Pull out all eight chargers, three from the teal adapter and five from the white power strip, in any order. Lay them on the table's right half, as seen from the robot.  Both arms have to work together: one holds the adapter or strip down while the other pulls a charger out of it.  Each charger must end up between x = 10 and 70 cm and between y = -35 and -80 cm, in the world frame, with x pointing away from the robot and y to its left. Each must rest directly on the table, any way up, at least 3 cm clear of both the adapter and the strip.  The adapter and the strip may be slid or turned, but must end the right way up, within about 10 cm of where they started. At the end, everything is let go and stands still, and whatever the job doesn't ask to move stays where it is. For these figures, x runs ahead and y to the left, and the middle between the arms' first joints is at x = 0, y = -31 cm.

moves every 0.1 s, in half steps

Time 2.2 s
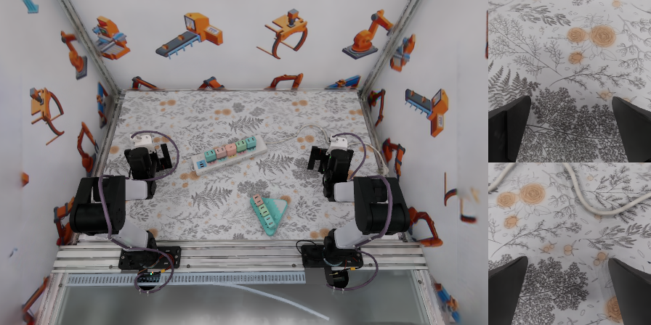C560 R587728384514543589599497486096 L416728384480543588598502521096

R482492506500486498462 L517486510494512503500
R463482512500474498462 L534472519490522505500
R443472515500460496477 L551450527485536509500
R428456523503448494500 L570428536487546509500
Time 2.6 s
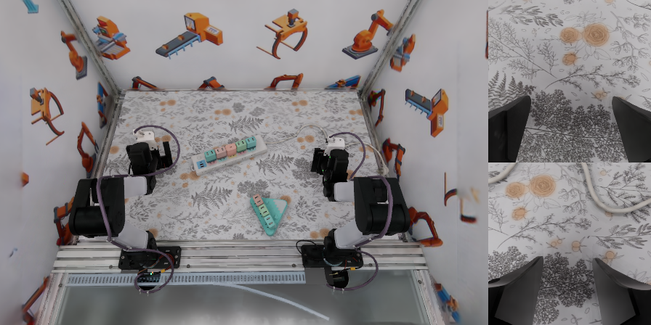C560 R583729384505546589600496496058 L419725387486548587599505513096

R418442528507442491500 L581430527483554510500
R414440526507438489500 L584446512477556512500
R413448520505438487500 L586464496471558513500
R413454516503436488500 L585466490471558513500
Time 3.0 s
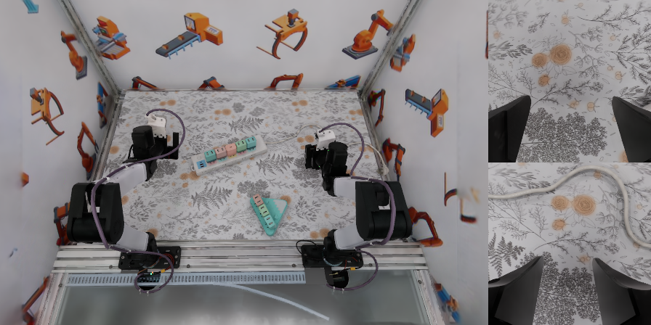C560 R573723387483545588597492523058 L430717391504556583599511489096

R415458514501436488500 L585468488473560513500
R417460512501436486500 L585468486475560510500
R416462508501436486500 L585476484475560510500
R416470502501436486500 L585488480471560511500
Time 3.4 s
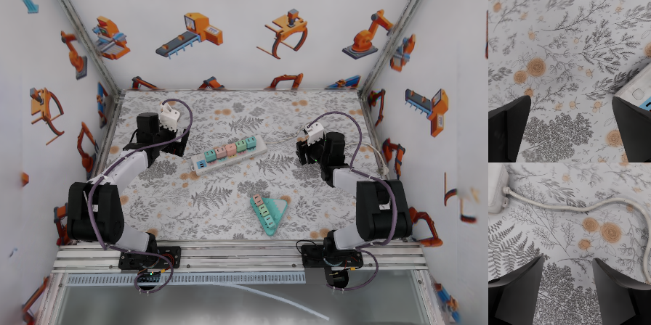C560 R562718390462546580586486548058 L441710392520564574592514463096

R417478498499436486500 L584502478469560511500
R417486498497436486500 L584508474469560509500
R417490496497436486500 L582510474473560509500
R419490492497436488500 L582508472474560506500
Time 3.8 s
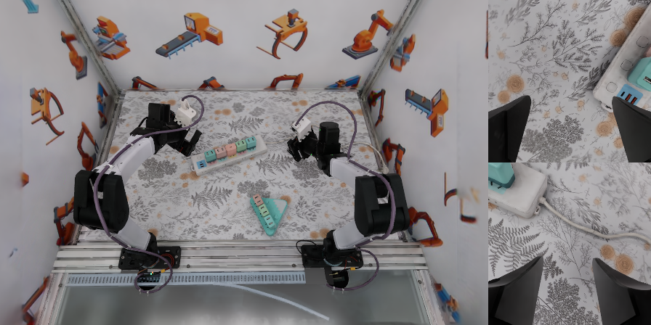C560 R552715391445549567569481570058 L452709391534574559578513438096

R418490488497436490500 L580510472474558504500
R420488485497436492500 L580510472476558504500
R418490484497434494500 L574512471476554502500
R418492482498434496500 L567512470478550500500
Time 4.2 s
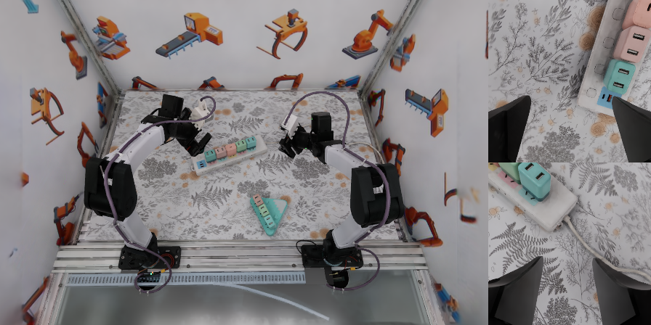C560 R541712392431552550545478586058 L462711391543580542560509420096

R418492478498434498500 L558510471480544500500
R417492472498434500500 L552510471482538498500
R417488470498434502500 L546508472484532498500
R416488466499434506500 L542506472486528495500
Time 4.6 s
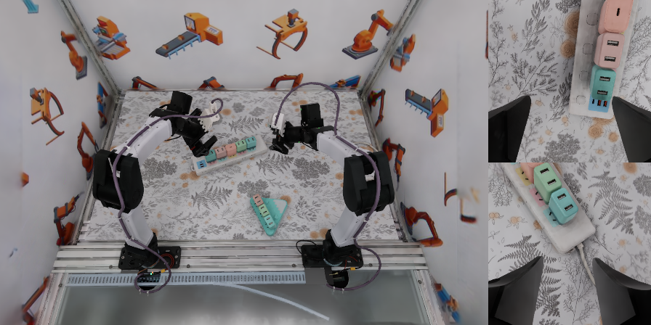C560 R530711392420553529518475595058 L468712389548583530547505412096

R420488463499438508500 L536504475487524495500
R426490459497442510500 L534502477487522495500
R446492461495458511500 L526502481489518495500
R452490462493462511500 L522502482491514495500
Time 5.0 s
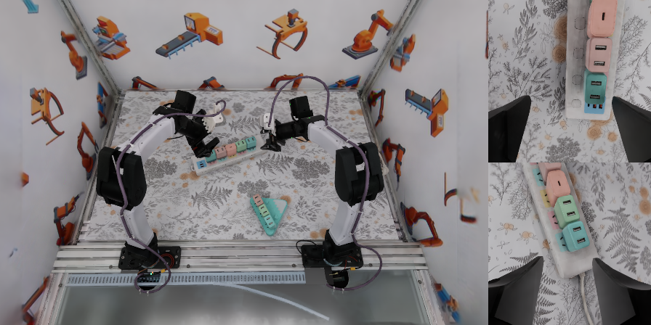C560 R521709390415551511497473596058 L471713388549583525541503409096

R457488466493466511500 L518502482491510495500
R461488471495472511500 L519500484491508495500
R463490469493474511500 L517500484491508495500
R467492469493476511500 L517500484491508495500
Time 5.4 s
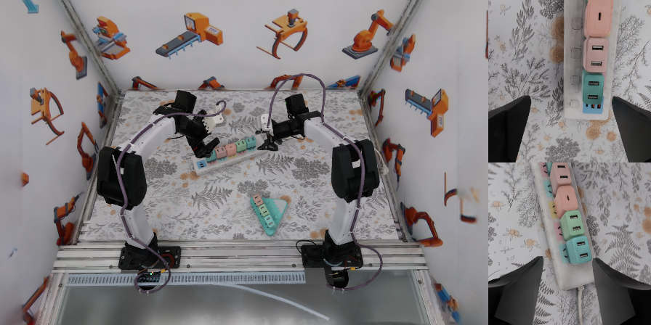C560 R517708389413549503487472595058 L471713387550583523540502408096

R470492475493480511500 L515500487494508497500
R472492475493480511500 L511500491496504496500
R472490475491480511500 L506500495
R474490476491482509500
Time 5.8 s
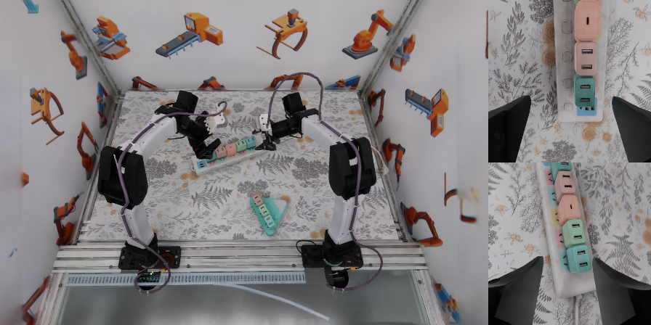C560 R515707388412547498482470594058 L473713386552583520537499407096

R473490474491484509500
R473490472491482509500
R476492476491486509500
R480494478491488509500
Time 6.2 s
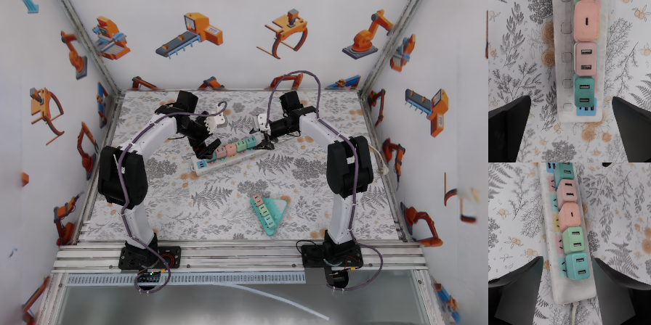C560 R513706388411546494478470593058 L473713386553583520537499407096

R484496477491490507500
R486496477491492507500
R486496479489492507500
R486498479489492507500
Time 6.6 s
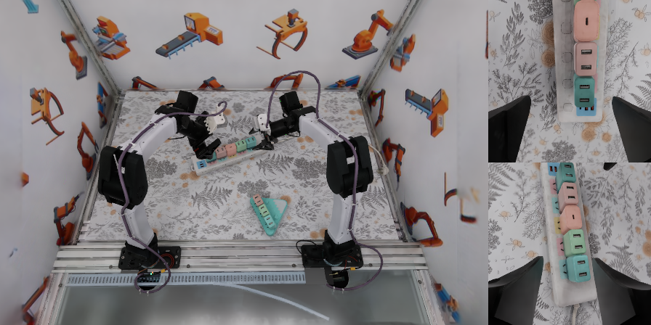C560 R512706387411544492477470593058 L473713386553583520537499407096

R488498483490494505500
R493498489494496503500
R497496494
R500496500
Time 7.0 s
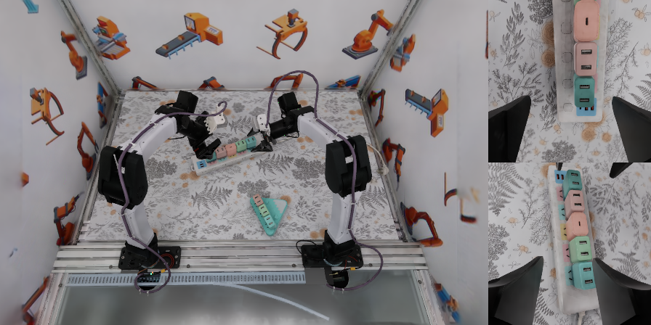C560 R511706385410542489476473593058 L473713386553583520537499407096

hold
hold
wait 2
L501520494500502502500
L503542486
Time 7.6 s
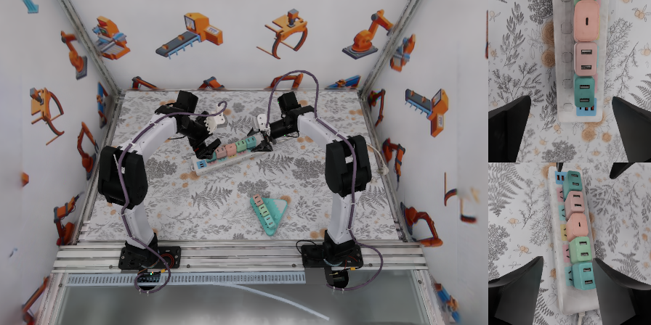C560 R511706385410542488475473593058 L473713386553583520537499407096

L502562482
L502574476500504502500
L505550486
L508542495506504499500
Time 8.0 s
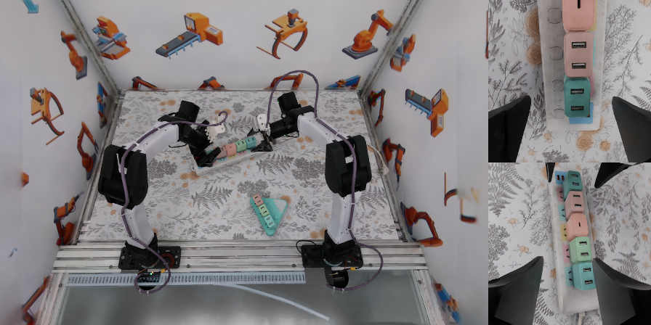C560 R511706385410542488475473593058 L473722383552583518537497407096

L506540501506502499500
L506538497
L503540494
L503536494
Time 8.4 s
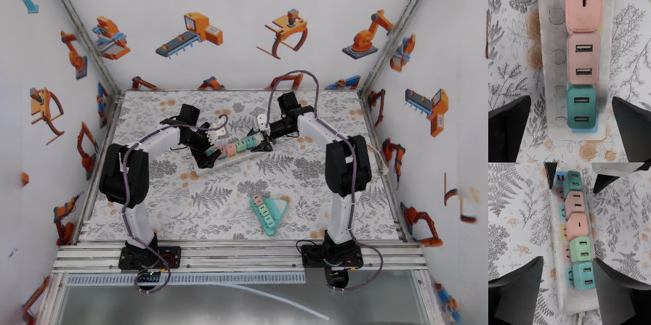C560 R511706385410542488475473593058 L473726384552583520537499407096

L503534492
L503534492
L503532490
L503528490
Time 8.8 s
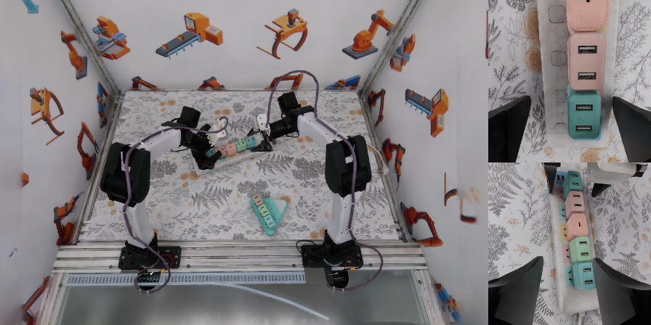C560 R511706385410542488475473593058 L473729384552583520537499407096

L503528490
L503530490
L503528490
L503524488
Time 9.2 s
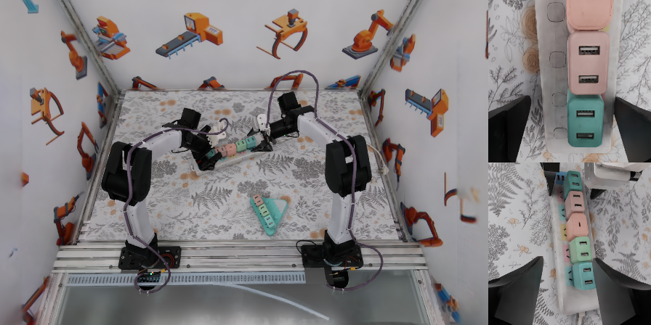C560 R511706385410542488475473593058 L473731384553583520537499407096

L503518488
L503514488
L501514488
L503514488
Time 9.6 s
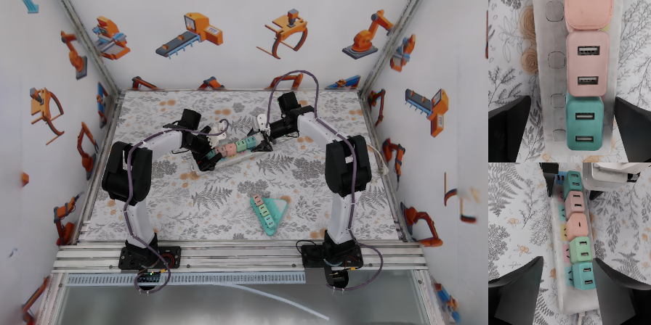C560 R511706385410542488475473593058 L473732383553583520537499407096

L501512490
L501506494
hold
hold
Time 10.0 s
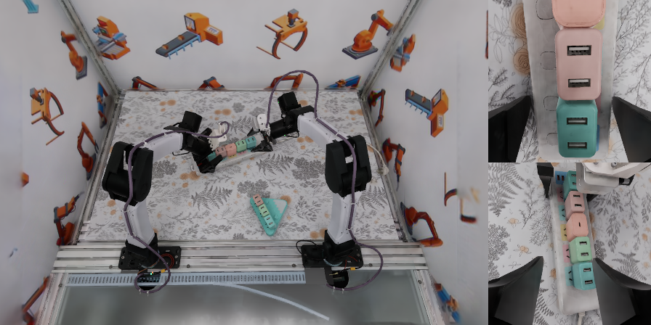C560 R511706385410542488475473593058 L474733382553583519536499407096

hold
hold
L498498500500502500466
L498498500500502500466
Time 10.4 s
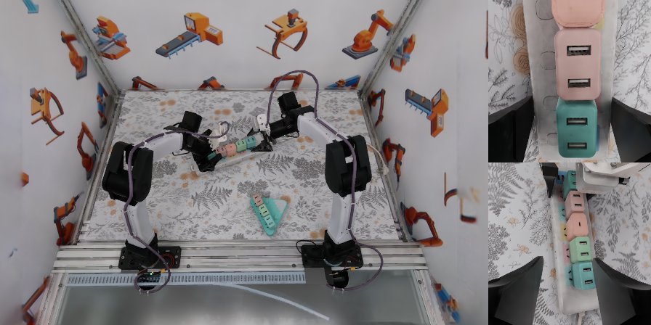C560 R511706385410542488475473593058 L474733382553583519536499407081

L498498500500500500480
L498498502500500500484
L498498502500500500484
L498498502500500500484
L502500484500502500490
L507500467500504500490
L512502453500506500490
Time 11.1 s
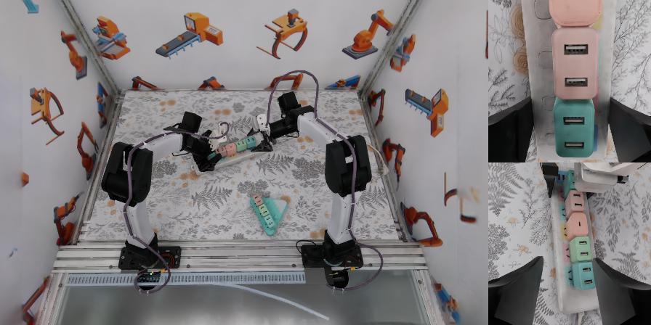C560 R511706385410543488475473593058 L474733382553582520536500407079

L515502442498508500490
L513502449496506500490
L513502451494506501490
L510502455494504501490
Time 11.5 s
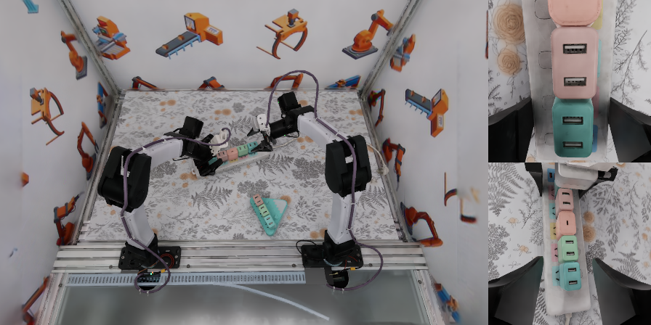C560 R511706385410543488475473593058 L475733377553582520533502406079

L510502455494504501490
L510504455494504501490
L510504455494504501490
L508502459492502501490
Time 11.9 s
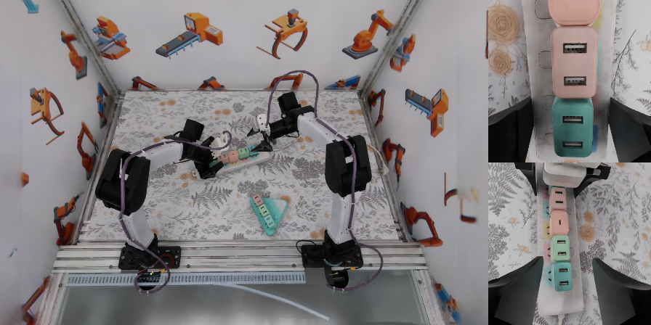C560 R511706385410543488475473593058 L476733375553582521533502405079

L508504457492502501490
L508504457492502501490
L506504459492502501490
L507504463490502501490
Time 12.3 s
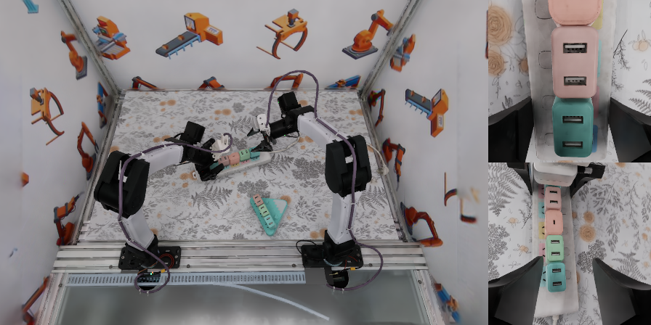C560 R511706385410543488475473593058 L477733373554582521532503405079

L503504470492502501490
L503504470492502501490
L503504470492502501490
L503504470492502501490
L504502474492502501490
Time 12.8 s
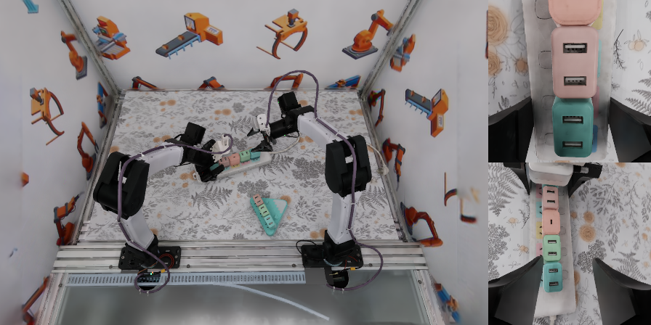C560 R511706385410543488475473593058 L477733372554582520532502405079

L502502480492502501490
L501502486494502501490
L499502488
L499502490
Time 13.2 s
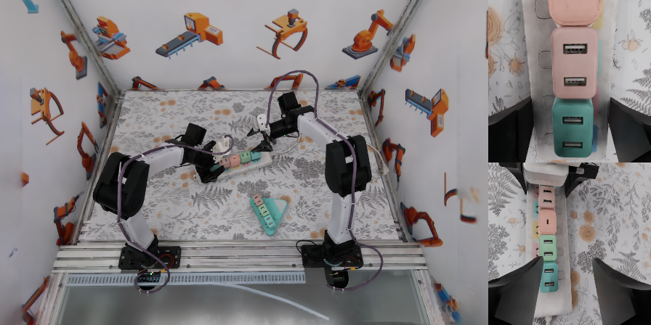C560 R511706385410543488475473593058 L477733370554582519532501405079

L499500492
L499500494
hold
hold
hold
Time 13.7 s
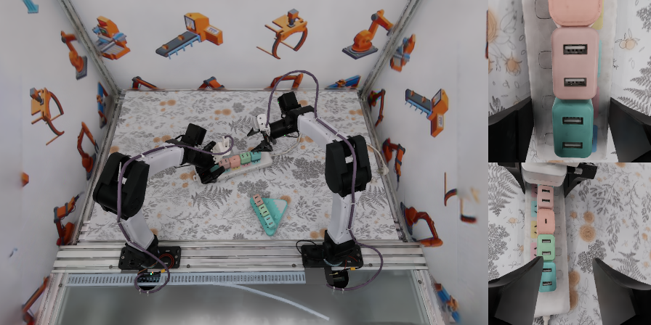C560 R511706385410543488475473593058 L477733370554583518532500405079

L498500498500500500518
L498500498500500500518
L500500500500500500515
L504492518506498497500
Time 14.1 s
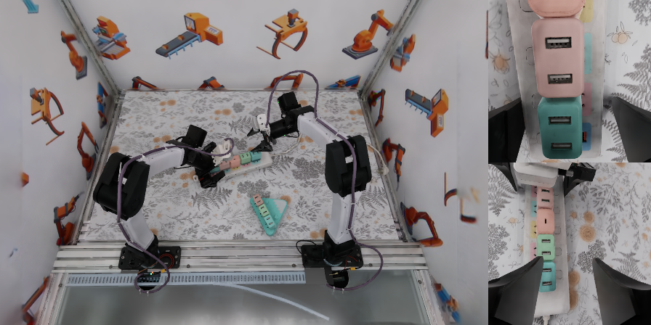C560 R511706385410543488475473593058 L477734367552584515530498405096

L502492518506496497500
L502492518504496498500
L504492518504496498500
L504468518504496498500
L504446518506496497500
L498420516506496497500
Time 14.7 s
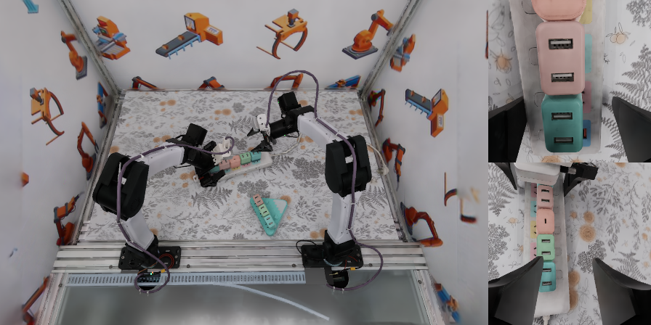C560 R511706385410543488475473593058 L477731367552584514530498405096

L491402513506496497500
L466414501504496498500
L443436487
L434468482489490493500
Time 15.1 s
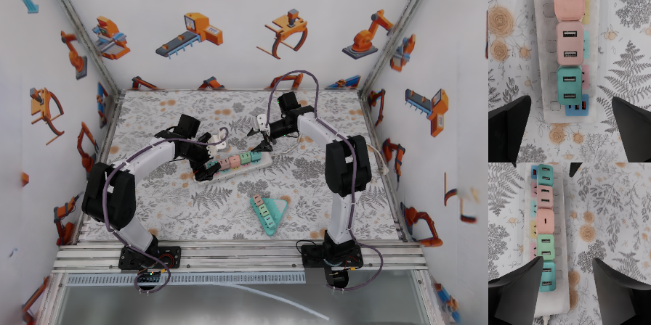C560 R511706385410543488475473593058 L473719368554582518532499405096

L444488481481484486500
R478502496495498492500 L468504483472480479460
R455506492491498487500 L484508483467476473460
R430508482486496477500 L497506488463472469460
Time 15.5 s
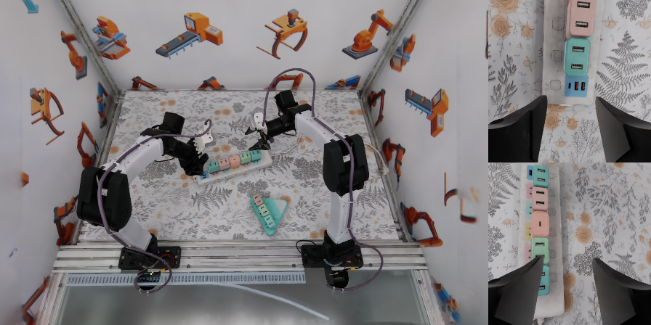C560 R507705386411545488474473593058 L467717367560578516541487410054

R419514467479498470500 L501510490459470468460
R420518459477500466500 L505516493457468468460
R428522457475504464500 L508518495457466466469
R435524454476508462500 L510516497457466466486
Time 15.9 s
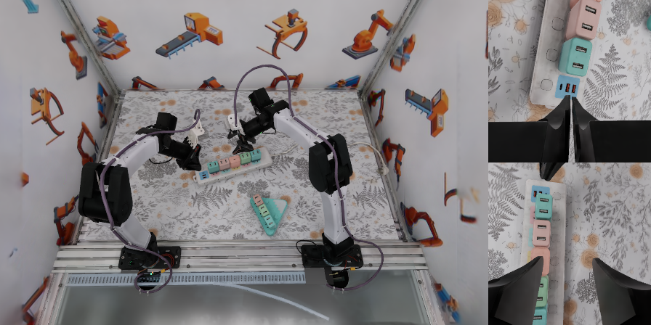C560 R492706382418555482467482593058 L467717366569571512550465421001

R437524450478508460500 L510518499457466466500
R441522445480510462500 L511520505461466466500
R440520443482510461500 L509520507461466466500
R455534448485510465500 L507524509469472471500
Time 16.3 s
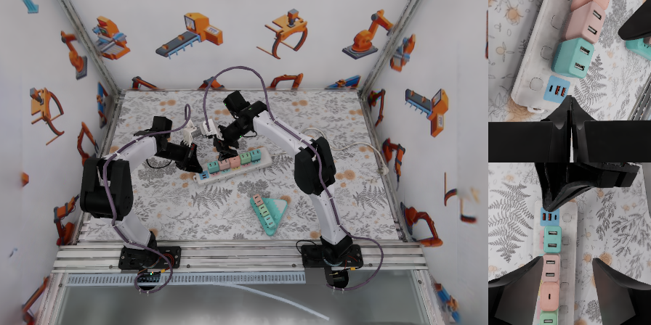C560 R479707374427565479465492593058 L468719364577563510555443439000

R466546455487510471500 L505526512476480476500
R489544469488510477500 L503522510486486483500
R500548482492510483500 L503524510491492489500
R503548490495508488500 L501528510495494492500
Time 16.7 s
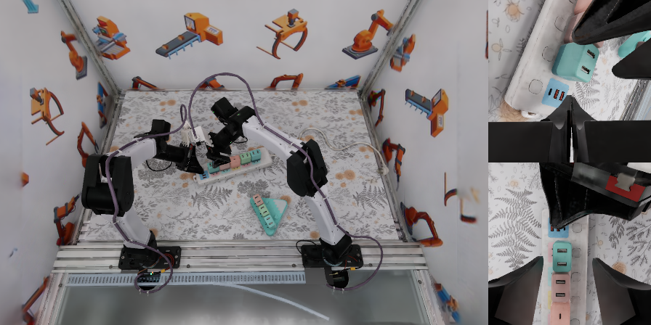C560 R476712370433571478467498594058 L469721365581558511554435446000

R503546490495506490500 L499528510497496494500
R497544490497504494500 L497534508498496496500
R491538493 L497534508
R493536493 L497532508
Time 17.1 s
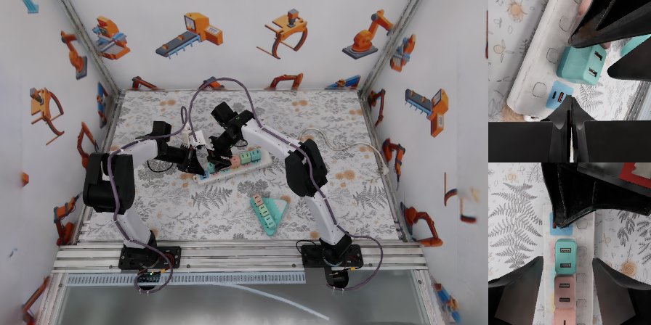C560 R477717369434572478468501595058 L469724365581558511554435446000

R493532493 L495532507
R491530495 L492532505496496498500
R491530493 L492532505496496500500
R491532493 L490532503494496503500
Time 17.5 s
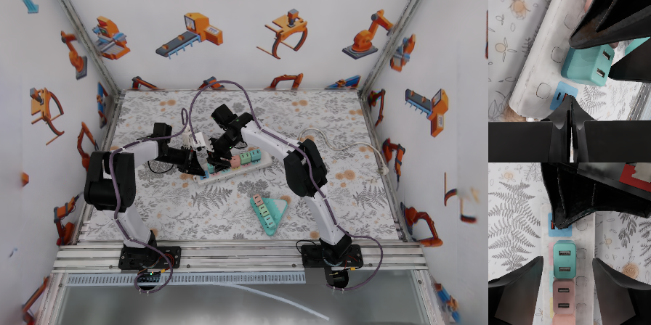C560 R476719369434572478469500595058 L469726365581558511554435447000

R493534491 L488534501494496505500
R495532490 L490532503496496504500
R497528492 L490528503496496504500
R495522492 L490528503496494504500
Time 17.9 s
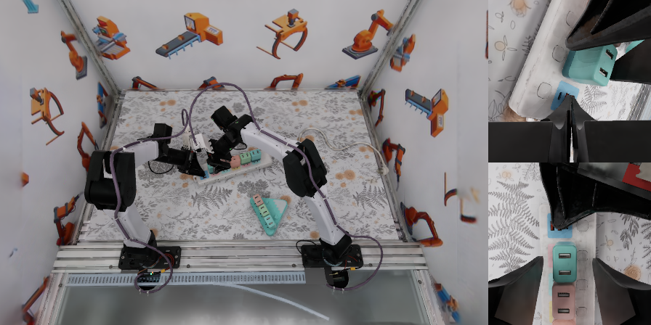C560 R476720369434572478469500595058 L469726365581558510554434447000

R495520492 L490526505496496504500
R497522492 L488526505496496504500
R497520492 L488526503496496504500
R497518492 L490526503498496504500
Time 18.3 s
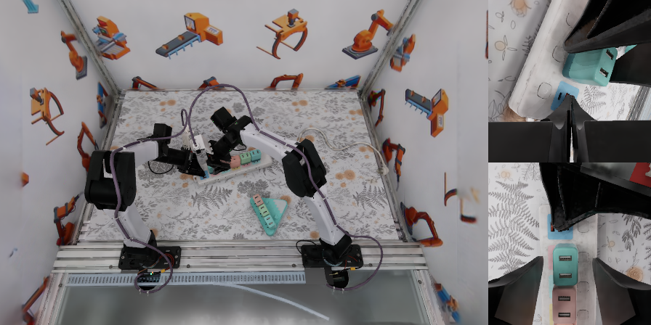C560 R475722368434572478469500595058 L469726365581557510553433448000

R500512496 L490526503498496504500
R500504500 L490524503501498506500
L492524503501498508500
L492524503501500510500
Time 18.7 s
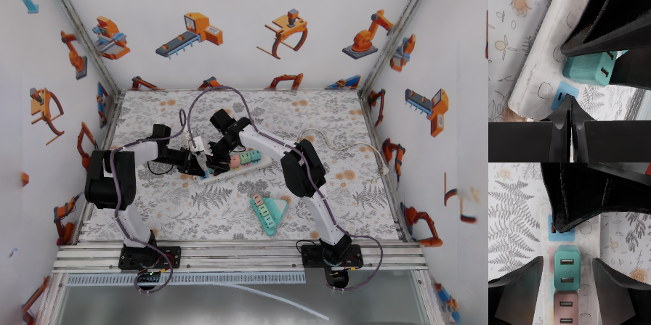C560 R475723368435573478469501595058 L469726365583555511552431450000

L490524503501500510500
L490524503501500510500
L492524503501500510500
L492524503501500512500
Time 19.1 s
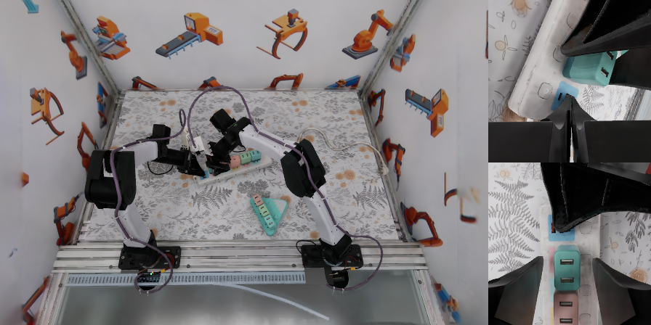C560 R475723368435573478469501595058 L469726365583555511552431450000

L492524503501500512500
L490524503501500512500
L490524503501500512500
L492524503501500512500
R500500498500502500460 L486534495497498514500
R498500498500502500460 L479544488492498519500
R498500498500502500460 L472556484490496525500
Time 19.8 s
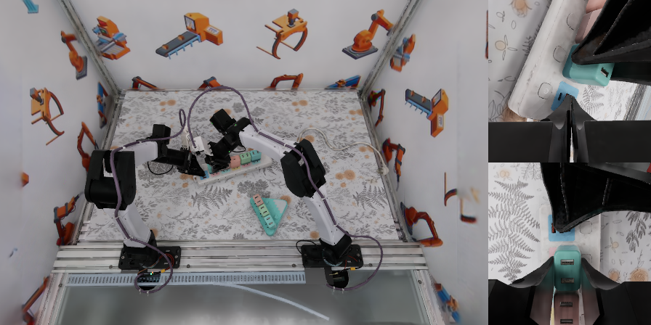C560 R475723368435573478470501595027 L469726365583555511552431450000

R498498498500502500474 L468566481489496529500
R492476503503500508474 L462576475487496535500
R485454509507500513474 L455588472486496540500
R479436512510498519490 L455586470486498540500
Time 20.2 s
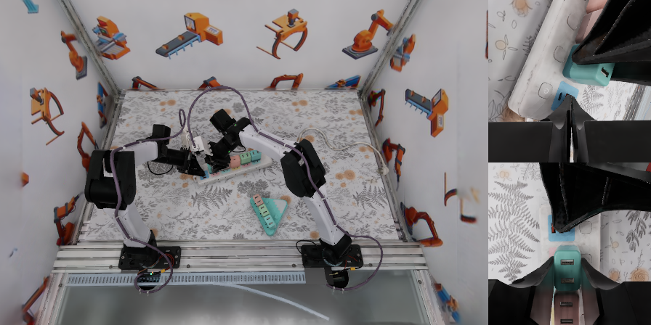C560 R475723368435573478470502595027 L469726365583555511552430451000

R475416516512498525490 L455586472486498540500
R472404519515498529490 L455584474486498540500
R468390519517496533490 L457586472486498540500
R468378519517496533490 L457586472486498540500
R468366519517496533490 L455586472486498540500
R467362517517496533490 L464572475489498533500
R467362517517496533490 L464572475489498533500
R467362517517496533490 L464574475489498535500
R468360519517496533490 L468562481491498529500
R467360517517496533490 L468562481491498529500
R467360517517496533490 L468564479491498529500
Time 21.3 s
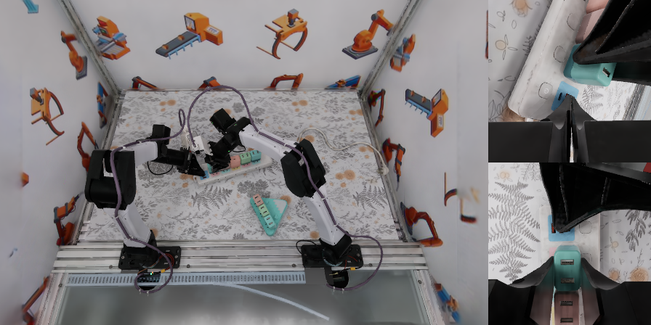C560 R475723368435573478470502596027 L469726365583554511552430451000

R467362517517496533490 L468562481491498531500
R467362517517496533490 L468562479491498531500
R467362517517496533490 L468562479491498531500
R467362517517496533490 L468562479491498531500
R467368515517496533490 L472554483492500527500
R479408508514494523490 L476548484494500523500
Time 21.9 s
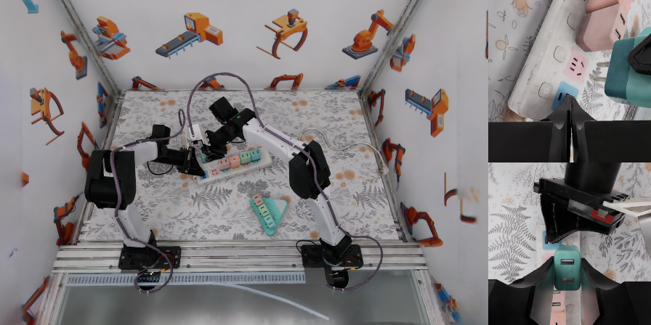C560 R470704371425564484470489595027 L469726365583554511552430451000

R498478498503498506490 L481542488494500521500
R508536497493500491490 L483538490496500518500
R512556497491500487490 L485532489496500516500
R512556497491502485490 L487528493497500514500
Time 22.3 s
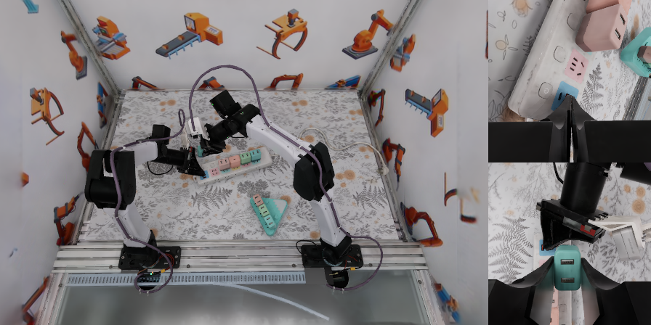C560 R469697371422560484469484594027 L469726365583554511552430451000

R512554497491502485490 L489522495499500512500
R514554499491502485490 L491522495499500512500
R514556497491502485490 L491522495499500512500
R516560497489502485490 L491522495499500512500
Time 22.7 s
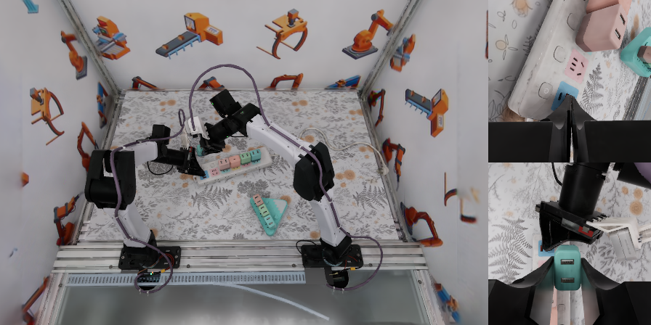C560 R469696371421559485469484594027 L469726365583554511552430451000

R516562497488502483490 L489522495499500512500
R516560497488502483490 L489522495499500512500
R514560497491502485490 L491522495499500512500
R512556499493502487490 L491522495499500512500
R510548501493502489490 L491522495499500512500
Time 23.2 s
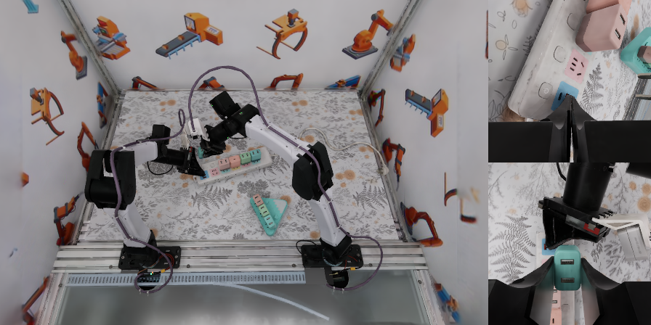C560 R469700370423561483469488594027 L469726365583554511552430451000

R510538501495502490490 L491522495499500512500
R508526501497502492490 L489522495499500512500
R506514503 L489522495499500512500
R504506504 L491522495499500512500
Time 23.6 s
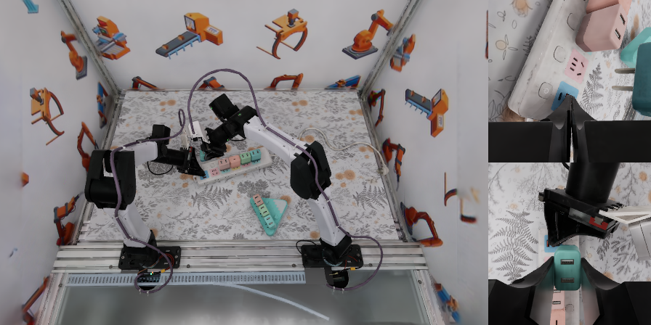C560 R470703370425564482469491595027 L469726365583554511552430451000

R502502504 L489522495499500512500
L491522495499500512500
L491522495499500512500
L491522495499500512500
L491522495499500512500
R521500508503502494490 L494502497499500508500
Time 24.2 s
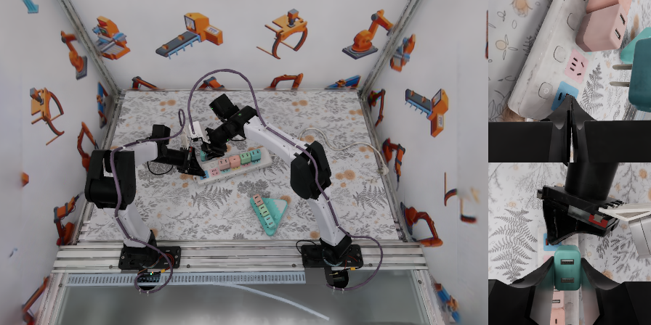C560 R471704370426564482469491595027 L469726365583554511552430451000

R544500516505504487490 L496482498499500506500
R569500524506508481490 L502464502491500507500
R585496526508510477490 L511448509482500506500
R592488521510508473490 L523448512469502509500
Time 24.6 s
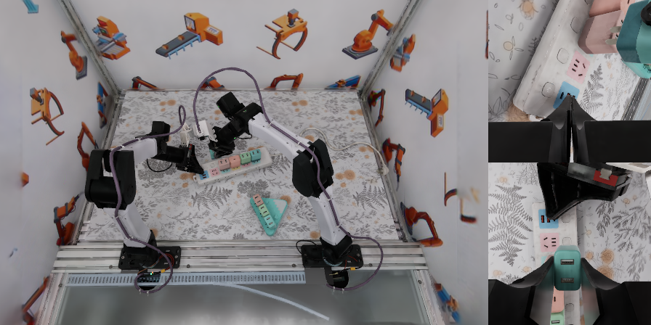C560 R480708375432572486473493596027 L468724368581558511555431453000

R596476513512506473490 L535460509455502508500
R597464507512504473490 L544478494443504511500
R599452507514502475490 L543486484437504514500
R601446505514502477490 L538486480439502514500
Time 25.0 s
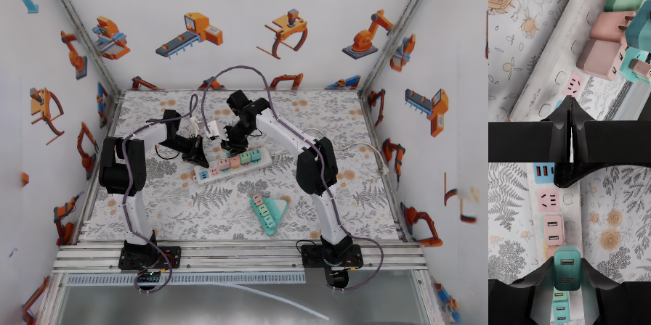C560 R494710378443582490475495597027 L473724372577564497559427467000

R603446502514502477490 L534486481443502511500
R602452500512502475490 L526488475455500508500
R606460498509502471490 L520490474466500505500
R606472498509502471490 L514488473476500502500
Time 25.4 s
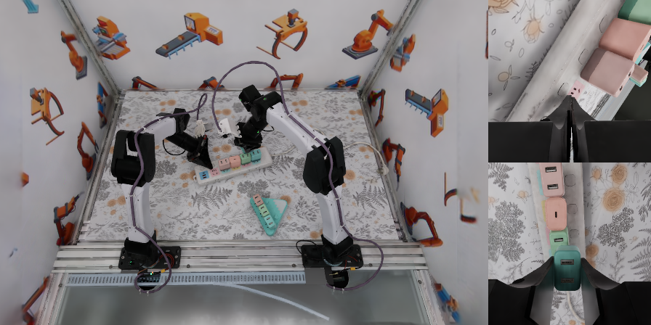C560 R508708381454588494476494597027 L476727372574566485563425481000

R604476500509500471490 L512486483484500499500
R609480502509502471490 L513488487488502499500
R613486507509504469490 L513490487490502499500
R609492508509502469490 L513494489492502499500
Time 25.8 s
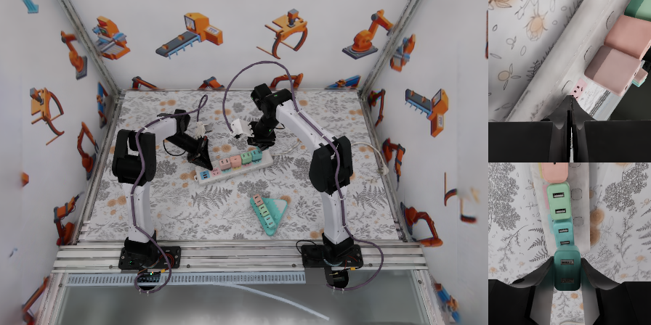C560 R523710384466594497477495597027 L476728371573566484564425483000

R605496508511502467490 L513500489492502499500
R597494511513502471490 L511506489492504501500
R594492513514502473490 L509510489494504501500
R592488520518502474490 L505514489496504504500
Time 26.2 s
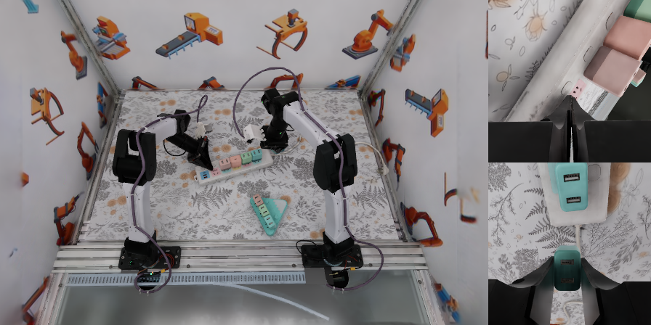C560 R538716385481598497478499598027 L476728371574565484563424485000

R591486528520502474490 L503520490497506506500
R591488528522502474490 L503520490497506506500
R589486530522502476490 L503520490497506506500
R591486526522502474490 L503520490497506506500
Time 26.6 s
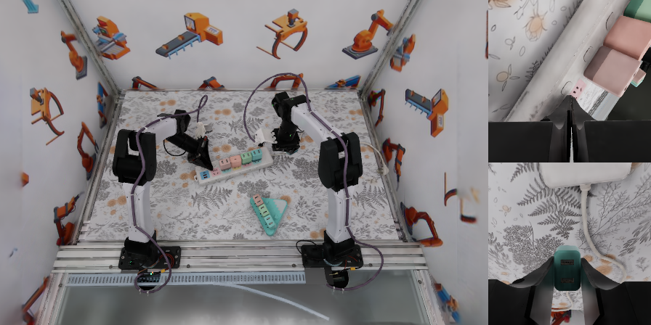C560 R552721387494600498480500598027 L476728371574565484563424485000

R591484526522502474490 L503520490497506506500
R592484521519500472490 L503520490497506506500
R592482520519500472490 L503520490497506506500
R594482517517500470490 L503520490497506506500
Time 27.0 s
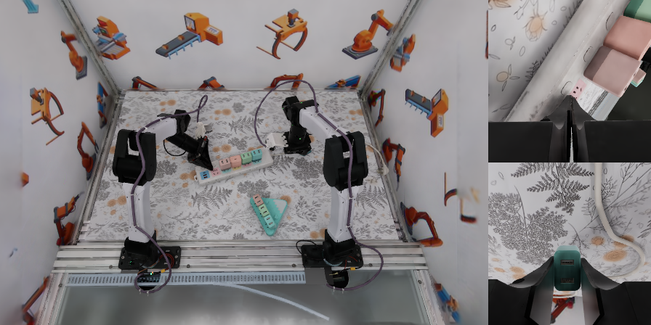C560 R566725388506600500482501598027 L476728371574565484563424485000

R596480513517500470490 L503520490497506506500
R593478511517500468490 L503520490497506506500
R595476507515500468490 L503520490497506506500
R589472506515500468490 L503520490497506506500
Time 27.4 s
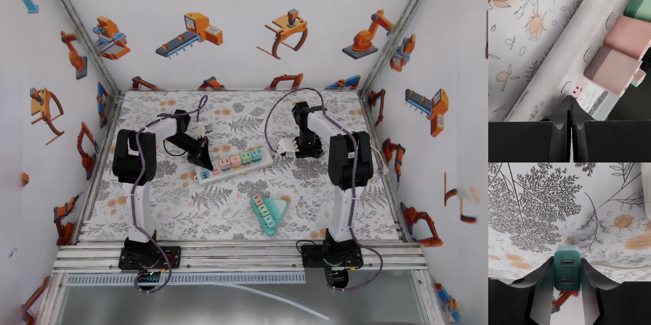C560 R580729387519598500483503599027 L476728371574565484563424485000

R583470504515500470490 L503520490497506506500
R559464507514500477490 L503520490497506506500
R547468508514498481490 L503520490497506506500
R541474508514498483490 L503520490497506506500
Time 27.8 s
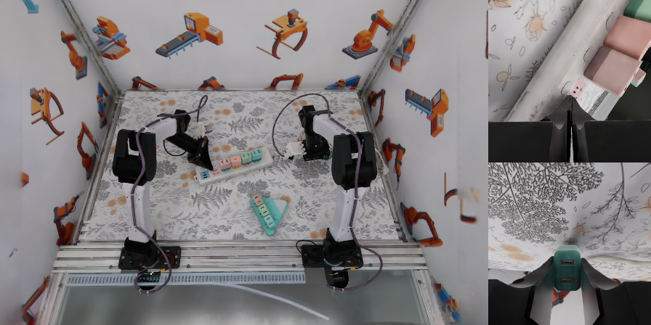C560 R588731386528596500484504599027 L476728371574565484563424485000

R535476505513500485490 L503520490497506506500
R529482505511500487490 L503520490497506506500
R523488506509500489490 L503520490497506506500
R518490502507500491490 L503520490497506506500
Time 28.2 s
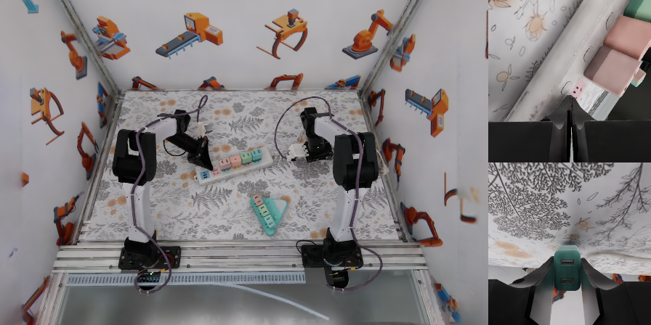C560 R592731386533594503483503599027 L476728371574565484563424485000

R514496501507500493490 L503520490497506506500
R510502499506500495490 L503520490497506506500
R508506499 L503520490497506506500
R506510497 L503520490497506506500
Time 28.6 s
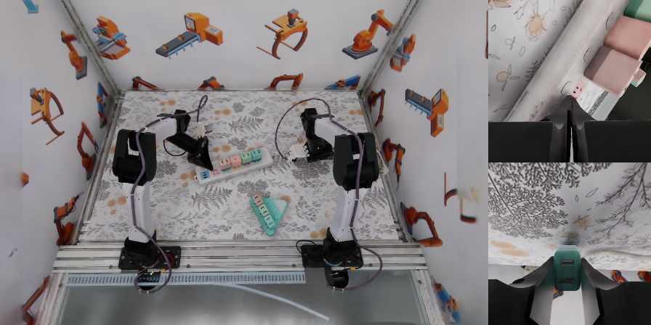C560 R593731387535593505483501599027 L476728371574565484563424485000

R504516496 L503520490497506506500
R502514496500502502526 L503520490497506506500
R499514494500502502526 L503520490497506506500
R499512492498502504523 L503520490497506506500
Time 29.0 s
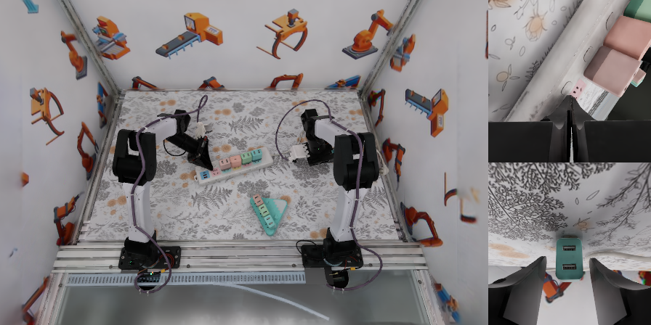C560 R593732387536593505484501599051 L476728371574565484563424485000

R498508496 L503520490497506506500
R498504498 L503518490497506506500
R498504498 L503520490497506506500
R498504498 L503520490497506506500
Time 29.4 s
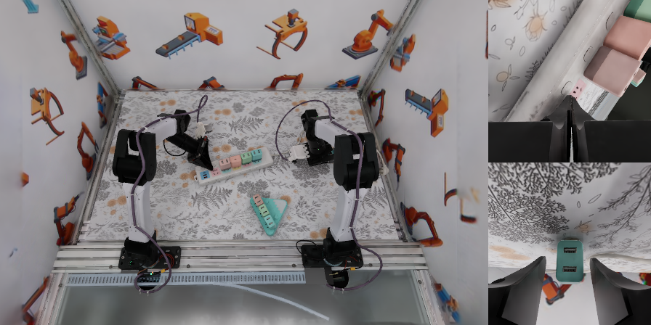C560 R593733387535594505484501599052 L476728371574565484563424485000

L503520490497506506500
L503520490497506506500
L503520490497506506500
L503520490497506506500
L503520490497506506500
L503520490497506506500
L503520490497506506500
L503520490497506506500
L503520490497506506500
L503520490497506506500
L503520490497506506500
L503518490497506506500
L503520490497506506500
R500476500 L503520490497506506500
R500452500 L503520490497506506500
R492426503500500502500 L503520490497506506500
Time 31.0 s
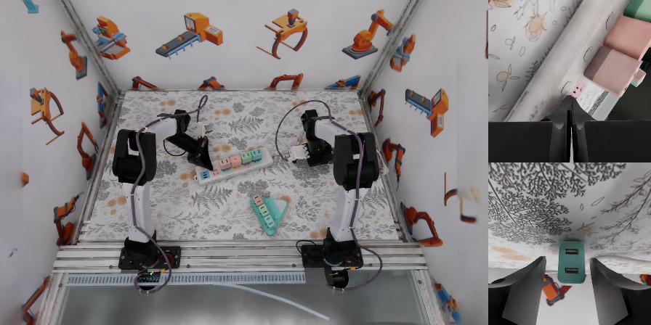C560 R593732386535594504484502599052 L476728371574565484563424485000

R482400506502498504500 L503520490497506506500
R457400508503498512500 L503520490497506506500
R434408502504496518500 L503520490497506506500
R411420496502496524506 L503520490497506506500
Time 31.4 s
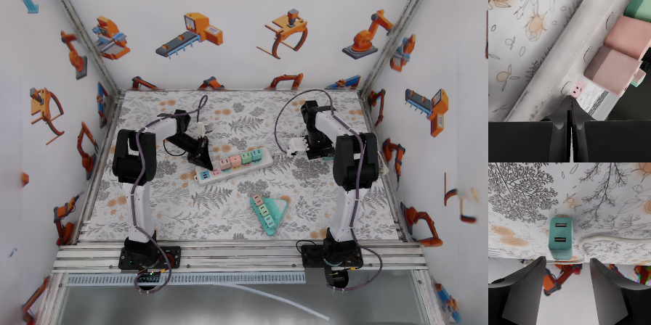C560 R589724389531595504483501599053 L476728371574565484563424485000

R397430492501494528506 L503520490497506506500
R394434488499496530500 L503520490497506506500
R398436483499496530500 L503520490497506506500
R398440479497498530500 L503520490497506506500
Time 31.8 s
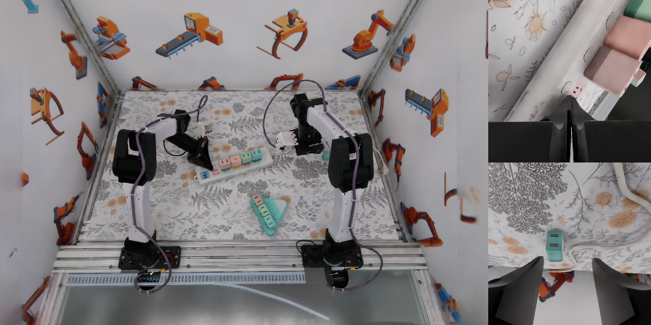C560 R575719390518598505480499598058 L476728371574565484563424485000

R397444473495498531500 L503520490497506506500
R395446472493498531500 L503520490497506506500
R395450470491498531500 L503520490497506506500
R397456467491498529500 L503520490497506506500
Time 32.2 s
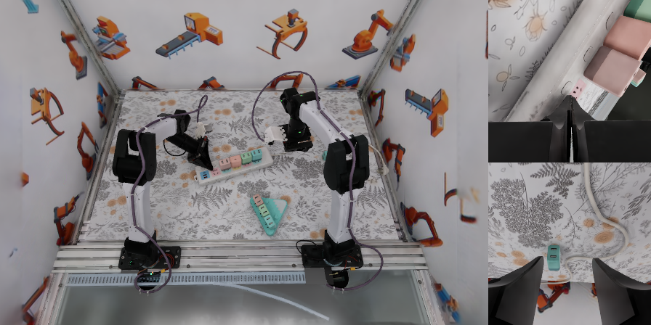C560 R560713389504600505479496598058 L476728371574565484563424485000

R396464465489498529500 L503520490497506506500
R396474464487498529500 L503520490497506506500
R394476464487498529500 L503520490497506506500
R392478466487498529500 L503520490497506506500
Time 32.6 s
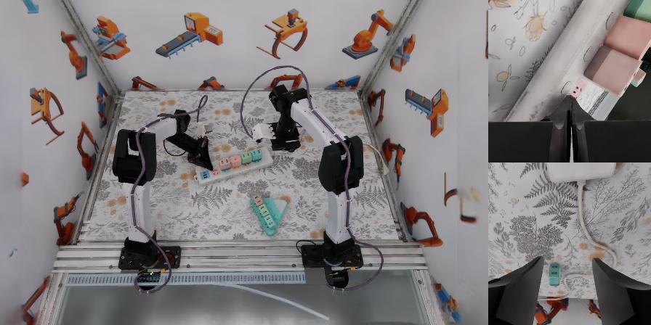C560 R546710386491600501478497597058 L476728371574565484563424485000

R392476466487496531500 L503518490497506506500
R391478468487496531500 L503520490497506506500
R393480468487498531500 L503520490497506506500
R391482468489498531500 L503520490497506506500
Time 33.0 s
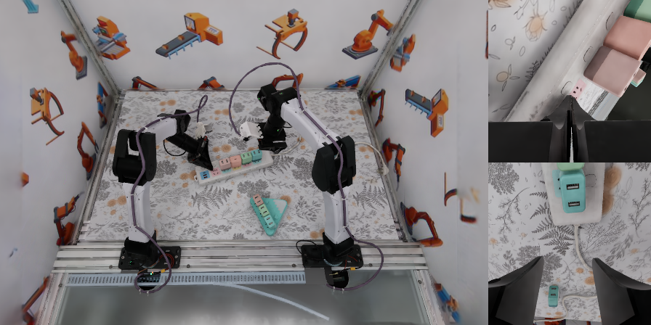C560 R532709383478598497476498597058 L476728371574565484563424485000

R389484468489496533500 L503520490497506506500
R387484472489496533500 L503520490497506506500
R382484481491496535500 L503520490497506506500
R380482483493496537500 L503520490497506506500
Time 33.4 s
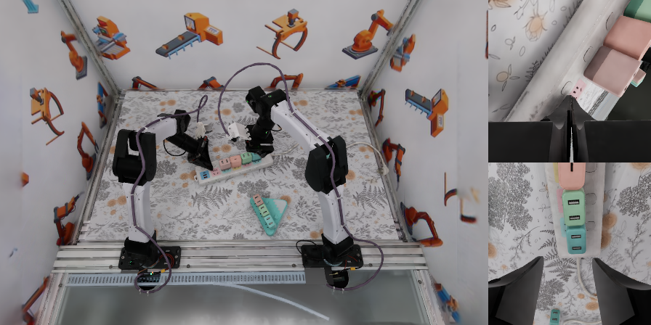C560 R518710379467594490475501597058 L476728371574565484563424485000

R378482481494496539500 L503520490497506506500
R377478477494494539500 L503520490497506506500
R377474477494494539500 L503520490497506506500
R383482477493492537500 L503520490497506506500
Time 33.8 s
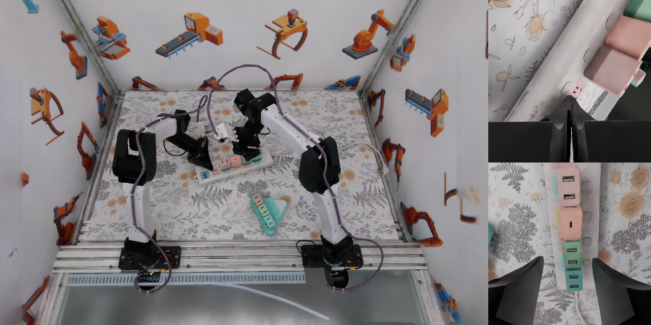C560 R504711376456588486473502596058 L476728371574565484563424485000

R389490474495492533500 L503520490497506506500
R406508479496494526500 L503520490497506506500
R418520484498496522500 L503520490497506506500
R441516487498498516500 L503520490497506506500
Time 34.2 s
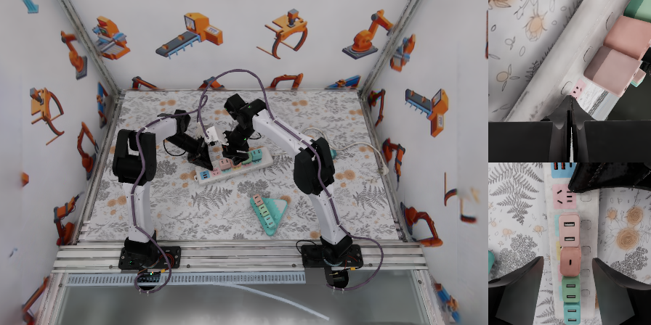C560 R494714373449584483471502596058 L476728371574565484563424485000

R453524488499498512500 L503520490497506506500
R455522490499498512500 L503520490497506506500
R459516488499496510500 L503520490497506506500
R457512488501496510500 L503520490497506506500
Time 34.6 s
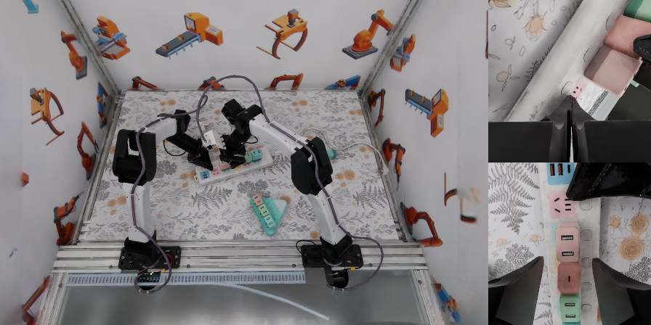C560 R492719373448584483472502596058 L476728371574565484563424485000

R461510488501496510500 L503520490497506506500
R465510487499496510500 L503520490497506506500
R467508489499496510500 L503520490497506506500
R465508489501496510500 L503520490497506506500
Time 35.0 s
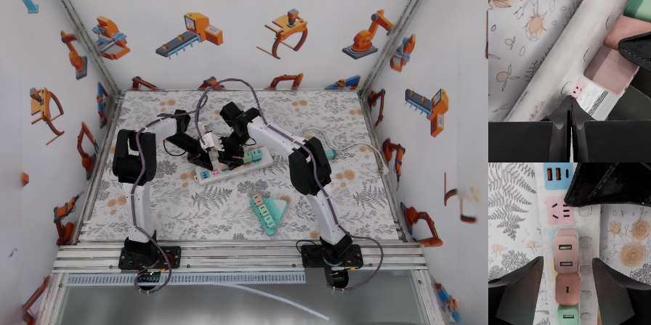C560 R490721373448583483472502596058 L476728371574565484563424485000

R467506487499496508500 L503520490497506506500
R466506485499496508500 L503520490497506506500
R467506487499496508500 L503520490497506506500
R469502489499496508500 L503520490497506506500
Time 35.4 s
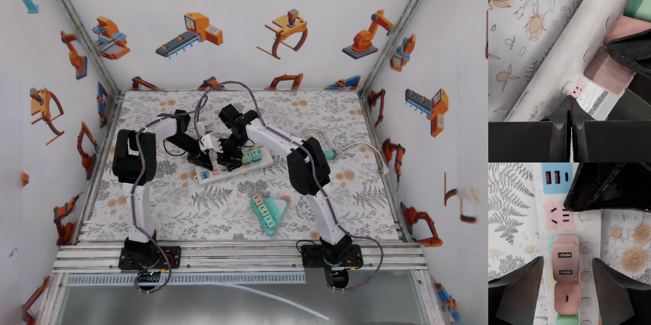C560 R489723372447583483472502596058 L476728371574565484563424485000

R473500488499496508500 L503520490497506506500
R473496486499496508500 L503520490497506506500
R475494486499496508500 L503520490497506506500
R475492486499496508500 L503518490497506506500
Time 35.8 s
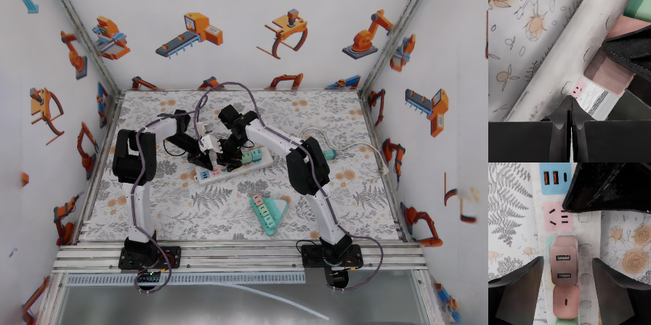C560 R488724373447583483472502596058 L476728371574565484563424485000

R475492486499496508500 L503520490497506506500
R479492488499496506500 L503520490497506506500
R485494493 L503520490497506506500
R494496499 L503520490497506506500
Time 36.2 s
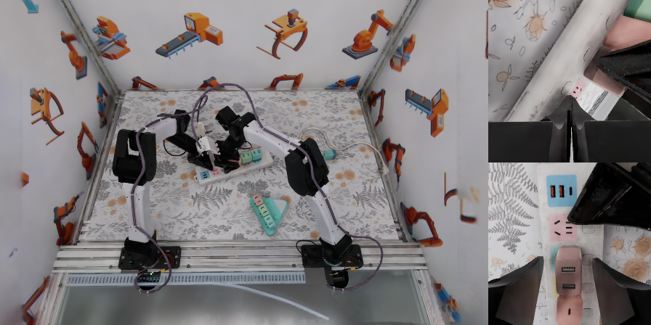C560 R486724371446582481470502595058 L476728371574565484563424485000

R496496502 L503520490497506506500
R498496504 L503520490497506506500
R498496504 L503520490497506506500
R498496504 L503520490497506506500
R498496504 L503520490497506506500
R498496504 L503520490497506506500
R498496504 L503518490497506506500
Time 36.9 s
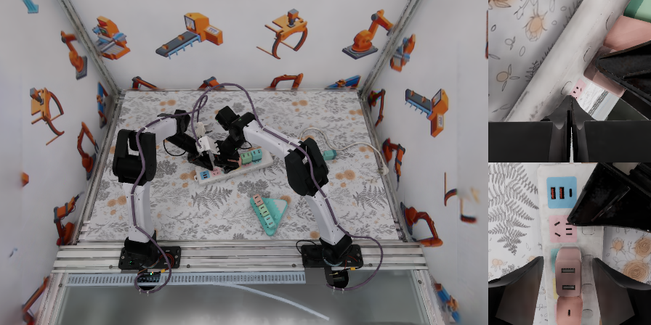C560 R485724371445581481470502595058 L476728371574565484563424485000

R500498504 L503520490497506506500
L503518490497506506500
L503520490497506506500
L503518490497506506500
R506500501500498500460 L489536495499504512500
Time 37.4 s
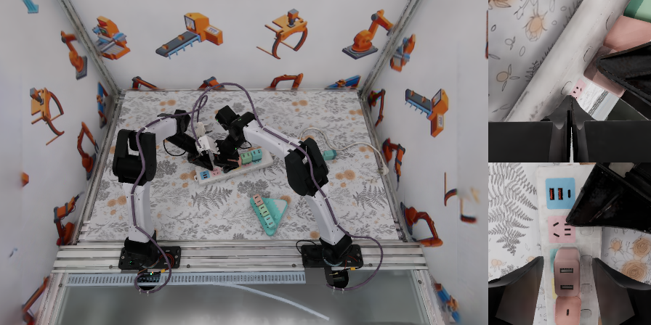C560 R485723371445581482470501595050 L476728371574565484563424485000

R510500501500498500460 L476552500504504520500
R510500501500498500460 L470564499504506524500
R508500499500498500474 L466576497503508530500
R500478504505498506474 L459590496505510534500
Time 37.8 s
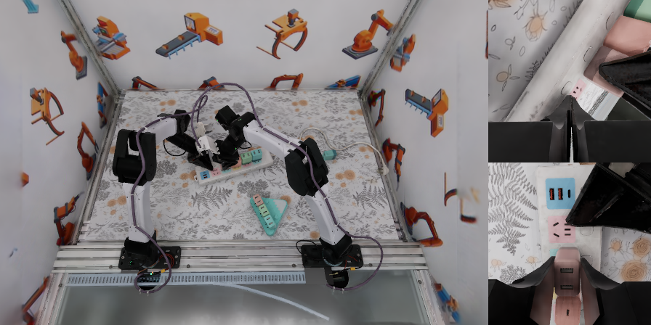C560 R485723371445581482470501595027 L476728371574565484563424485000

R495458509507498511474 L453602494506510540500
R491438513510498517490 L453602494506510540500
R488420517514498521490 L453602494506510540500
R486408519516498525490 L453600496506510540500
R482394522519496526490 L453600496506510540500
R482382522519498526490 L453600496506510540500
R482370522519498526490 L453600494506510540500
R482366522519496526490 L461584496505510532500
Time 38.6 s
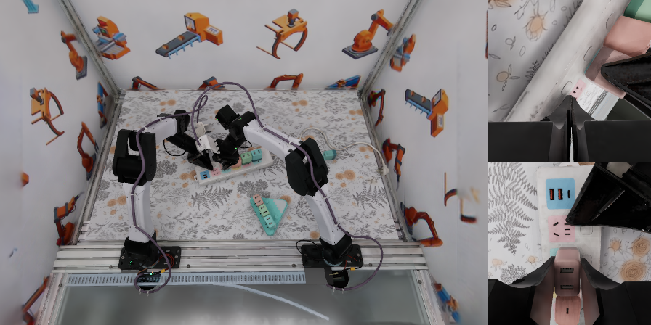C560 R485721371444581481470501595027 L476728371574565484564424485000

R482366522519496526490 L468570497505508528500
R486386519518498524490 L473560494504508524500
R501422506511498515490 L473560494504508524500
R506442501509498509490 L478552496502506520500
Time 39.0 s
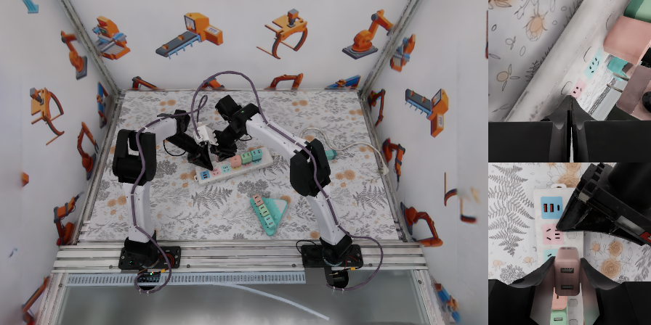C560 R482712374438577485470495595027 L476728371574565484563424485000

R506446503509498507490 L482546496502506518500
R506446503509498507490 L484540496501506516500
R506444503509498507490 L487536495501506514500
R508448503509498507490 L489530495501504512500
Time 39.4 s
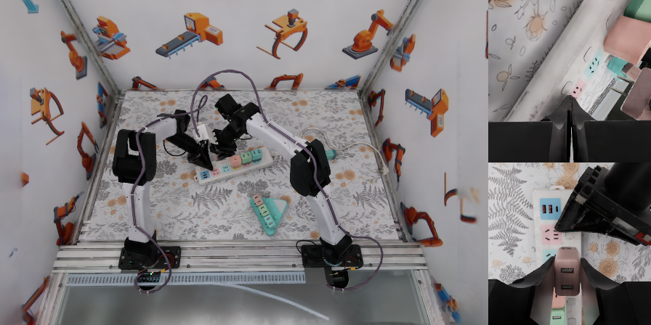C560 R481710374437576485470494595027 L476728371574565484563424485000

R508450501507498507490 L492524497501504510500
R508452501507498507490 L494520497501504508500
R508450501509498507490 L494520497501504508500
R508452503509498507490 L494520497501504508500
R508452503509498507490 L494520497501504508500
R508452503509498507490 L494520497501504508500
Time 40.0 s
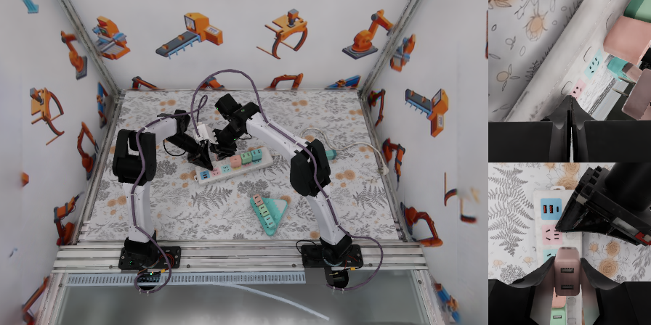C560 R481710374437576485469494595027 L476728371574565484563424485000

R508452503509500507490 L494520497501504508500
R506454503507500507490 L494520497501504508500
R504462502507500505490 L494520497501504508500
R502480498 L494520497501504508500
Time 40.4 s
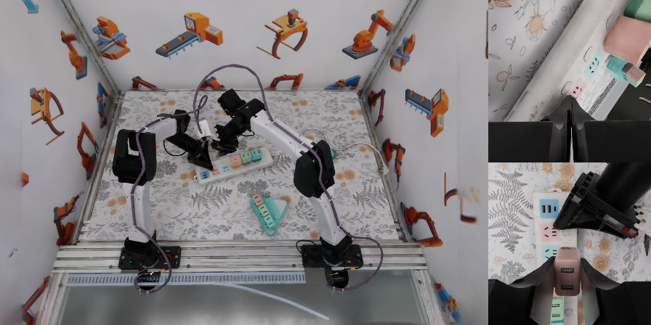C560 R482704374435575488470489595027 L476728371574565484563424485000

L494520497501504508500
R500508498 L494520497501504508500
R500510498 L494520497501504508500
R498508500 L494520497501504508500
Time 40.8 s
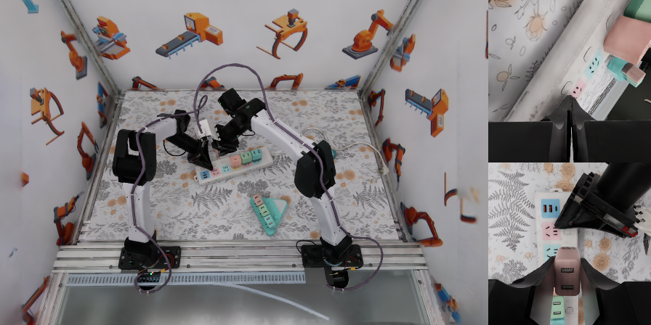C560 R483703374435575488470489595027 L476728371574565484563424485000

R498508500 L494520497501504508500
R498508500 L494520497501504508500
R498508500 L494520497501504508500
R498508500 L494520497501504508500
R498508500 L494520497501504508500
R500508500 L494520497501504508500
R522508504499502492490 L494520497501504508500
R545508508503504486490 L494520497501504508500
R571506511504506480490 L494520497501504508500
R594504515508510473490 L494520497501504508500
R610500512509510469490 L494520497501504508500
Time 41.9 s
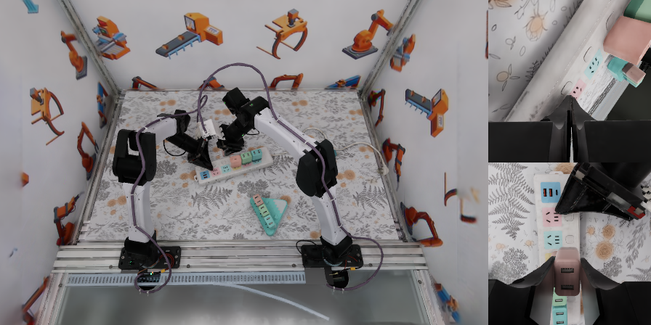C560 R490705376440579489471491595027 L476728371574565484563424485000

R615492505509508467490 L494520497501504508500
R614488499509506467490 L494520497501504508500
R616492497509506465490 L494520497501504508500
R620500495509506463490 L494520497501504508500
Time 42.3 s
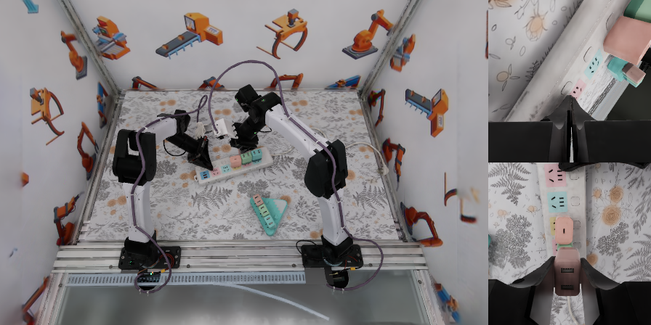C560 R504703377450586494473492596027 L476728371574565484563424485000

R620502497509506463490 L494520497501504508500
R620506499507506463490 L494520497501504508500
R619506501507504463490 L494520497501504508500
R619510501507504463490 L494520497501504508500
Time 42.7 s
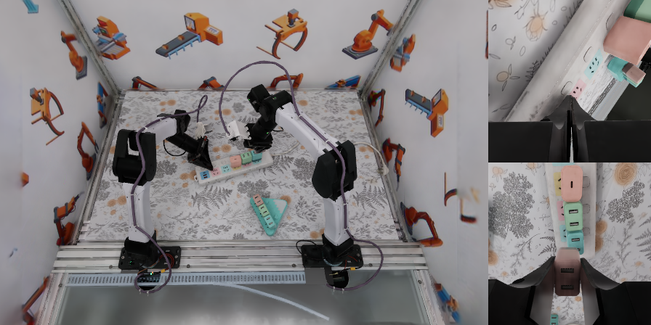C560 R518704378461592497475493597027 L476728371574565484563424485000

R618514499508504461490 L494520497501504508500
R618516499508504461490 L494520497501504508500
R619516501509504463490 L494520497501504508500
R617518505509504463490 L494520497501504508500
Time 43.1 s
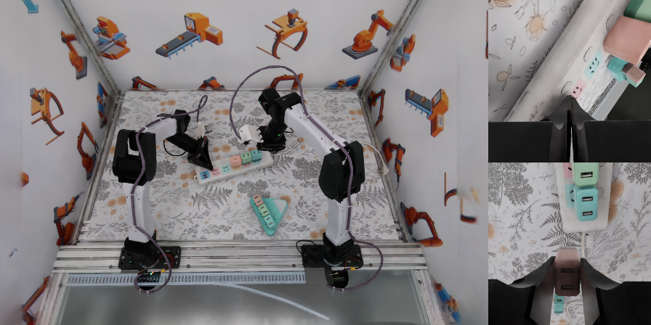C560 R533707378474597500477494597027 L476728371574565484563424485000

R617520507511504463490 L494520497501504508500
R613522509511504465490 L494520497501504508500
R610522514513502467490 L494520497501504508500
R606522516515502466490 L494520497501504508500
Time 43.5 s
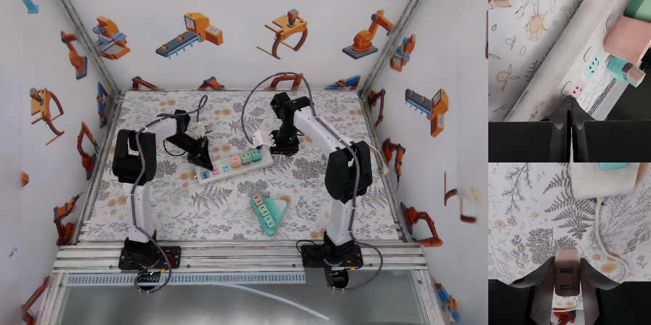C560 R547713379487599500479497598027 L476728371574565484563424485000

R606522516515502466490 L494520497501504508500
R606520512515502464490 L494520497501504508500
R607518510515502464490 L494520497501504508500
R609516506513502465490 L494520497501504508500
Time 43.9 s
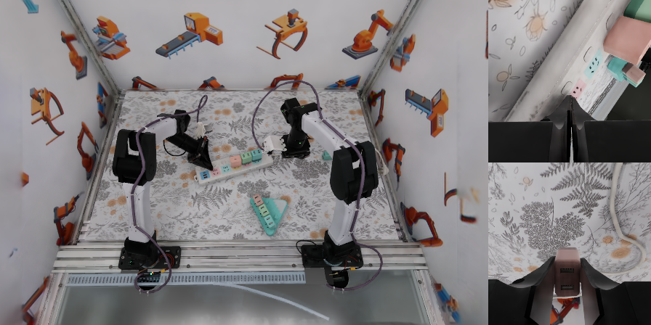C560 R561718379499600503480497598027 L476728371574565484563424485000

R611516502513502463490 L494520497501504508500
R610514498511502463490 L494520497501504508500
R610514492510502461490 L494520497501504508500
R607510488508502461490 L494520497501504508500
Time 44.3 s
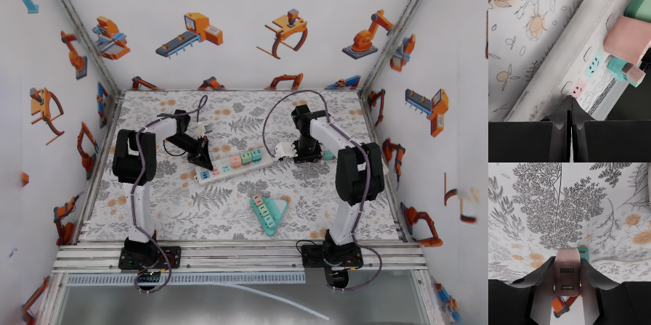C560 R574723377511599504482498598027 L476728371574565484563424485000

R607508484506502461490 L494520497501504508500
R601504483507502463490 L494520497501504508500
R593502481505502465490 L494520497501504508500
R571496487505500469490 L494520497501504508500
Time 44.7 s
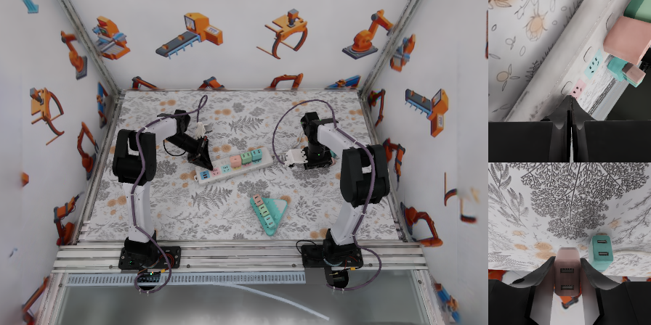C560 R586726374522597503484500599027 L476728371574565484563424485000

R559500490506498473490 L494520497501504508500
R553504489504498476490 L494520497501504508500
R547504488504500478490 L494520497501504508500
R543504490504500480490 L494520497501504508500
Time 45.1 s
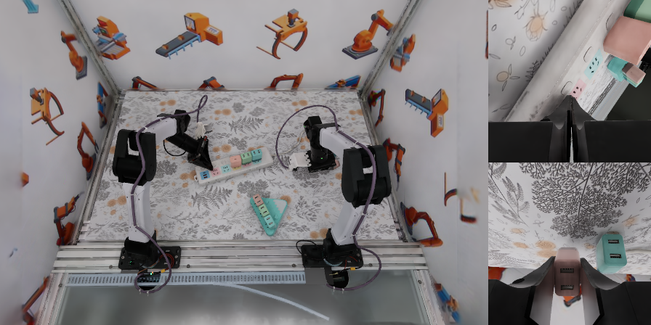C560 R590728373527596504484501599027 L476728371574565484563424485000

R535506493504500482490 L494520497501504508500
R533506493502500482490 L494520497501504508500
R531506493502500484490 L494520497501504508500
R529508491501500484490 L494520497501504508500
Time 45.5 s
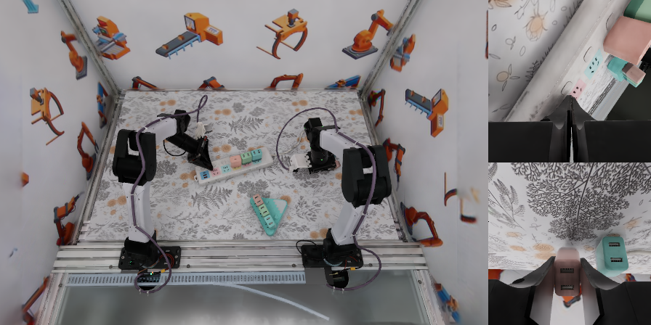C560 R591730374528596506483499599027 L476728371574565484563424485000

R529512489501502484490 L494520497501504508500
R529512487499502484490 L494520497501504508500
R529516489499502484490 L494520497501504508500
R529514487497502484526 L494520497501504508500
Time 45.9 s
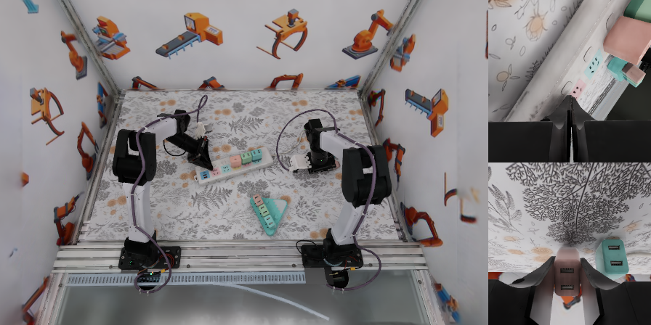C560 R591731374528596507483498599028 L476728371574565484563424485000

R529512485497502484526 L494520497501504508500
R529510485495502484523 L494520497501504508500
R527510483495502484500 L494520497501504508500
R527510483495502484500 L494520497501504508500
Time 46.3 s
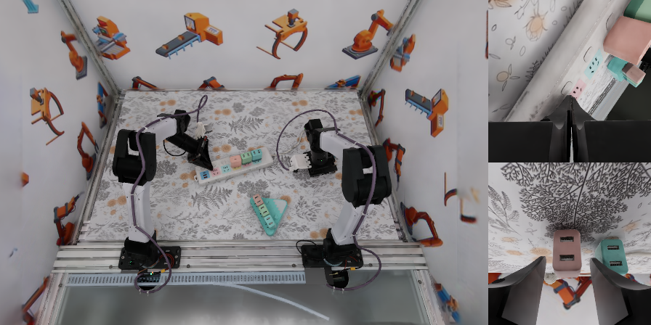C560 R591731374528596508483497599052 L476728371574565484563424485000

R527510483495500484500 L494520497501504508500
R523508484495500486500 L494520497501504508500
R517506490495500488500 L494520497501504508500
R510502497497500492500 L494520497501504508500
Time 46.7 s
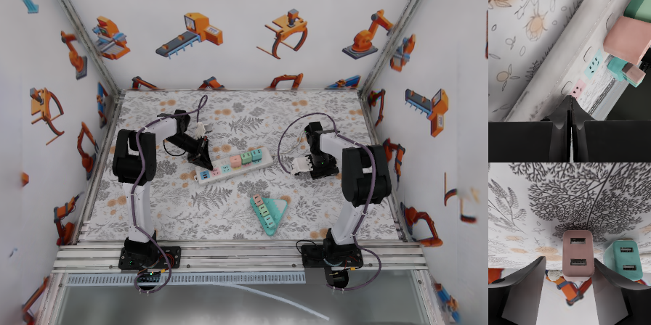C560 R594732372534594505484500599052 L476728371574565484563424485000

R504502500 L494520497501504508500
L494520497501504508500
L494520497501504508500
L494520497501504508500
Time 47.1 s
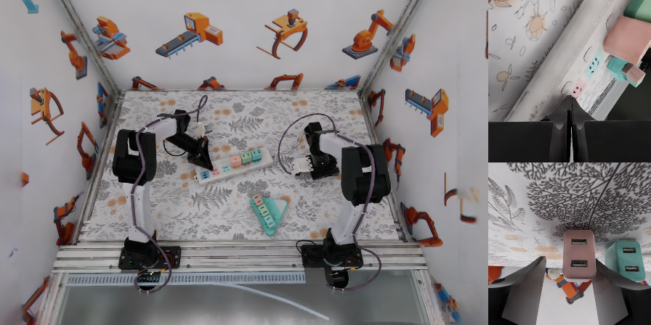C560 R595732372535593505484501599052 L476728371574565484563424485000

L494520497501504508500
L494520497501504508500
L494520497501504508500
L494520497501504508500
L494520497501504508500
L494520497501504508500
L494520497501504508500
R498476500 L494520497501504508500
R500454500 L494520497501504508500
R490428505500500504500 L494520497501504508500
R481406510503500508500 L494520497501504508500
R456414520506498518500 L494520497501504508500
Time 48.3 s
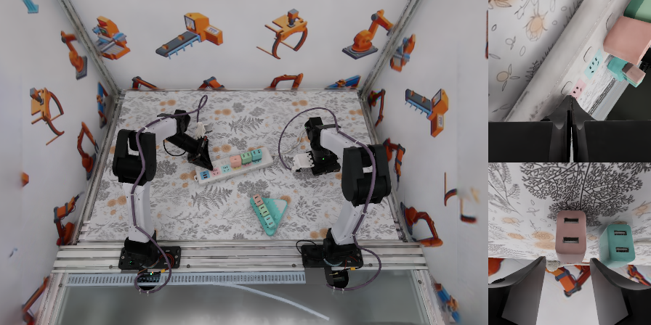C560 R594726375535593505484500599052 L476728371574565484563424485000

R434432520504498526500 L494520497501504508500
R411460518501496534506 L494520497501504508500
R399476515499496536506 L494520497501504508500
R397488514496498539500 L494520497501504508500
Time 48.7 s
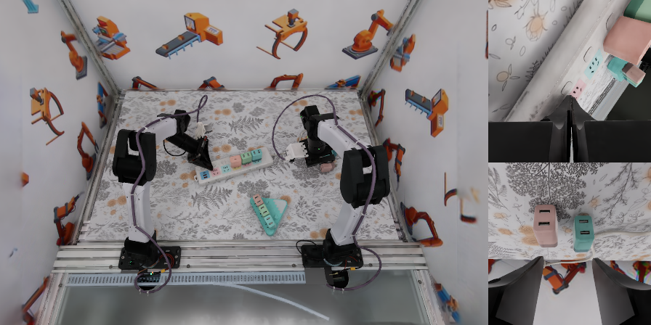C560 R584719380524596511480494598058 L476728371574565484563424485000

R395496512494500539500 L494520497501504508500
R394500508492500539500 L494520497501504508500
R392498506492500539500 L494520497501504508500
R390494504492500539500 L494520497501504508500
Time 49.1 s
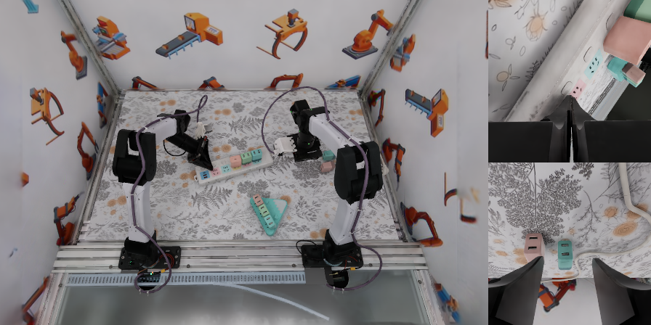C560 R570719384509599510478492597058 L476728371574565484563424485000

R388490502490500541500 L494520497501504508500
R387488498490500539500 L494520497501504508500
R387488494488498539500 L494520497501504508500
R386486489486498540500 L494520497501504508500
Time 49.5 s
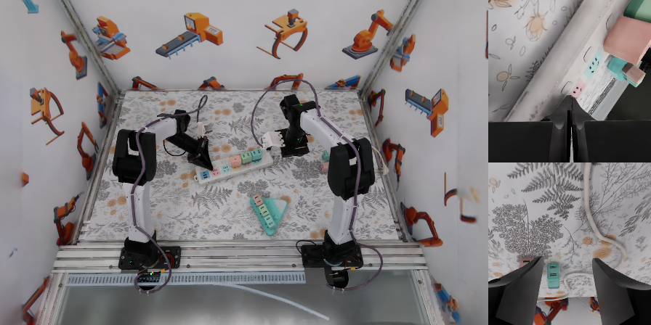C560 R556718387494599509477490597058 L476728371574565484563424485000

R386486487486498540500 L494520497501504508500
R386482483484498540500 L494520497501504508500
R384480481484498540500 L494520497501504508500
R383478477481496538500 L494520497501504508500
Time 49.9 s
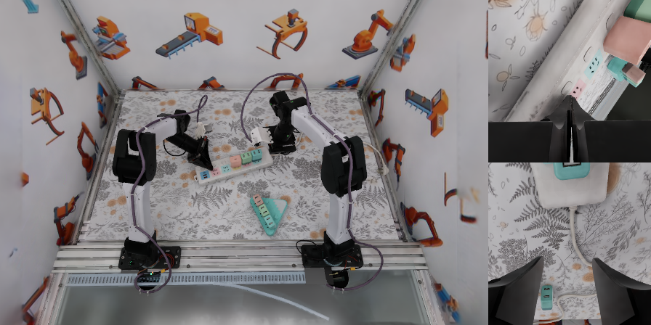C560 R541717387480598505476490596058 L476728371574565484563424485000

R385478473479496538500 L494520497501504508500
R387476468479496538500 L494520497501504508500
R388474464477496538500 L494520497501504508500
R388470460477496538500 L494520497501504508500
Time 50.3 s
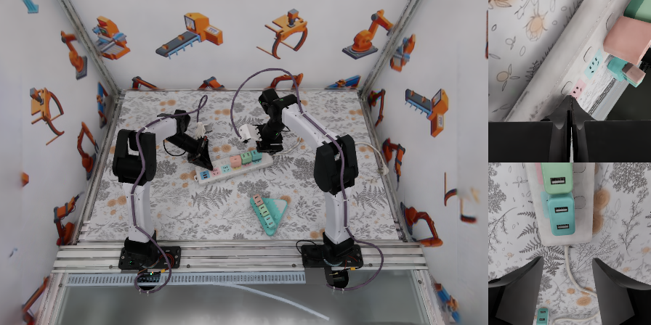C560 R527715386467594499473492596058 L476728371574565484563424485000

R388466458475496536500 L494520497501504508500
R389466454475494536500 L494520497501504508500
R391466452473494537500 L494520497501504508500
R399478449473494533500 L494520497501504508500
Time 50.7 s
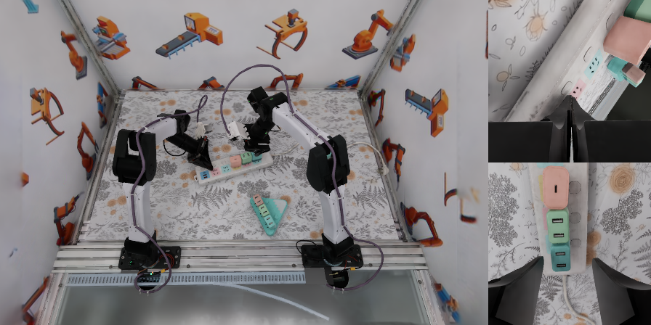C560 R513712383455589492471494595058 L476728371574565484563424485000

R403488451475494530500 L494520497501504508500
R419508453478496524500 L494520497501504508500
R430522462484498520500 L494520497501504508500
R447518475488500517500 L494520497501504508500
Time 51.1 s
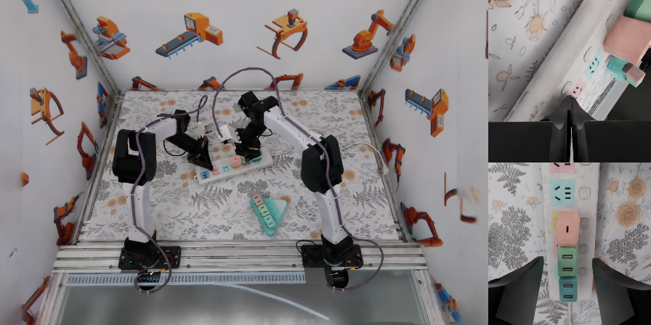C560 R505715377450585484468499595058 L476728371574565484563424485000

R454526482489502515500 L494520497501504508500
R457526486491502515500 L494520497501504508500
R460522486493500513500 L494520497501504508500
R458520484493500513500 L494520497501504508500
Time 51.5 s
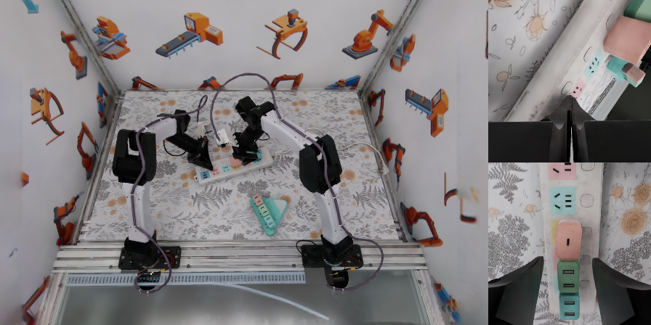C560 R502719376450585484469500595058 L476728371574565484563424485000

R460516486493500513500 L494520497501504508500
R464514485493500513500 L494520497501504508500
R467514487493500513500 L494520497501504508500
R466514485493498513500 L494520497501504508500
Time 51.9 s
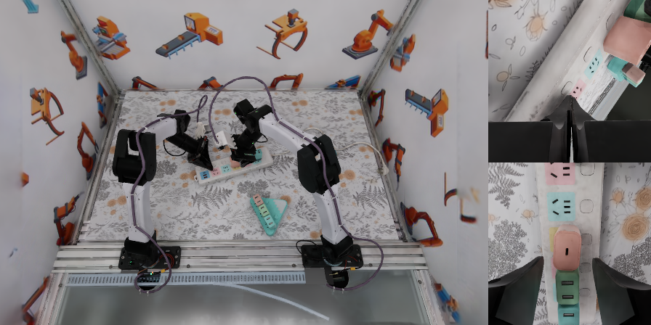C560 R501722376449585484470499595058 L476728371574565484563424485000

R466512485493498511500 L494520497501504508500
R466512485491498511500 L494520497501504508500
R466512483491500511500 L494520497501504508500
R468508485491500511500 L494520497501504508500
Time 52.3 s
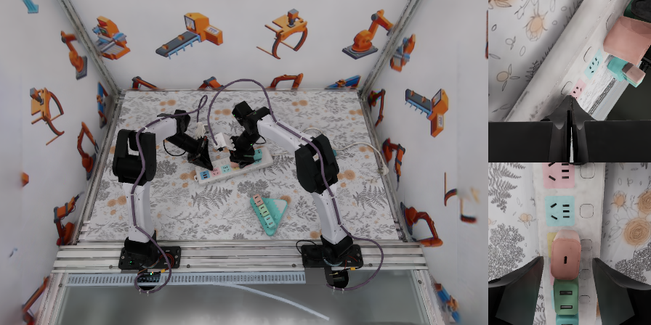C560 R500724376449585484469499595058 L476728371574565484563424485000

R472502484493500511500 L494520497501504508500
R472500484493498511500 L494520497501504508500
R474498484493498511500 L494520497501504508500
R474498484493498511500 L494520497501504508500
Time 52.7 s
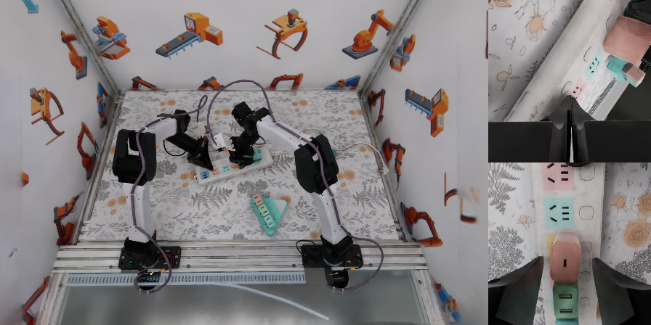C560 R499724376449584484469499595058 L476728371574565484563424485000

R476498484493498511500 L494520497501504508500
R479498486493498511500 L494520497501504508500
R485498489493500507500 L494520497501504508500
R491498495496500504500 L494520497501504508500
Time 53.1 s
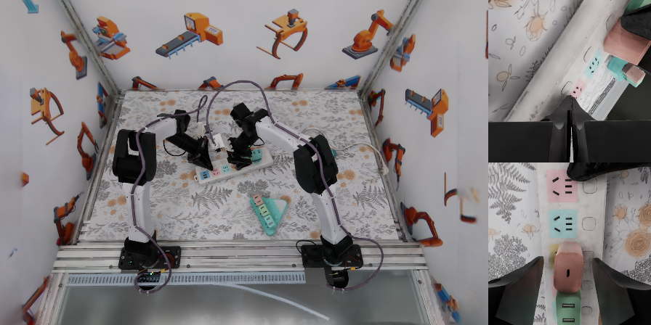C560 R497724374446582482469501595058 L476728371574565484563424485000

L494520497501504508500
L494520497501504508500
L494520497501504508500
L494520497501504508500
L494520497501504508500
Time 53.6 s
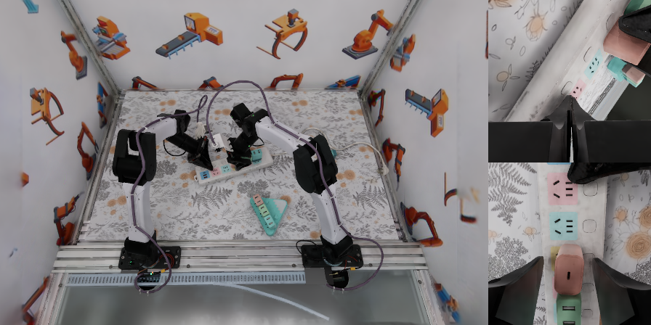C560 R496724374445581481469501595058 L476728371574565484563424485000

R500498502500500500460 L486536499501504514500
R500498502500498500460 L476550500504504520500
R500498502500498500460 L470564501504506526500
R502498502500498500474 L462578500505506530500
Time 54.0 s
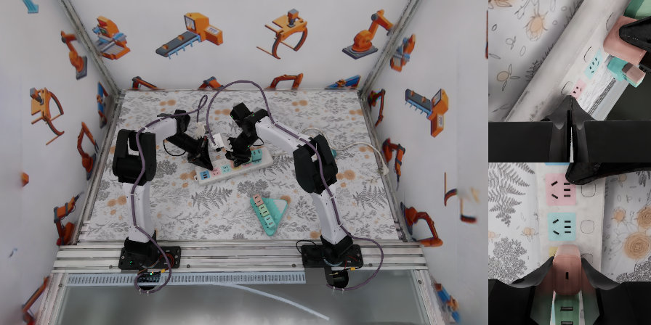C560 R496724374445581482469500595027 L476728371574565484564424485000

R495478509505498506474 L456590500505508536500
R487456515509498511474 L448604499506510540500
R482438520512498517490 L448602499506510540500
R476420524516498523490 L450602499506510540500
R472406527519498526490 L450602499508510539500
R469394529521496530490 L450602499508510541500
R470382527519496528490 L450602499508510541500
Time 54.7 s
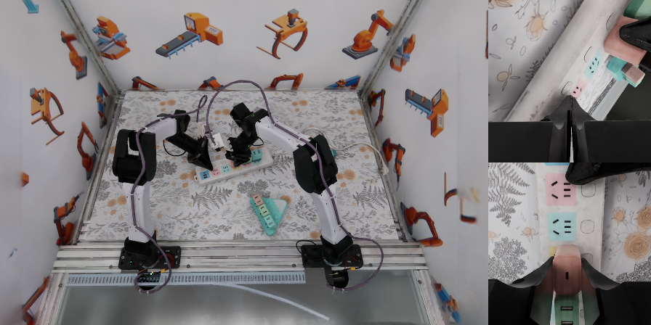C560 R496724374445581481469501595027 L476728371574565484563424486000

R470368527519496528490 L450602499508510541500
R470366527519496528490 L458586500505508534500
R474382525519496526490 L464572499505508530500
R491416511514498517490 L470562499504506526500
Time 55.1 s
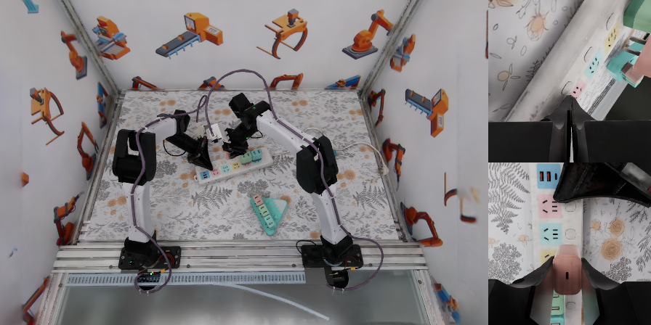C560 R491714378438577484468494595027 L476728371574565484563424486000

R501436506511498511490 L474554500504506522500
R505438506511500509490 L478548500504506520500
R505438506511500509490 L480542500504506518500
R505436506511500509490 L482536500503504516500
R505434506511500509490 L486532499503504514500
R505434506511500509490 L488526501503504512500
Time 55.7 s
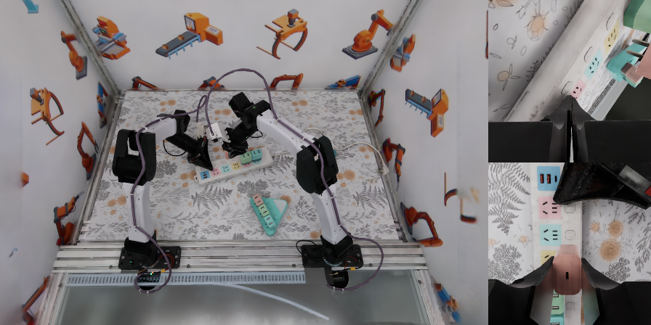C560 R491713378438576484468494595027 L476728371574565484563424486000

R505434506511500509490 L490522501503504510500
R505438506511500509490 L490522501503504510500
R505438506511500509490 L490522501503504510500
R505440506511500509490 L490522501503504510500
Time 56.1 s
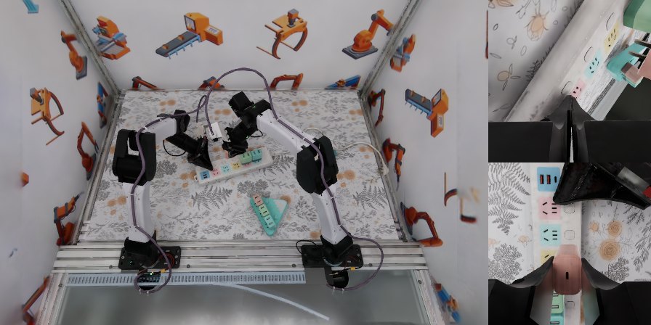C560 R491712378437576484468494595027 L476728371574565484563424486000

R505440506511500509490 L490522501503504510500
R505444506511500509490 L490522501503504510500
R502458504509498507490 L490522501503504510500
R502480504 L490522501503504510500
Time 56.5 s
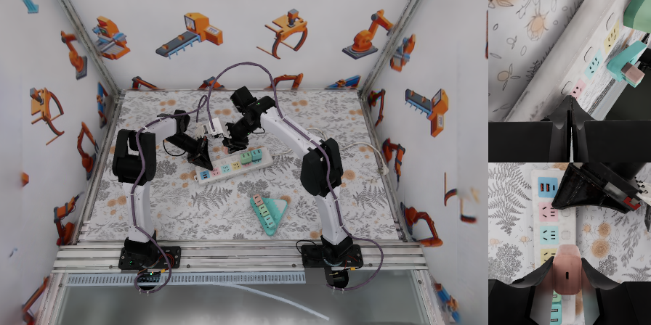C560 R491704378434574488468487594027 L476728371574565484563424486000

R502502504 L490522501503504510500
R506514503 L490522501503504510500
R504514502 L490522501503504510500
R502514502 L490522501503504510500
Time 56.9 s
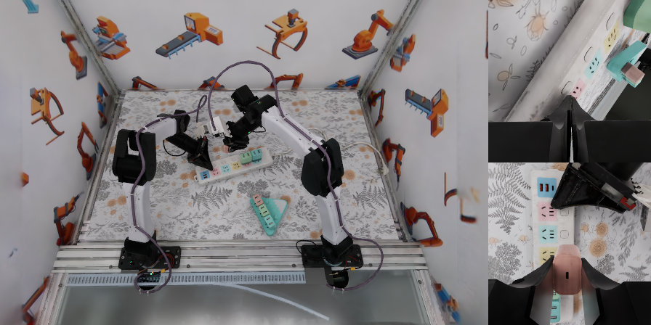C560 R491703378434574488468487594027 L476728371574565484563424486000

R500514500 L490522501503504510500
R500514500 L490522501503504510500
R500512500 L490522501503504510500
R500512500 L490522501503504510500
R500512500 L490522501503504510500
R500512500 L490522501503504510500
R524512498501502490490 L494500501503502506500
R546512498504504482490 L496480500
R574512495507504471490 L509460505499502506500
R594502495511506463490 L519444512497502506500
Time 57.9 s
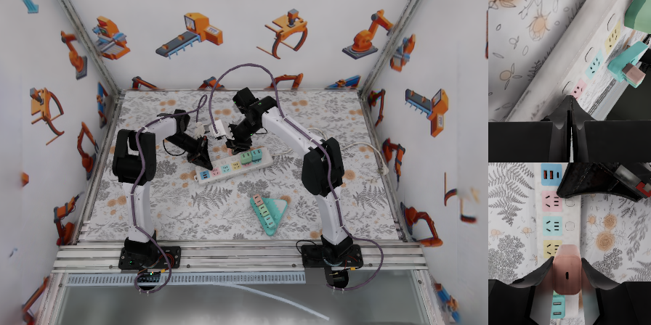C560 R496707377439578487467490594027 L476727373573566485565425485000

R606486496516504460490 L546444520493504511500
R610474496520504460490 L572454513483504514500
R612474496520502460490 L590472498474506521500
R614480497520502458490 L593482487470504523500
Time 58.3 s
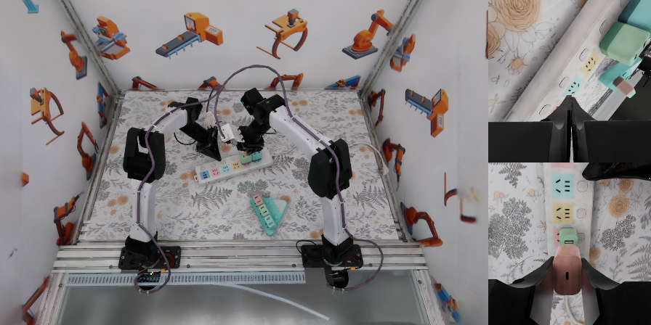C560 R509707377453588493467490594027 L486724379568571483569430482000

R617488501518500456490 L581484482472502523500
R619492503518500454490 L568484480474498523500
R617492505518500454490 L544490476480496518500
R617492505518500454490 L528494475481496512500
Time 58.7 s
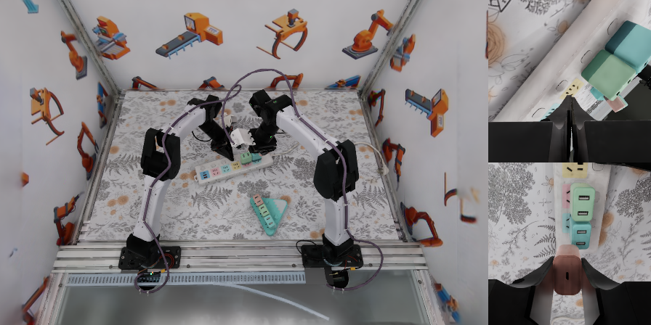C560 R523709378469595497465492593027 L496726380561576478575436486000

R617492507518500456490 L512496475485498507500
R618492511518500456490 L508498481488498505500
R618494513518500456490 L508498481490500503500
R616494515520498454490 L508498483492500501500
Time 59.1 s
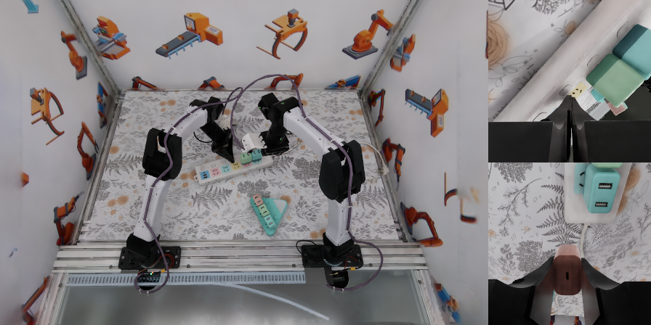C560 R538712379486599501464494593027 L496728379559577476577437489000

R614494515520498454490 L510502483492502501500
R611492522522498456490 L510508483492502501500
R609488526522498456490 L508510483492502501500
R609486526524498456490 L507514485494502503500
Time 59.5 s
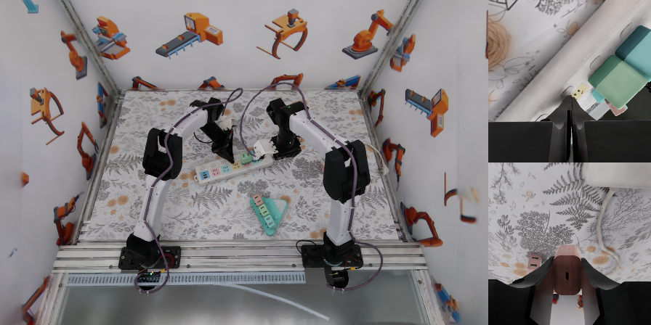C560 R552716380504600503463499593027 L496728379559577476577438489000

R605488524522498456490 L505518486494502505500
R602490521520496456490 L502522484494502505500
R590500522520496460490 L502522484494502505500
R582508520519496462490 L502522484495504507500
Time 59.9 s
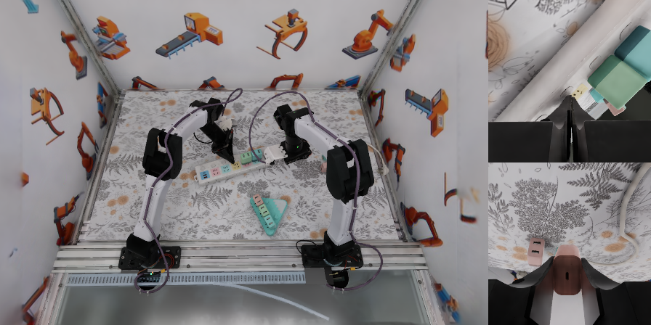C560 R564721380519598505461503592027 L497728379560576476577437491000

R566514518519496468490 L501522484497504506500
R552516519518498474490 L501522484497504508500
R538504521518498478490 L501522484497504508500
R530502519516498482490 L501522484497504508500
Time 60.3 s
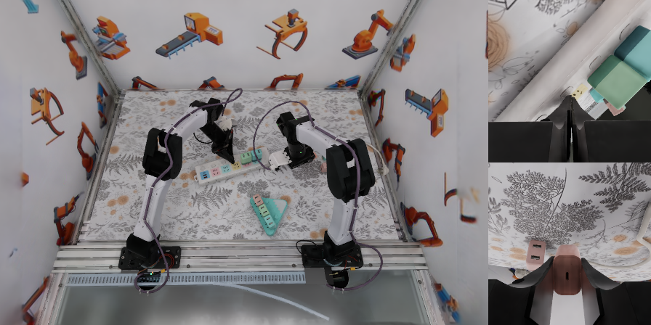C560 R569726381526596508460503592027 L497728379560576476577437491000

R528506517515500485490 L501522484497504508500
R527506512511500485490 L501522484497504506500
R525506510509500485490 L501522484497504508500
R525508510509500485490 L501522484497504508500
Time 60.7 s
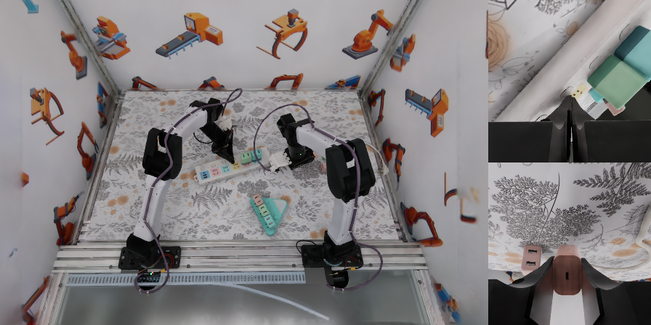C560 R570728382526596511460500592027 L497728379560576476577437491000

R525512506506500483490 L501522484497504508500
R524514504506500483490 L501522484497504508500
R525514506504502484490 L501522484497504508500
R523512506504502484490 L501522484497504508500
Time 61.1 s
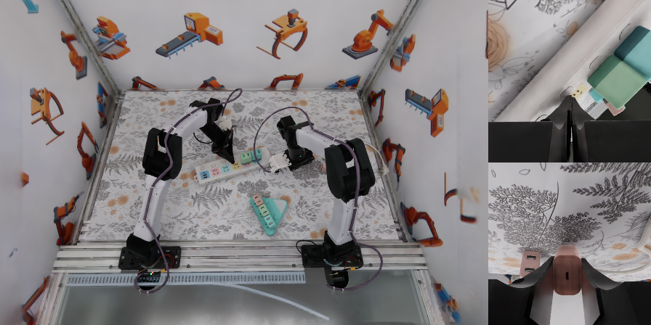C560 R570731382526596512460500592027 L497728379560576476577437491000

R523512506504502484490 L501522484497504508500
R522512504504502484490 L501522484497504508500
R524510502504502484526 L501522484497504508500
R524508500503502486526 L501522484497506506500
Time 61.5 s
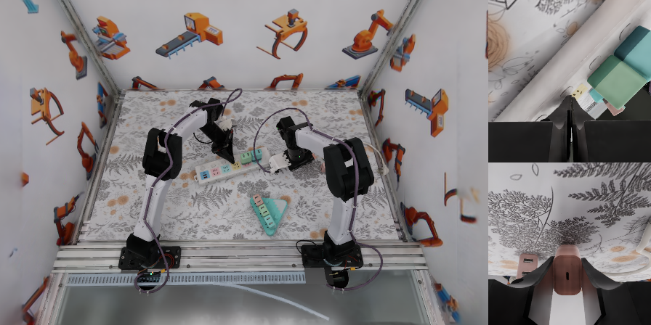C560 R570732382526596513460499592040 L497728379560576476577437491000

R522506498501502486523 L501522484497506508500
R522504498501502486500 L501522484497506508500
R522502500503502486500 L501522484497506508500
R522502500503502486500 L501522486497504508500
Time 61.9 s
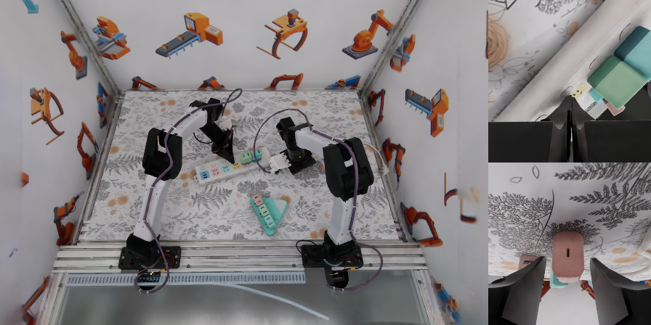C560 R571732382528595513460499592052 L497728379560576476577437491000

R520502498501502486500 L501522486497506508500
R516500501501502490500 L501522484497506508500
R510498501501500494500 L501522484497506508500
R506496499 L501522486499504506500
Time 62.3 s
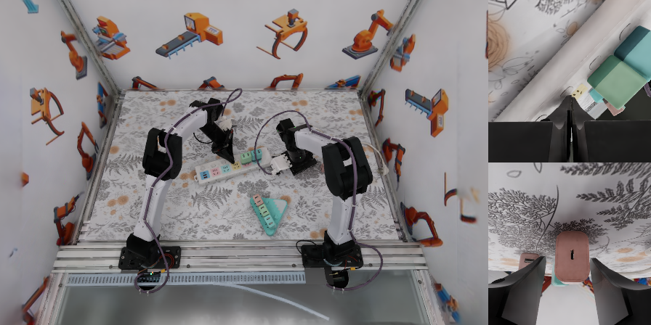C560 R573733382532594513460501592052 L497728379560576476577437491000

L501522486499504506500
L501522484497506508500
R498496502 L501522484497506508500
R496496502 L501520486499506508500
R498496502 L501522486499506508500
R498496502 L501520486499506508500
R498496502 L501520486499506508500
R496496502 L501520486499506508500
R498496502 L501520486499506508500
R498496502 L501520486499506508500
R496474502 L501520486499506508500
R498452502 L501520486499506508500
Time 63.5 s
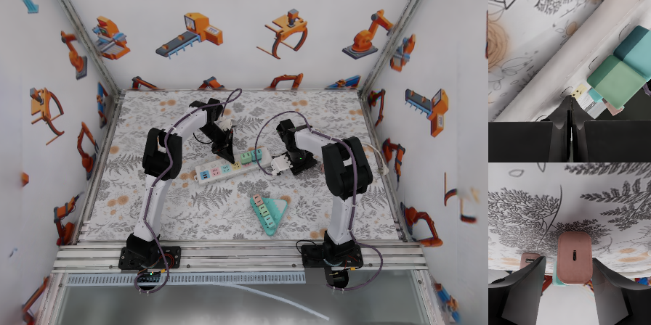C560 R573733382533594513460501592052 L497728379561575475576436492000

R486428503499500508500 L501520486499506508500
R476408504497502512500 L501520486499506508500
R450424501493502529500 L501520486499506508500
R429454491486502542500 L501520486499506508500
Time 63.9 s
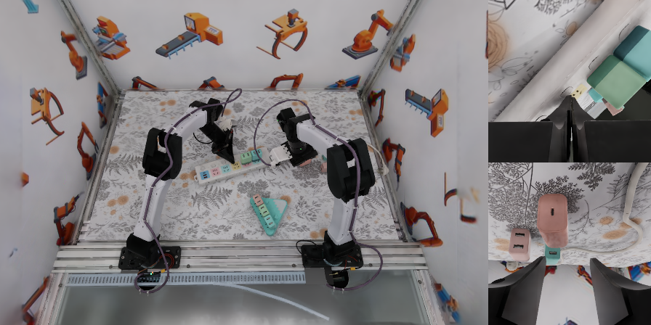C560 R570722386527595516460496592052 L497728379561575475576436492000

R412484478477502550506 L501520486499506508500
R399498475475504555506 L501520486499506508500
R391502476473506557500 L501520488499506508500
R387510474469504557500 L501520486499506508500
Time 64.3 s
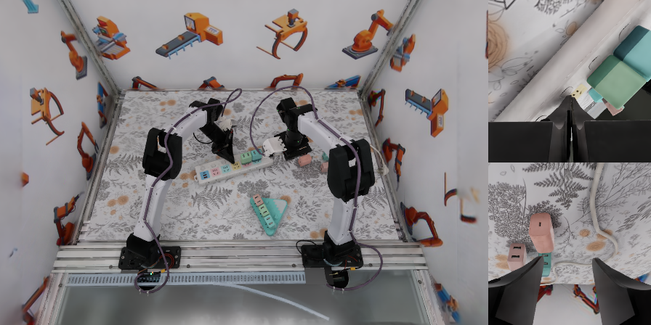C560 R559718387504599511463491592058 L497728379561575475576436492000

R383512471465504557500 L501520488499506508500
R378508467465502557500 L501520488499506508500
R376498465465502557500 L501520488499506508500
R376490463465500559500 L501520488499506508500
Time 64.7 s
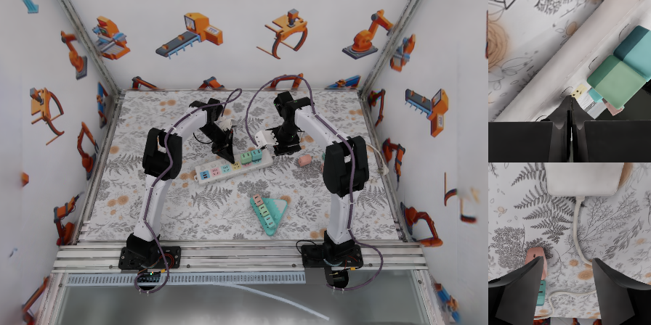C560 R545717387480598503466490593058 L497728379561575475576436492000

R378482463465500557500 L501520488499506508500
R380478461463500558500 L501520488499506508500
R380472459463500558500 L501520488499506508500
R381466457461498558500 L501520488499506508500
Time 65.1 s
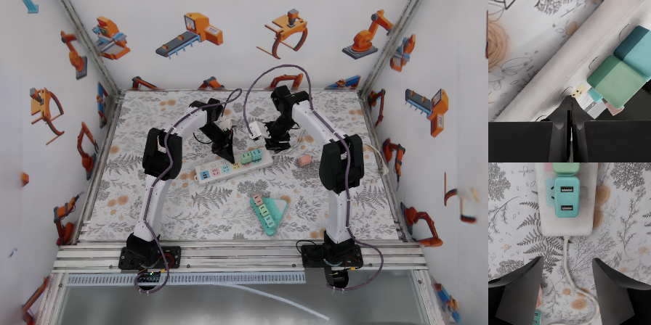C560 R531713387457590494468490594058 L497728379561575475576436492000

R385462454461498556500 L501520488499506508500
R387460456459498556500 L501520488499506508500
R393480454462498550500 L501520488499506508500
R399500453464496544500 L501520488499506508500
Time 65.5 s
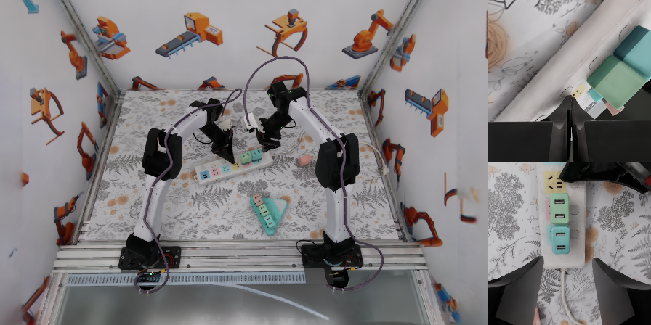C560 R519708384439578486469493595058 L497728379561575475576436492000

R414528458471496533500 L501520488499506508500
R426548465476498524500 L501520488499506508500
R445546473482498518500 L501520488499506508500
R450544483485500515500 L501520488499506508500
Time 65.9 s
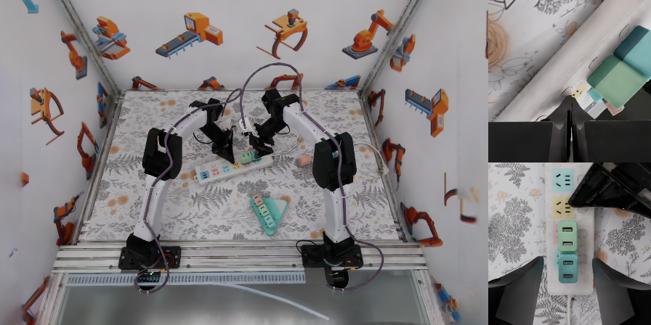C560 R513713381434572480469497595058 L497728379561575475576436492000

R453538486489500515500 L501520488499506508500
R456534484487498513500 L501520488499506508500
R456532482487498511500 L501520488499506508500
R458528484489498513500 L501520488499506508500
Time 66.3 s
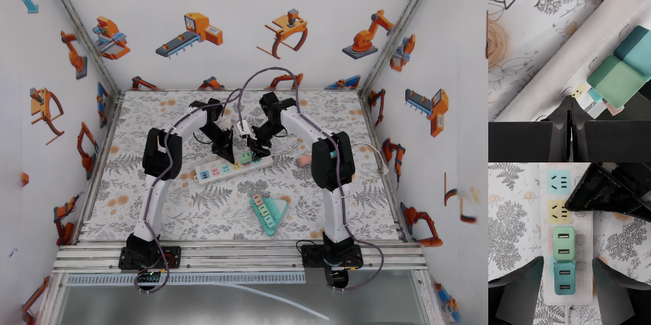C560 R511716381433572481469497595058 L497728379561575475576436492000

R460528482487498511500 L501520488499506508500
R464530477487496511500 L501520488499506508500
R462526479487496511500 L501520488499506508500
R466526477487496511500 L501520488499506508500
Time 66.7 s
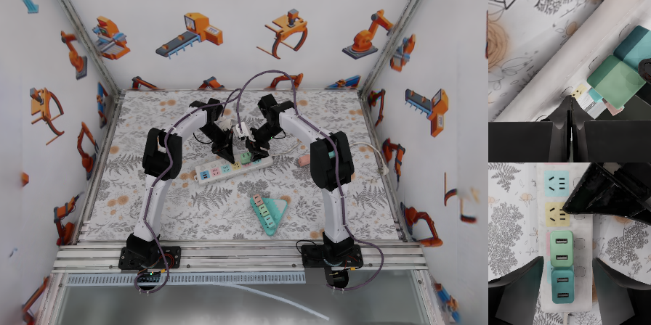C560 R510719381433572481469496595058 L497728379561575475576436492000

R466526477487498509500 L501520488499506508500
R466528477487498509500 L501520488499506508500
R466524477487498509500 L501520488499506508500
R468518479487496509500 L501520488499506508500
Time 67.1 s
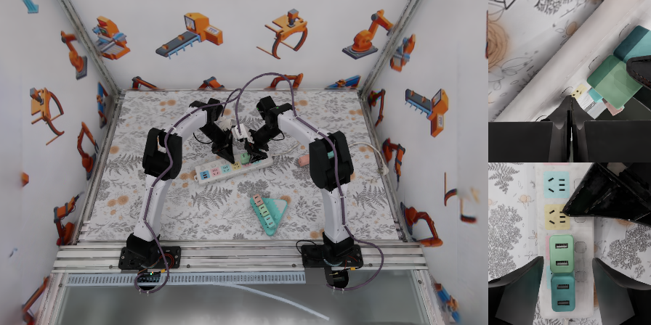C560 R509721380432571481470496595058 L497728379561575475576436492000

R472516481487496509500 L501520488499506508500
R472516481487496509500 L501520488499506508500
R472514481487496509500 L501520488499506508500
R472512481487496509500 L501520488499506508500
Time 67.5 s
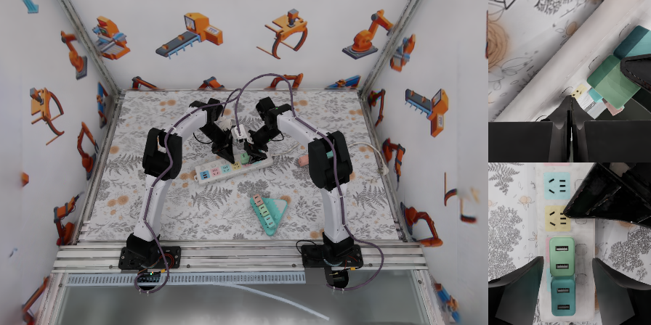C560 R508722380432571480469498595058 L497728379561575475576436492000

R474508482489498509500 L501520488499506508500
R481500488493498509500 L501520488499506508500
R489494495497500506500 L501520488499506508500
R496496498 L501520488499506508500
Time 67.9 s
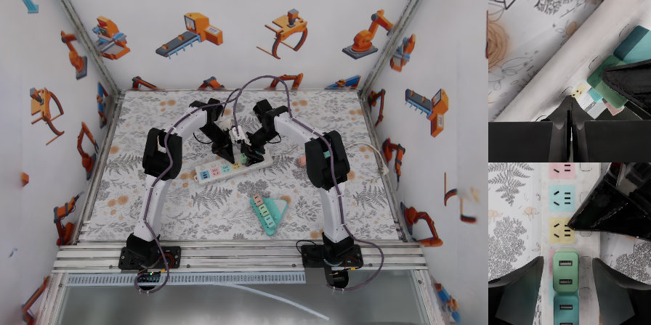C560 R506723378430568476468500595058 L497728379561575475576436492000

L501520488499506508500
L501520488499506508500
L501520488499506508500
L501520488499506508500
L501520488499506508500
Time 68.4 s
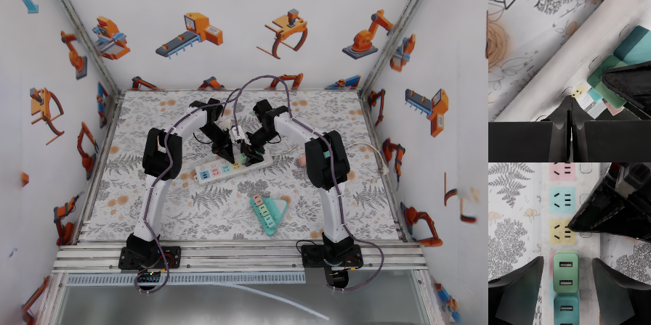C560 R505722378430567476468501595058 L497728379561575475576436492000

R504502500500500500460 L489538495501504512500
R506502499500500500460 L478554504504502518500
R506502499500500500460 L472566503502504522500
R506502499502500500474 L466580501502504526500
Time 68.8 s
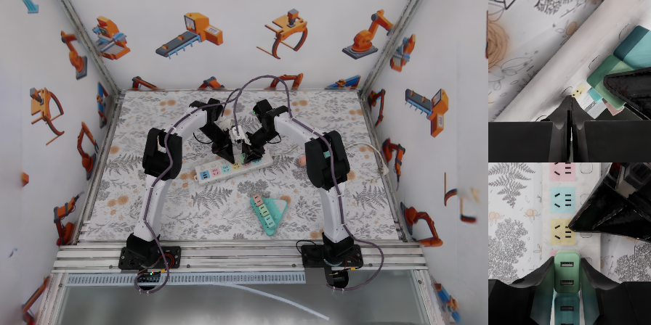C560 R505722378430567476468501595027 L497728379561575475576436492000

R498480504505500506474 L460592500503506532500
R493460509507500511474 L454606500503506536500
R491444509509500515490 L454604500503506536500
R487426513512500521490 L454604500503506534500
R483412514512500525490 L454602502505506534500
R479400514515498529490 L454602502505506534500
R479386514515498529490 L454602502505506534500
R479372514515498529490 L456602502505506534500
R477368514517498529490 L462584502505506528500
R477364516517498529490 L468570503504504524500
R477364516517498529490 L474560502504504520500
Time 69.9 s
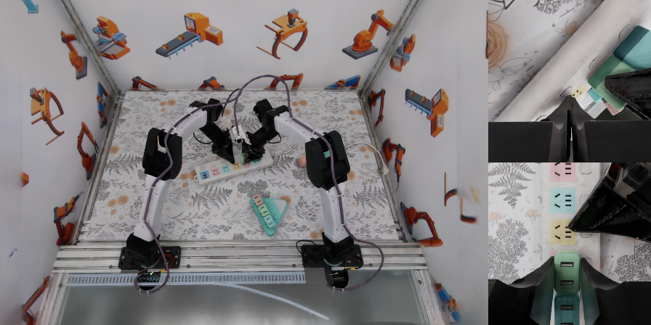C560 R505721378429566476469501595027 L497728378561575475576436492000

R477362516517498529490 L476552502504504518500
R479372514519498526490 L478548500502504518500
R489406507514498519490 L482544500501502516500
R498434502509500511490 L484538499501502514500
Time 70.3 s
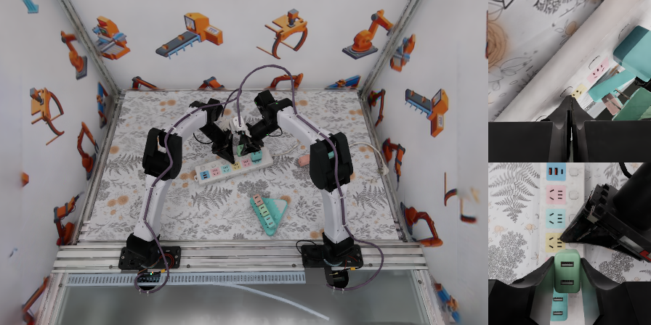C560 R502711379423560478468494595027 L497728378561575475576435492000

R500444502509500507490 L486532499501502512500
R502444504509500507490 L488526499501502510500
R502444504509500507490 L490522501501502508500
R502442504509500507490 L490522501501502508500
R502444502507500505490 L490522501501502508500
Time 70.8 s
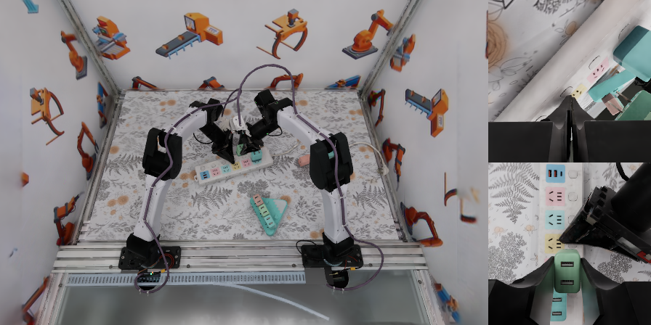C560 R502710380423560478468494595027 L497728378561575475576435492000

R502446502507500505490 L490522501501502508500
R504448502507500505490 L490522501501502508500
R504454500507500505490 L490522501501502508500
R504458500507500505490 L490522501501502508500
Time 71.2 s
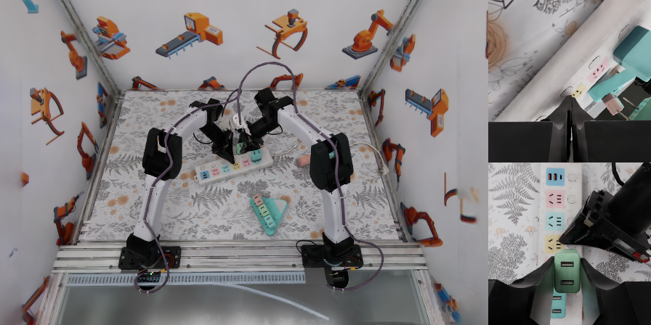C560 R502707380423559478468493594027 L497728378561575475576435492000

R504464500507500505490 L490522501501502508500
R504476502 L490522501501502508500
R502490504 L490522499501502508500
R502504504 L490522501501502508500
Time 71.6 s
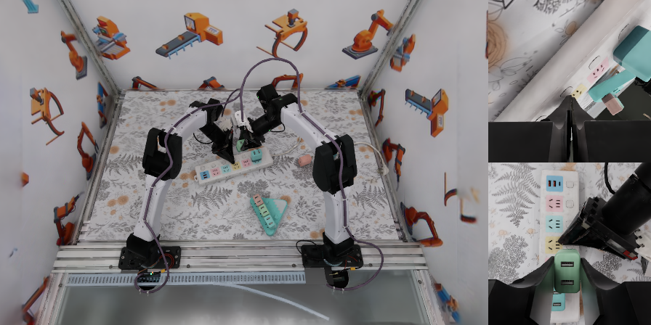C560 R502702380421558480469490594027 L497728378561575475576435492000

R500506502 L490522501501502508500
R500508502 L490522501501502508500
R500508502 L490522501501502508500
R500508500 L490522501501502508500
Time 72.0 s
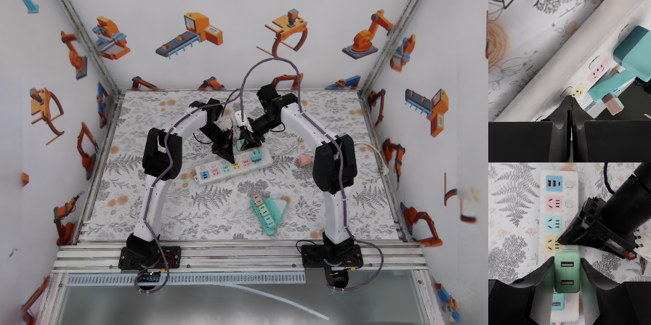C560 R502702380421558480468490594027 L497728378561575475576435492000

R500508500 L490522501501502508500
R500508500 L490522501501502508500
R500508500 L490522501501502508500
R500508500 L490522501501502508500
R500508500 L490522501501502508500
R519504488501502488490 L490522501501502508500
R538502478502504478490 L490522501501502508500
R563506468505506463490 L490522501501502508500
R585506460510508453490 L490522501501502508500
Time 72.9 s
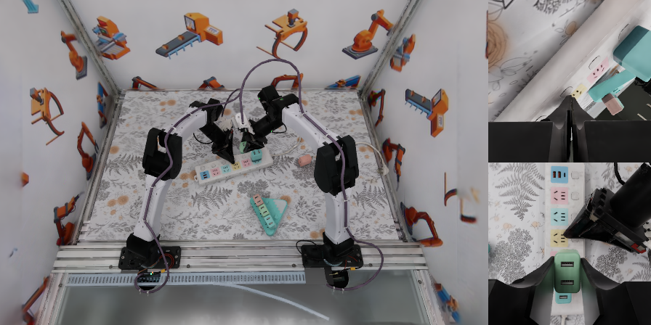C560 R506703377425564481469492595027 L497728378561575475576435492000

R597514465513510447490 L490522501501502508500
R604526470513510445490 L490522501501502508500
R605540480513510443490 L490522501501502508500
R607548486511510441490 L490522501501502508500
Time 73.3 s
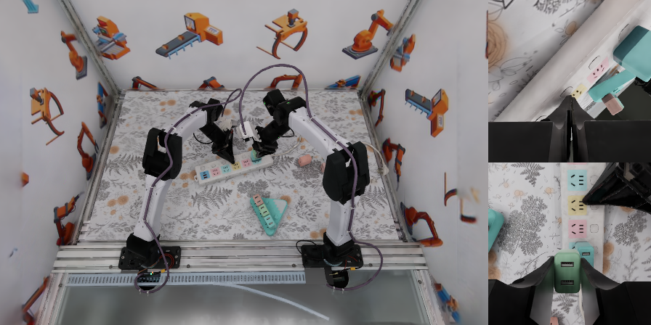C560 R518706373440579487470494595027 L497728378561575475576435492000

R610548490511510441490 L490522501501502508500
R612542494513510441490 L490522501501502508500
R614538493515510440490 L490522501501502508500
R614534495515508440490 L490522501501502508500
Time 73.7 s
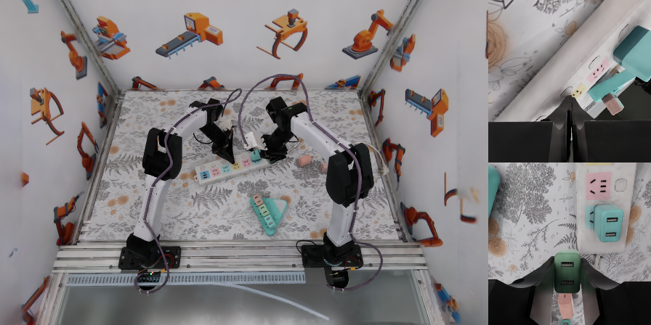C560 R531713371460591491473497596027 L497728378561575475576435492000

R616532497515508442490 L490522501501502508500
R617528501517508442490 L490522501501502508500
R619524501517506440490 L490522501501502508500
R617518505520504440490 L490522501501502508500
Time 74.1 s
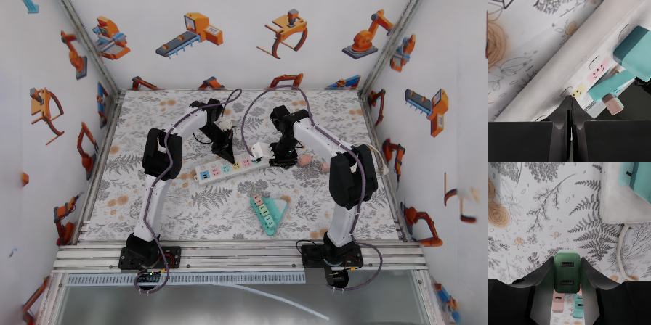C560 R545719369483598494476502597027 L497728378561575475576435492000

R615512505520504440490 L490522501501502508500
R619506505520502440490 L490522501501502508500
R619500505522502438490 L490522501501502508500
R619496503522500438490 L490522501501502508500
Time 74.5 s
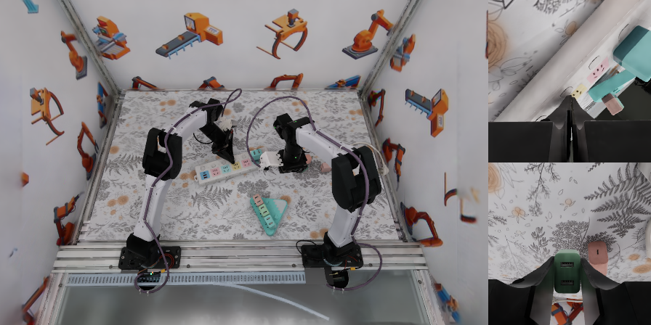C560 R559723367506600498477503597027 L497728378561575475576435492000

R607502502521500442490 L490522501501502508500
R595506505519500446490 L490522501501502508500
R569500512518500458490 L490522501501502508500
R555504513517498466490 L490522501501502508500
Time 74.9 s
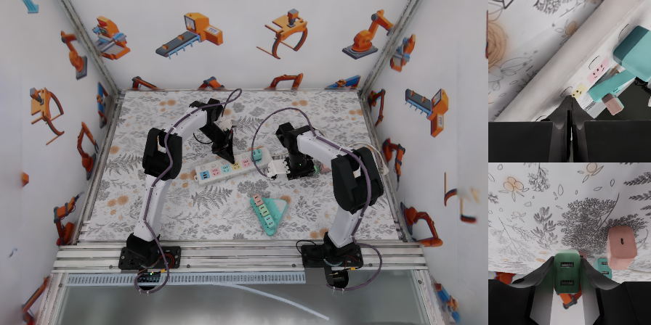C560 R569726365523597502477504597027 L497728378561575475576435492000

R545510514516500472490 L490522501501502508500
R539510510512500475490 L490522501501502508500
R535510509510500479490 L490522501501502508500
R531512509508500481490 L490522501501502508500
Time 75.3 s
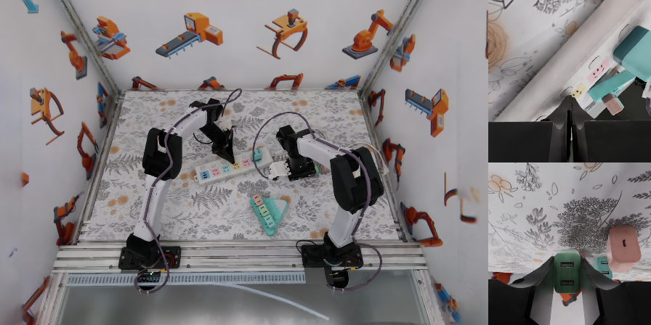C560 R570728366526596505477501597027 L497728378561575475576435492000

R531516505506500479490 L490522501501502508500
R528516503504500480490 L490522501501502508500
R526518504504500480490 L490522501501502508500
R528518501502500480490 L490522501501502508500
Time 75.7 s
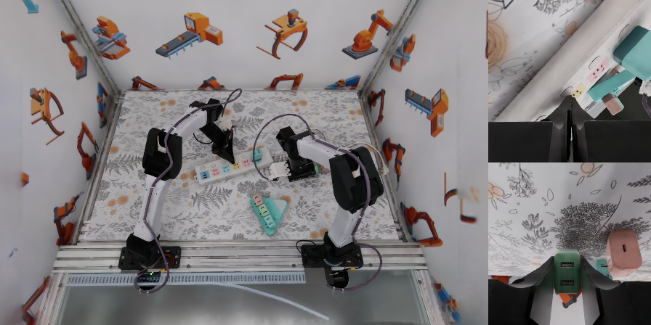C560 R571731366527596507477500597027 L497728378561575475576435492000

R528520499502500480490 L490522501501502508500
R526520502502500482490 L490522501501502508500
R526516500502500482526 L490522501501502508500
R526512500502500482526 L490522501501502508500
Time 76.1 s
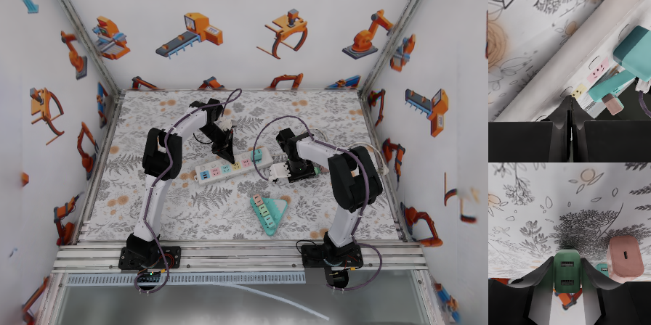C560 R571732367527596507477499597040 L497728378561575475576435492000

R526510500500500482523 L490522501501502508500
R526508498500500482500 L490522501501502508500
R526508498500500480500 L490522501501502508500
R526506498500500482500 L490522501501502508500
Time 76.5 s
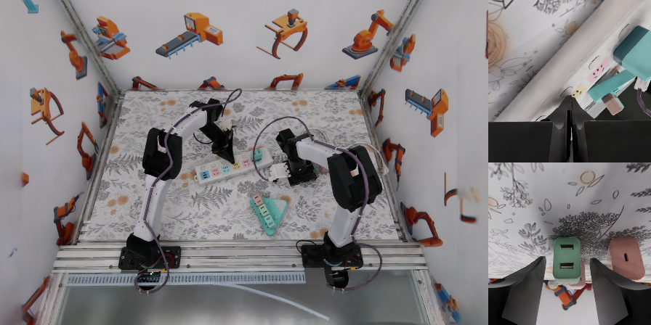C560 R572733367528596507477499597052 L497728378561575475576435492000

R524506498500500482500 L490522501501502508500
R518500500501500486500 L490522501501502508500
R512496503501500492500 L490522501501502508500
R506496501 L490522501501502508500
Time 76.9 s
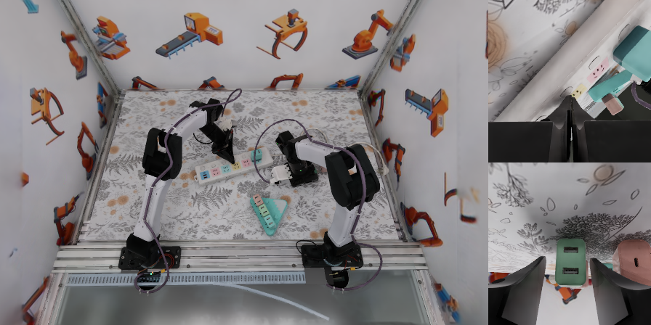C560 R574734367534594507477501597052 L497728378561575475576435492000

L490522501501502508500
L490522499501502508500
L490522501501502508500
L490522499501502508500
L490522501501502508500
L490522501501502508500
L490522501501502508500
L490522501501502508500
L490522501501502508500
L490522501501502508500
R500478500 L490522501501502508500
R500454500 L490522501501502508500
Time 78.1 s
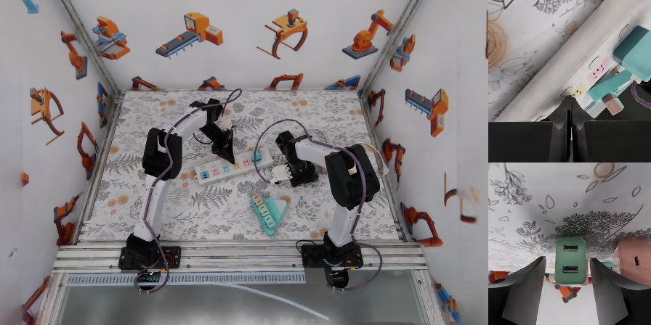C560 R574733366535593507477502597052 L497728378561575475576435492000

R488432503497500506500 L490522501501502508500
R477410508497500514500 L490522499501502508500
R455422512491500529500 L490522501501502508500
R440446508484498540500 L490522501501502508500
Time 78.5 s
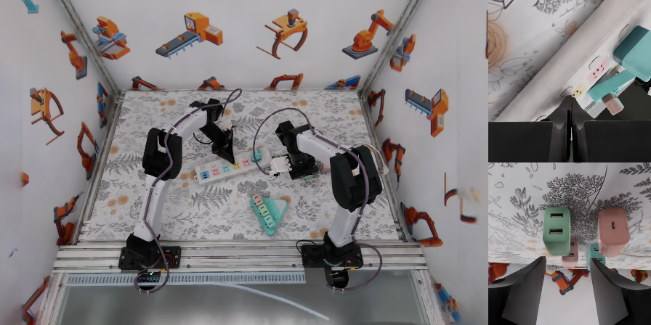C560 R571723370530595507477500597052 L497728378561575475576435492000

R428474501474496549506 L490522501501502508500
R419494497471494551506 L490522501501502508500
R413504498469494555500 L490522499501502508500
R409508498467494555500 L490522501501502508500
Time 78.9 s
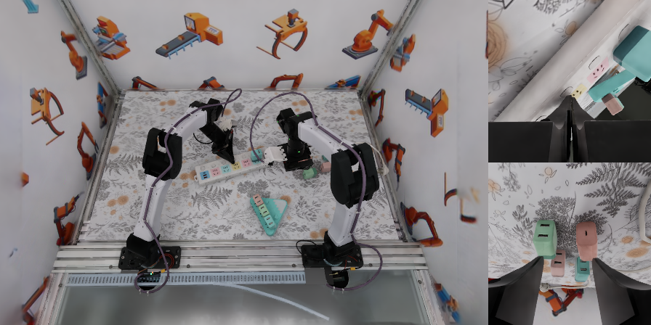C560 R561721373508600499476503597058 L497728378561575475576435492000

R406498501471494559500 L490522501501502508500
R402492503474494561500 L490522501501502508500
R402484503474494563500 L490522501501502508500
R400480503476492563500 L490522501501502508500
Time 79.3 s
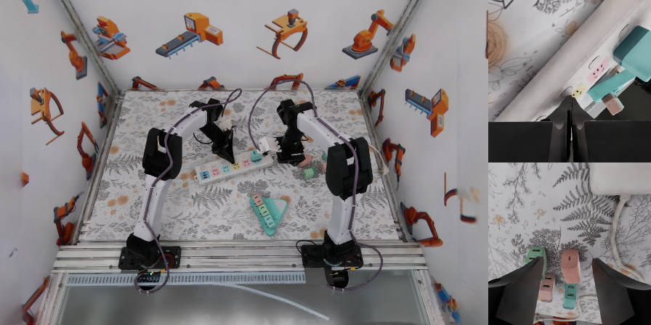C560 R550720377483598490474505596058 L497728378561575475576435492000

R400474505476492563500 L490522501501502508500
R400468503478494564500 L490522501501502508500
R402460505478494564500 L490522501501502508500
R406454505480496566500 L490522501501502508500
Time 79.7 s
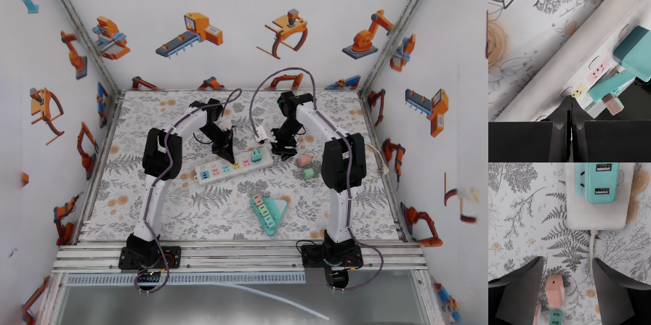C560 R538717381459590484471504596058 L497728378561575475576435492000

R408448507480496566500 L490522501501502508500
R408444507482496568500 L490522501501502508500
R410458504484496564500 L490522501501502508500
R410472500484496562500 L490522501501502508500
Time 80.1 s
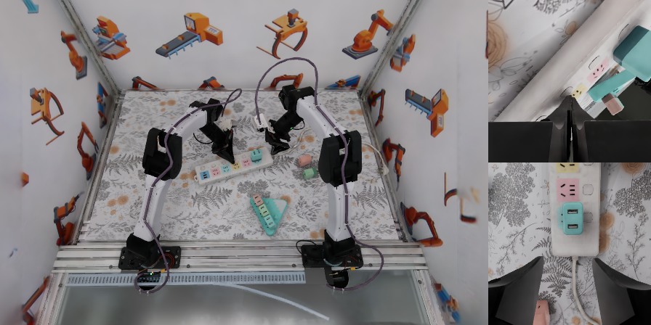C560 R528712384438575479470502595058 L497728378561575475576435492000

R423500491486496547500 L490522501501502508500
R433518492491498535500 L490522499501502508500
R447516495496498526500 L490522501501502508500
R453520494498498520500 L490522501501502508500
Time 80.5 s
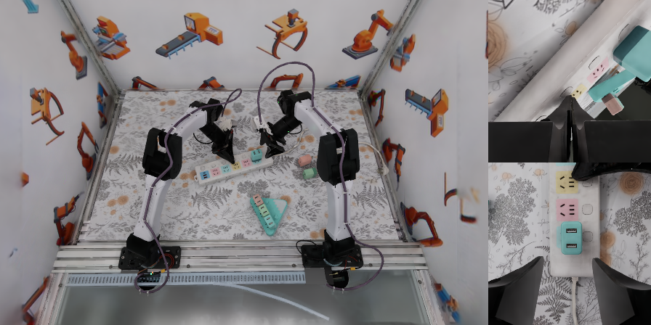C560 R524715383430568476470502595058 L497728378561575475576435492000

R451518497500498518500 L490522501501502508500
R453516494498498516500 L490522501501502508500
R455514492498498516500 L490522501501502508500
R457510494498498516500 L490522501501502508500
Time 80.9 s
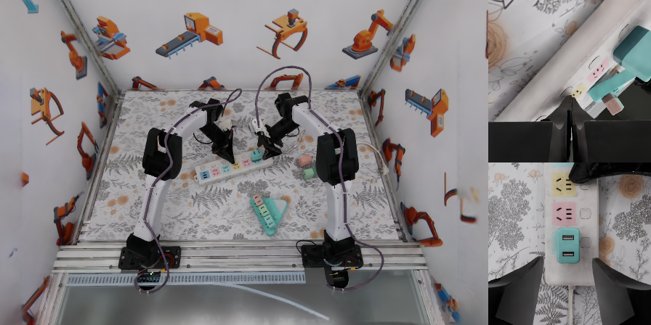C560 R522719383430567477469501595058 L497728378561575475576435492000

R461512492495498514500 L490522501501502508500
R459508492495498514500 L490522501501502508500
R459510490495500514500 L490522499501502508500
R463510487493500515500 L490522501501502508500
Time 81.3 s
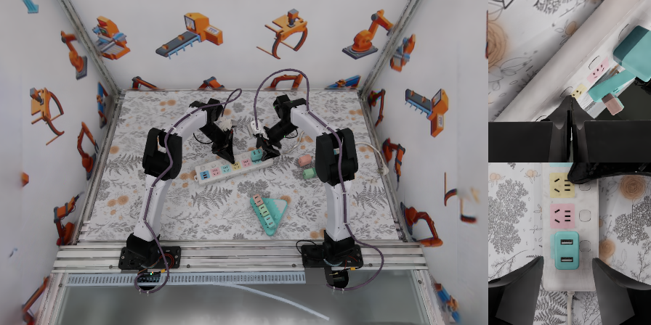C560 R520721382429567477469500595058 L497728378561575475576435492000

R463510489495498514500 L490522501501502508500
R463504493495498514500 L490522501501502508500
R463502491495498514500 L490522501501502508500
R465502489493498515500 L490522501501502508500
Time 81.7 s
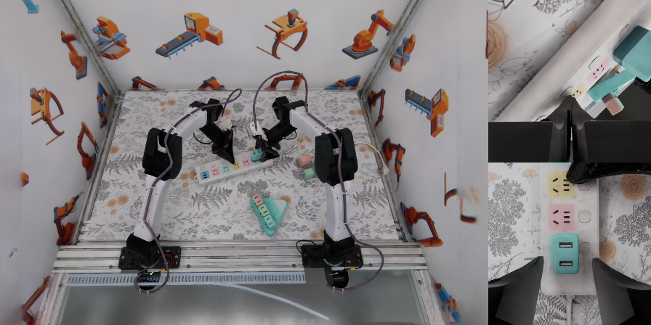C560 R520722383429567478469500595058 L497728378561575475576435492000

R467502487493498515500 L490522501501502508500
R467498489493498515500 L490522501501502508500
R469498489493498513500 L490522501501502508500
R469496489493498513500 L490522501501502508500
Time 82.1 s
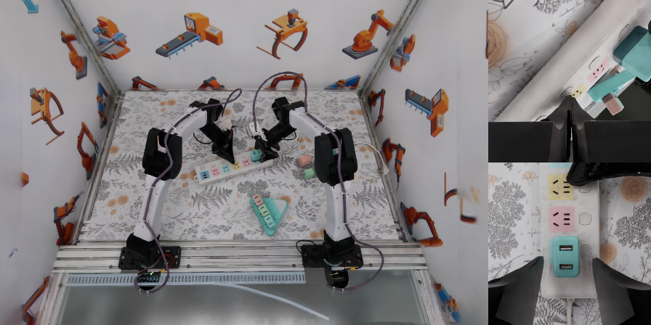C560 R519723382428566477469500595058 L497728378561575475576435492000

R473498490495498513500 L490522501501502508500
R481498494495498509500 L490522501501502508500
R490498497497500506500 L490522501501502508500
R496498500 L490522501501502508500
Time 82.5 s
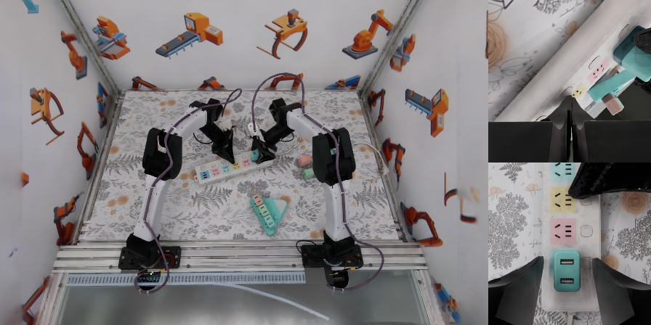C560 R516723381426562475469501595058 L497728378561575475576435492000

R498496500 L490522501501502508500
L490522501501502508500
L490522499501502508500
L490522501501502508500
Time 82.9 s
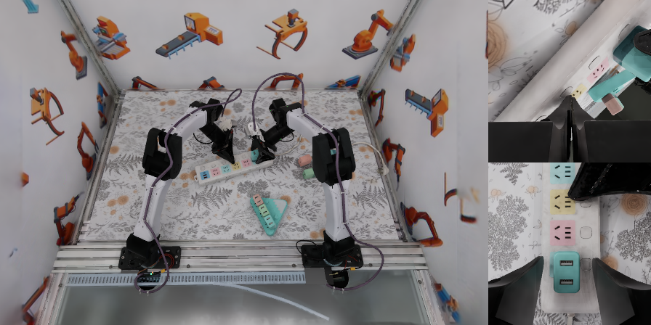C560 R515723381425561475469501595058 L497728378561575475576435492000

R502498500502500498460 L484538501501502514500
R504498500502500500460 L478554502502502518500
R504498500502500500460 L472568503502504522500
R504498500502500500474 L466580503504504526500
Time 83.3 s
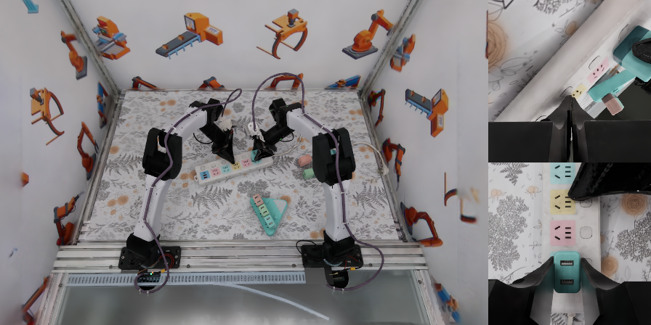C560 R515723381425561475469501595027 L497728378561575475576435492000

R496478504505500506474 L460594504505506530500
R491456509507500513474 L454606504505506534500
R485438511510500519490 L454604504505506534500
R479420514512500525490 L454604504505506534500
R475406516515500529490 L454602506505506534500
R473394517517500533490 L454602506505506534500
R473380517517500533490 L454602504505506534500
R473368517517500533490 L454604502505506534500
R471364517517500533490 L462586504505506528500
R471360515517500533490 L468572505504504524500
R471360515517500533490 L468572505504504524500
R471358515517500533490 L472564503502504520500
R473358517517500533490 L472564503502504522500
R473360517517500533490 L472564503504504522500
R471360517517500533490 L472566503504504522500
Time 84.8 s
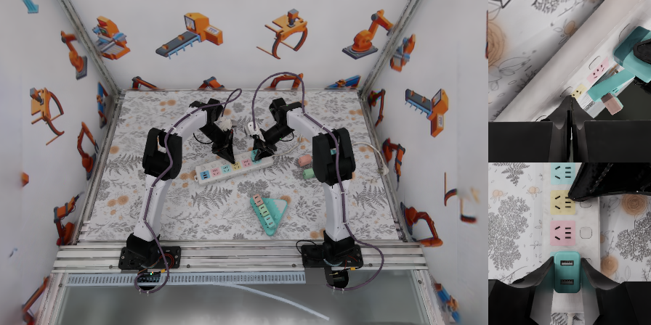C560 R516722381425561475469502595027 L497728378562575475576435492000

R471360517517500533490 L474558504504504520500
R471360517517500533490 L474558504504504520500
R469364515517498535490 L476554504504502518500
R469374515519498534490 L478554504504502518500
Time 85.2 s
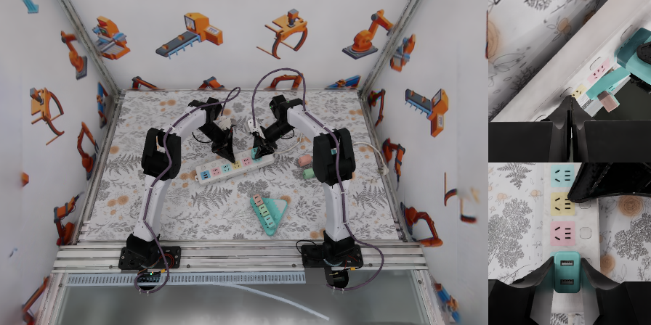C560 R515716382424560475469500595027 L497727379563574475575434493000

R469384513519498534490 L480554502504504518500
R482428504512498521490 L490534499501504512500
R502512496 L492528499501502510500
R510566497485502489490 L494522499501502510500
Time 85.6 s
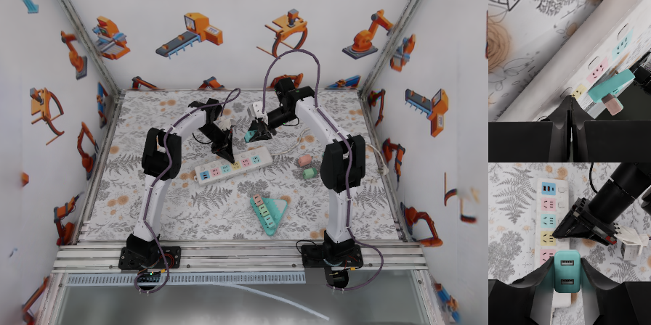C560 R510693383414547481469481593027 L497728379562575476575435492000

R512576499485502485490 L494522499501502510500
R512576499485502485490 L494522499501502510500
R514578499485502485490 L494522499501502510500
R514578499485502485490 L494522499501502510500
R514578501484502483490 L494522499501502510500
R514576499484502483490 L494522499501502510500
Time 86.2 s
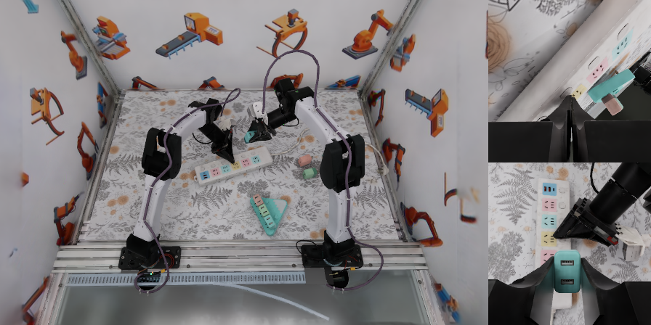C560 R510695383414547480469483594027 L497728379562575476575435492000

R514568501487502485490 L494522499501502510500
R514548499493502487490 L494522499501502510500
R510522501499502492490 L494522499501502510500
R506504503 L494522499501502510500
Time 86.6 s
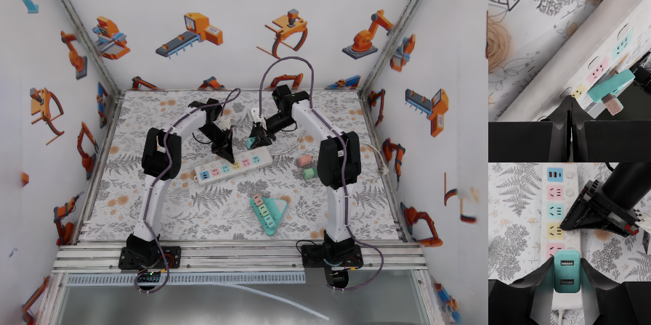C560 R511703382417551478469491595027 L497728379562575476575435492000

R502498504 L494522499501502510500
R500494504 L494522499501502510500
R498492502 L494522499501502510500
R498492502 L494522499501502510500
R498492502 L494522499501502510500
R498492502 L494522499501502510500
R498492502 L494522499501502510500
R498492502 L494522499501502510500
R498494502 L494522499501502510500
R510496495505502489490 L494504499501502508500
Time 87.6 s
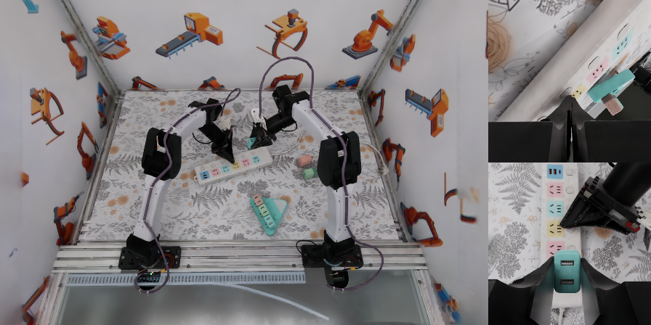C560 R512704383417552478469491595027 L497728379562575476575435492000

R523500490506502475490 L496486498501502506500
R536510481506504461490 L498466496502502500500
R543516470503506451490 L497444494506504495500
R550526459501508446490 L496436476513512487500
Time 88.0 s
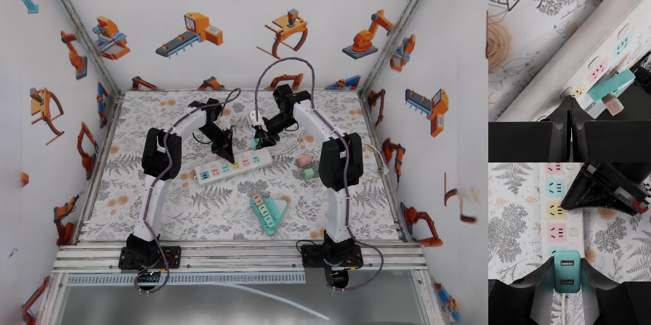C560 R517707383426565483471492595027 L497728379562575476576435492000

R550538451497508442490 L492430457520518478500
R551546449496508440490 L489428445526522473500
R556548455496508438490 L494426452531522467500
R562546456500508438490 L505426469533520465500
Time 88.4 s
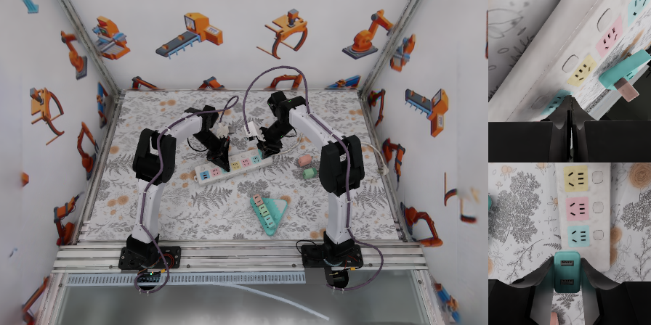C560 R523714377445582484473501596027 L492728369562574474572433482000

R565542460502508438490 L510424477531516463500
R569536459504508437490 L515424485527514465500
R569532465508508437490 L515426485523512466500
R571528467510508439490 L517426488521510468500
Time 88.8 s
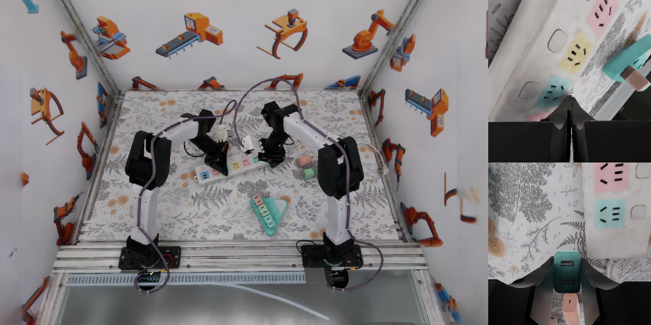C560 R532722371470594485477508597027 L491728364565572475566431472000

R572524471512506439490 L515426489519508468500
R570516479517506440490 L515426491517508470500
R571510485520504440490 L515426491517506470500
R571504487524504439490 L518426496514504473500
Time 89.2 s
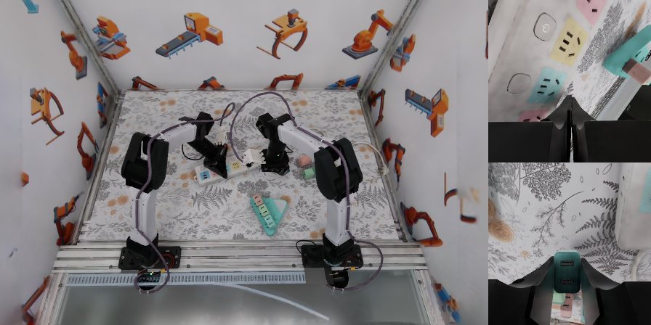C560 R542727366497599488482511598027 L490727362567570476562429467000

R571498489527502441490 L518428500512502475500
R552490497524502456490 L519428506512502477500
R546492502524500460490 L518428504510502477500
R543494506525500464490 L516428502508502477500
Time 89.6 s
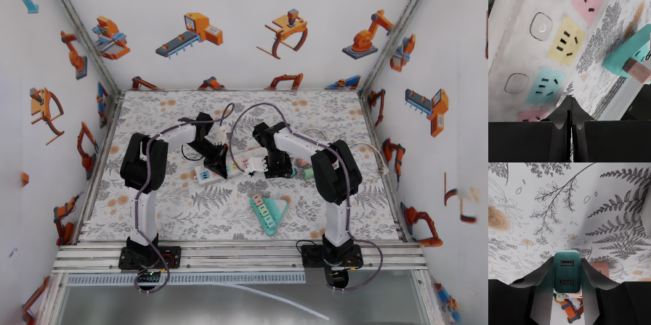C560 R549729364517598495485507599027 L491727362568570477561429465000

R534494503519498470490 L516428501508502479500
R526498504516498476490 L514434501506502481500
R519500506514498481490 L512450499503500486500
R516504502512498483490 L506470497499500490500
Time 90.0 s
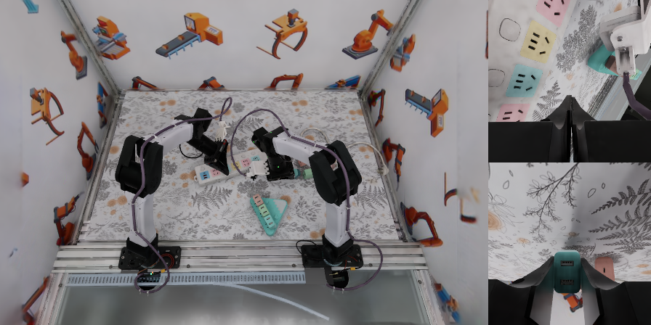C560 R552731364525597500486504599027 L493720362573565479555426461000

R512506501511496485490 L504488498
R510508501509496487490 L502494500
R510508501507496487490
R508508501505496489490
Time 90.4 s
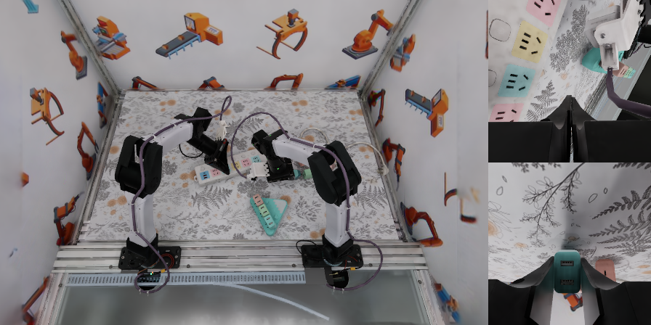C560 R552732364526597502486502599027 L493718362574563478553425462000

R508512501505496489490
R508510499503496490526 L498504500
R506510497503496490526 L498504500
R506510495501498492522 L498504500
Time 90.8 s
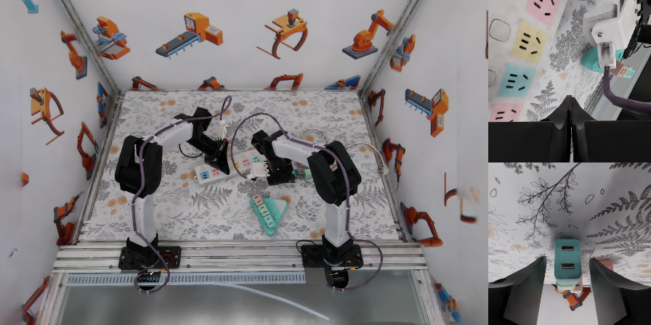C560 R553733365526596503485500599051 L493718362574563478553425462000

R506508495501498490500 L498504500
R508506495501498490500 L498504500
R507506493499496490500 L498504500
R507506493499496490500
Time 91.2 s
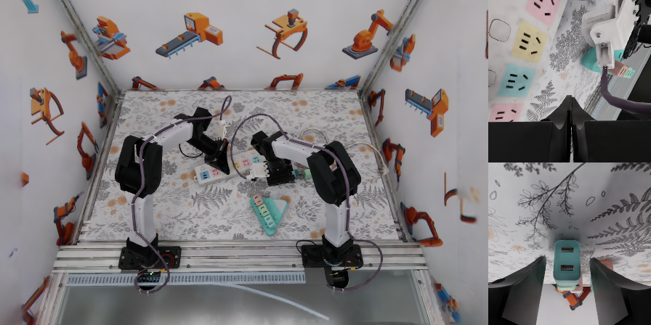C560 R553733365527596504485500599052 L493718362574563478553424462000

R506504495499498492500
R506504497499498494500
R506504497
R504502498
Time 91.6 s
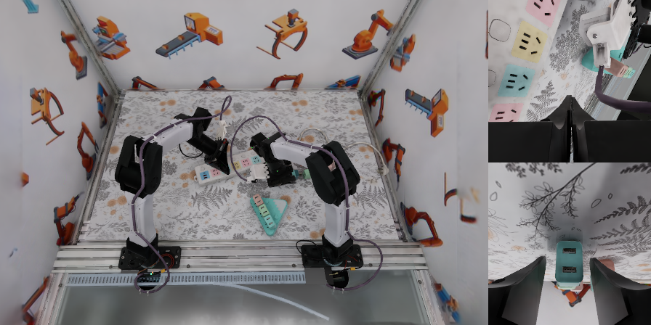C560 R553733364530595505484500599052 L493718362574563478553424462000

hold
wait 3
R500478500
R500454500
R494428497502504502500
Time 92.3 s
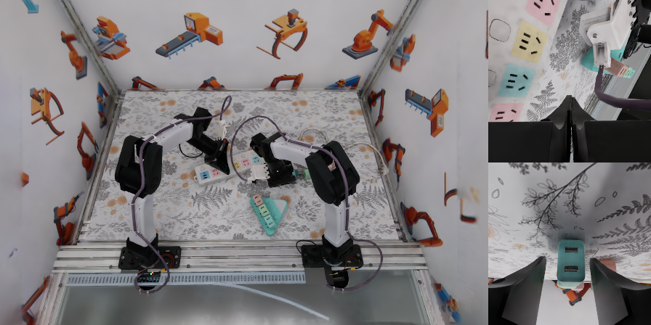C560 R554733364531595504484501599052 L493718362574563478553425462000

R487402495507508505500
R476394484517518512500
R469394471524528520500
R462406461528536525512
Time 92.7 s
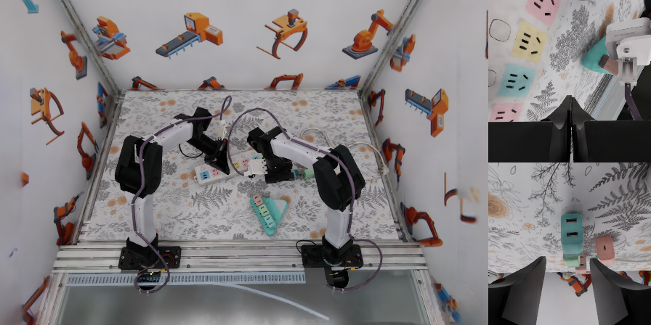C560 R550722362528596509491494599054 L493718362574564478554425462000

R458420458529540529512
R454434454527544534508
R453440450525546536500
R455450446524548538500
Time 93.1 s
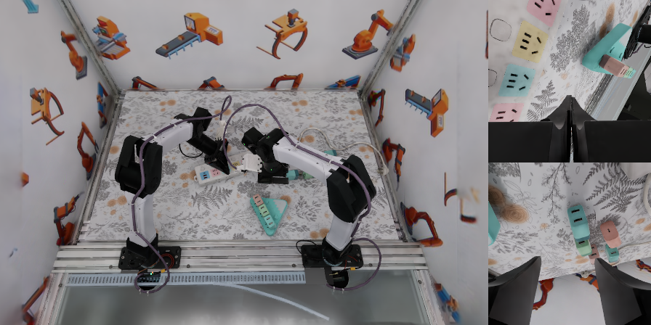C560 R543713357520596519510478597064 L493718362574564478554425462000

R455456444522548540500
R453462444522548540500
R447466447524548542500
R443472451526548544500
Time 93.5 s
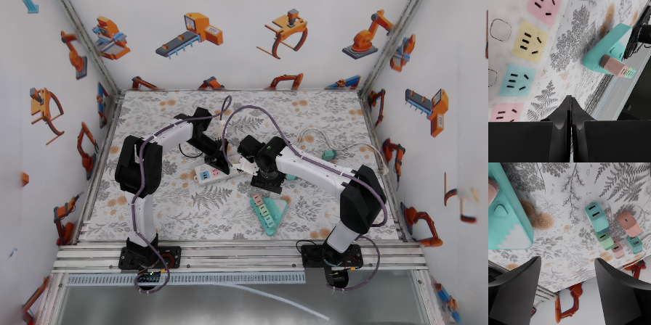C560 R537710347512596526532472591064 L493718362574564478554425462000

R442476455528550546500
R442478461530550545500
R443478467532550545500
R443480473534550545500
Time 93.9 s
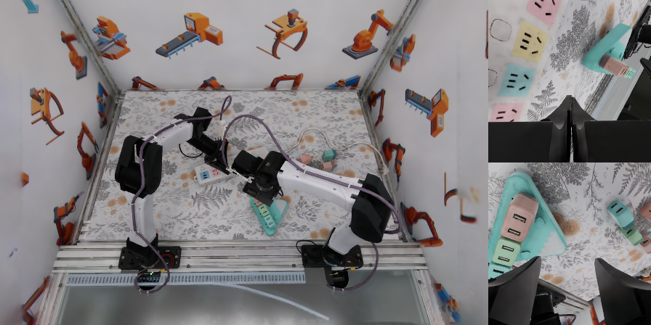C560 R531710338505594534552469579064 L493718362574564478554425462000

R443480475537552547500
R444480477537550549500
R444478479535550551500
R444482485533548555500
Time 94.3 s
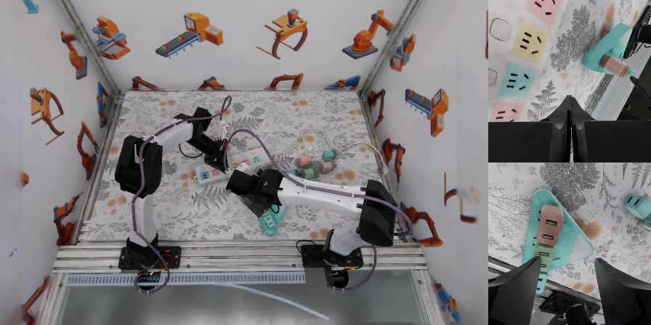C560 R524711331500589546570468563064 L493718362574564478554425462000

R445486489531548557500
R457502508525538552500
R462512528520530544500
R469502533515520535500
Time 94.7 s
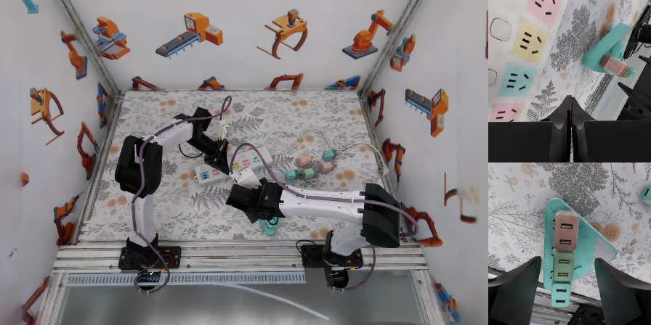C560 R521716329496585553583473549064 L493718362574564478554425462000

R469498537515512529500
R472498543512510525500
R481498538510508521500
R483500536510506517500
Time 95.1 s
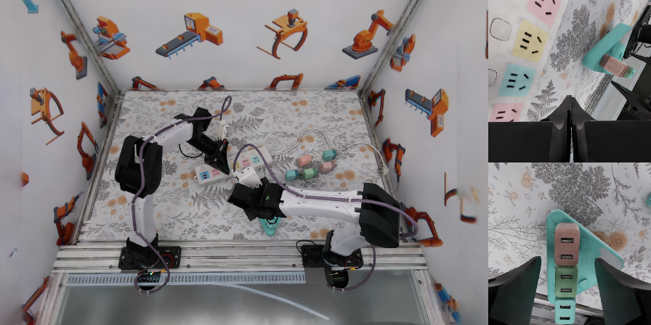C560 R520719332493583555586477545064 L493718362574564478554425462000

R481500532507502515500
R483500530507502513500
R485500530507500511500
R484502528507500509500
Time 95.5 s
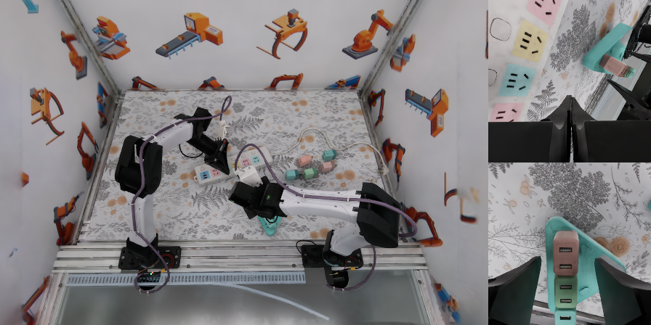C560 R520721333492582556587478544064 L493718362574564478554425462000

R484500526505498510500
R484500526505498510500
R486502525505498510500
R486500521505498510500
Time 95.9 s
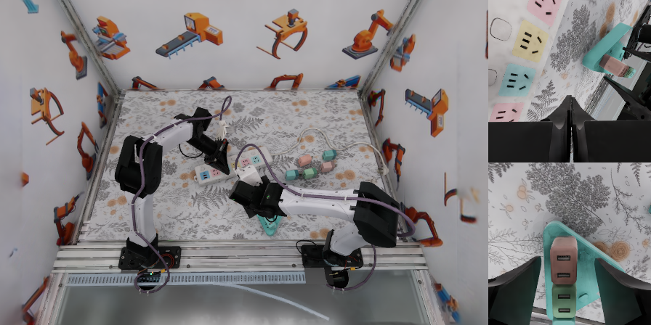C560 R520723335492582557587478544064 L493718362574564478554425462000

R486496519505498510500
R484492518503498510500
R483490516503500510500
R485490515503500510500
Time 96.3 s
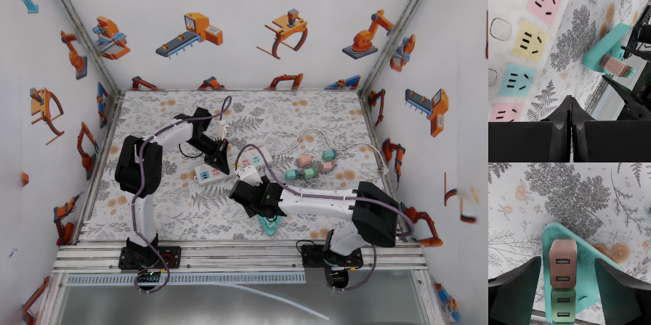C560 R520723336492582557587478544064 L493718362574564478554425462000

R483490514503500510500
R485490513503498508500
R489492507503498508500
R490492503
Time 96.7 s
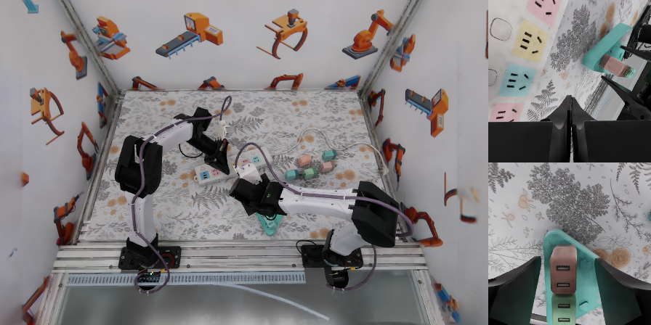C560 R519723337490580559588479543064 L493718362574564478554425462000

R494494501
R498496498
R500496498
R500496498
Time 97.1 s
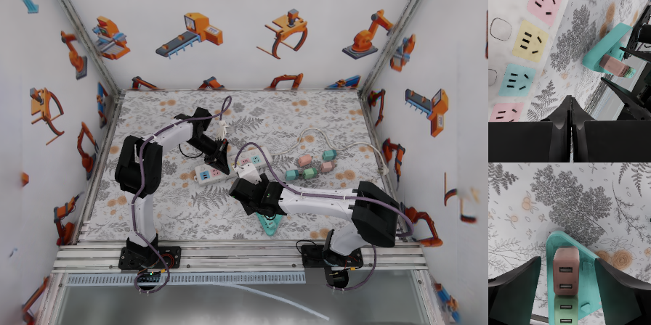C560 R518722337489580559588480544064 L493718362574564478554425462000

R500496498
R502496498
R502496500
hold
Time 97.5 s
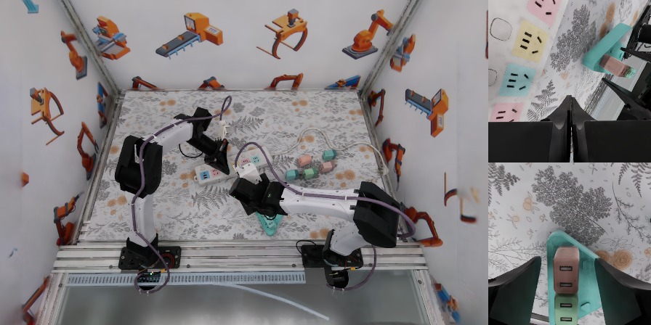C560 R518722337488580559588481544064 L493718362574564478554425462000

hold
hold
hold
R500502496498502498460
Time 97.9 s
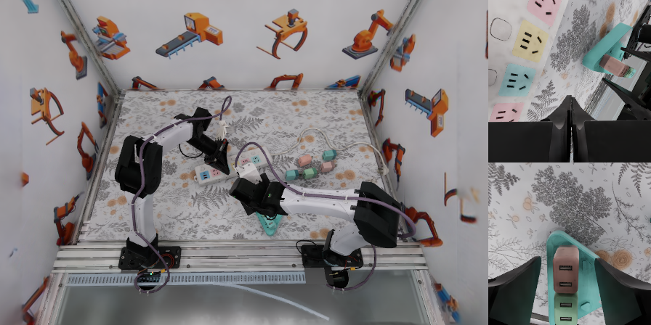C560 R518722337488580559588481544056 L493718362574564478554425462000

R499504494498502498460
R499502494500502498460
R499502494500502498473
R495504494500490498474 L519500492502510500500
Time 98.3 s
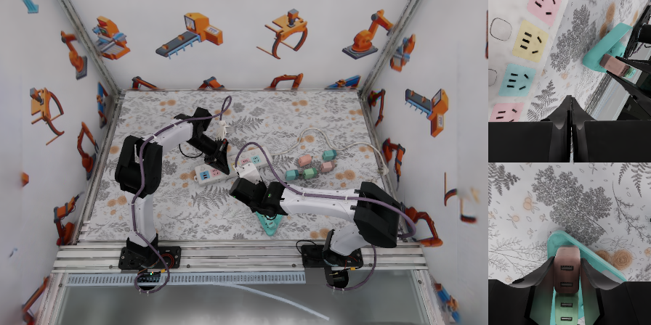C560 R518722337488580559588481544027 L493718362574564478554425462000

R493504493500478498474 L539498482506520497500
R489506489498464498490 L561498470508532495500
R483506486496454498490 L580492458510542495500
R480508482494448497490 L584488450509546493500
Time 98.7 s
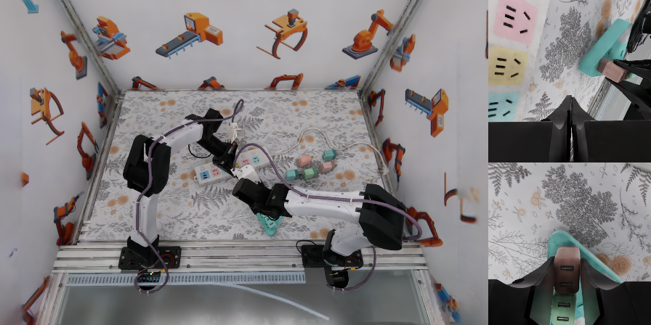C560 R517722336479580556580481556027 L501719359571564471546426451000

R478508482494446497490 L579488444507546493500
R480510482496442496490 L569488441505544493500
R480510482496442496490 L563490440503542492500
R482510482496440496490 L553488443501536492500
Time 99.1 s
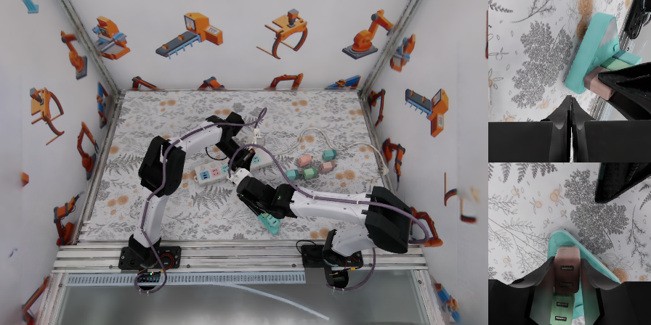C560 R515722335467581549565482574028 L513720352565564460532428438000

R482510480498440496490 L547488445501532492500
R482510478498438496490 L540486452499526492500
R482510476498438498490 L536484456497524494500
R486510481498452498490 L527484465495518494500
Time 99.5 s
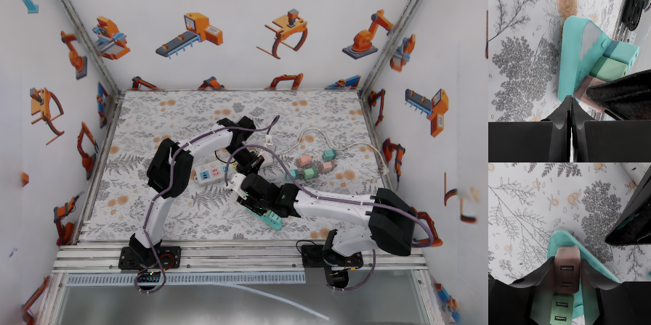C560 R513722333456581539544482588027 L518720347561564454523430433000

R488508479498452498490 L523484468495516494500
R488508477500450500490 L519486466496514496500
R490508479500460500490 L519484470496512496500
R490508479500458500490 L521484470494512497500
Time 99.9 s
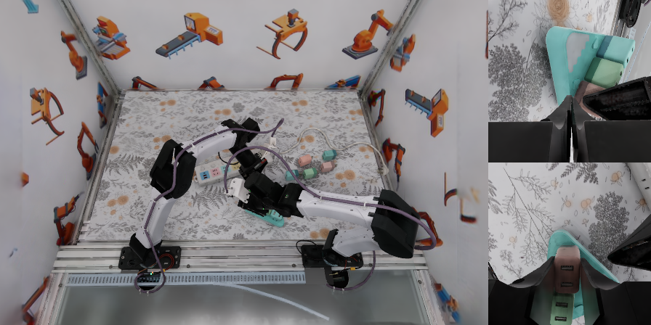C560 R512722332449581531527481594027 L520720345560564451519430431000

R488506479500456500490 L521486470494512497500
R490506481498460500490 L517488472494510497500
R490506481498462500490 L517486470494510497500
R492506481498464500490 L519486468493512495500
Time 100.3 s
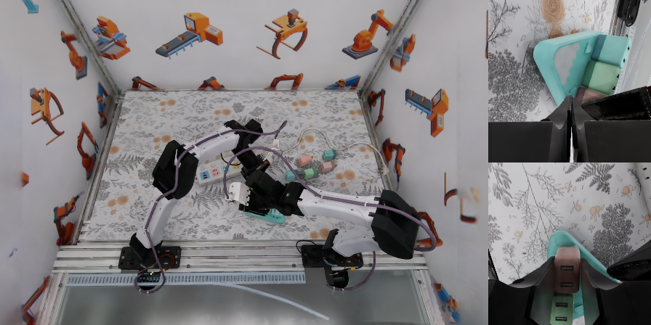C560 R512722330445580522512481597027 L521720344558564450516430430000

R494506482498470500490 L519484470493510495500
R495506486498478500490 L518486474494510497500
R497506488498484498490 L514484477494506497500
R499506490498490498490 L512484481494506497500
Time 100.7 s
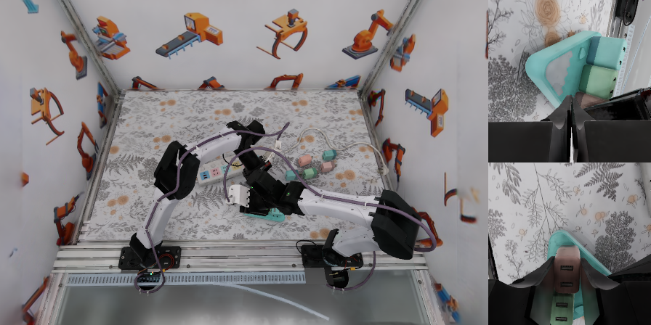C560 R511722329443580518505481598027 L522720343558563449514430430000

R499508490498492498490 L510486479494504497500
R499506492498494498490 L510486479494504499500
R499506492498494498490 L508486483494504499500
R499506494 L505488489
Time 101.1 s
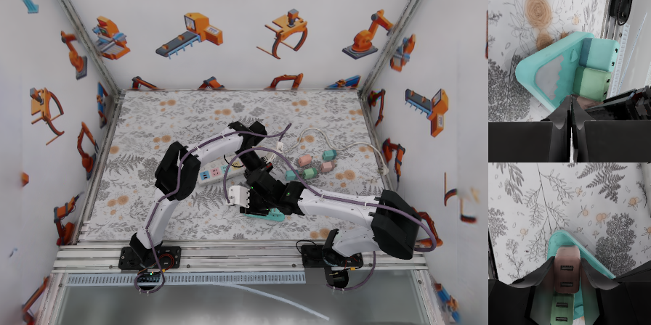C560 R511722329442580517502481598027 L523719341557562447512429431000

R501506494 L502494496
R502506496
R502506496
R502506496
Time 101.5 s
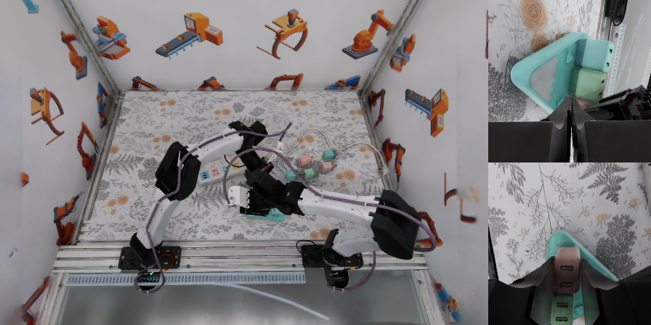C560 R511722329442580516501481598027 L523718340557561446512428432000

R502506496
R502506496
R502506496
R502506498
R502506498
R502506498
R502506496 L502508498499504488500
R502506498 L506514495496508478500
R502506498 L507522493493510467500
R502506498 L511528493492512461500
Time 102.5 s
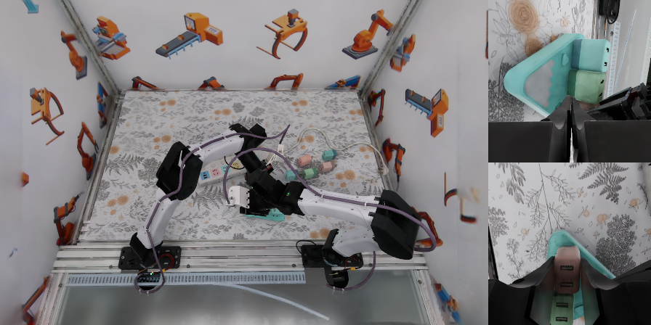C560 R511722329442580516501481598027 L524720338559554441503425434000

R502504498 L510530499495508464500
R502506498 L509526507499504472500
R502506498 L507518509502502478500
R502506498 L505516512505500486500
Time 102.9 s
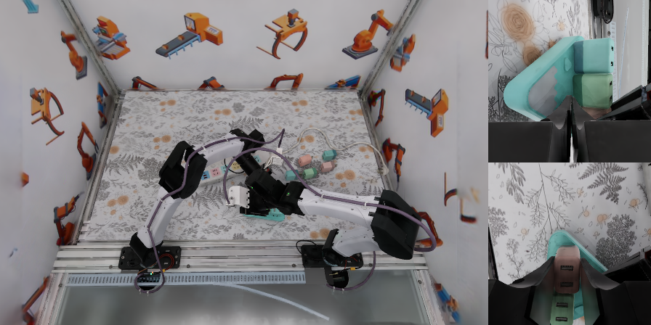C560 R511722329442580516501481598027 L525724337563546437492424436000

R502504498 L501520512505500491500
R502504498 L499520510
R502506498 L495522511
R502504498 L493526513504498502500
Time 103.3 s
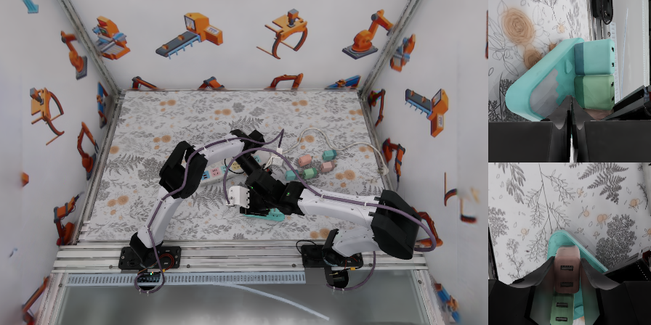C560 R511722329442580516501481598027 L525724337563545437490424436000

R502504498 L493526513
R502506498 L493526513506498501500
R502504498 L493526513506498501500
R502504496 L493526513506498501500
R502504496 L493526513506498501500
R502506498 L493526513506498501500
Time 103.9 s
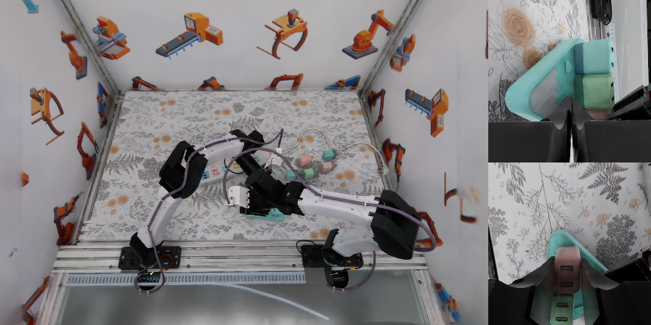C560 R511722329442580516501481598027 L525724337564544437489424436000

R502504498 L493526513506498503500
R502504498 L493526511509500505500
R502504498 L493526511509500507500
R502504498 L495522509509500505500
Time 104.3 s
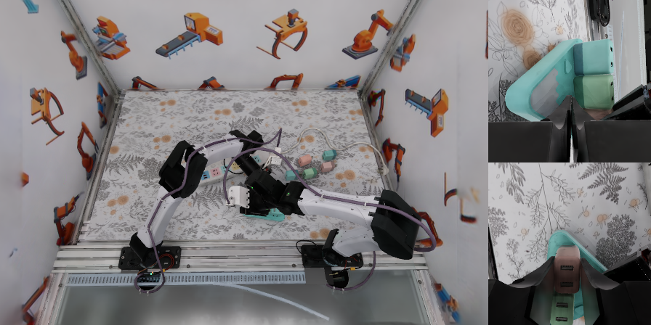C560 R511722329442580516501481598027 L525724337565542437489423437000

R502506498 L495522509509500505500
R502504498 L495522509509500505500
R502504498 L495522509509500507500
R502504498 L495524509509502507500
R502504498 L495522509509502507500
R502504498 L495522509509502507500
R504504498 L495522509509502507500
R502504500 L495522509509502507500
R502504498 L495522509509502507500
R502504496498508498490 L491536509511502511500
R502502496498518498490 L485548509513502513500
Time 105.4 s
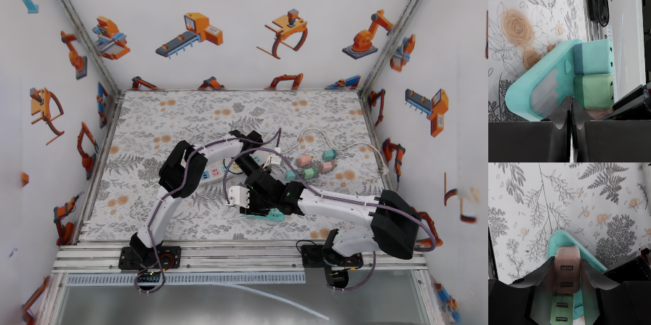C560 R511722329442580517502481598027 L525724337566541437489423438000

R504502496498526498490 L481560512514504517500
R503502494498532498490 L477572512516504521500
R488484499501526508490 L469590515521506526500
R474466504503518516490 L461612518525506532500
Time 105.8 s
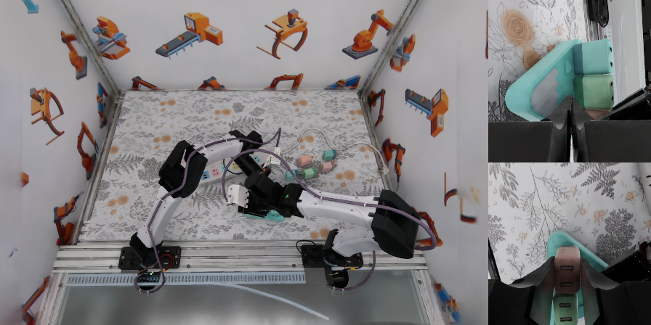C560 R510722329444580522511481597027 L525724337566541437489423438000

R462448506506510524490 L463610517525506532500
R451432509509506529490 L463608517525506532500
R443420511511504535490 L463608517525508532500
R435408514514502539490 L463608517525508532500
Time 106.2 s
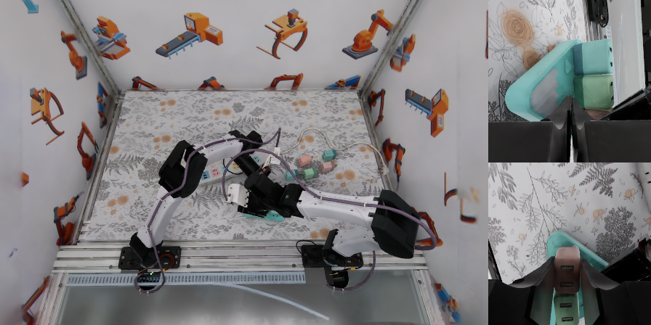C560 R510722329445580523514481597027 L525724337566541437488422438000

R435392510514502539490 L463608517525508532500
R434374506514500539490 L463610517525508532500
R434368506514500539490 L469590515521506526500
R436370506514500539490 L469592515523506526500
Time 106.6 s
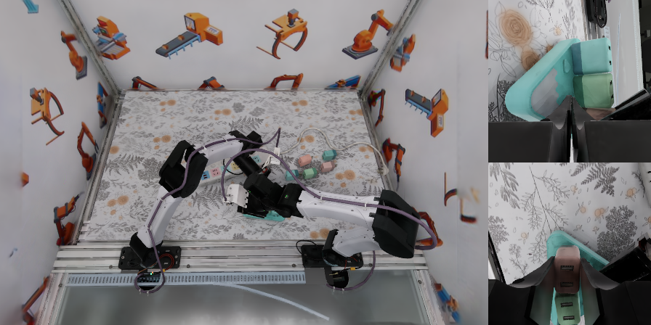C560 R510721328446581523513481597027 L525724336566540436488421439000

R435368510516502541490 L473578515520506524500
R437372512516502541490 L479566514520504520500
R439384516516502539490 L483558514518504516500
R451400517515504533490 L485552511515504515500
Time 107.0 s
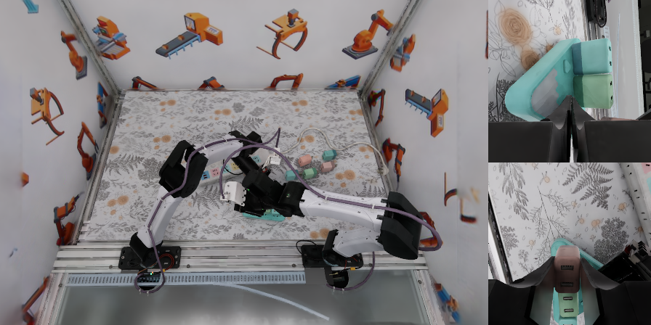C560 R507714328441577523513481597027 L525724336566540436489421439000

R461412516513504529490 L487546511515504515500
R463414515513504529490 L489540511515504513500
R465414517515504527490 L491534509513502511500
R467414517515504527490 L493530509511502509500
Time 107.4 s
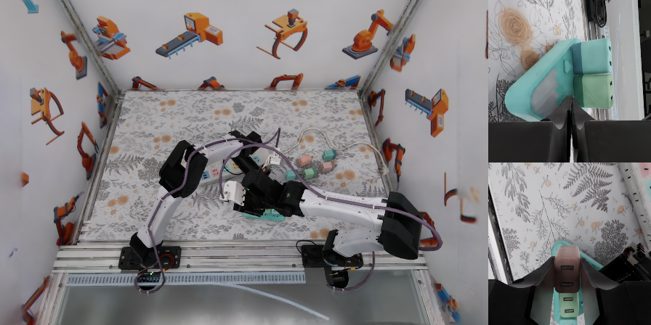C560 R506713327440577523513482597027 L525724336566539436489421439000

R467412517515504527490 L495524509511502507500
R469414515515504527490 L495524509511502507500
R469418515512504525490 L495524509511502507500
R471420515512504525490 L495524509511502507500
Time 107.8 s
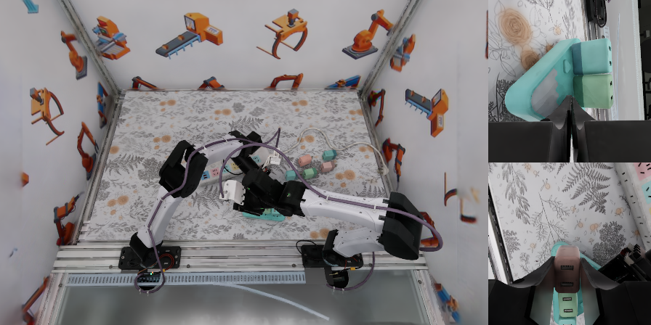C560 R505712328439576523514481597027 L525724336566539436489421439000

R471422515512504523490 L495524509511502507500
R473424515512504523490 L495524509511502507500
R475432512512504521490 L495524509511502507500
R487458511509504513490 L495524509511502507500
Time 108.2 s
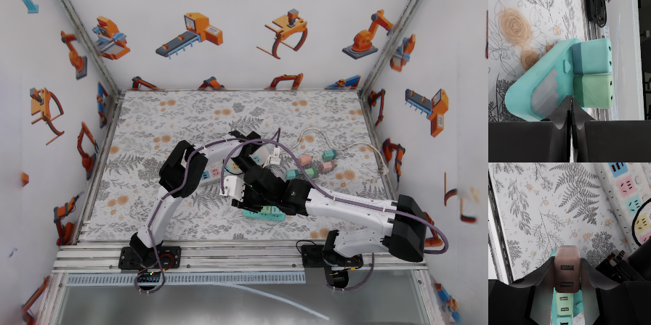C560 R503704328433570525515479597027 L525724336566539436489421439000

R493484509505504506490 L495524509511502507500
R495498511 L495524509511502507500
R495498509 L495524509511502507500
R497498508 L495524509511502507500
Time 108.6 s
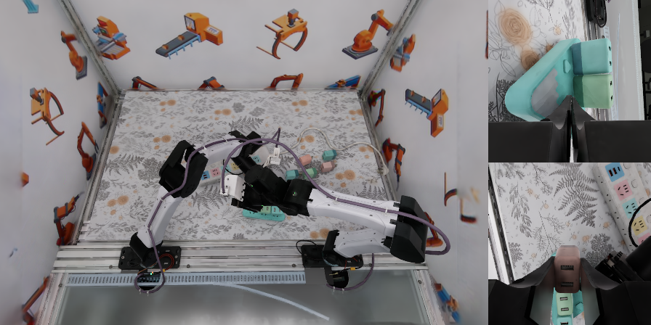C560 R502702328432568526516479596027 L525724336566539436489421439000

R497498508 L495524509511502507500
R499500506 L495524509511502507500
R498502504 L495524509511502507500
L495524509511502507500
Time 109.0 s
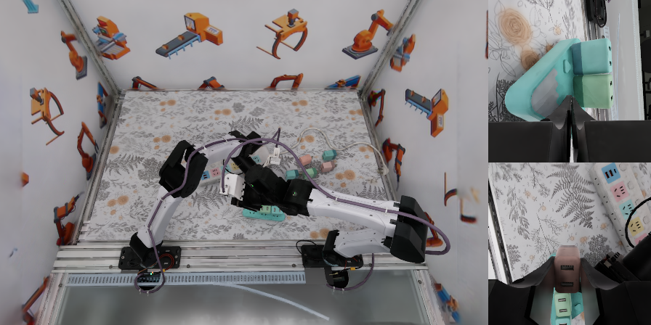C560 R502702329431567527517478596027 L525724336566539436489421439000

L495524509511502507500
R500504502 L495524509511502507500
R500504500 L495524509511502507500
L495524509511502507500
L495524509511502507500
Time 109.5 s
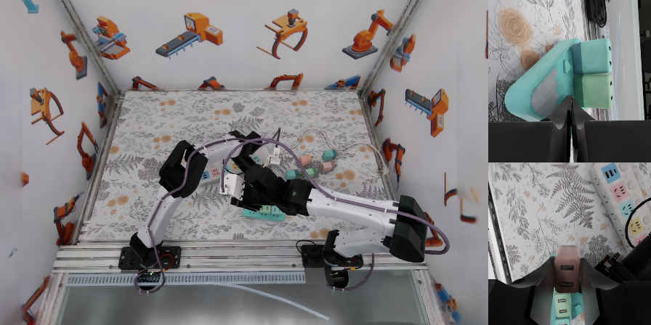C560 R502702329432568527517478596027 L525724336566539436489421439000

L495524509511502507500
L495524509511502507500
R524504504499500490490 L495524509511502507500
R549506505498498480490 L495524509511502507500
R577512507499498470490 L495524509511502507500
R601520509498496462490 L495524509511502507500
R613524506498496458490 L495524509511502507500
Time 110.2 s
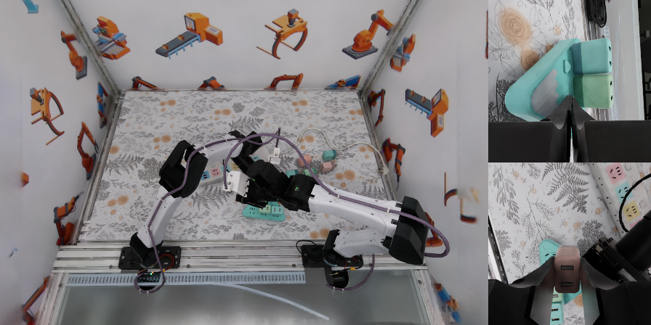C560 R509703332440575528517477596027 L525724336566539436489421439000

R617524505500494458490 L495524509511502507500
R613526506500494458490 L495524509511502507500
R615530505500494458490 L495524509511502507500
R617534505500496456490 L495524509511502507500
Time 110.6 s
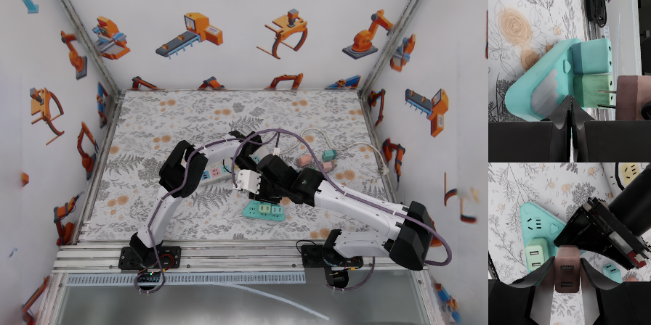C560 R523706336453583530513473595027 L525724336566539436489421439000

R619536505502496456490 L495524509511502507500
R621542501500494454490 L495524509511502507500
R624548498498494452490 L495524509511502507500
R628554492495494450490 L495524509511502507500
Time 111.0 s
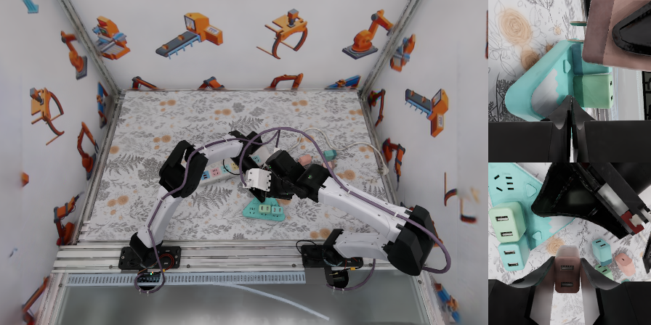C560 R536709341467588533510468594027 L525724336566539436489421439000

R627554488493494450490 L495524509511502507500
R627550482491494451490 L495524509511502507500
R627546478489492451490 L495524509511502507500
R626544472487492451490 L495524509511502507500
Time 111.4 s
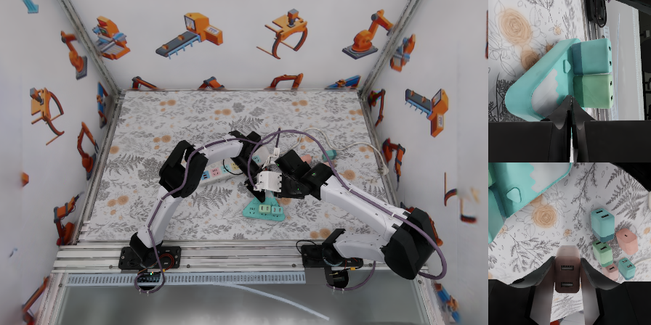C560 R548714343482592534506467594027 L525724336566539436489421439000

R627542466483490451490 L495524509511502507500
R627540458479490450490 L495524509511502507500
R626538452477490450490 L495524509511502507500
R625536442473488450490 L495524509511502507500
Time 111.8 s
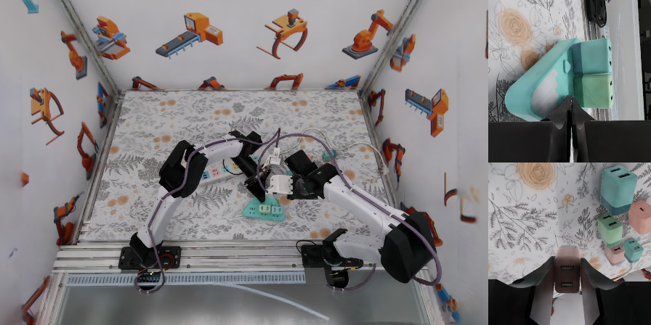C560 R564719344500595531499469595027 L525724336566539436489421439000

R625534436469488451490 L495524509511502507500
R622530430467488453490 L495524509511502507500
R618528425463486453490 L495524509511502507500
R611524419462486455490 L495524509511502507500
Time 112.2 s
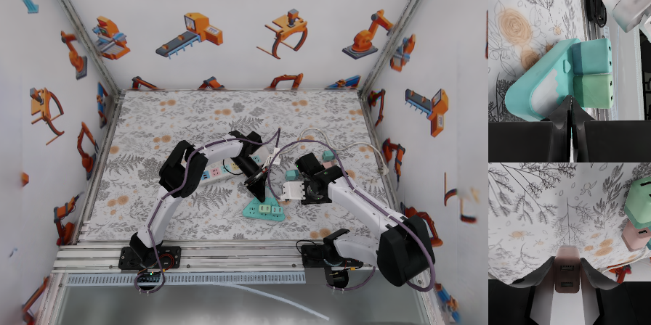C560 R579722340516596524493477597027 L525724336566539436489421439000

R601522418460486460490 L495524509511502507500
R578516428465488467490 L495524509511502507500
R566520430465488473490 L495524509511502507500
R558524430466488475490 L495524509511502507500
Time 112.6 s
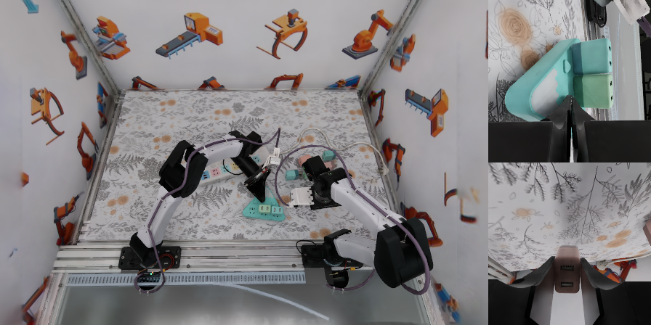C560 R587724337526595518488485598027 L525724336566539436489421439000

R552524433468492479490 L495524509511502507500
R542526438472492481490 L495524509511502507500
R535528445474494484490 L495524509511502507500
R531528447475494486490 L495524509511502507500
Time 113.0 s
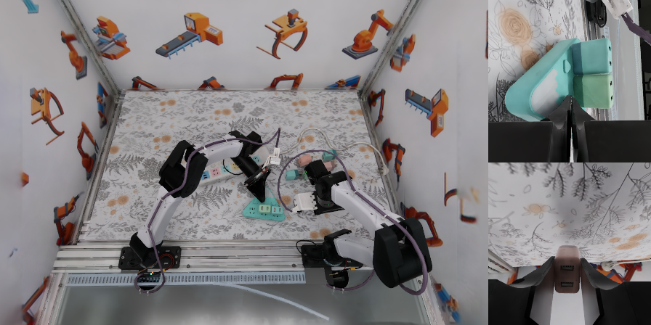C560 R591726334530594513486491599027 L525724336566539436489421439000

R528528453479496488490 L495524509511502507500
R524528458481496490490 L495524509511502507500
R524528456481496490490 L495524509511502507500
R524528456481498490490 L495524509511502507500
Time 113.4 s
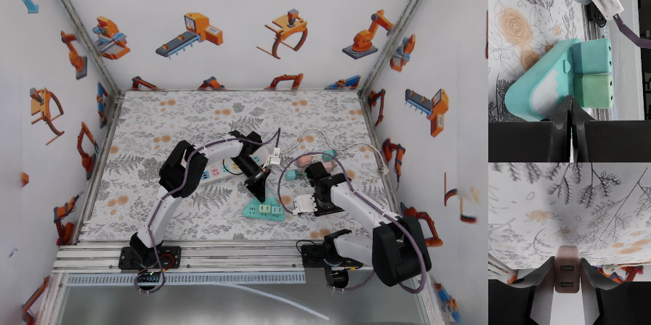C560 R591729333531594513485491599027 L525724336566539436489421439000

R522528458481498490490 L495524509511502507500
R522524458481498490526 L495524509511502507500
R522518458481498490526 L495524509511502507500
R522514458481498490523 L495524509511502507500
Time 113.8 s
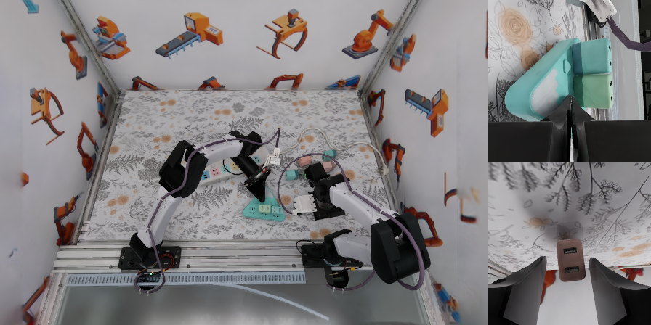C560 R591730334531594513485491598051 L525724336566539436489421439000

R522514454479498490500 L495524509511502507500
R522514454479498490500 L495524509511502507500
R522514454479498490500 L495524509511502507500
R520510458481498492500 L495524509511502507500
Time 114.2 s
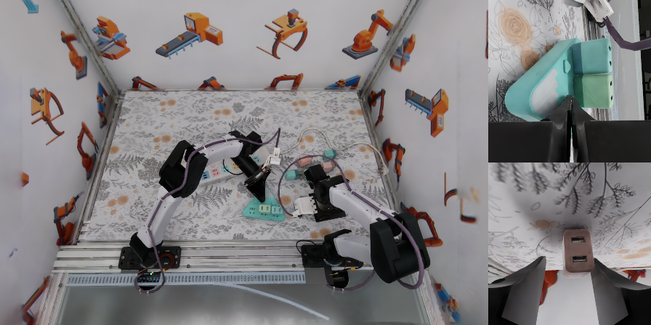C560 R592732332533594511485494599052 L525724336566539436489421439000

R515506466485498493500 L495524509511502507500
R510502475487498495500 L495524509511502507500
R506500481492498497500 L495524509511502507500
R503498490 L495524509511502507500
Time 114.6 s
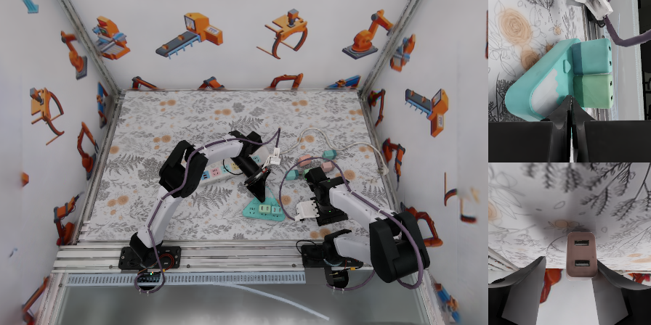C560 R594732328535594506484500599052 L525724336566539436489421439000

R501500494 L495524509511502507500
L495524509511502507500
L495524509511502507500
L495524509511502507500
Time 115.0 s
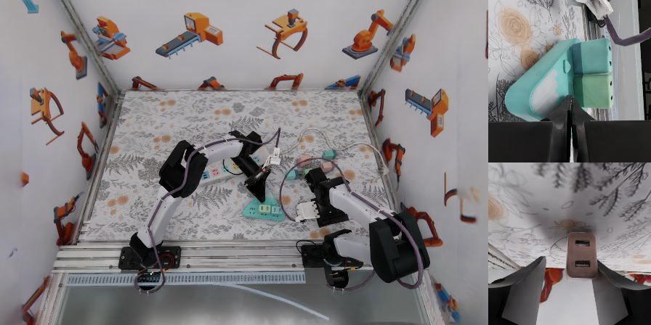C560 R594732328535593505484501599052 L525724336566539436489421439000

L495524509511502507500
L495524509511502507500
L495524509511502507500
L495524509511502507500
L495524509511502507500
L495524509511502507500
L495524509511502507500
R498476502 L495524509511502507500
R498454502 L495524509511502507500
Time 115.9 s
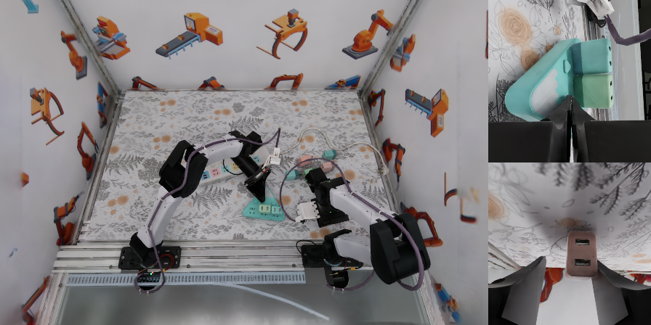C560 R594731327535593505484501599052 L525724336566539436489421439000

R481436514509504507500 L495524509511502507500
R462428526515506515500 L495524509511502507500
R439446530522508524500 L495524509511502507500
R420468528523510534500 L495524509511502507500
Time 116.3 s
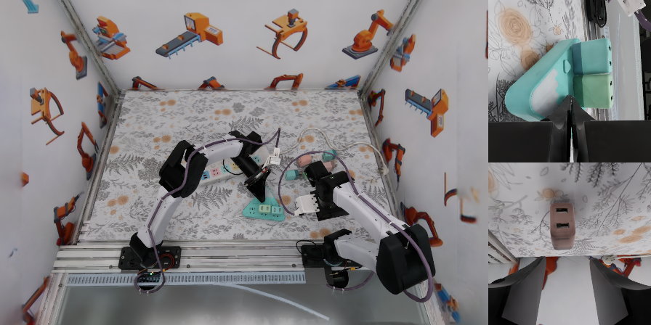C560 R590722331531594514483491598052 L525724336566539436489421439000

R408482523522512542500 L495524509511502507500
R398484524523516548500 L495524509511502507500
R390478526523516552500 L495524509511502507500
R384476527523516554500 L495524509511502507500
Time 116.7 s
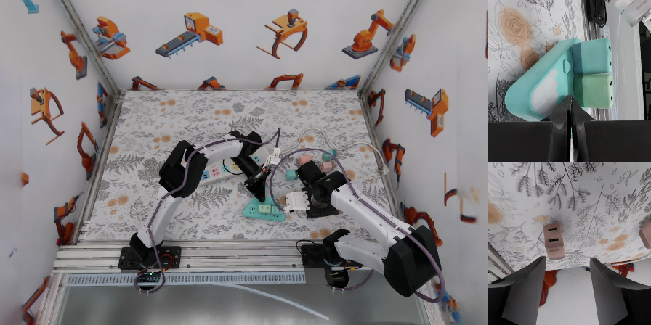C560 R579720332517596520488482598052 L525724336566539436489421439000

R378472527522514558500 L495524509511502507500
R376468524522514560500 L495524509511502507500
R373464520518514561500 L495524509511502507500
R371460514514512561500 L495524509511502507500
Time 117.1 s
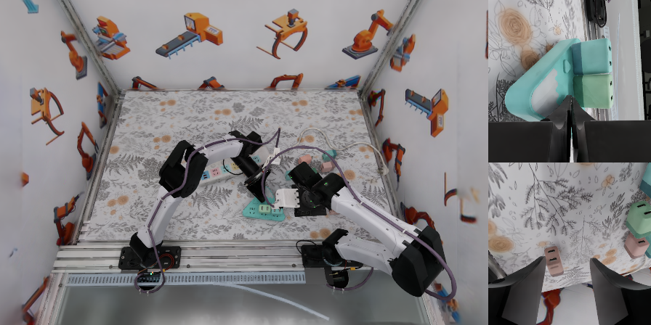C560 R566718332500596526495474596052 L525724336566539436489421439000

R370456510510510563500 L495524509511502507500
R370452504508508564500 L495524509511502507500
R369448496504508564500 L495524509511502507500
R369442492502506564500 L495524509511502507500
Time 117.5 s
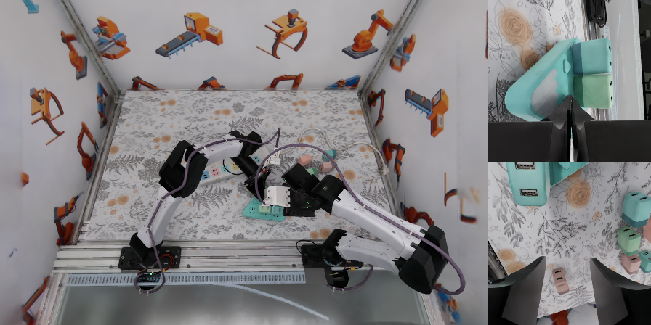C560 R553714330482594528502472596052 L525724336566539436489421439000

R370440486498504562500 L495524509511502507500
R374436482496502563500 L495524509511502507500
R375438478494502561500 L495524509511502507500
R375442476492500561500 L495524509511502507500
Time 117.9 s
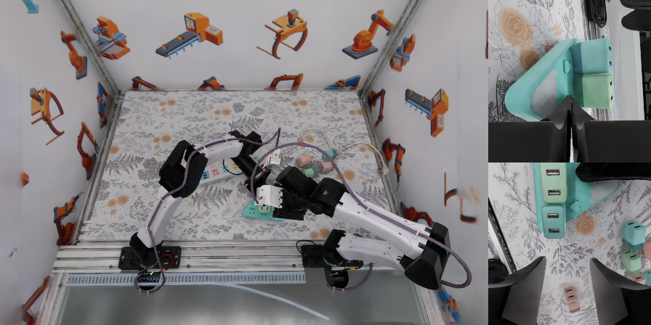C560 R541710326465590525507476597052 L525724336566539436489421439000

R382466483491500555500 L495524509511502507500
R389484492493500549500 L495524509511502507500
R404508503496500541500 L495524509511502507500
R418530508497498530500 L495524509511502507500
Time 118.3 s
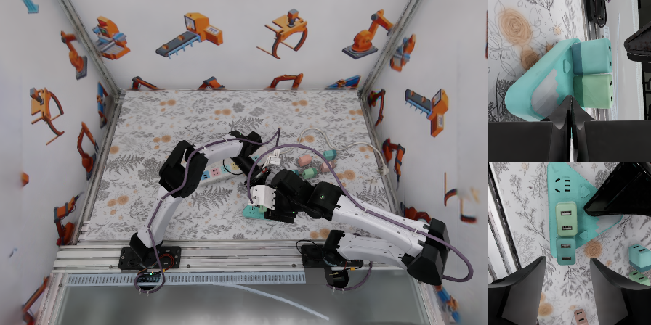C560 R533712324454586523511480597052 L525724336566539436489421439000

R432520508496498524500 L495524509511502507500
R433512512498498524500 L495524509511502507500
R431506512500496526500 L495524509511502507500
R439506510500496524500 L495524509511502507500
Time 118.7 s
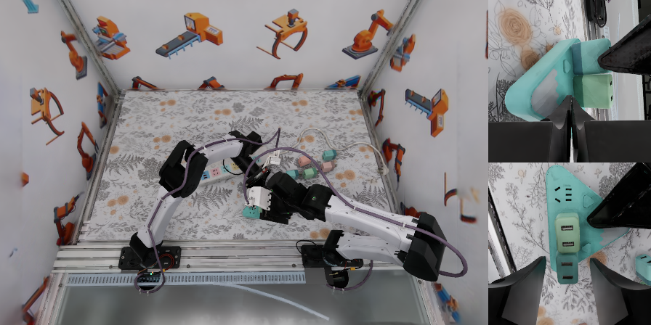C560 R530717325453585523512480597052 L525724336566539436489421439000

R442508507500496522500 L495524509511502507500
R442502507500496522500 L495524509511502507500
R444502507500496522500 L495524509511502507500
R446502505498496520500 L495524509511502507500
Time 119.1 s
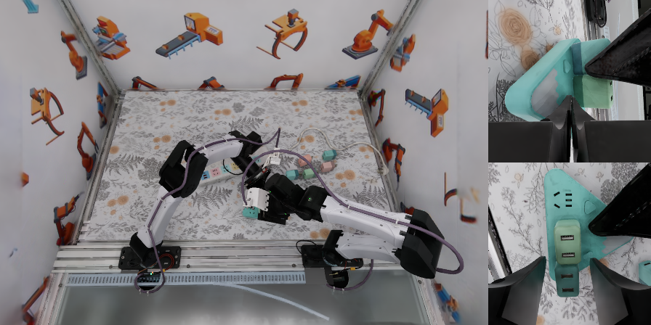C560 R529721326453585523512480597052 L525724336566539436489421439000

R446500505498496520500 L495524509511502507500
R448498505498496520500 L495524509511502507500
R450500503498496520500 L495524509511502507500
R450500503498496520500 L495524509511502507500
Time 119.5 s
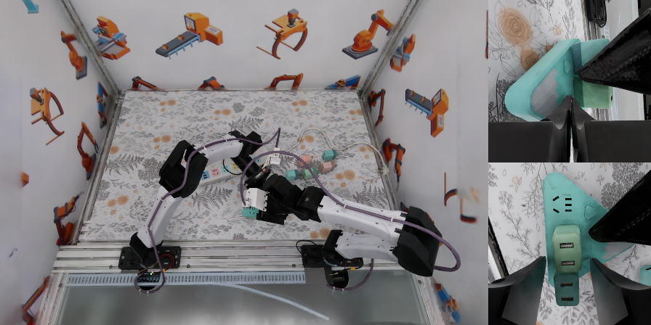C560 R527723326452585523512480597052 L525724336566539436489421439000

R452498502498496520500 L495524509511502507500
R454492502498496520500 L495524509511502507500
R454488500498496520500 L495524509511502507500
R456488500498496518500 L495524509511502507500
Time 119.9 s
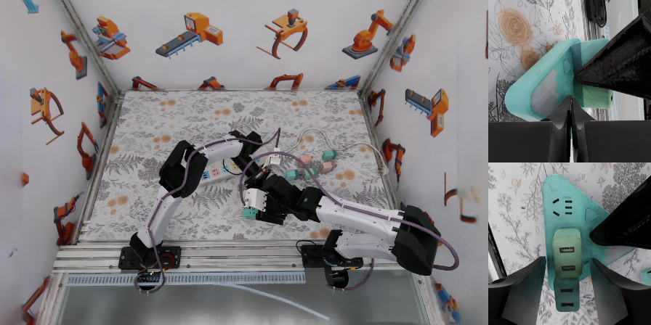C560 R527723327452584523512480597052 L525724336566539436489421439000

R458488500498496518500 L495524509511502507500
R458488500498496518500 L495524509511502507500
R462488502499498516500 L495524509511502507500
R468488503501498514500 L495524509511502507500
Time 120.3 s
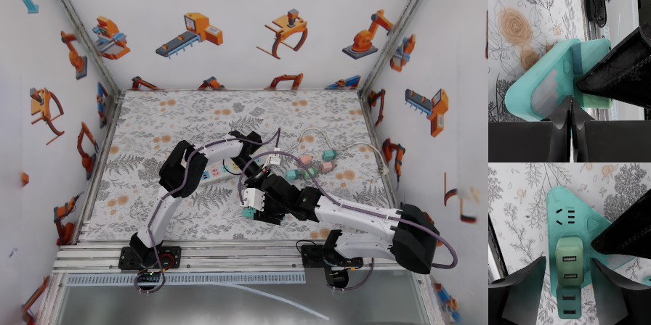C560 R524723326448582521512482598052 L525724336566539436489421439000

R478490504501500510500 L495524509511502507500
R488492505503500506500 L495524509511502507500
R494496503 L495524509511502507500
L495524509511502507500
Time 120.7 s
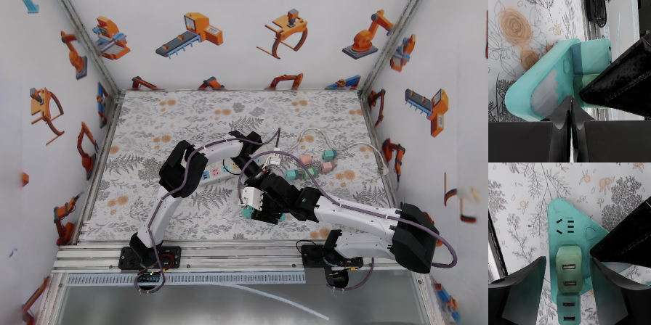C560 R521722326444580522512482598052 L525724336566539436489421439000

L495524509511502507500
L495524509511502507500
L495524509511502507500
R502500502 L495524509511502507500
L495524509511502507500
L495524509511502507500
R502500504 L495524509511502507500
R502500504 L495524509511502507500
R502500504 L495524509511502507500
R502498502 L495524509511502507500
L495524509511502507500
R502498504500500500460 L489542509511502513500
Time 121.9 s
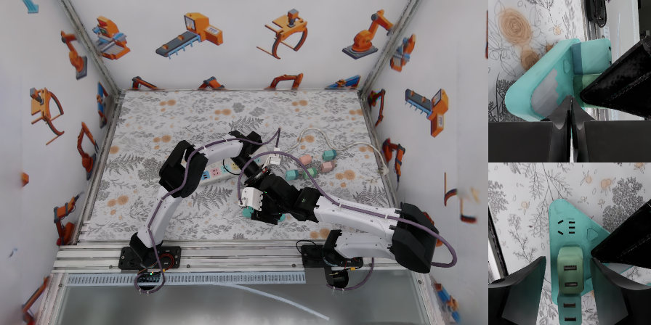C560 R521722326444580521512482598045 L525724336566539436489421439000

R504500504500500500460 L483558510514504517500
R504498504500500500463 L477572510516504521500
R504500498498498500474 L473584513518504524500
R488484503501496508474 L467598515523506528500
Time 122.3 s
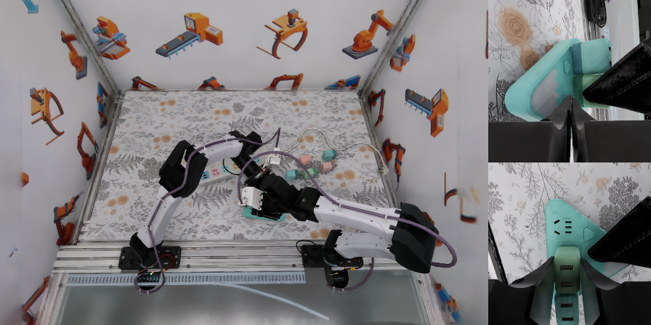C560 R521722327445580523513481597028 L525724336566539436489421440000

R475466508505494516474 L463610517525508532500
R463452513508494521490 L463610517525508532500
R453438516511494527490 L463610515525508532500
R446426519513492533490 L463608517525508532500
R438414524515492537490 L463608517525508532500
R440394520515492537490 L463608517525508532500
R439376516515492537490 L463608517525508532500
R439370516515492537490 L469590513523506526500
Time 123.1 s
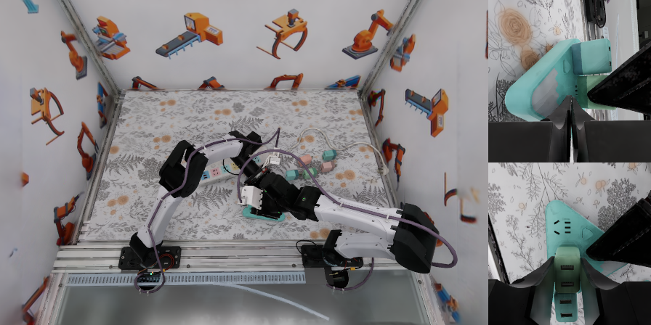C560 R520718328443579523513480597027 L525724336566539436489421440000

R441376516515492537490 L475578512520506522500
R455410508513492529490 L479566510518504518500
R479454494505494514490 L483558510516504517500
R487470491503494510490 L485550507513504515500
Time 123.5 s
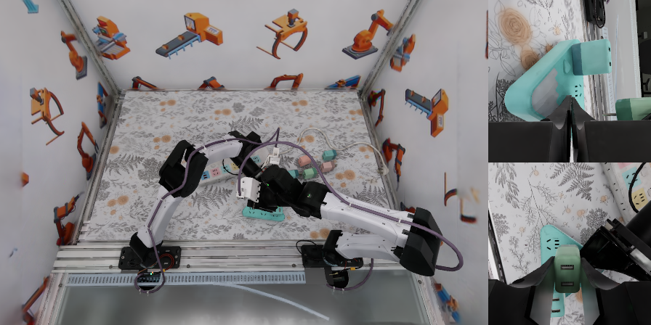C560 R515707330435571527514476596027 L525724336567538436488420440000

R489468493503496510490 L487546507513504515500
R491466495501496510490 L489540507513504513500
R491464495501496510490 L490534505511504511500
R491464495501496508490 L492530505509502509500
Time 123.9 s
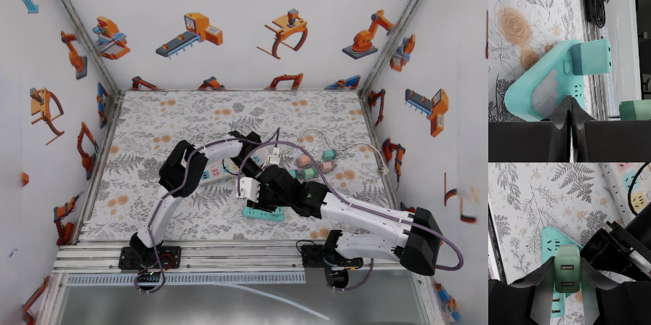C560 R514706330435571527514476596027 L525724336567538436488420440000

R493466493501496508490 L494524505509502507500
R495470492501496508490 L494524505509502507500
R495474492501496506490 L494524505509502507500
R495474492501496506490 L494524505509502507500
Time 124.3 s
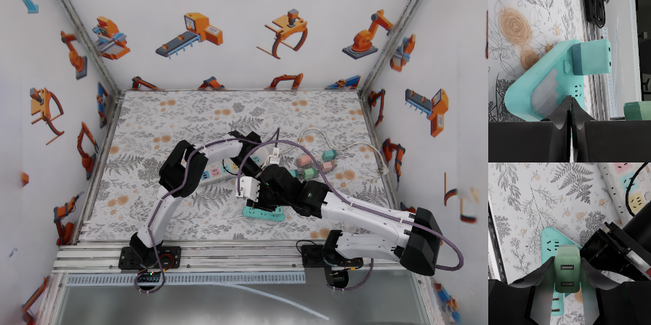C560 R514705330435571527514476596027 L525724336567538436488420440000

R495474492501496508490 L494524505509502507500
R495476492501496508490 L494524505509502507500
R495480492501498506490 L494524505509502507500
R495486494 L494524505509502507500
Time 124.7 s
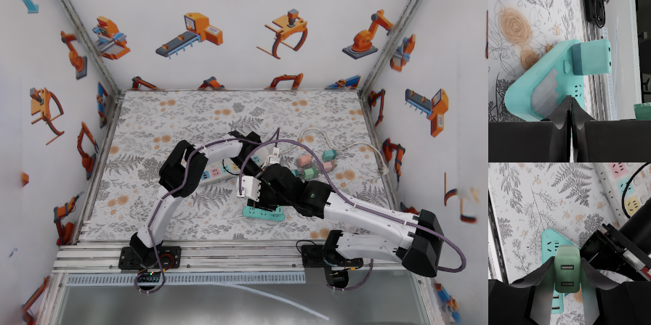C560 R513703329433569527513475596027 L525724336567538436488420440000

R496494496 L494524505509502507500
L494524505509502507500
L494524505509502507500
L494524505509502507500
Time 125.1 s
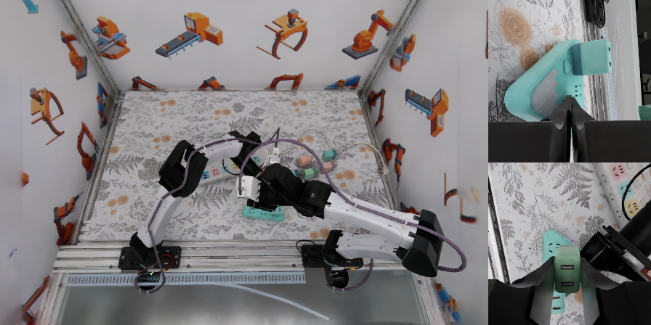C560 R513702329432569526513476596027 L525724336567538436488420441000

L494524505509502507500
L494524505509502507500
L494524505509502507500
R523502506499498490490 L494524505509502507500
R545504512498498482490 L494524505509502507500
R569508524499498472490 L494524505509502507500
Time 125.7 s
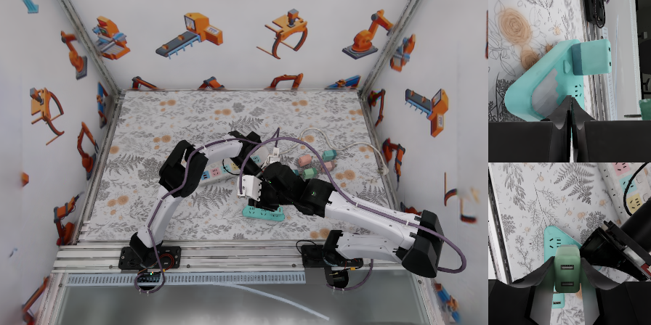C560 R516702329435571526513477597027 L525724336567538436488420441000

R585516532501498464490 L494524505509502507500
R592526534502498458490 L494524505509502507500
R593534531502496456490 L494524505509502507500
R594544533502496454490 L494524505509502507500
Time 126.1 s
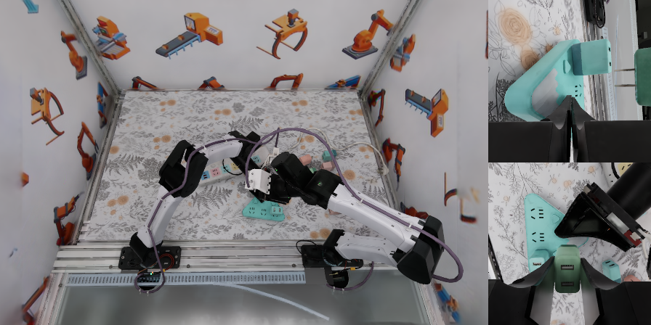C560 R527703335446580527511475596027 L525724336567538436488420441000

R596550537502496452490 L494524505509502507500
R596550539503498449490 L494524505509502507500
R598546539503498449490 L494524505509502507500
R600546539505498449490 L494524505509502507500
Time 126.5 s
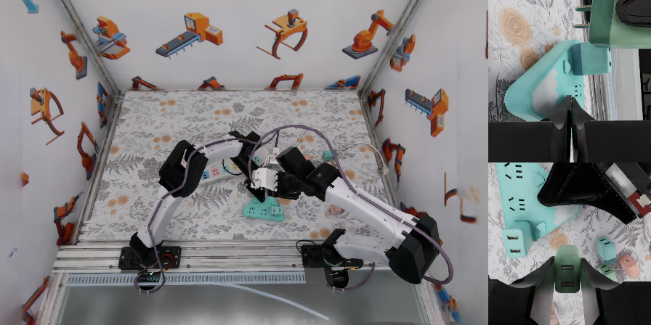C560 R539708340461588528507473596027 L525724336567538436488420441000

R604546538503498447490 L494524505509502507500
R608548534501498448490 L494524505509502507500
R613552528497498444490 L494524505509502507500
R618552517495496444490 L494524505509502507500
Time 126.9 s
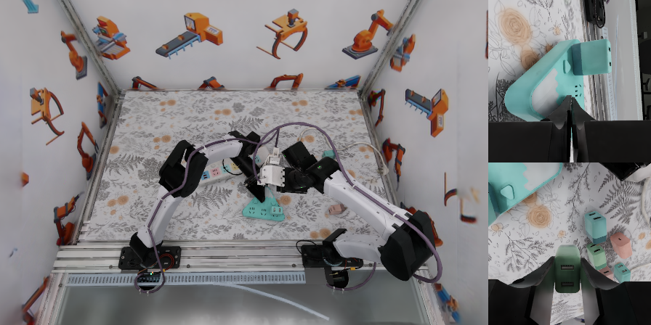C560 R550712347477592531504469595027 L525724336567538436488420441000

R621554509491494443490 L494524505509502507500
R624556498484494441490 L494524505509502507500
R626554494480494442490 L494524505509502507500
R627552486476492442490 L496502504507502505500
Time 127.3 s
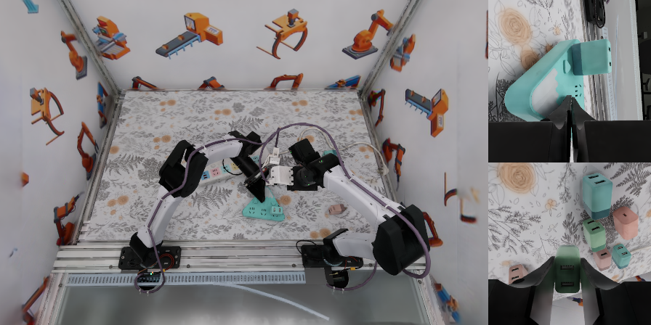C560 R563716351495595529499470596027 L525724336567538436488420441000

R629548478475492442490 L496482502504502504500
R626544470471490442490 L500466498499494510500
R625542464467488443490 L504452496494488517500
R619538459463488447490 L507454489488480527500
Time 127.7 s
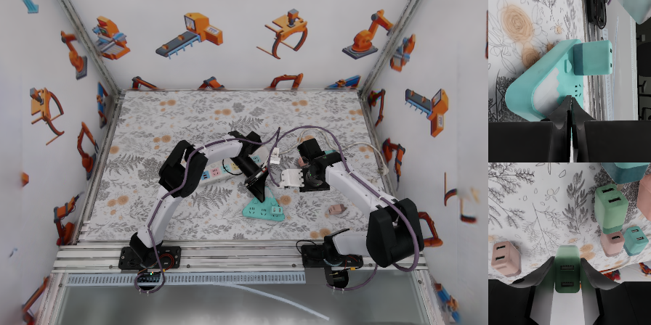C560 R578721351512597523493478597027 L525724336567540437495418442000

R612534453461488449490 L510456483485474534500
R596536451464488455490 L514462481483470536500
R584540450464488461490 L520466480483468534500
R568542453469490467490 L522470482486476525500
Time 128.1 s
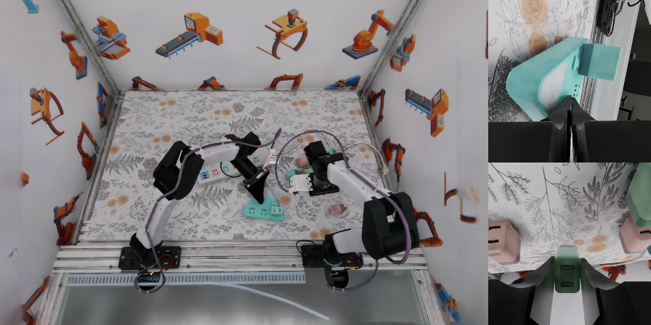C560 R588724348525596514488489599027 L524725335567548443519415451000

R555542461473492472490 L523476484490482517500
R541540470480494478490 L521478488495488509500
R538538474484496481490 L519482490500494502500
R534534475486496481490 L517488490
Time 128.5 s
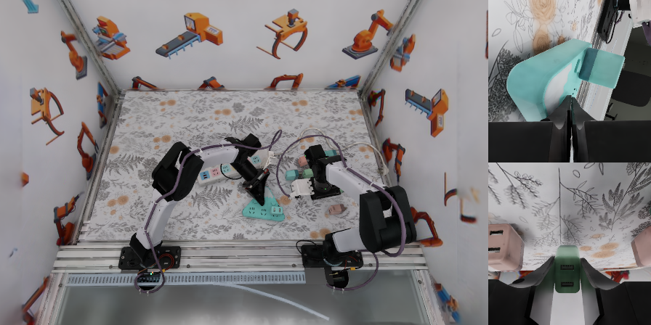C560 R590729347528595511486493599027 L525726334567549445528414458000

R534532475486496483490 L517492492506500497500
R532526475486496483526 L515498493508502497500
R532520475486496483526 L515502493508502499500
R532516473484498483523 L513508493510504501500
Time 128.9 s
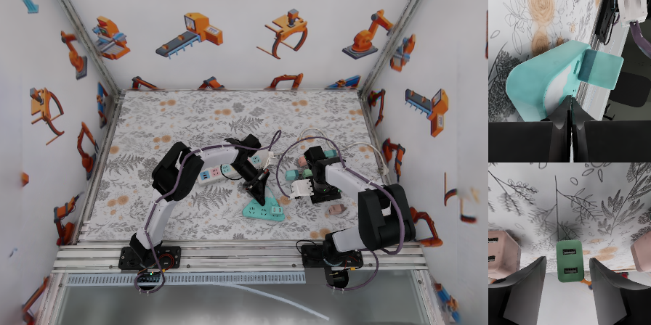C560 R590730348528595512485492599051 L525726334568547445528413460000

R531516469484498483500 L511514493512504503500
R531516467482498484500 L510518495513504505500
R531514469484498483500 L508524495513504505500
R527512471485498485500 L508524495513504505500
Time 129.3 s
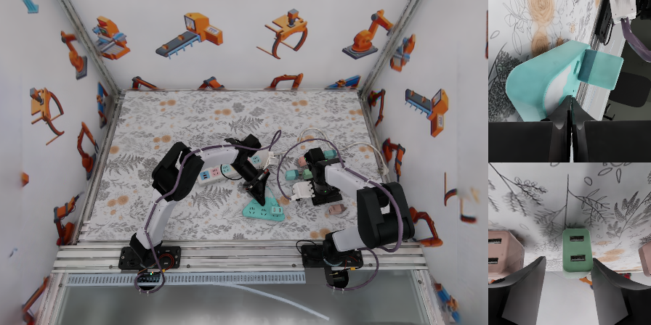C560 R592732346532594509484496599052 L525726334568547444528413460000

R518506480489498491500 L508522495513504505500
R511502487493500495500 L508522495513504505500
R505500489 L508522495513504505500
R503500492 L508522495513504505500
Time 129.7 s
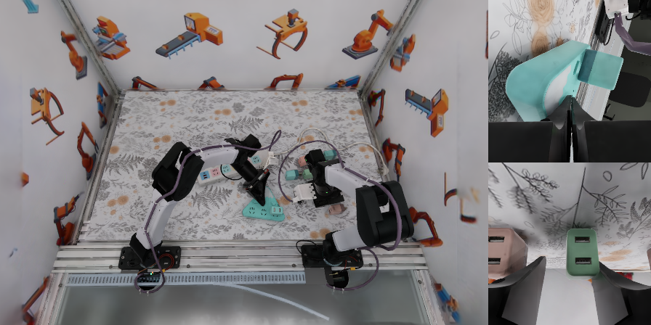C560 R594732345535594507484499599052 L525726334569547444528413460000

R501502492 L508522495513504505500
R499502492 L508522495513504505500
R499500494 L508524495513504507500
R500500496 L508522495513504507500
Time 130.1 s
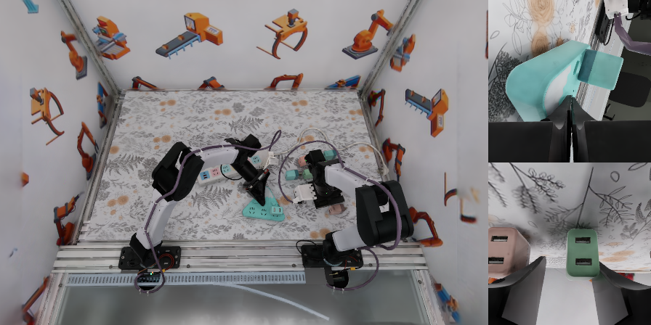C560 R594732344535593506484500599052 L525726334569547444528413460000

L508522495513504505500
L508522495513504505500
L508522495513504507500
L508522495513504507500
R498478500 L508524495513504505500
R496454500 L508522495513504505500
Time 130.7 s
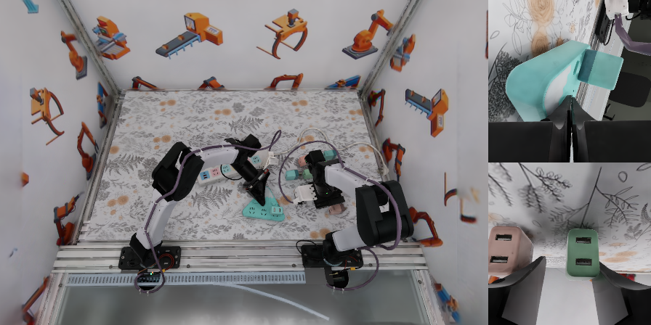C560 R594732343536593503484503599052 L525726334569547444527413460000

R478436504509502509500 L508522495513504507500
R457422514522504518500 L508522495513504507500
R431434512531508531500 L508522495513504507500
R406456507532510541500 L508522495513504507500
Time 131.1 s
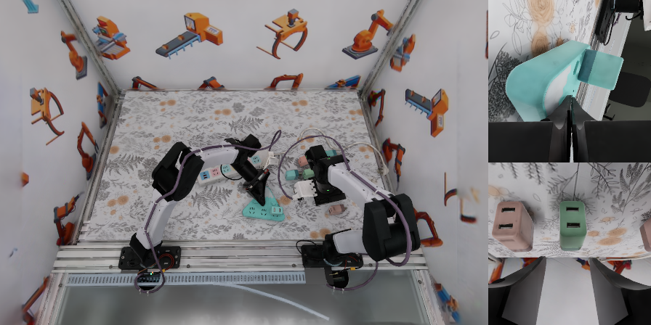C560 R590723344531594511485494599052 L525726334569547444527413460000

R394470500531512549500 L508522495513504507500
R389474498529514554500 L508522495513504507500
R387472494527514558500 L508522495513504507500
R387472491524514560500 L508522495513504505500
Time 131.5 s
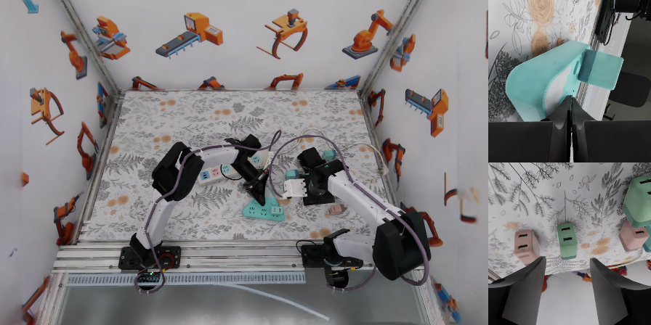C560 R579720342515597520490481598052 L525726334569547444527413460000

R384470485520512562500 L508522495513504507500
R384470481516510563500 L508524495513504507500
R385468475512508563500 L508524495513504507500
R387466472508508564500 L508522495513504507500
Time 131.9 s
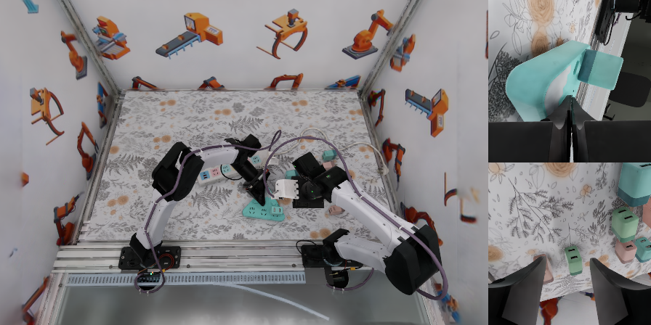C560 R564716337492596527500473596052 L525726334569547444527413460000

R388464466504506564500 L508522495513504507500
R390462460500504564500 L508522495513504505500
R391458454498500564500 L508524495513504507500
R395454452496500565500 L508522495513504507500
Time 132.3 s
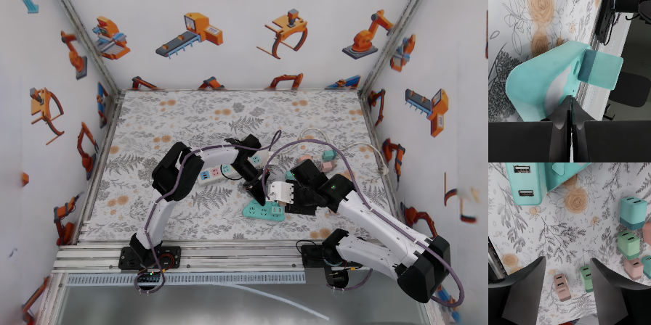C560 R553713330471592526507475596052 L525726334569547444527413460000

R397462453494498563500 L508522495513504507500
R397472455492496561500 L508522495513504507500
R405496475493496551500 L508522495513504507500
R413510492498496540500 L508522495513504507500
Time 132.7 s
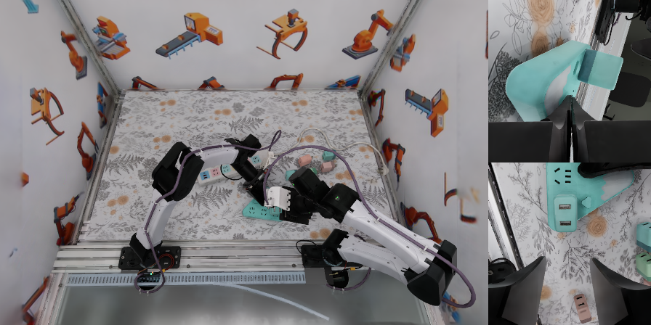C560 R545714323456588521511482598052 L525726334569547444527413460000

R426502505501498534500 L508522495513504507500
R429502513505496530500 L508522495513504505500
R429498519507496529500 L508522495513504507500
R435498516507496528500 L508522495513504507500
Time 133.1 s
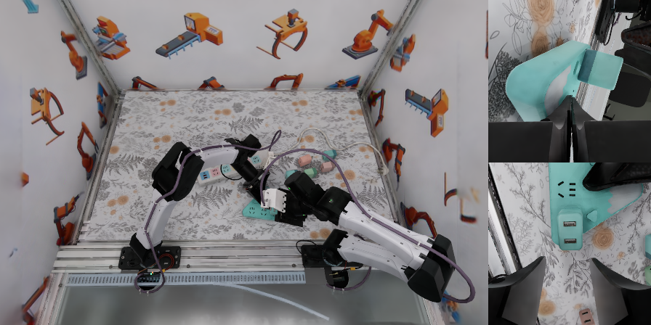C560 R541719323454586520512483598052 L525726334569547444527413460000

R439496516509496527500 L508524495513504507500
R439492516508496525500 L508522495513504505500
R441488516508494525500 L508522495513504505500
R443488515508494525500 L508522495513502507500
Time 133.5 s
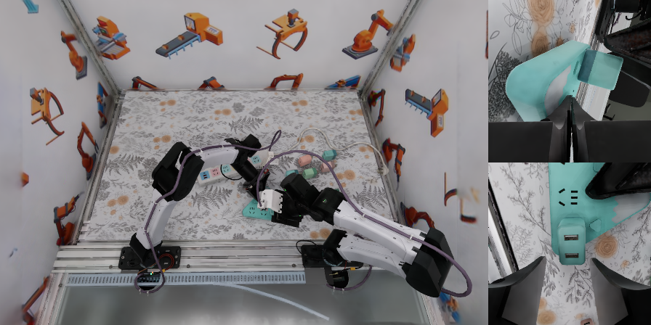C560 R539722324454586520512484598052 L525726334569547444527413460000

R447490515508496523500 L508524495513504507500
R449488513508496523500 L506522495513504507500
R449486513508496523500 L506522495515504507500
R449488515508496523500 L506522495515504507500
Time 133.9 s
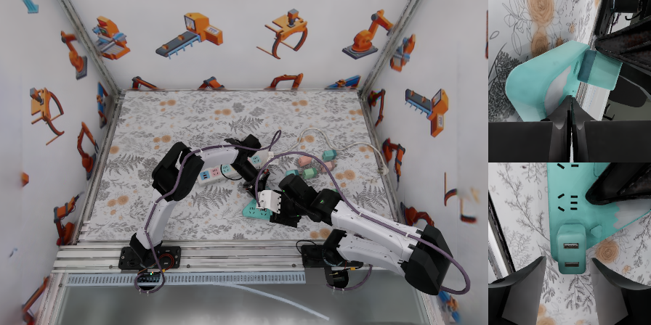C560 R538724324453586520512484598052 L525726334569547444527413460000

R451484513508496521500 L506522495515504507500
R453482512508496521500 L506522495515504507500
R455476512508496521500 L506522495515504507500
R457476512508496521500 L506524495515504507500
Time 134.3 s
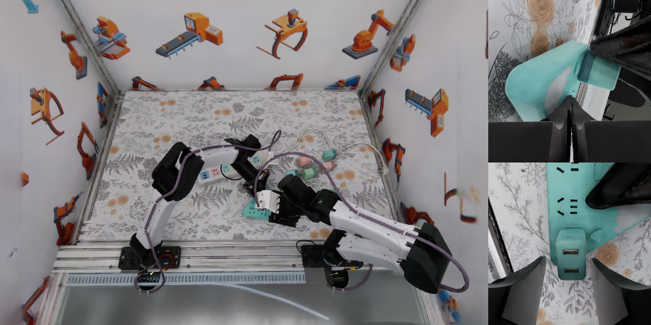C560 R537725324452586520512484598052 L525726334569547444527413460000

R459478510508496519500 L506522495515504507500
R459478510508496519500 L506522495515504507500
R463478510506496520500 L506522495515504507500
R471482509505496516500 L506522495515504507500
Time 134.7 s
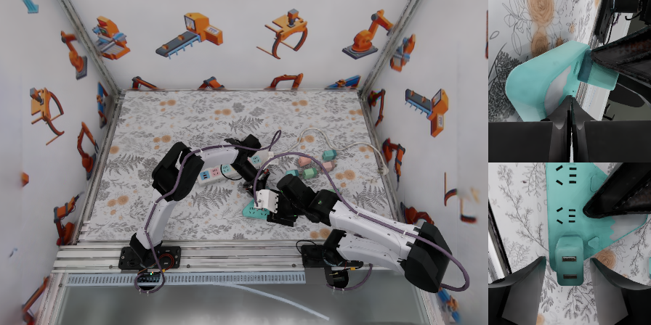C560 R534723325448583521512483598052 L525726334569547444527413460000

R478486506503498512500 L506522495515504507500
R486490503503498508500 L506522495515504507500
R492494501 L506524495515504507500
R498496500 L506522495515504507500
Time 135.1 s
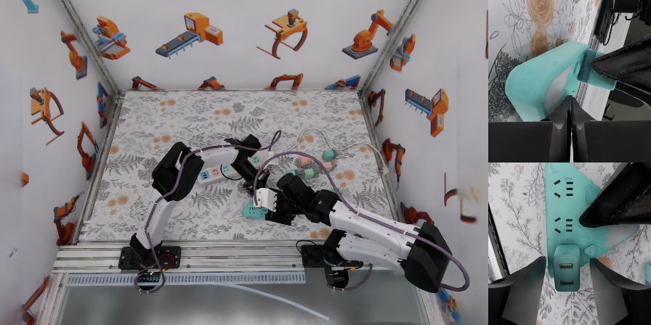C560 R532722326445581522512482598052 L525726334569547444527413460000

L506522495515504507500
L506524495515504507500
L506522495515504507500
R502500500500498500460 L494540503513502513500
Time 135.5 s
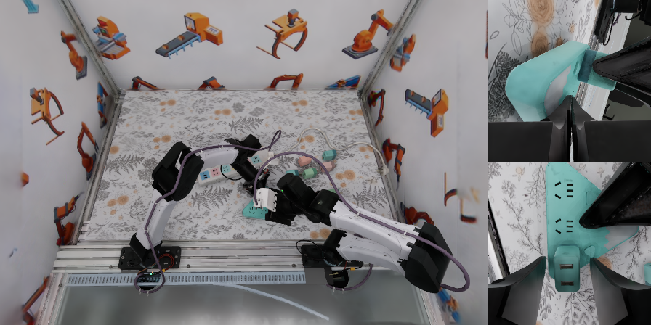C560 R532722326444580522512482598044 L525726334569547444527413460000

R502500498500498500460 L481558508512500519500
R504502498500498498464 L477570508514500523500
R504502498500498498474 L473584509517500527500
R490486503503498506474 L469598507519502532500
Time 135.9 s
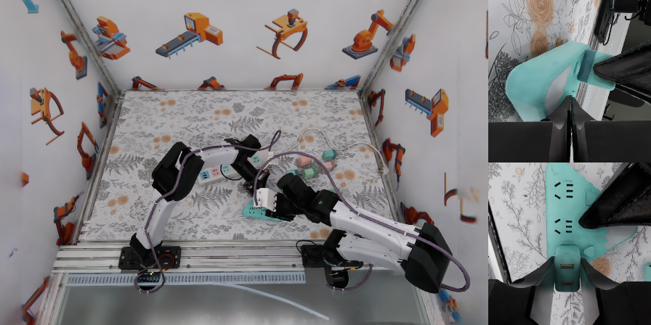C560 R532722326444580522512482598027 L525726334569546444527412460000

R479470510507496513474 L463610508521502536500
R469458515510496519490 L463610508522502538500
R460444520514494523490 L463608508521502536500
R452434523517494527490 L463608510521502536500
R446424527519494530490 L463608508521502536500
R446402523519494530490 L465608509521502536500
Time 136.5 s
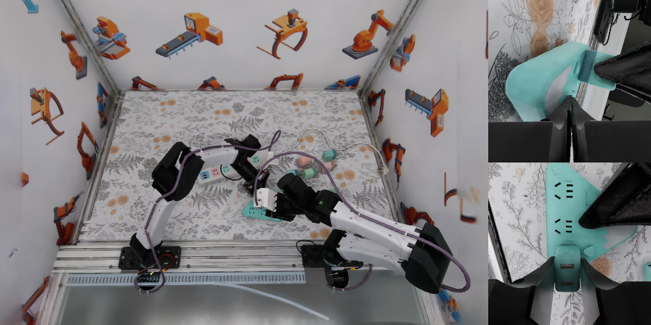C560 R532722326444580522512481598027 L525726334569546444527412460000

R446380519519494530490 L463608508522502538500
R445374517519494530490 L471590507519502532500
R448378519519494530490 L474578506517502529500
R457406518514496525490 L480566504514502525500
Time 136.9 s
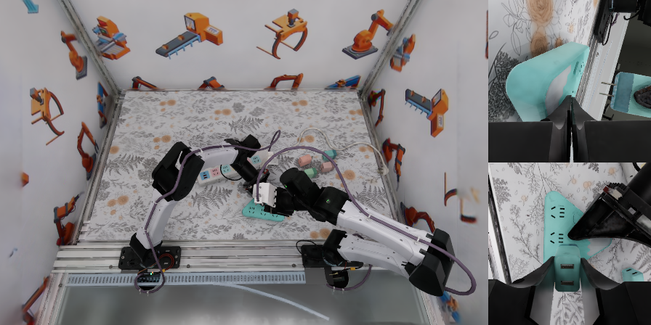C560 R527708327435572525511476596027 L525726334569546444526412461000

R479454508505498512490 L482558504514502521500
R488472503 L486550503512502519500
R488470503 L488546501512502517500
R490468505 L490540501509502515500
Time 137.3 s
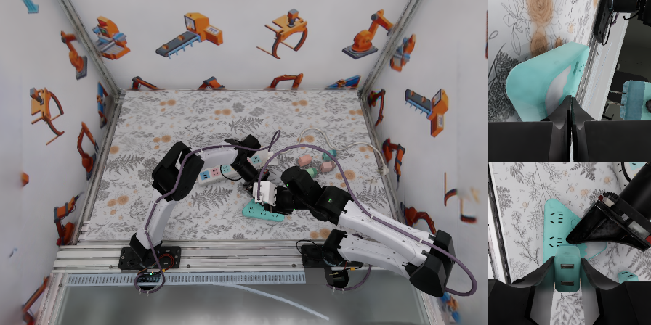C560 R526706327433570525511476596027 L525726334569546444526412461000

R490468505 L492534501509502513500
R492470503 L494530501507502511500
R492472501 L496524500507502509500
R492474501 L496524500507502509500
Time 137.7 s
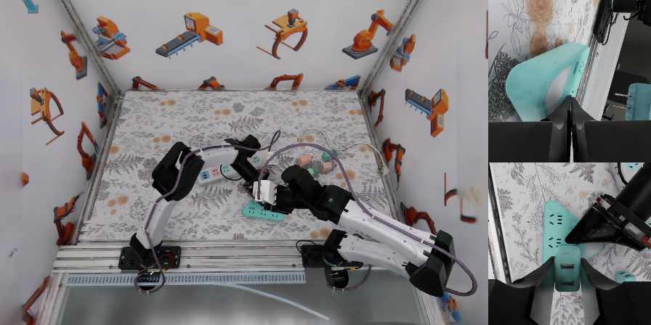C560 R525705327433570525511476596027 L525726334569546444526412461000

R492476503 L496524500507502509500
R494478505 L496524500507500509500
R492478505 L496524500507502509500
R494482505 L496524500507502509500
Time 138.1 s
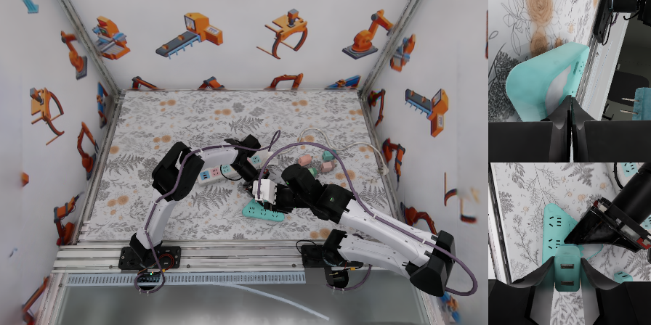C560 R525703327432569525511475596027 L525726334569546444526412461000

R496492502 L496524500507500509500
L496524500507502509500
L496524500507502509500
L496524500507502509500
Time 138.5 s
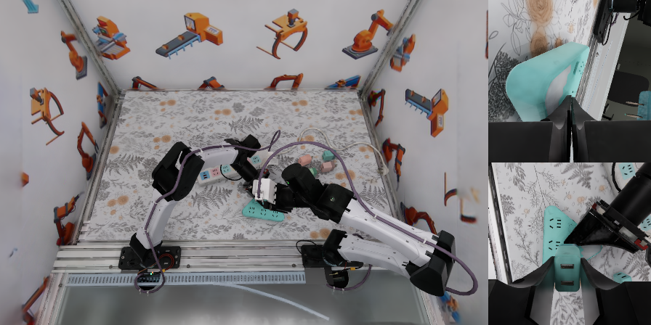C560 R524702327432569525511475596027 L525726334569546444526412461000

L496524500507502509500
L496524500507502509500
L496524500507502509500
L496524500507502509500
L496524500507502509500
R521500514501500488490 L496504500505500508500
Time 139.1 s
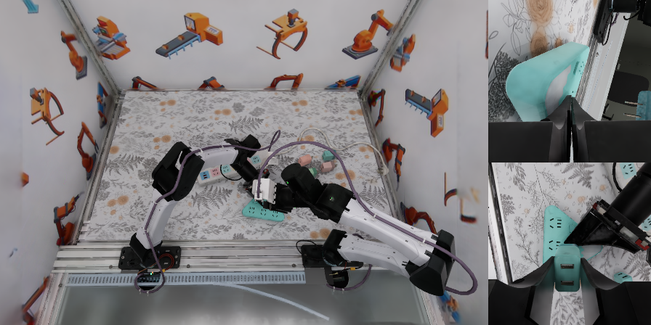C560 R524702327432569525511476596027 L525726334569546444526412461000

R542502524500500478490 L498482500505500506500
R562508540501498468490 L496460502505500506500
R579518547502496460490 L495436507502498504500
R583530547502494456490 L482424522508494503500
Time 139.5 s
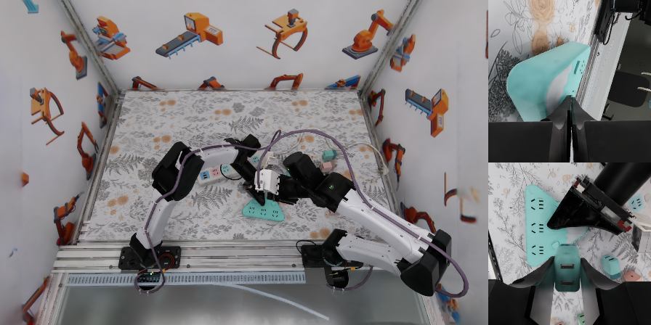C560 R532702335443577528511474596027 L525726334568548444529413460000

R582536543502490454490 L469412537512490501500
R584538544504492453490 L453410555518484500500
R585536546504492453490 L445408561520482500500
R587536548504492453490 L439412554520482502500
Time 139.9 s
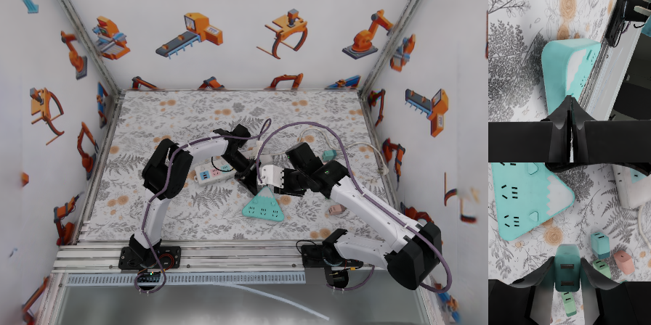C560 R542706342459587527505472596027 L517722345570556456537418455000

R589536550504492453490 L436420542518482504500
R591536546504492453490 L431428533516484504500
R592536544502492452490 L429432531517484506500
R594534539500492452490 L426432529517484506500
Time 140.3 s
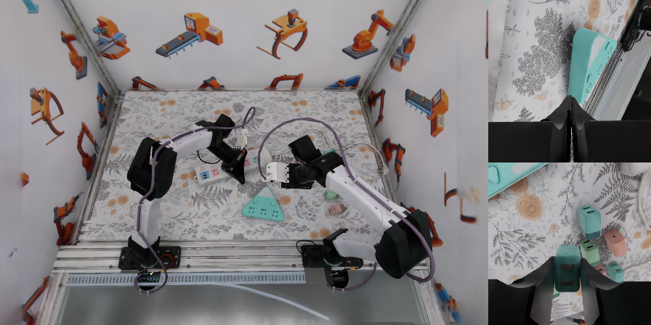C560 R554712350477593528499471596027 L506720354571564470547426452000

R598534537497492450490 L426432527517484506500
R601534533493490450490 L424432521517484506500
R601532531491490451490 L423434517517484506500
R603530527487488451490 L421436513515484509500
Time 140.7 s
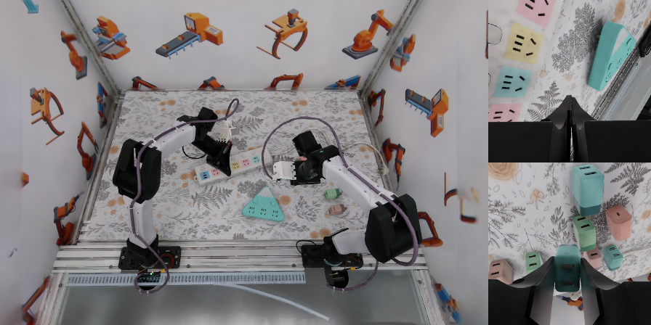C560 R566717356497597525492474596027 L493718361568572484557434451000

R604528520485486451490 L421436511515484509500
R606526516481486452490 L420438507515484511500
R608526512480486454490 L420438501515482511500
R601524507478486456490 L419440497515482511500
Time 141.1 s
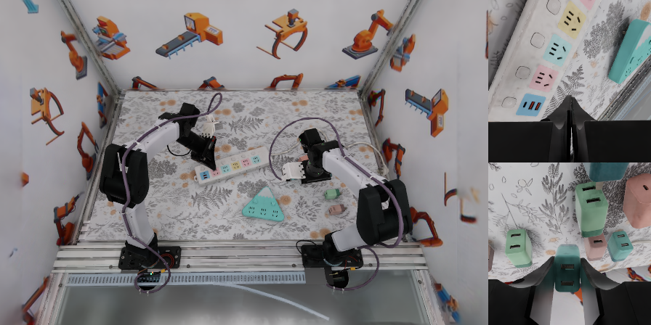C560 R580722360515597518485484598027 L479716366562578497568444453000

R597522503478484458490 L419440495515484511500
R580524501481486464490 L421442493513484511500
R568528500481488470490 L423444489513486513500
R552532495484490477490 L430448482511486511500
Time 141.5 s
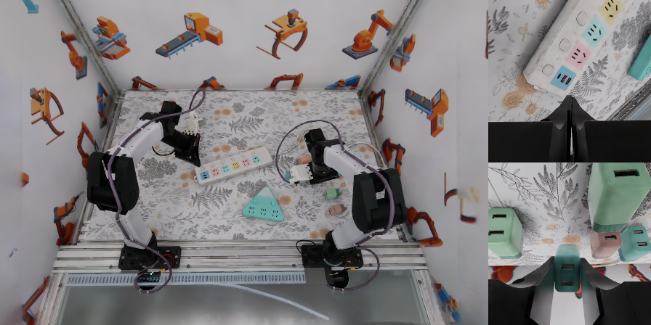C560 R589725362528595513479493597027 L465714368554583508578454457000

R541534490486492481490 L438448480511488511500
R533534485489494487490 L446448479509490509500
R530538477489494489490 L452450478509490507500
R527538471487496489490 L464452477506492503500
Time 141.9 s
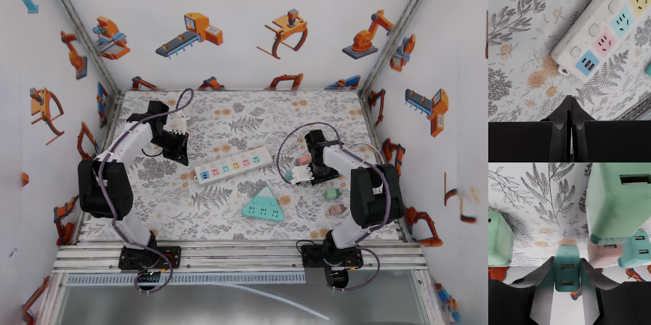C560 R591728364530594513476494597027 L454713368547587515584461461000

R525536472487498489490 L472454475506494501500
R524528474487498491526 L480454476506496501500
R522524474487498491526 L482454476506496501500
R523520470487498491523 L484452477506496501500
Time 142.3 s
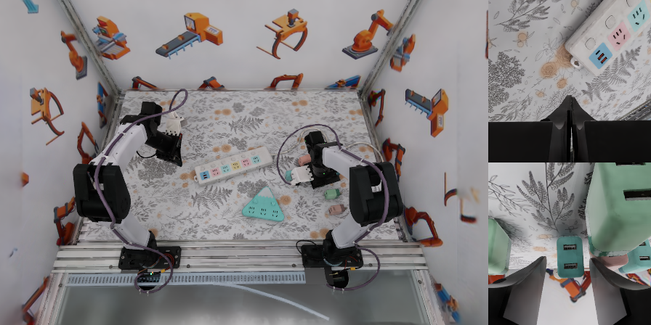C560 R591730364530594514476493597051 L449712368543589517587466464000

R523520468485498491500 L486452477506496499500
R523520468485498491500 L490454477506496497500
R523520468485498491500 L492456477506496497500
R519516472487498493500 L492456477506498497500
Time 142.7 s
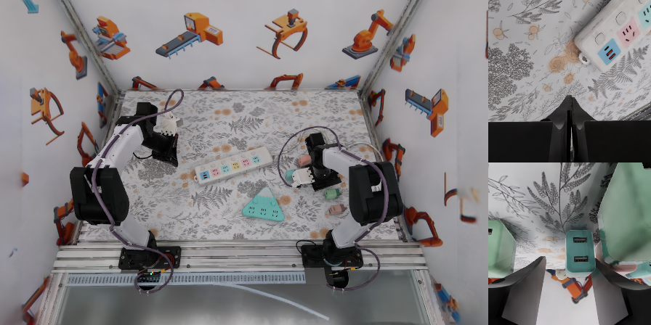C560 R593732362532594511476497597052 L446712367540590519588468466000

R512510481491500495500 L492456477506498497500
R505502489 L498456478
R503502494 L504456478504500496500
R501500494 L508456479504500496500
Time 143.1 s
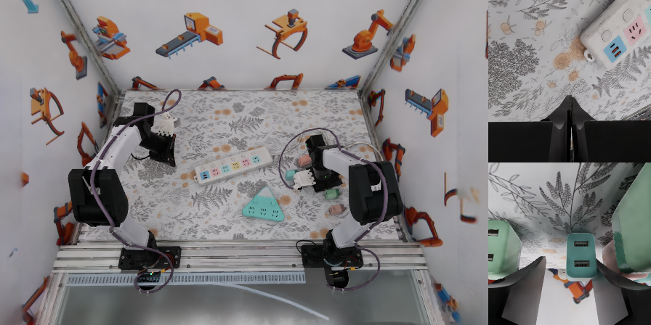C560 R594732361534594510475499597052 L444712367538590520589470467000

R499502494 L510456481503500494500
R499500494 L510456483505500493500
R499500494 L512456483505500493500
R499500494 L513458487505500493500
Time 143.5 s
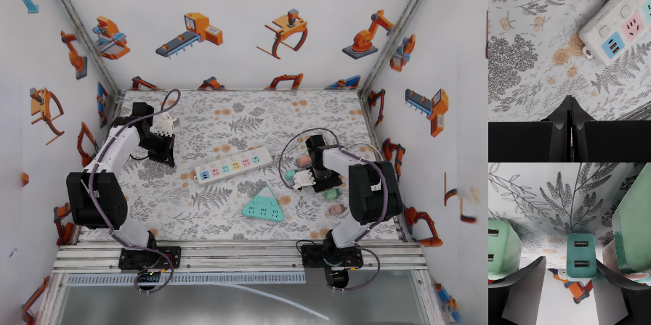C560 R594732361534594509475499597052 L443709365538590521589470466000

R499500494 L511470491503500494500
R500500496 L512482497501500494500
L510490503
L509492507
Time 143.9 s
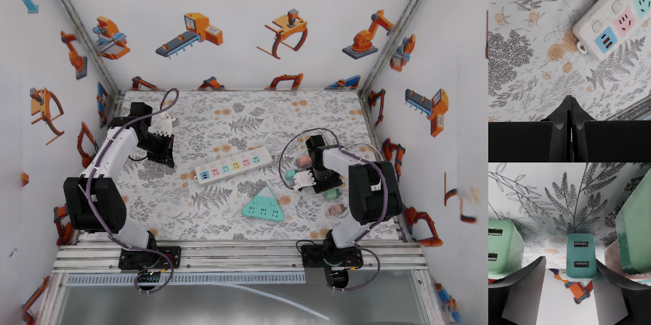C560 R594732360534594508475500597052 L444707364539590521589469466000

L505494508
L503496506
L500498504
L500500504
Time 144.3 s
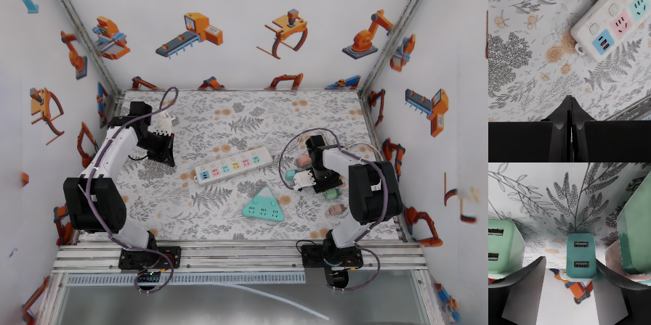C560 R594732360534594508475501597052 L445706364540589521589468466000

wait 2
R498480504 L498500502500500500540
R499462506 L498500502500500500540
R499436510 L500500502500500500540
R497420514 L500502500500500500522
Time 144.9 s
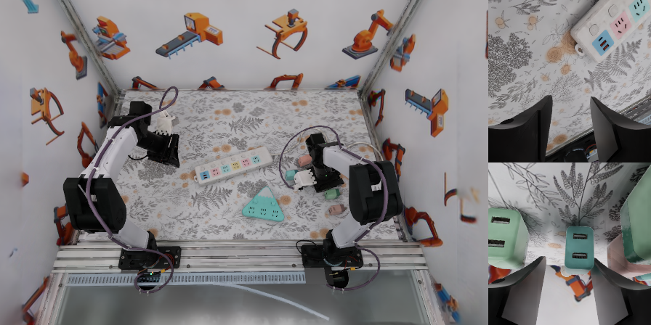C560 R594729360535594505475504597052 L445706364540589522589468466050

R497428512506500501500 L500502500500500500515
R499430506506500501500 L500502500500500500505
R500438500
R500438502506500501500
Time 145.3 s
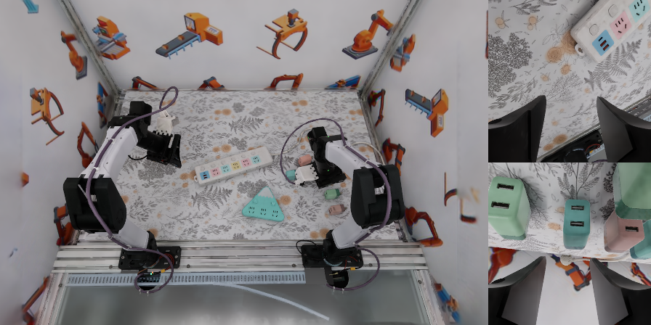C560 R594722360535594505475504597052 L445706364540589522589468466060

R498442504508500501500
R499450506508498501500
R499456506508498501500
R499456506510498501500
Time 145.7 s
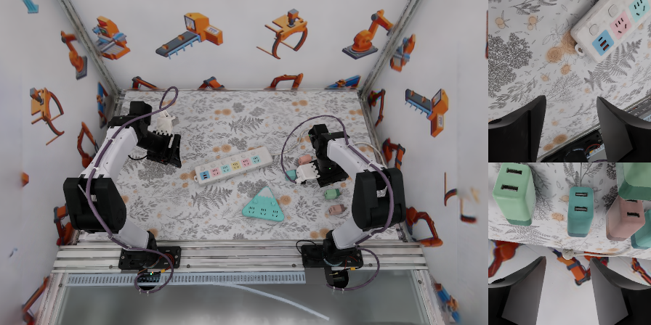C560 R594718360535594504475505597052 L445706364540589522589468466060

R499454508510500501500
R499452508512500501500
R499452510510498501500
R499458508510498501500
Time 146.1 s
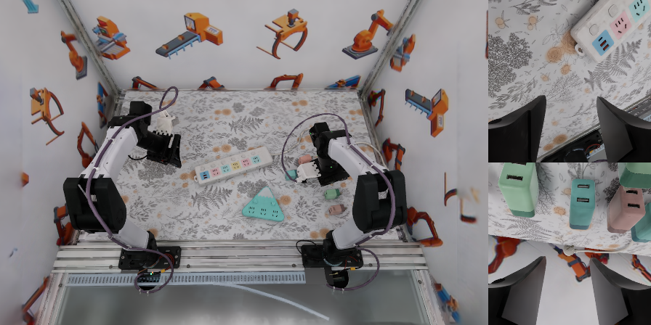C560 R594715359535594504476505597052 L445706364540589522589468466060

R499464510510498501500
R499470510512500501500
R499470510512500501500
R497472512512498501500
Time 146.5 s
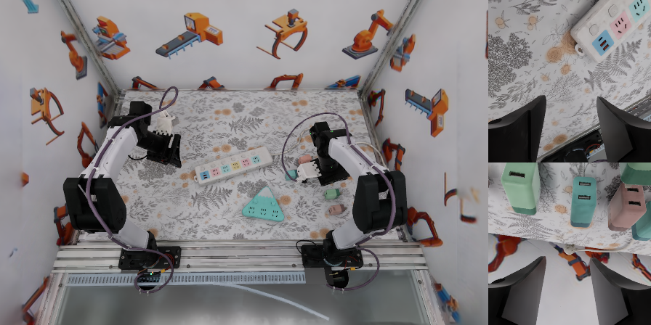C560 R595715359535594503476506597052 L445706364540589522589468466060

R499472512512498501500
R499474512510500501500
R499484508506500501500
R498494504
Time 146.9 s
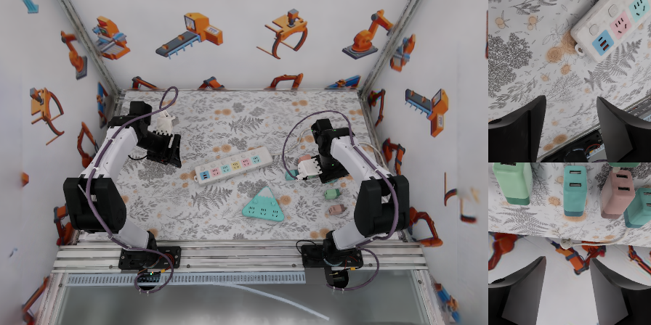C560 R594711361534594508476500597052 L445706364540589522589468466060

hold
hold
hold
hold
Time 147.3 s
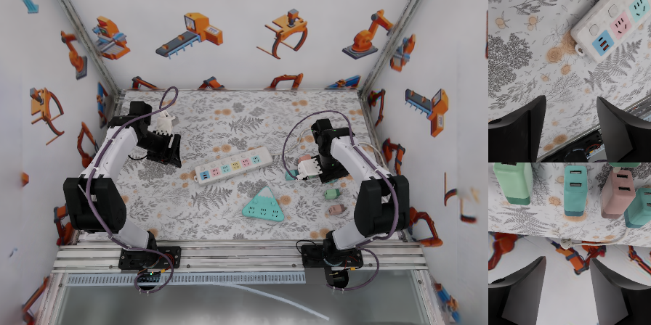C560 R594711360534594508476501597052 L445706364540589522589468466060

hold
hold
hold
hold
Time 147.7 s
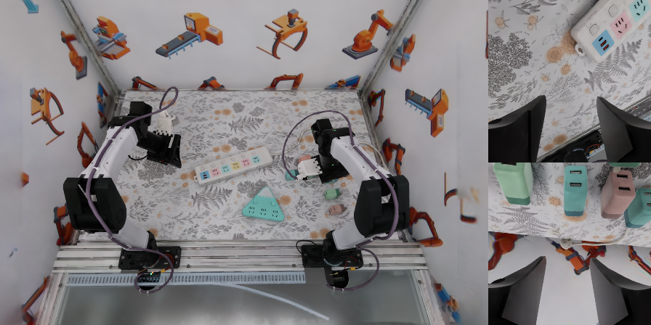C560 R594711360534594508476501597052 L445706364540589522589468466060

hold
hold
hold
hold
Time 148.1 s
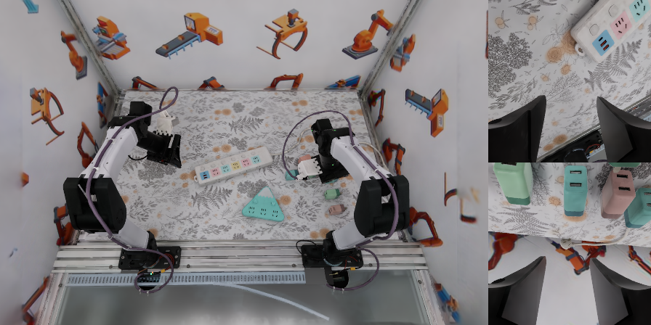C560 R594711360534594508476501597052 L445706364540589522589468466060

done
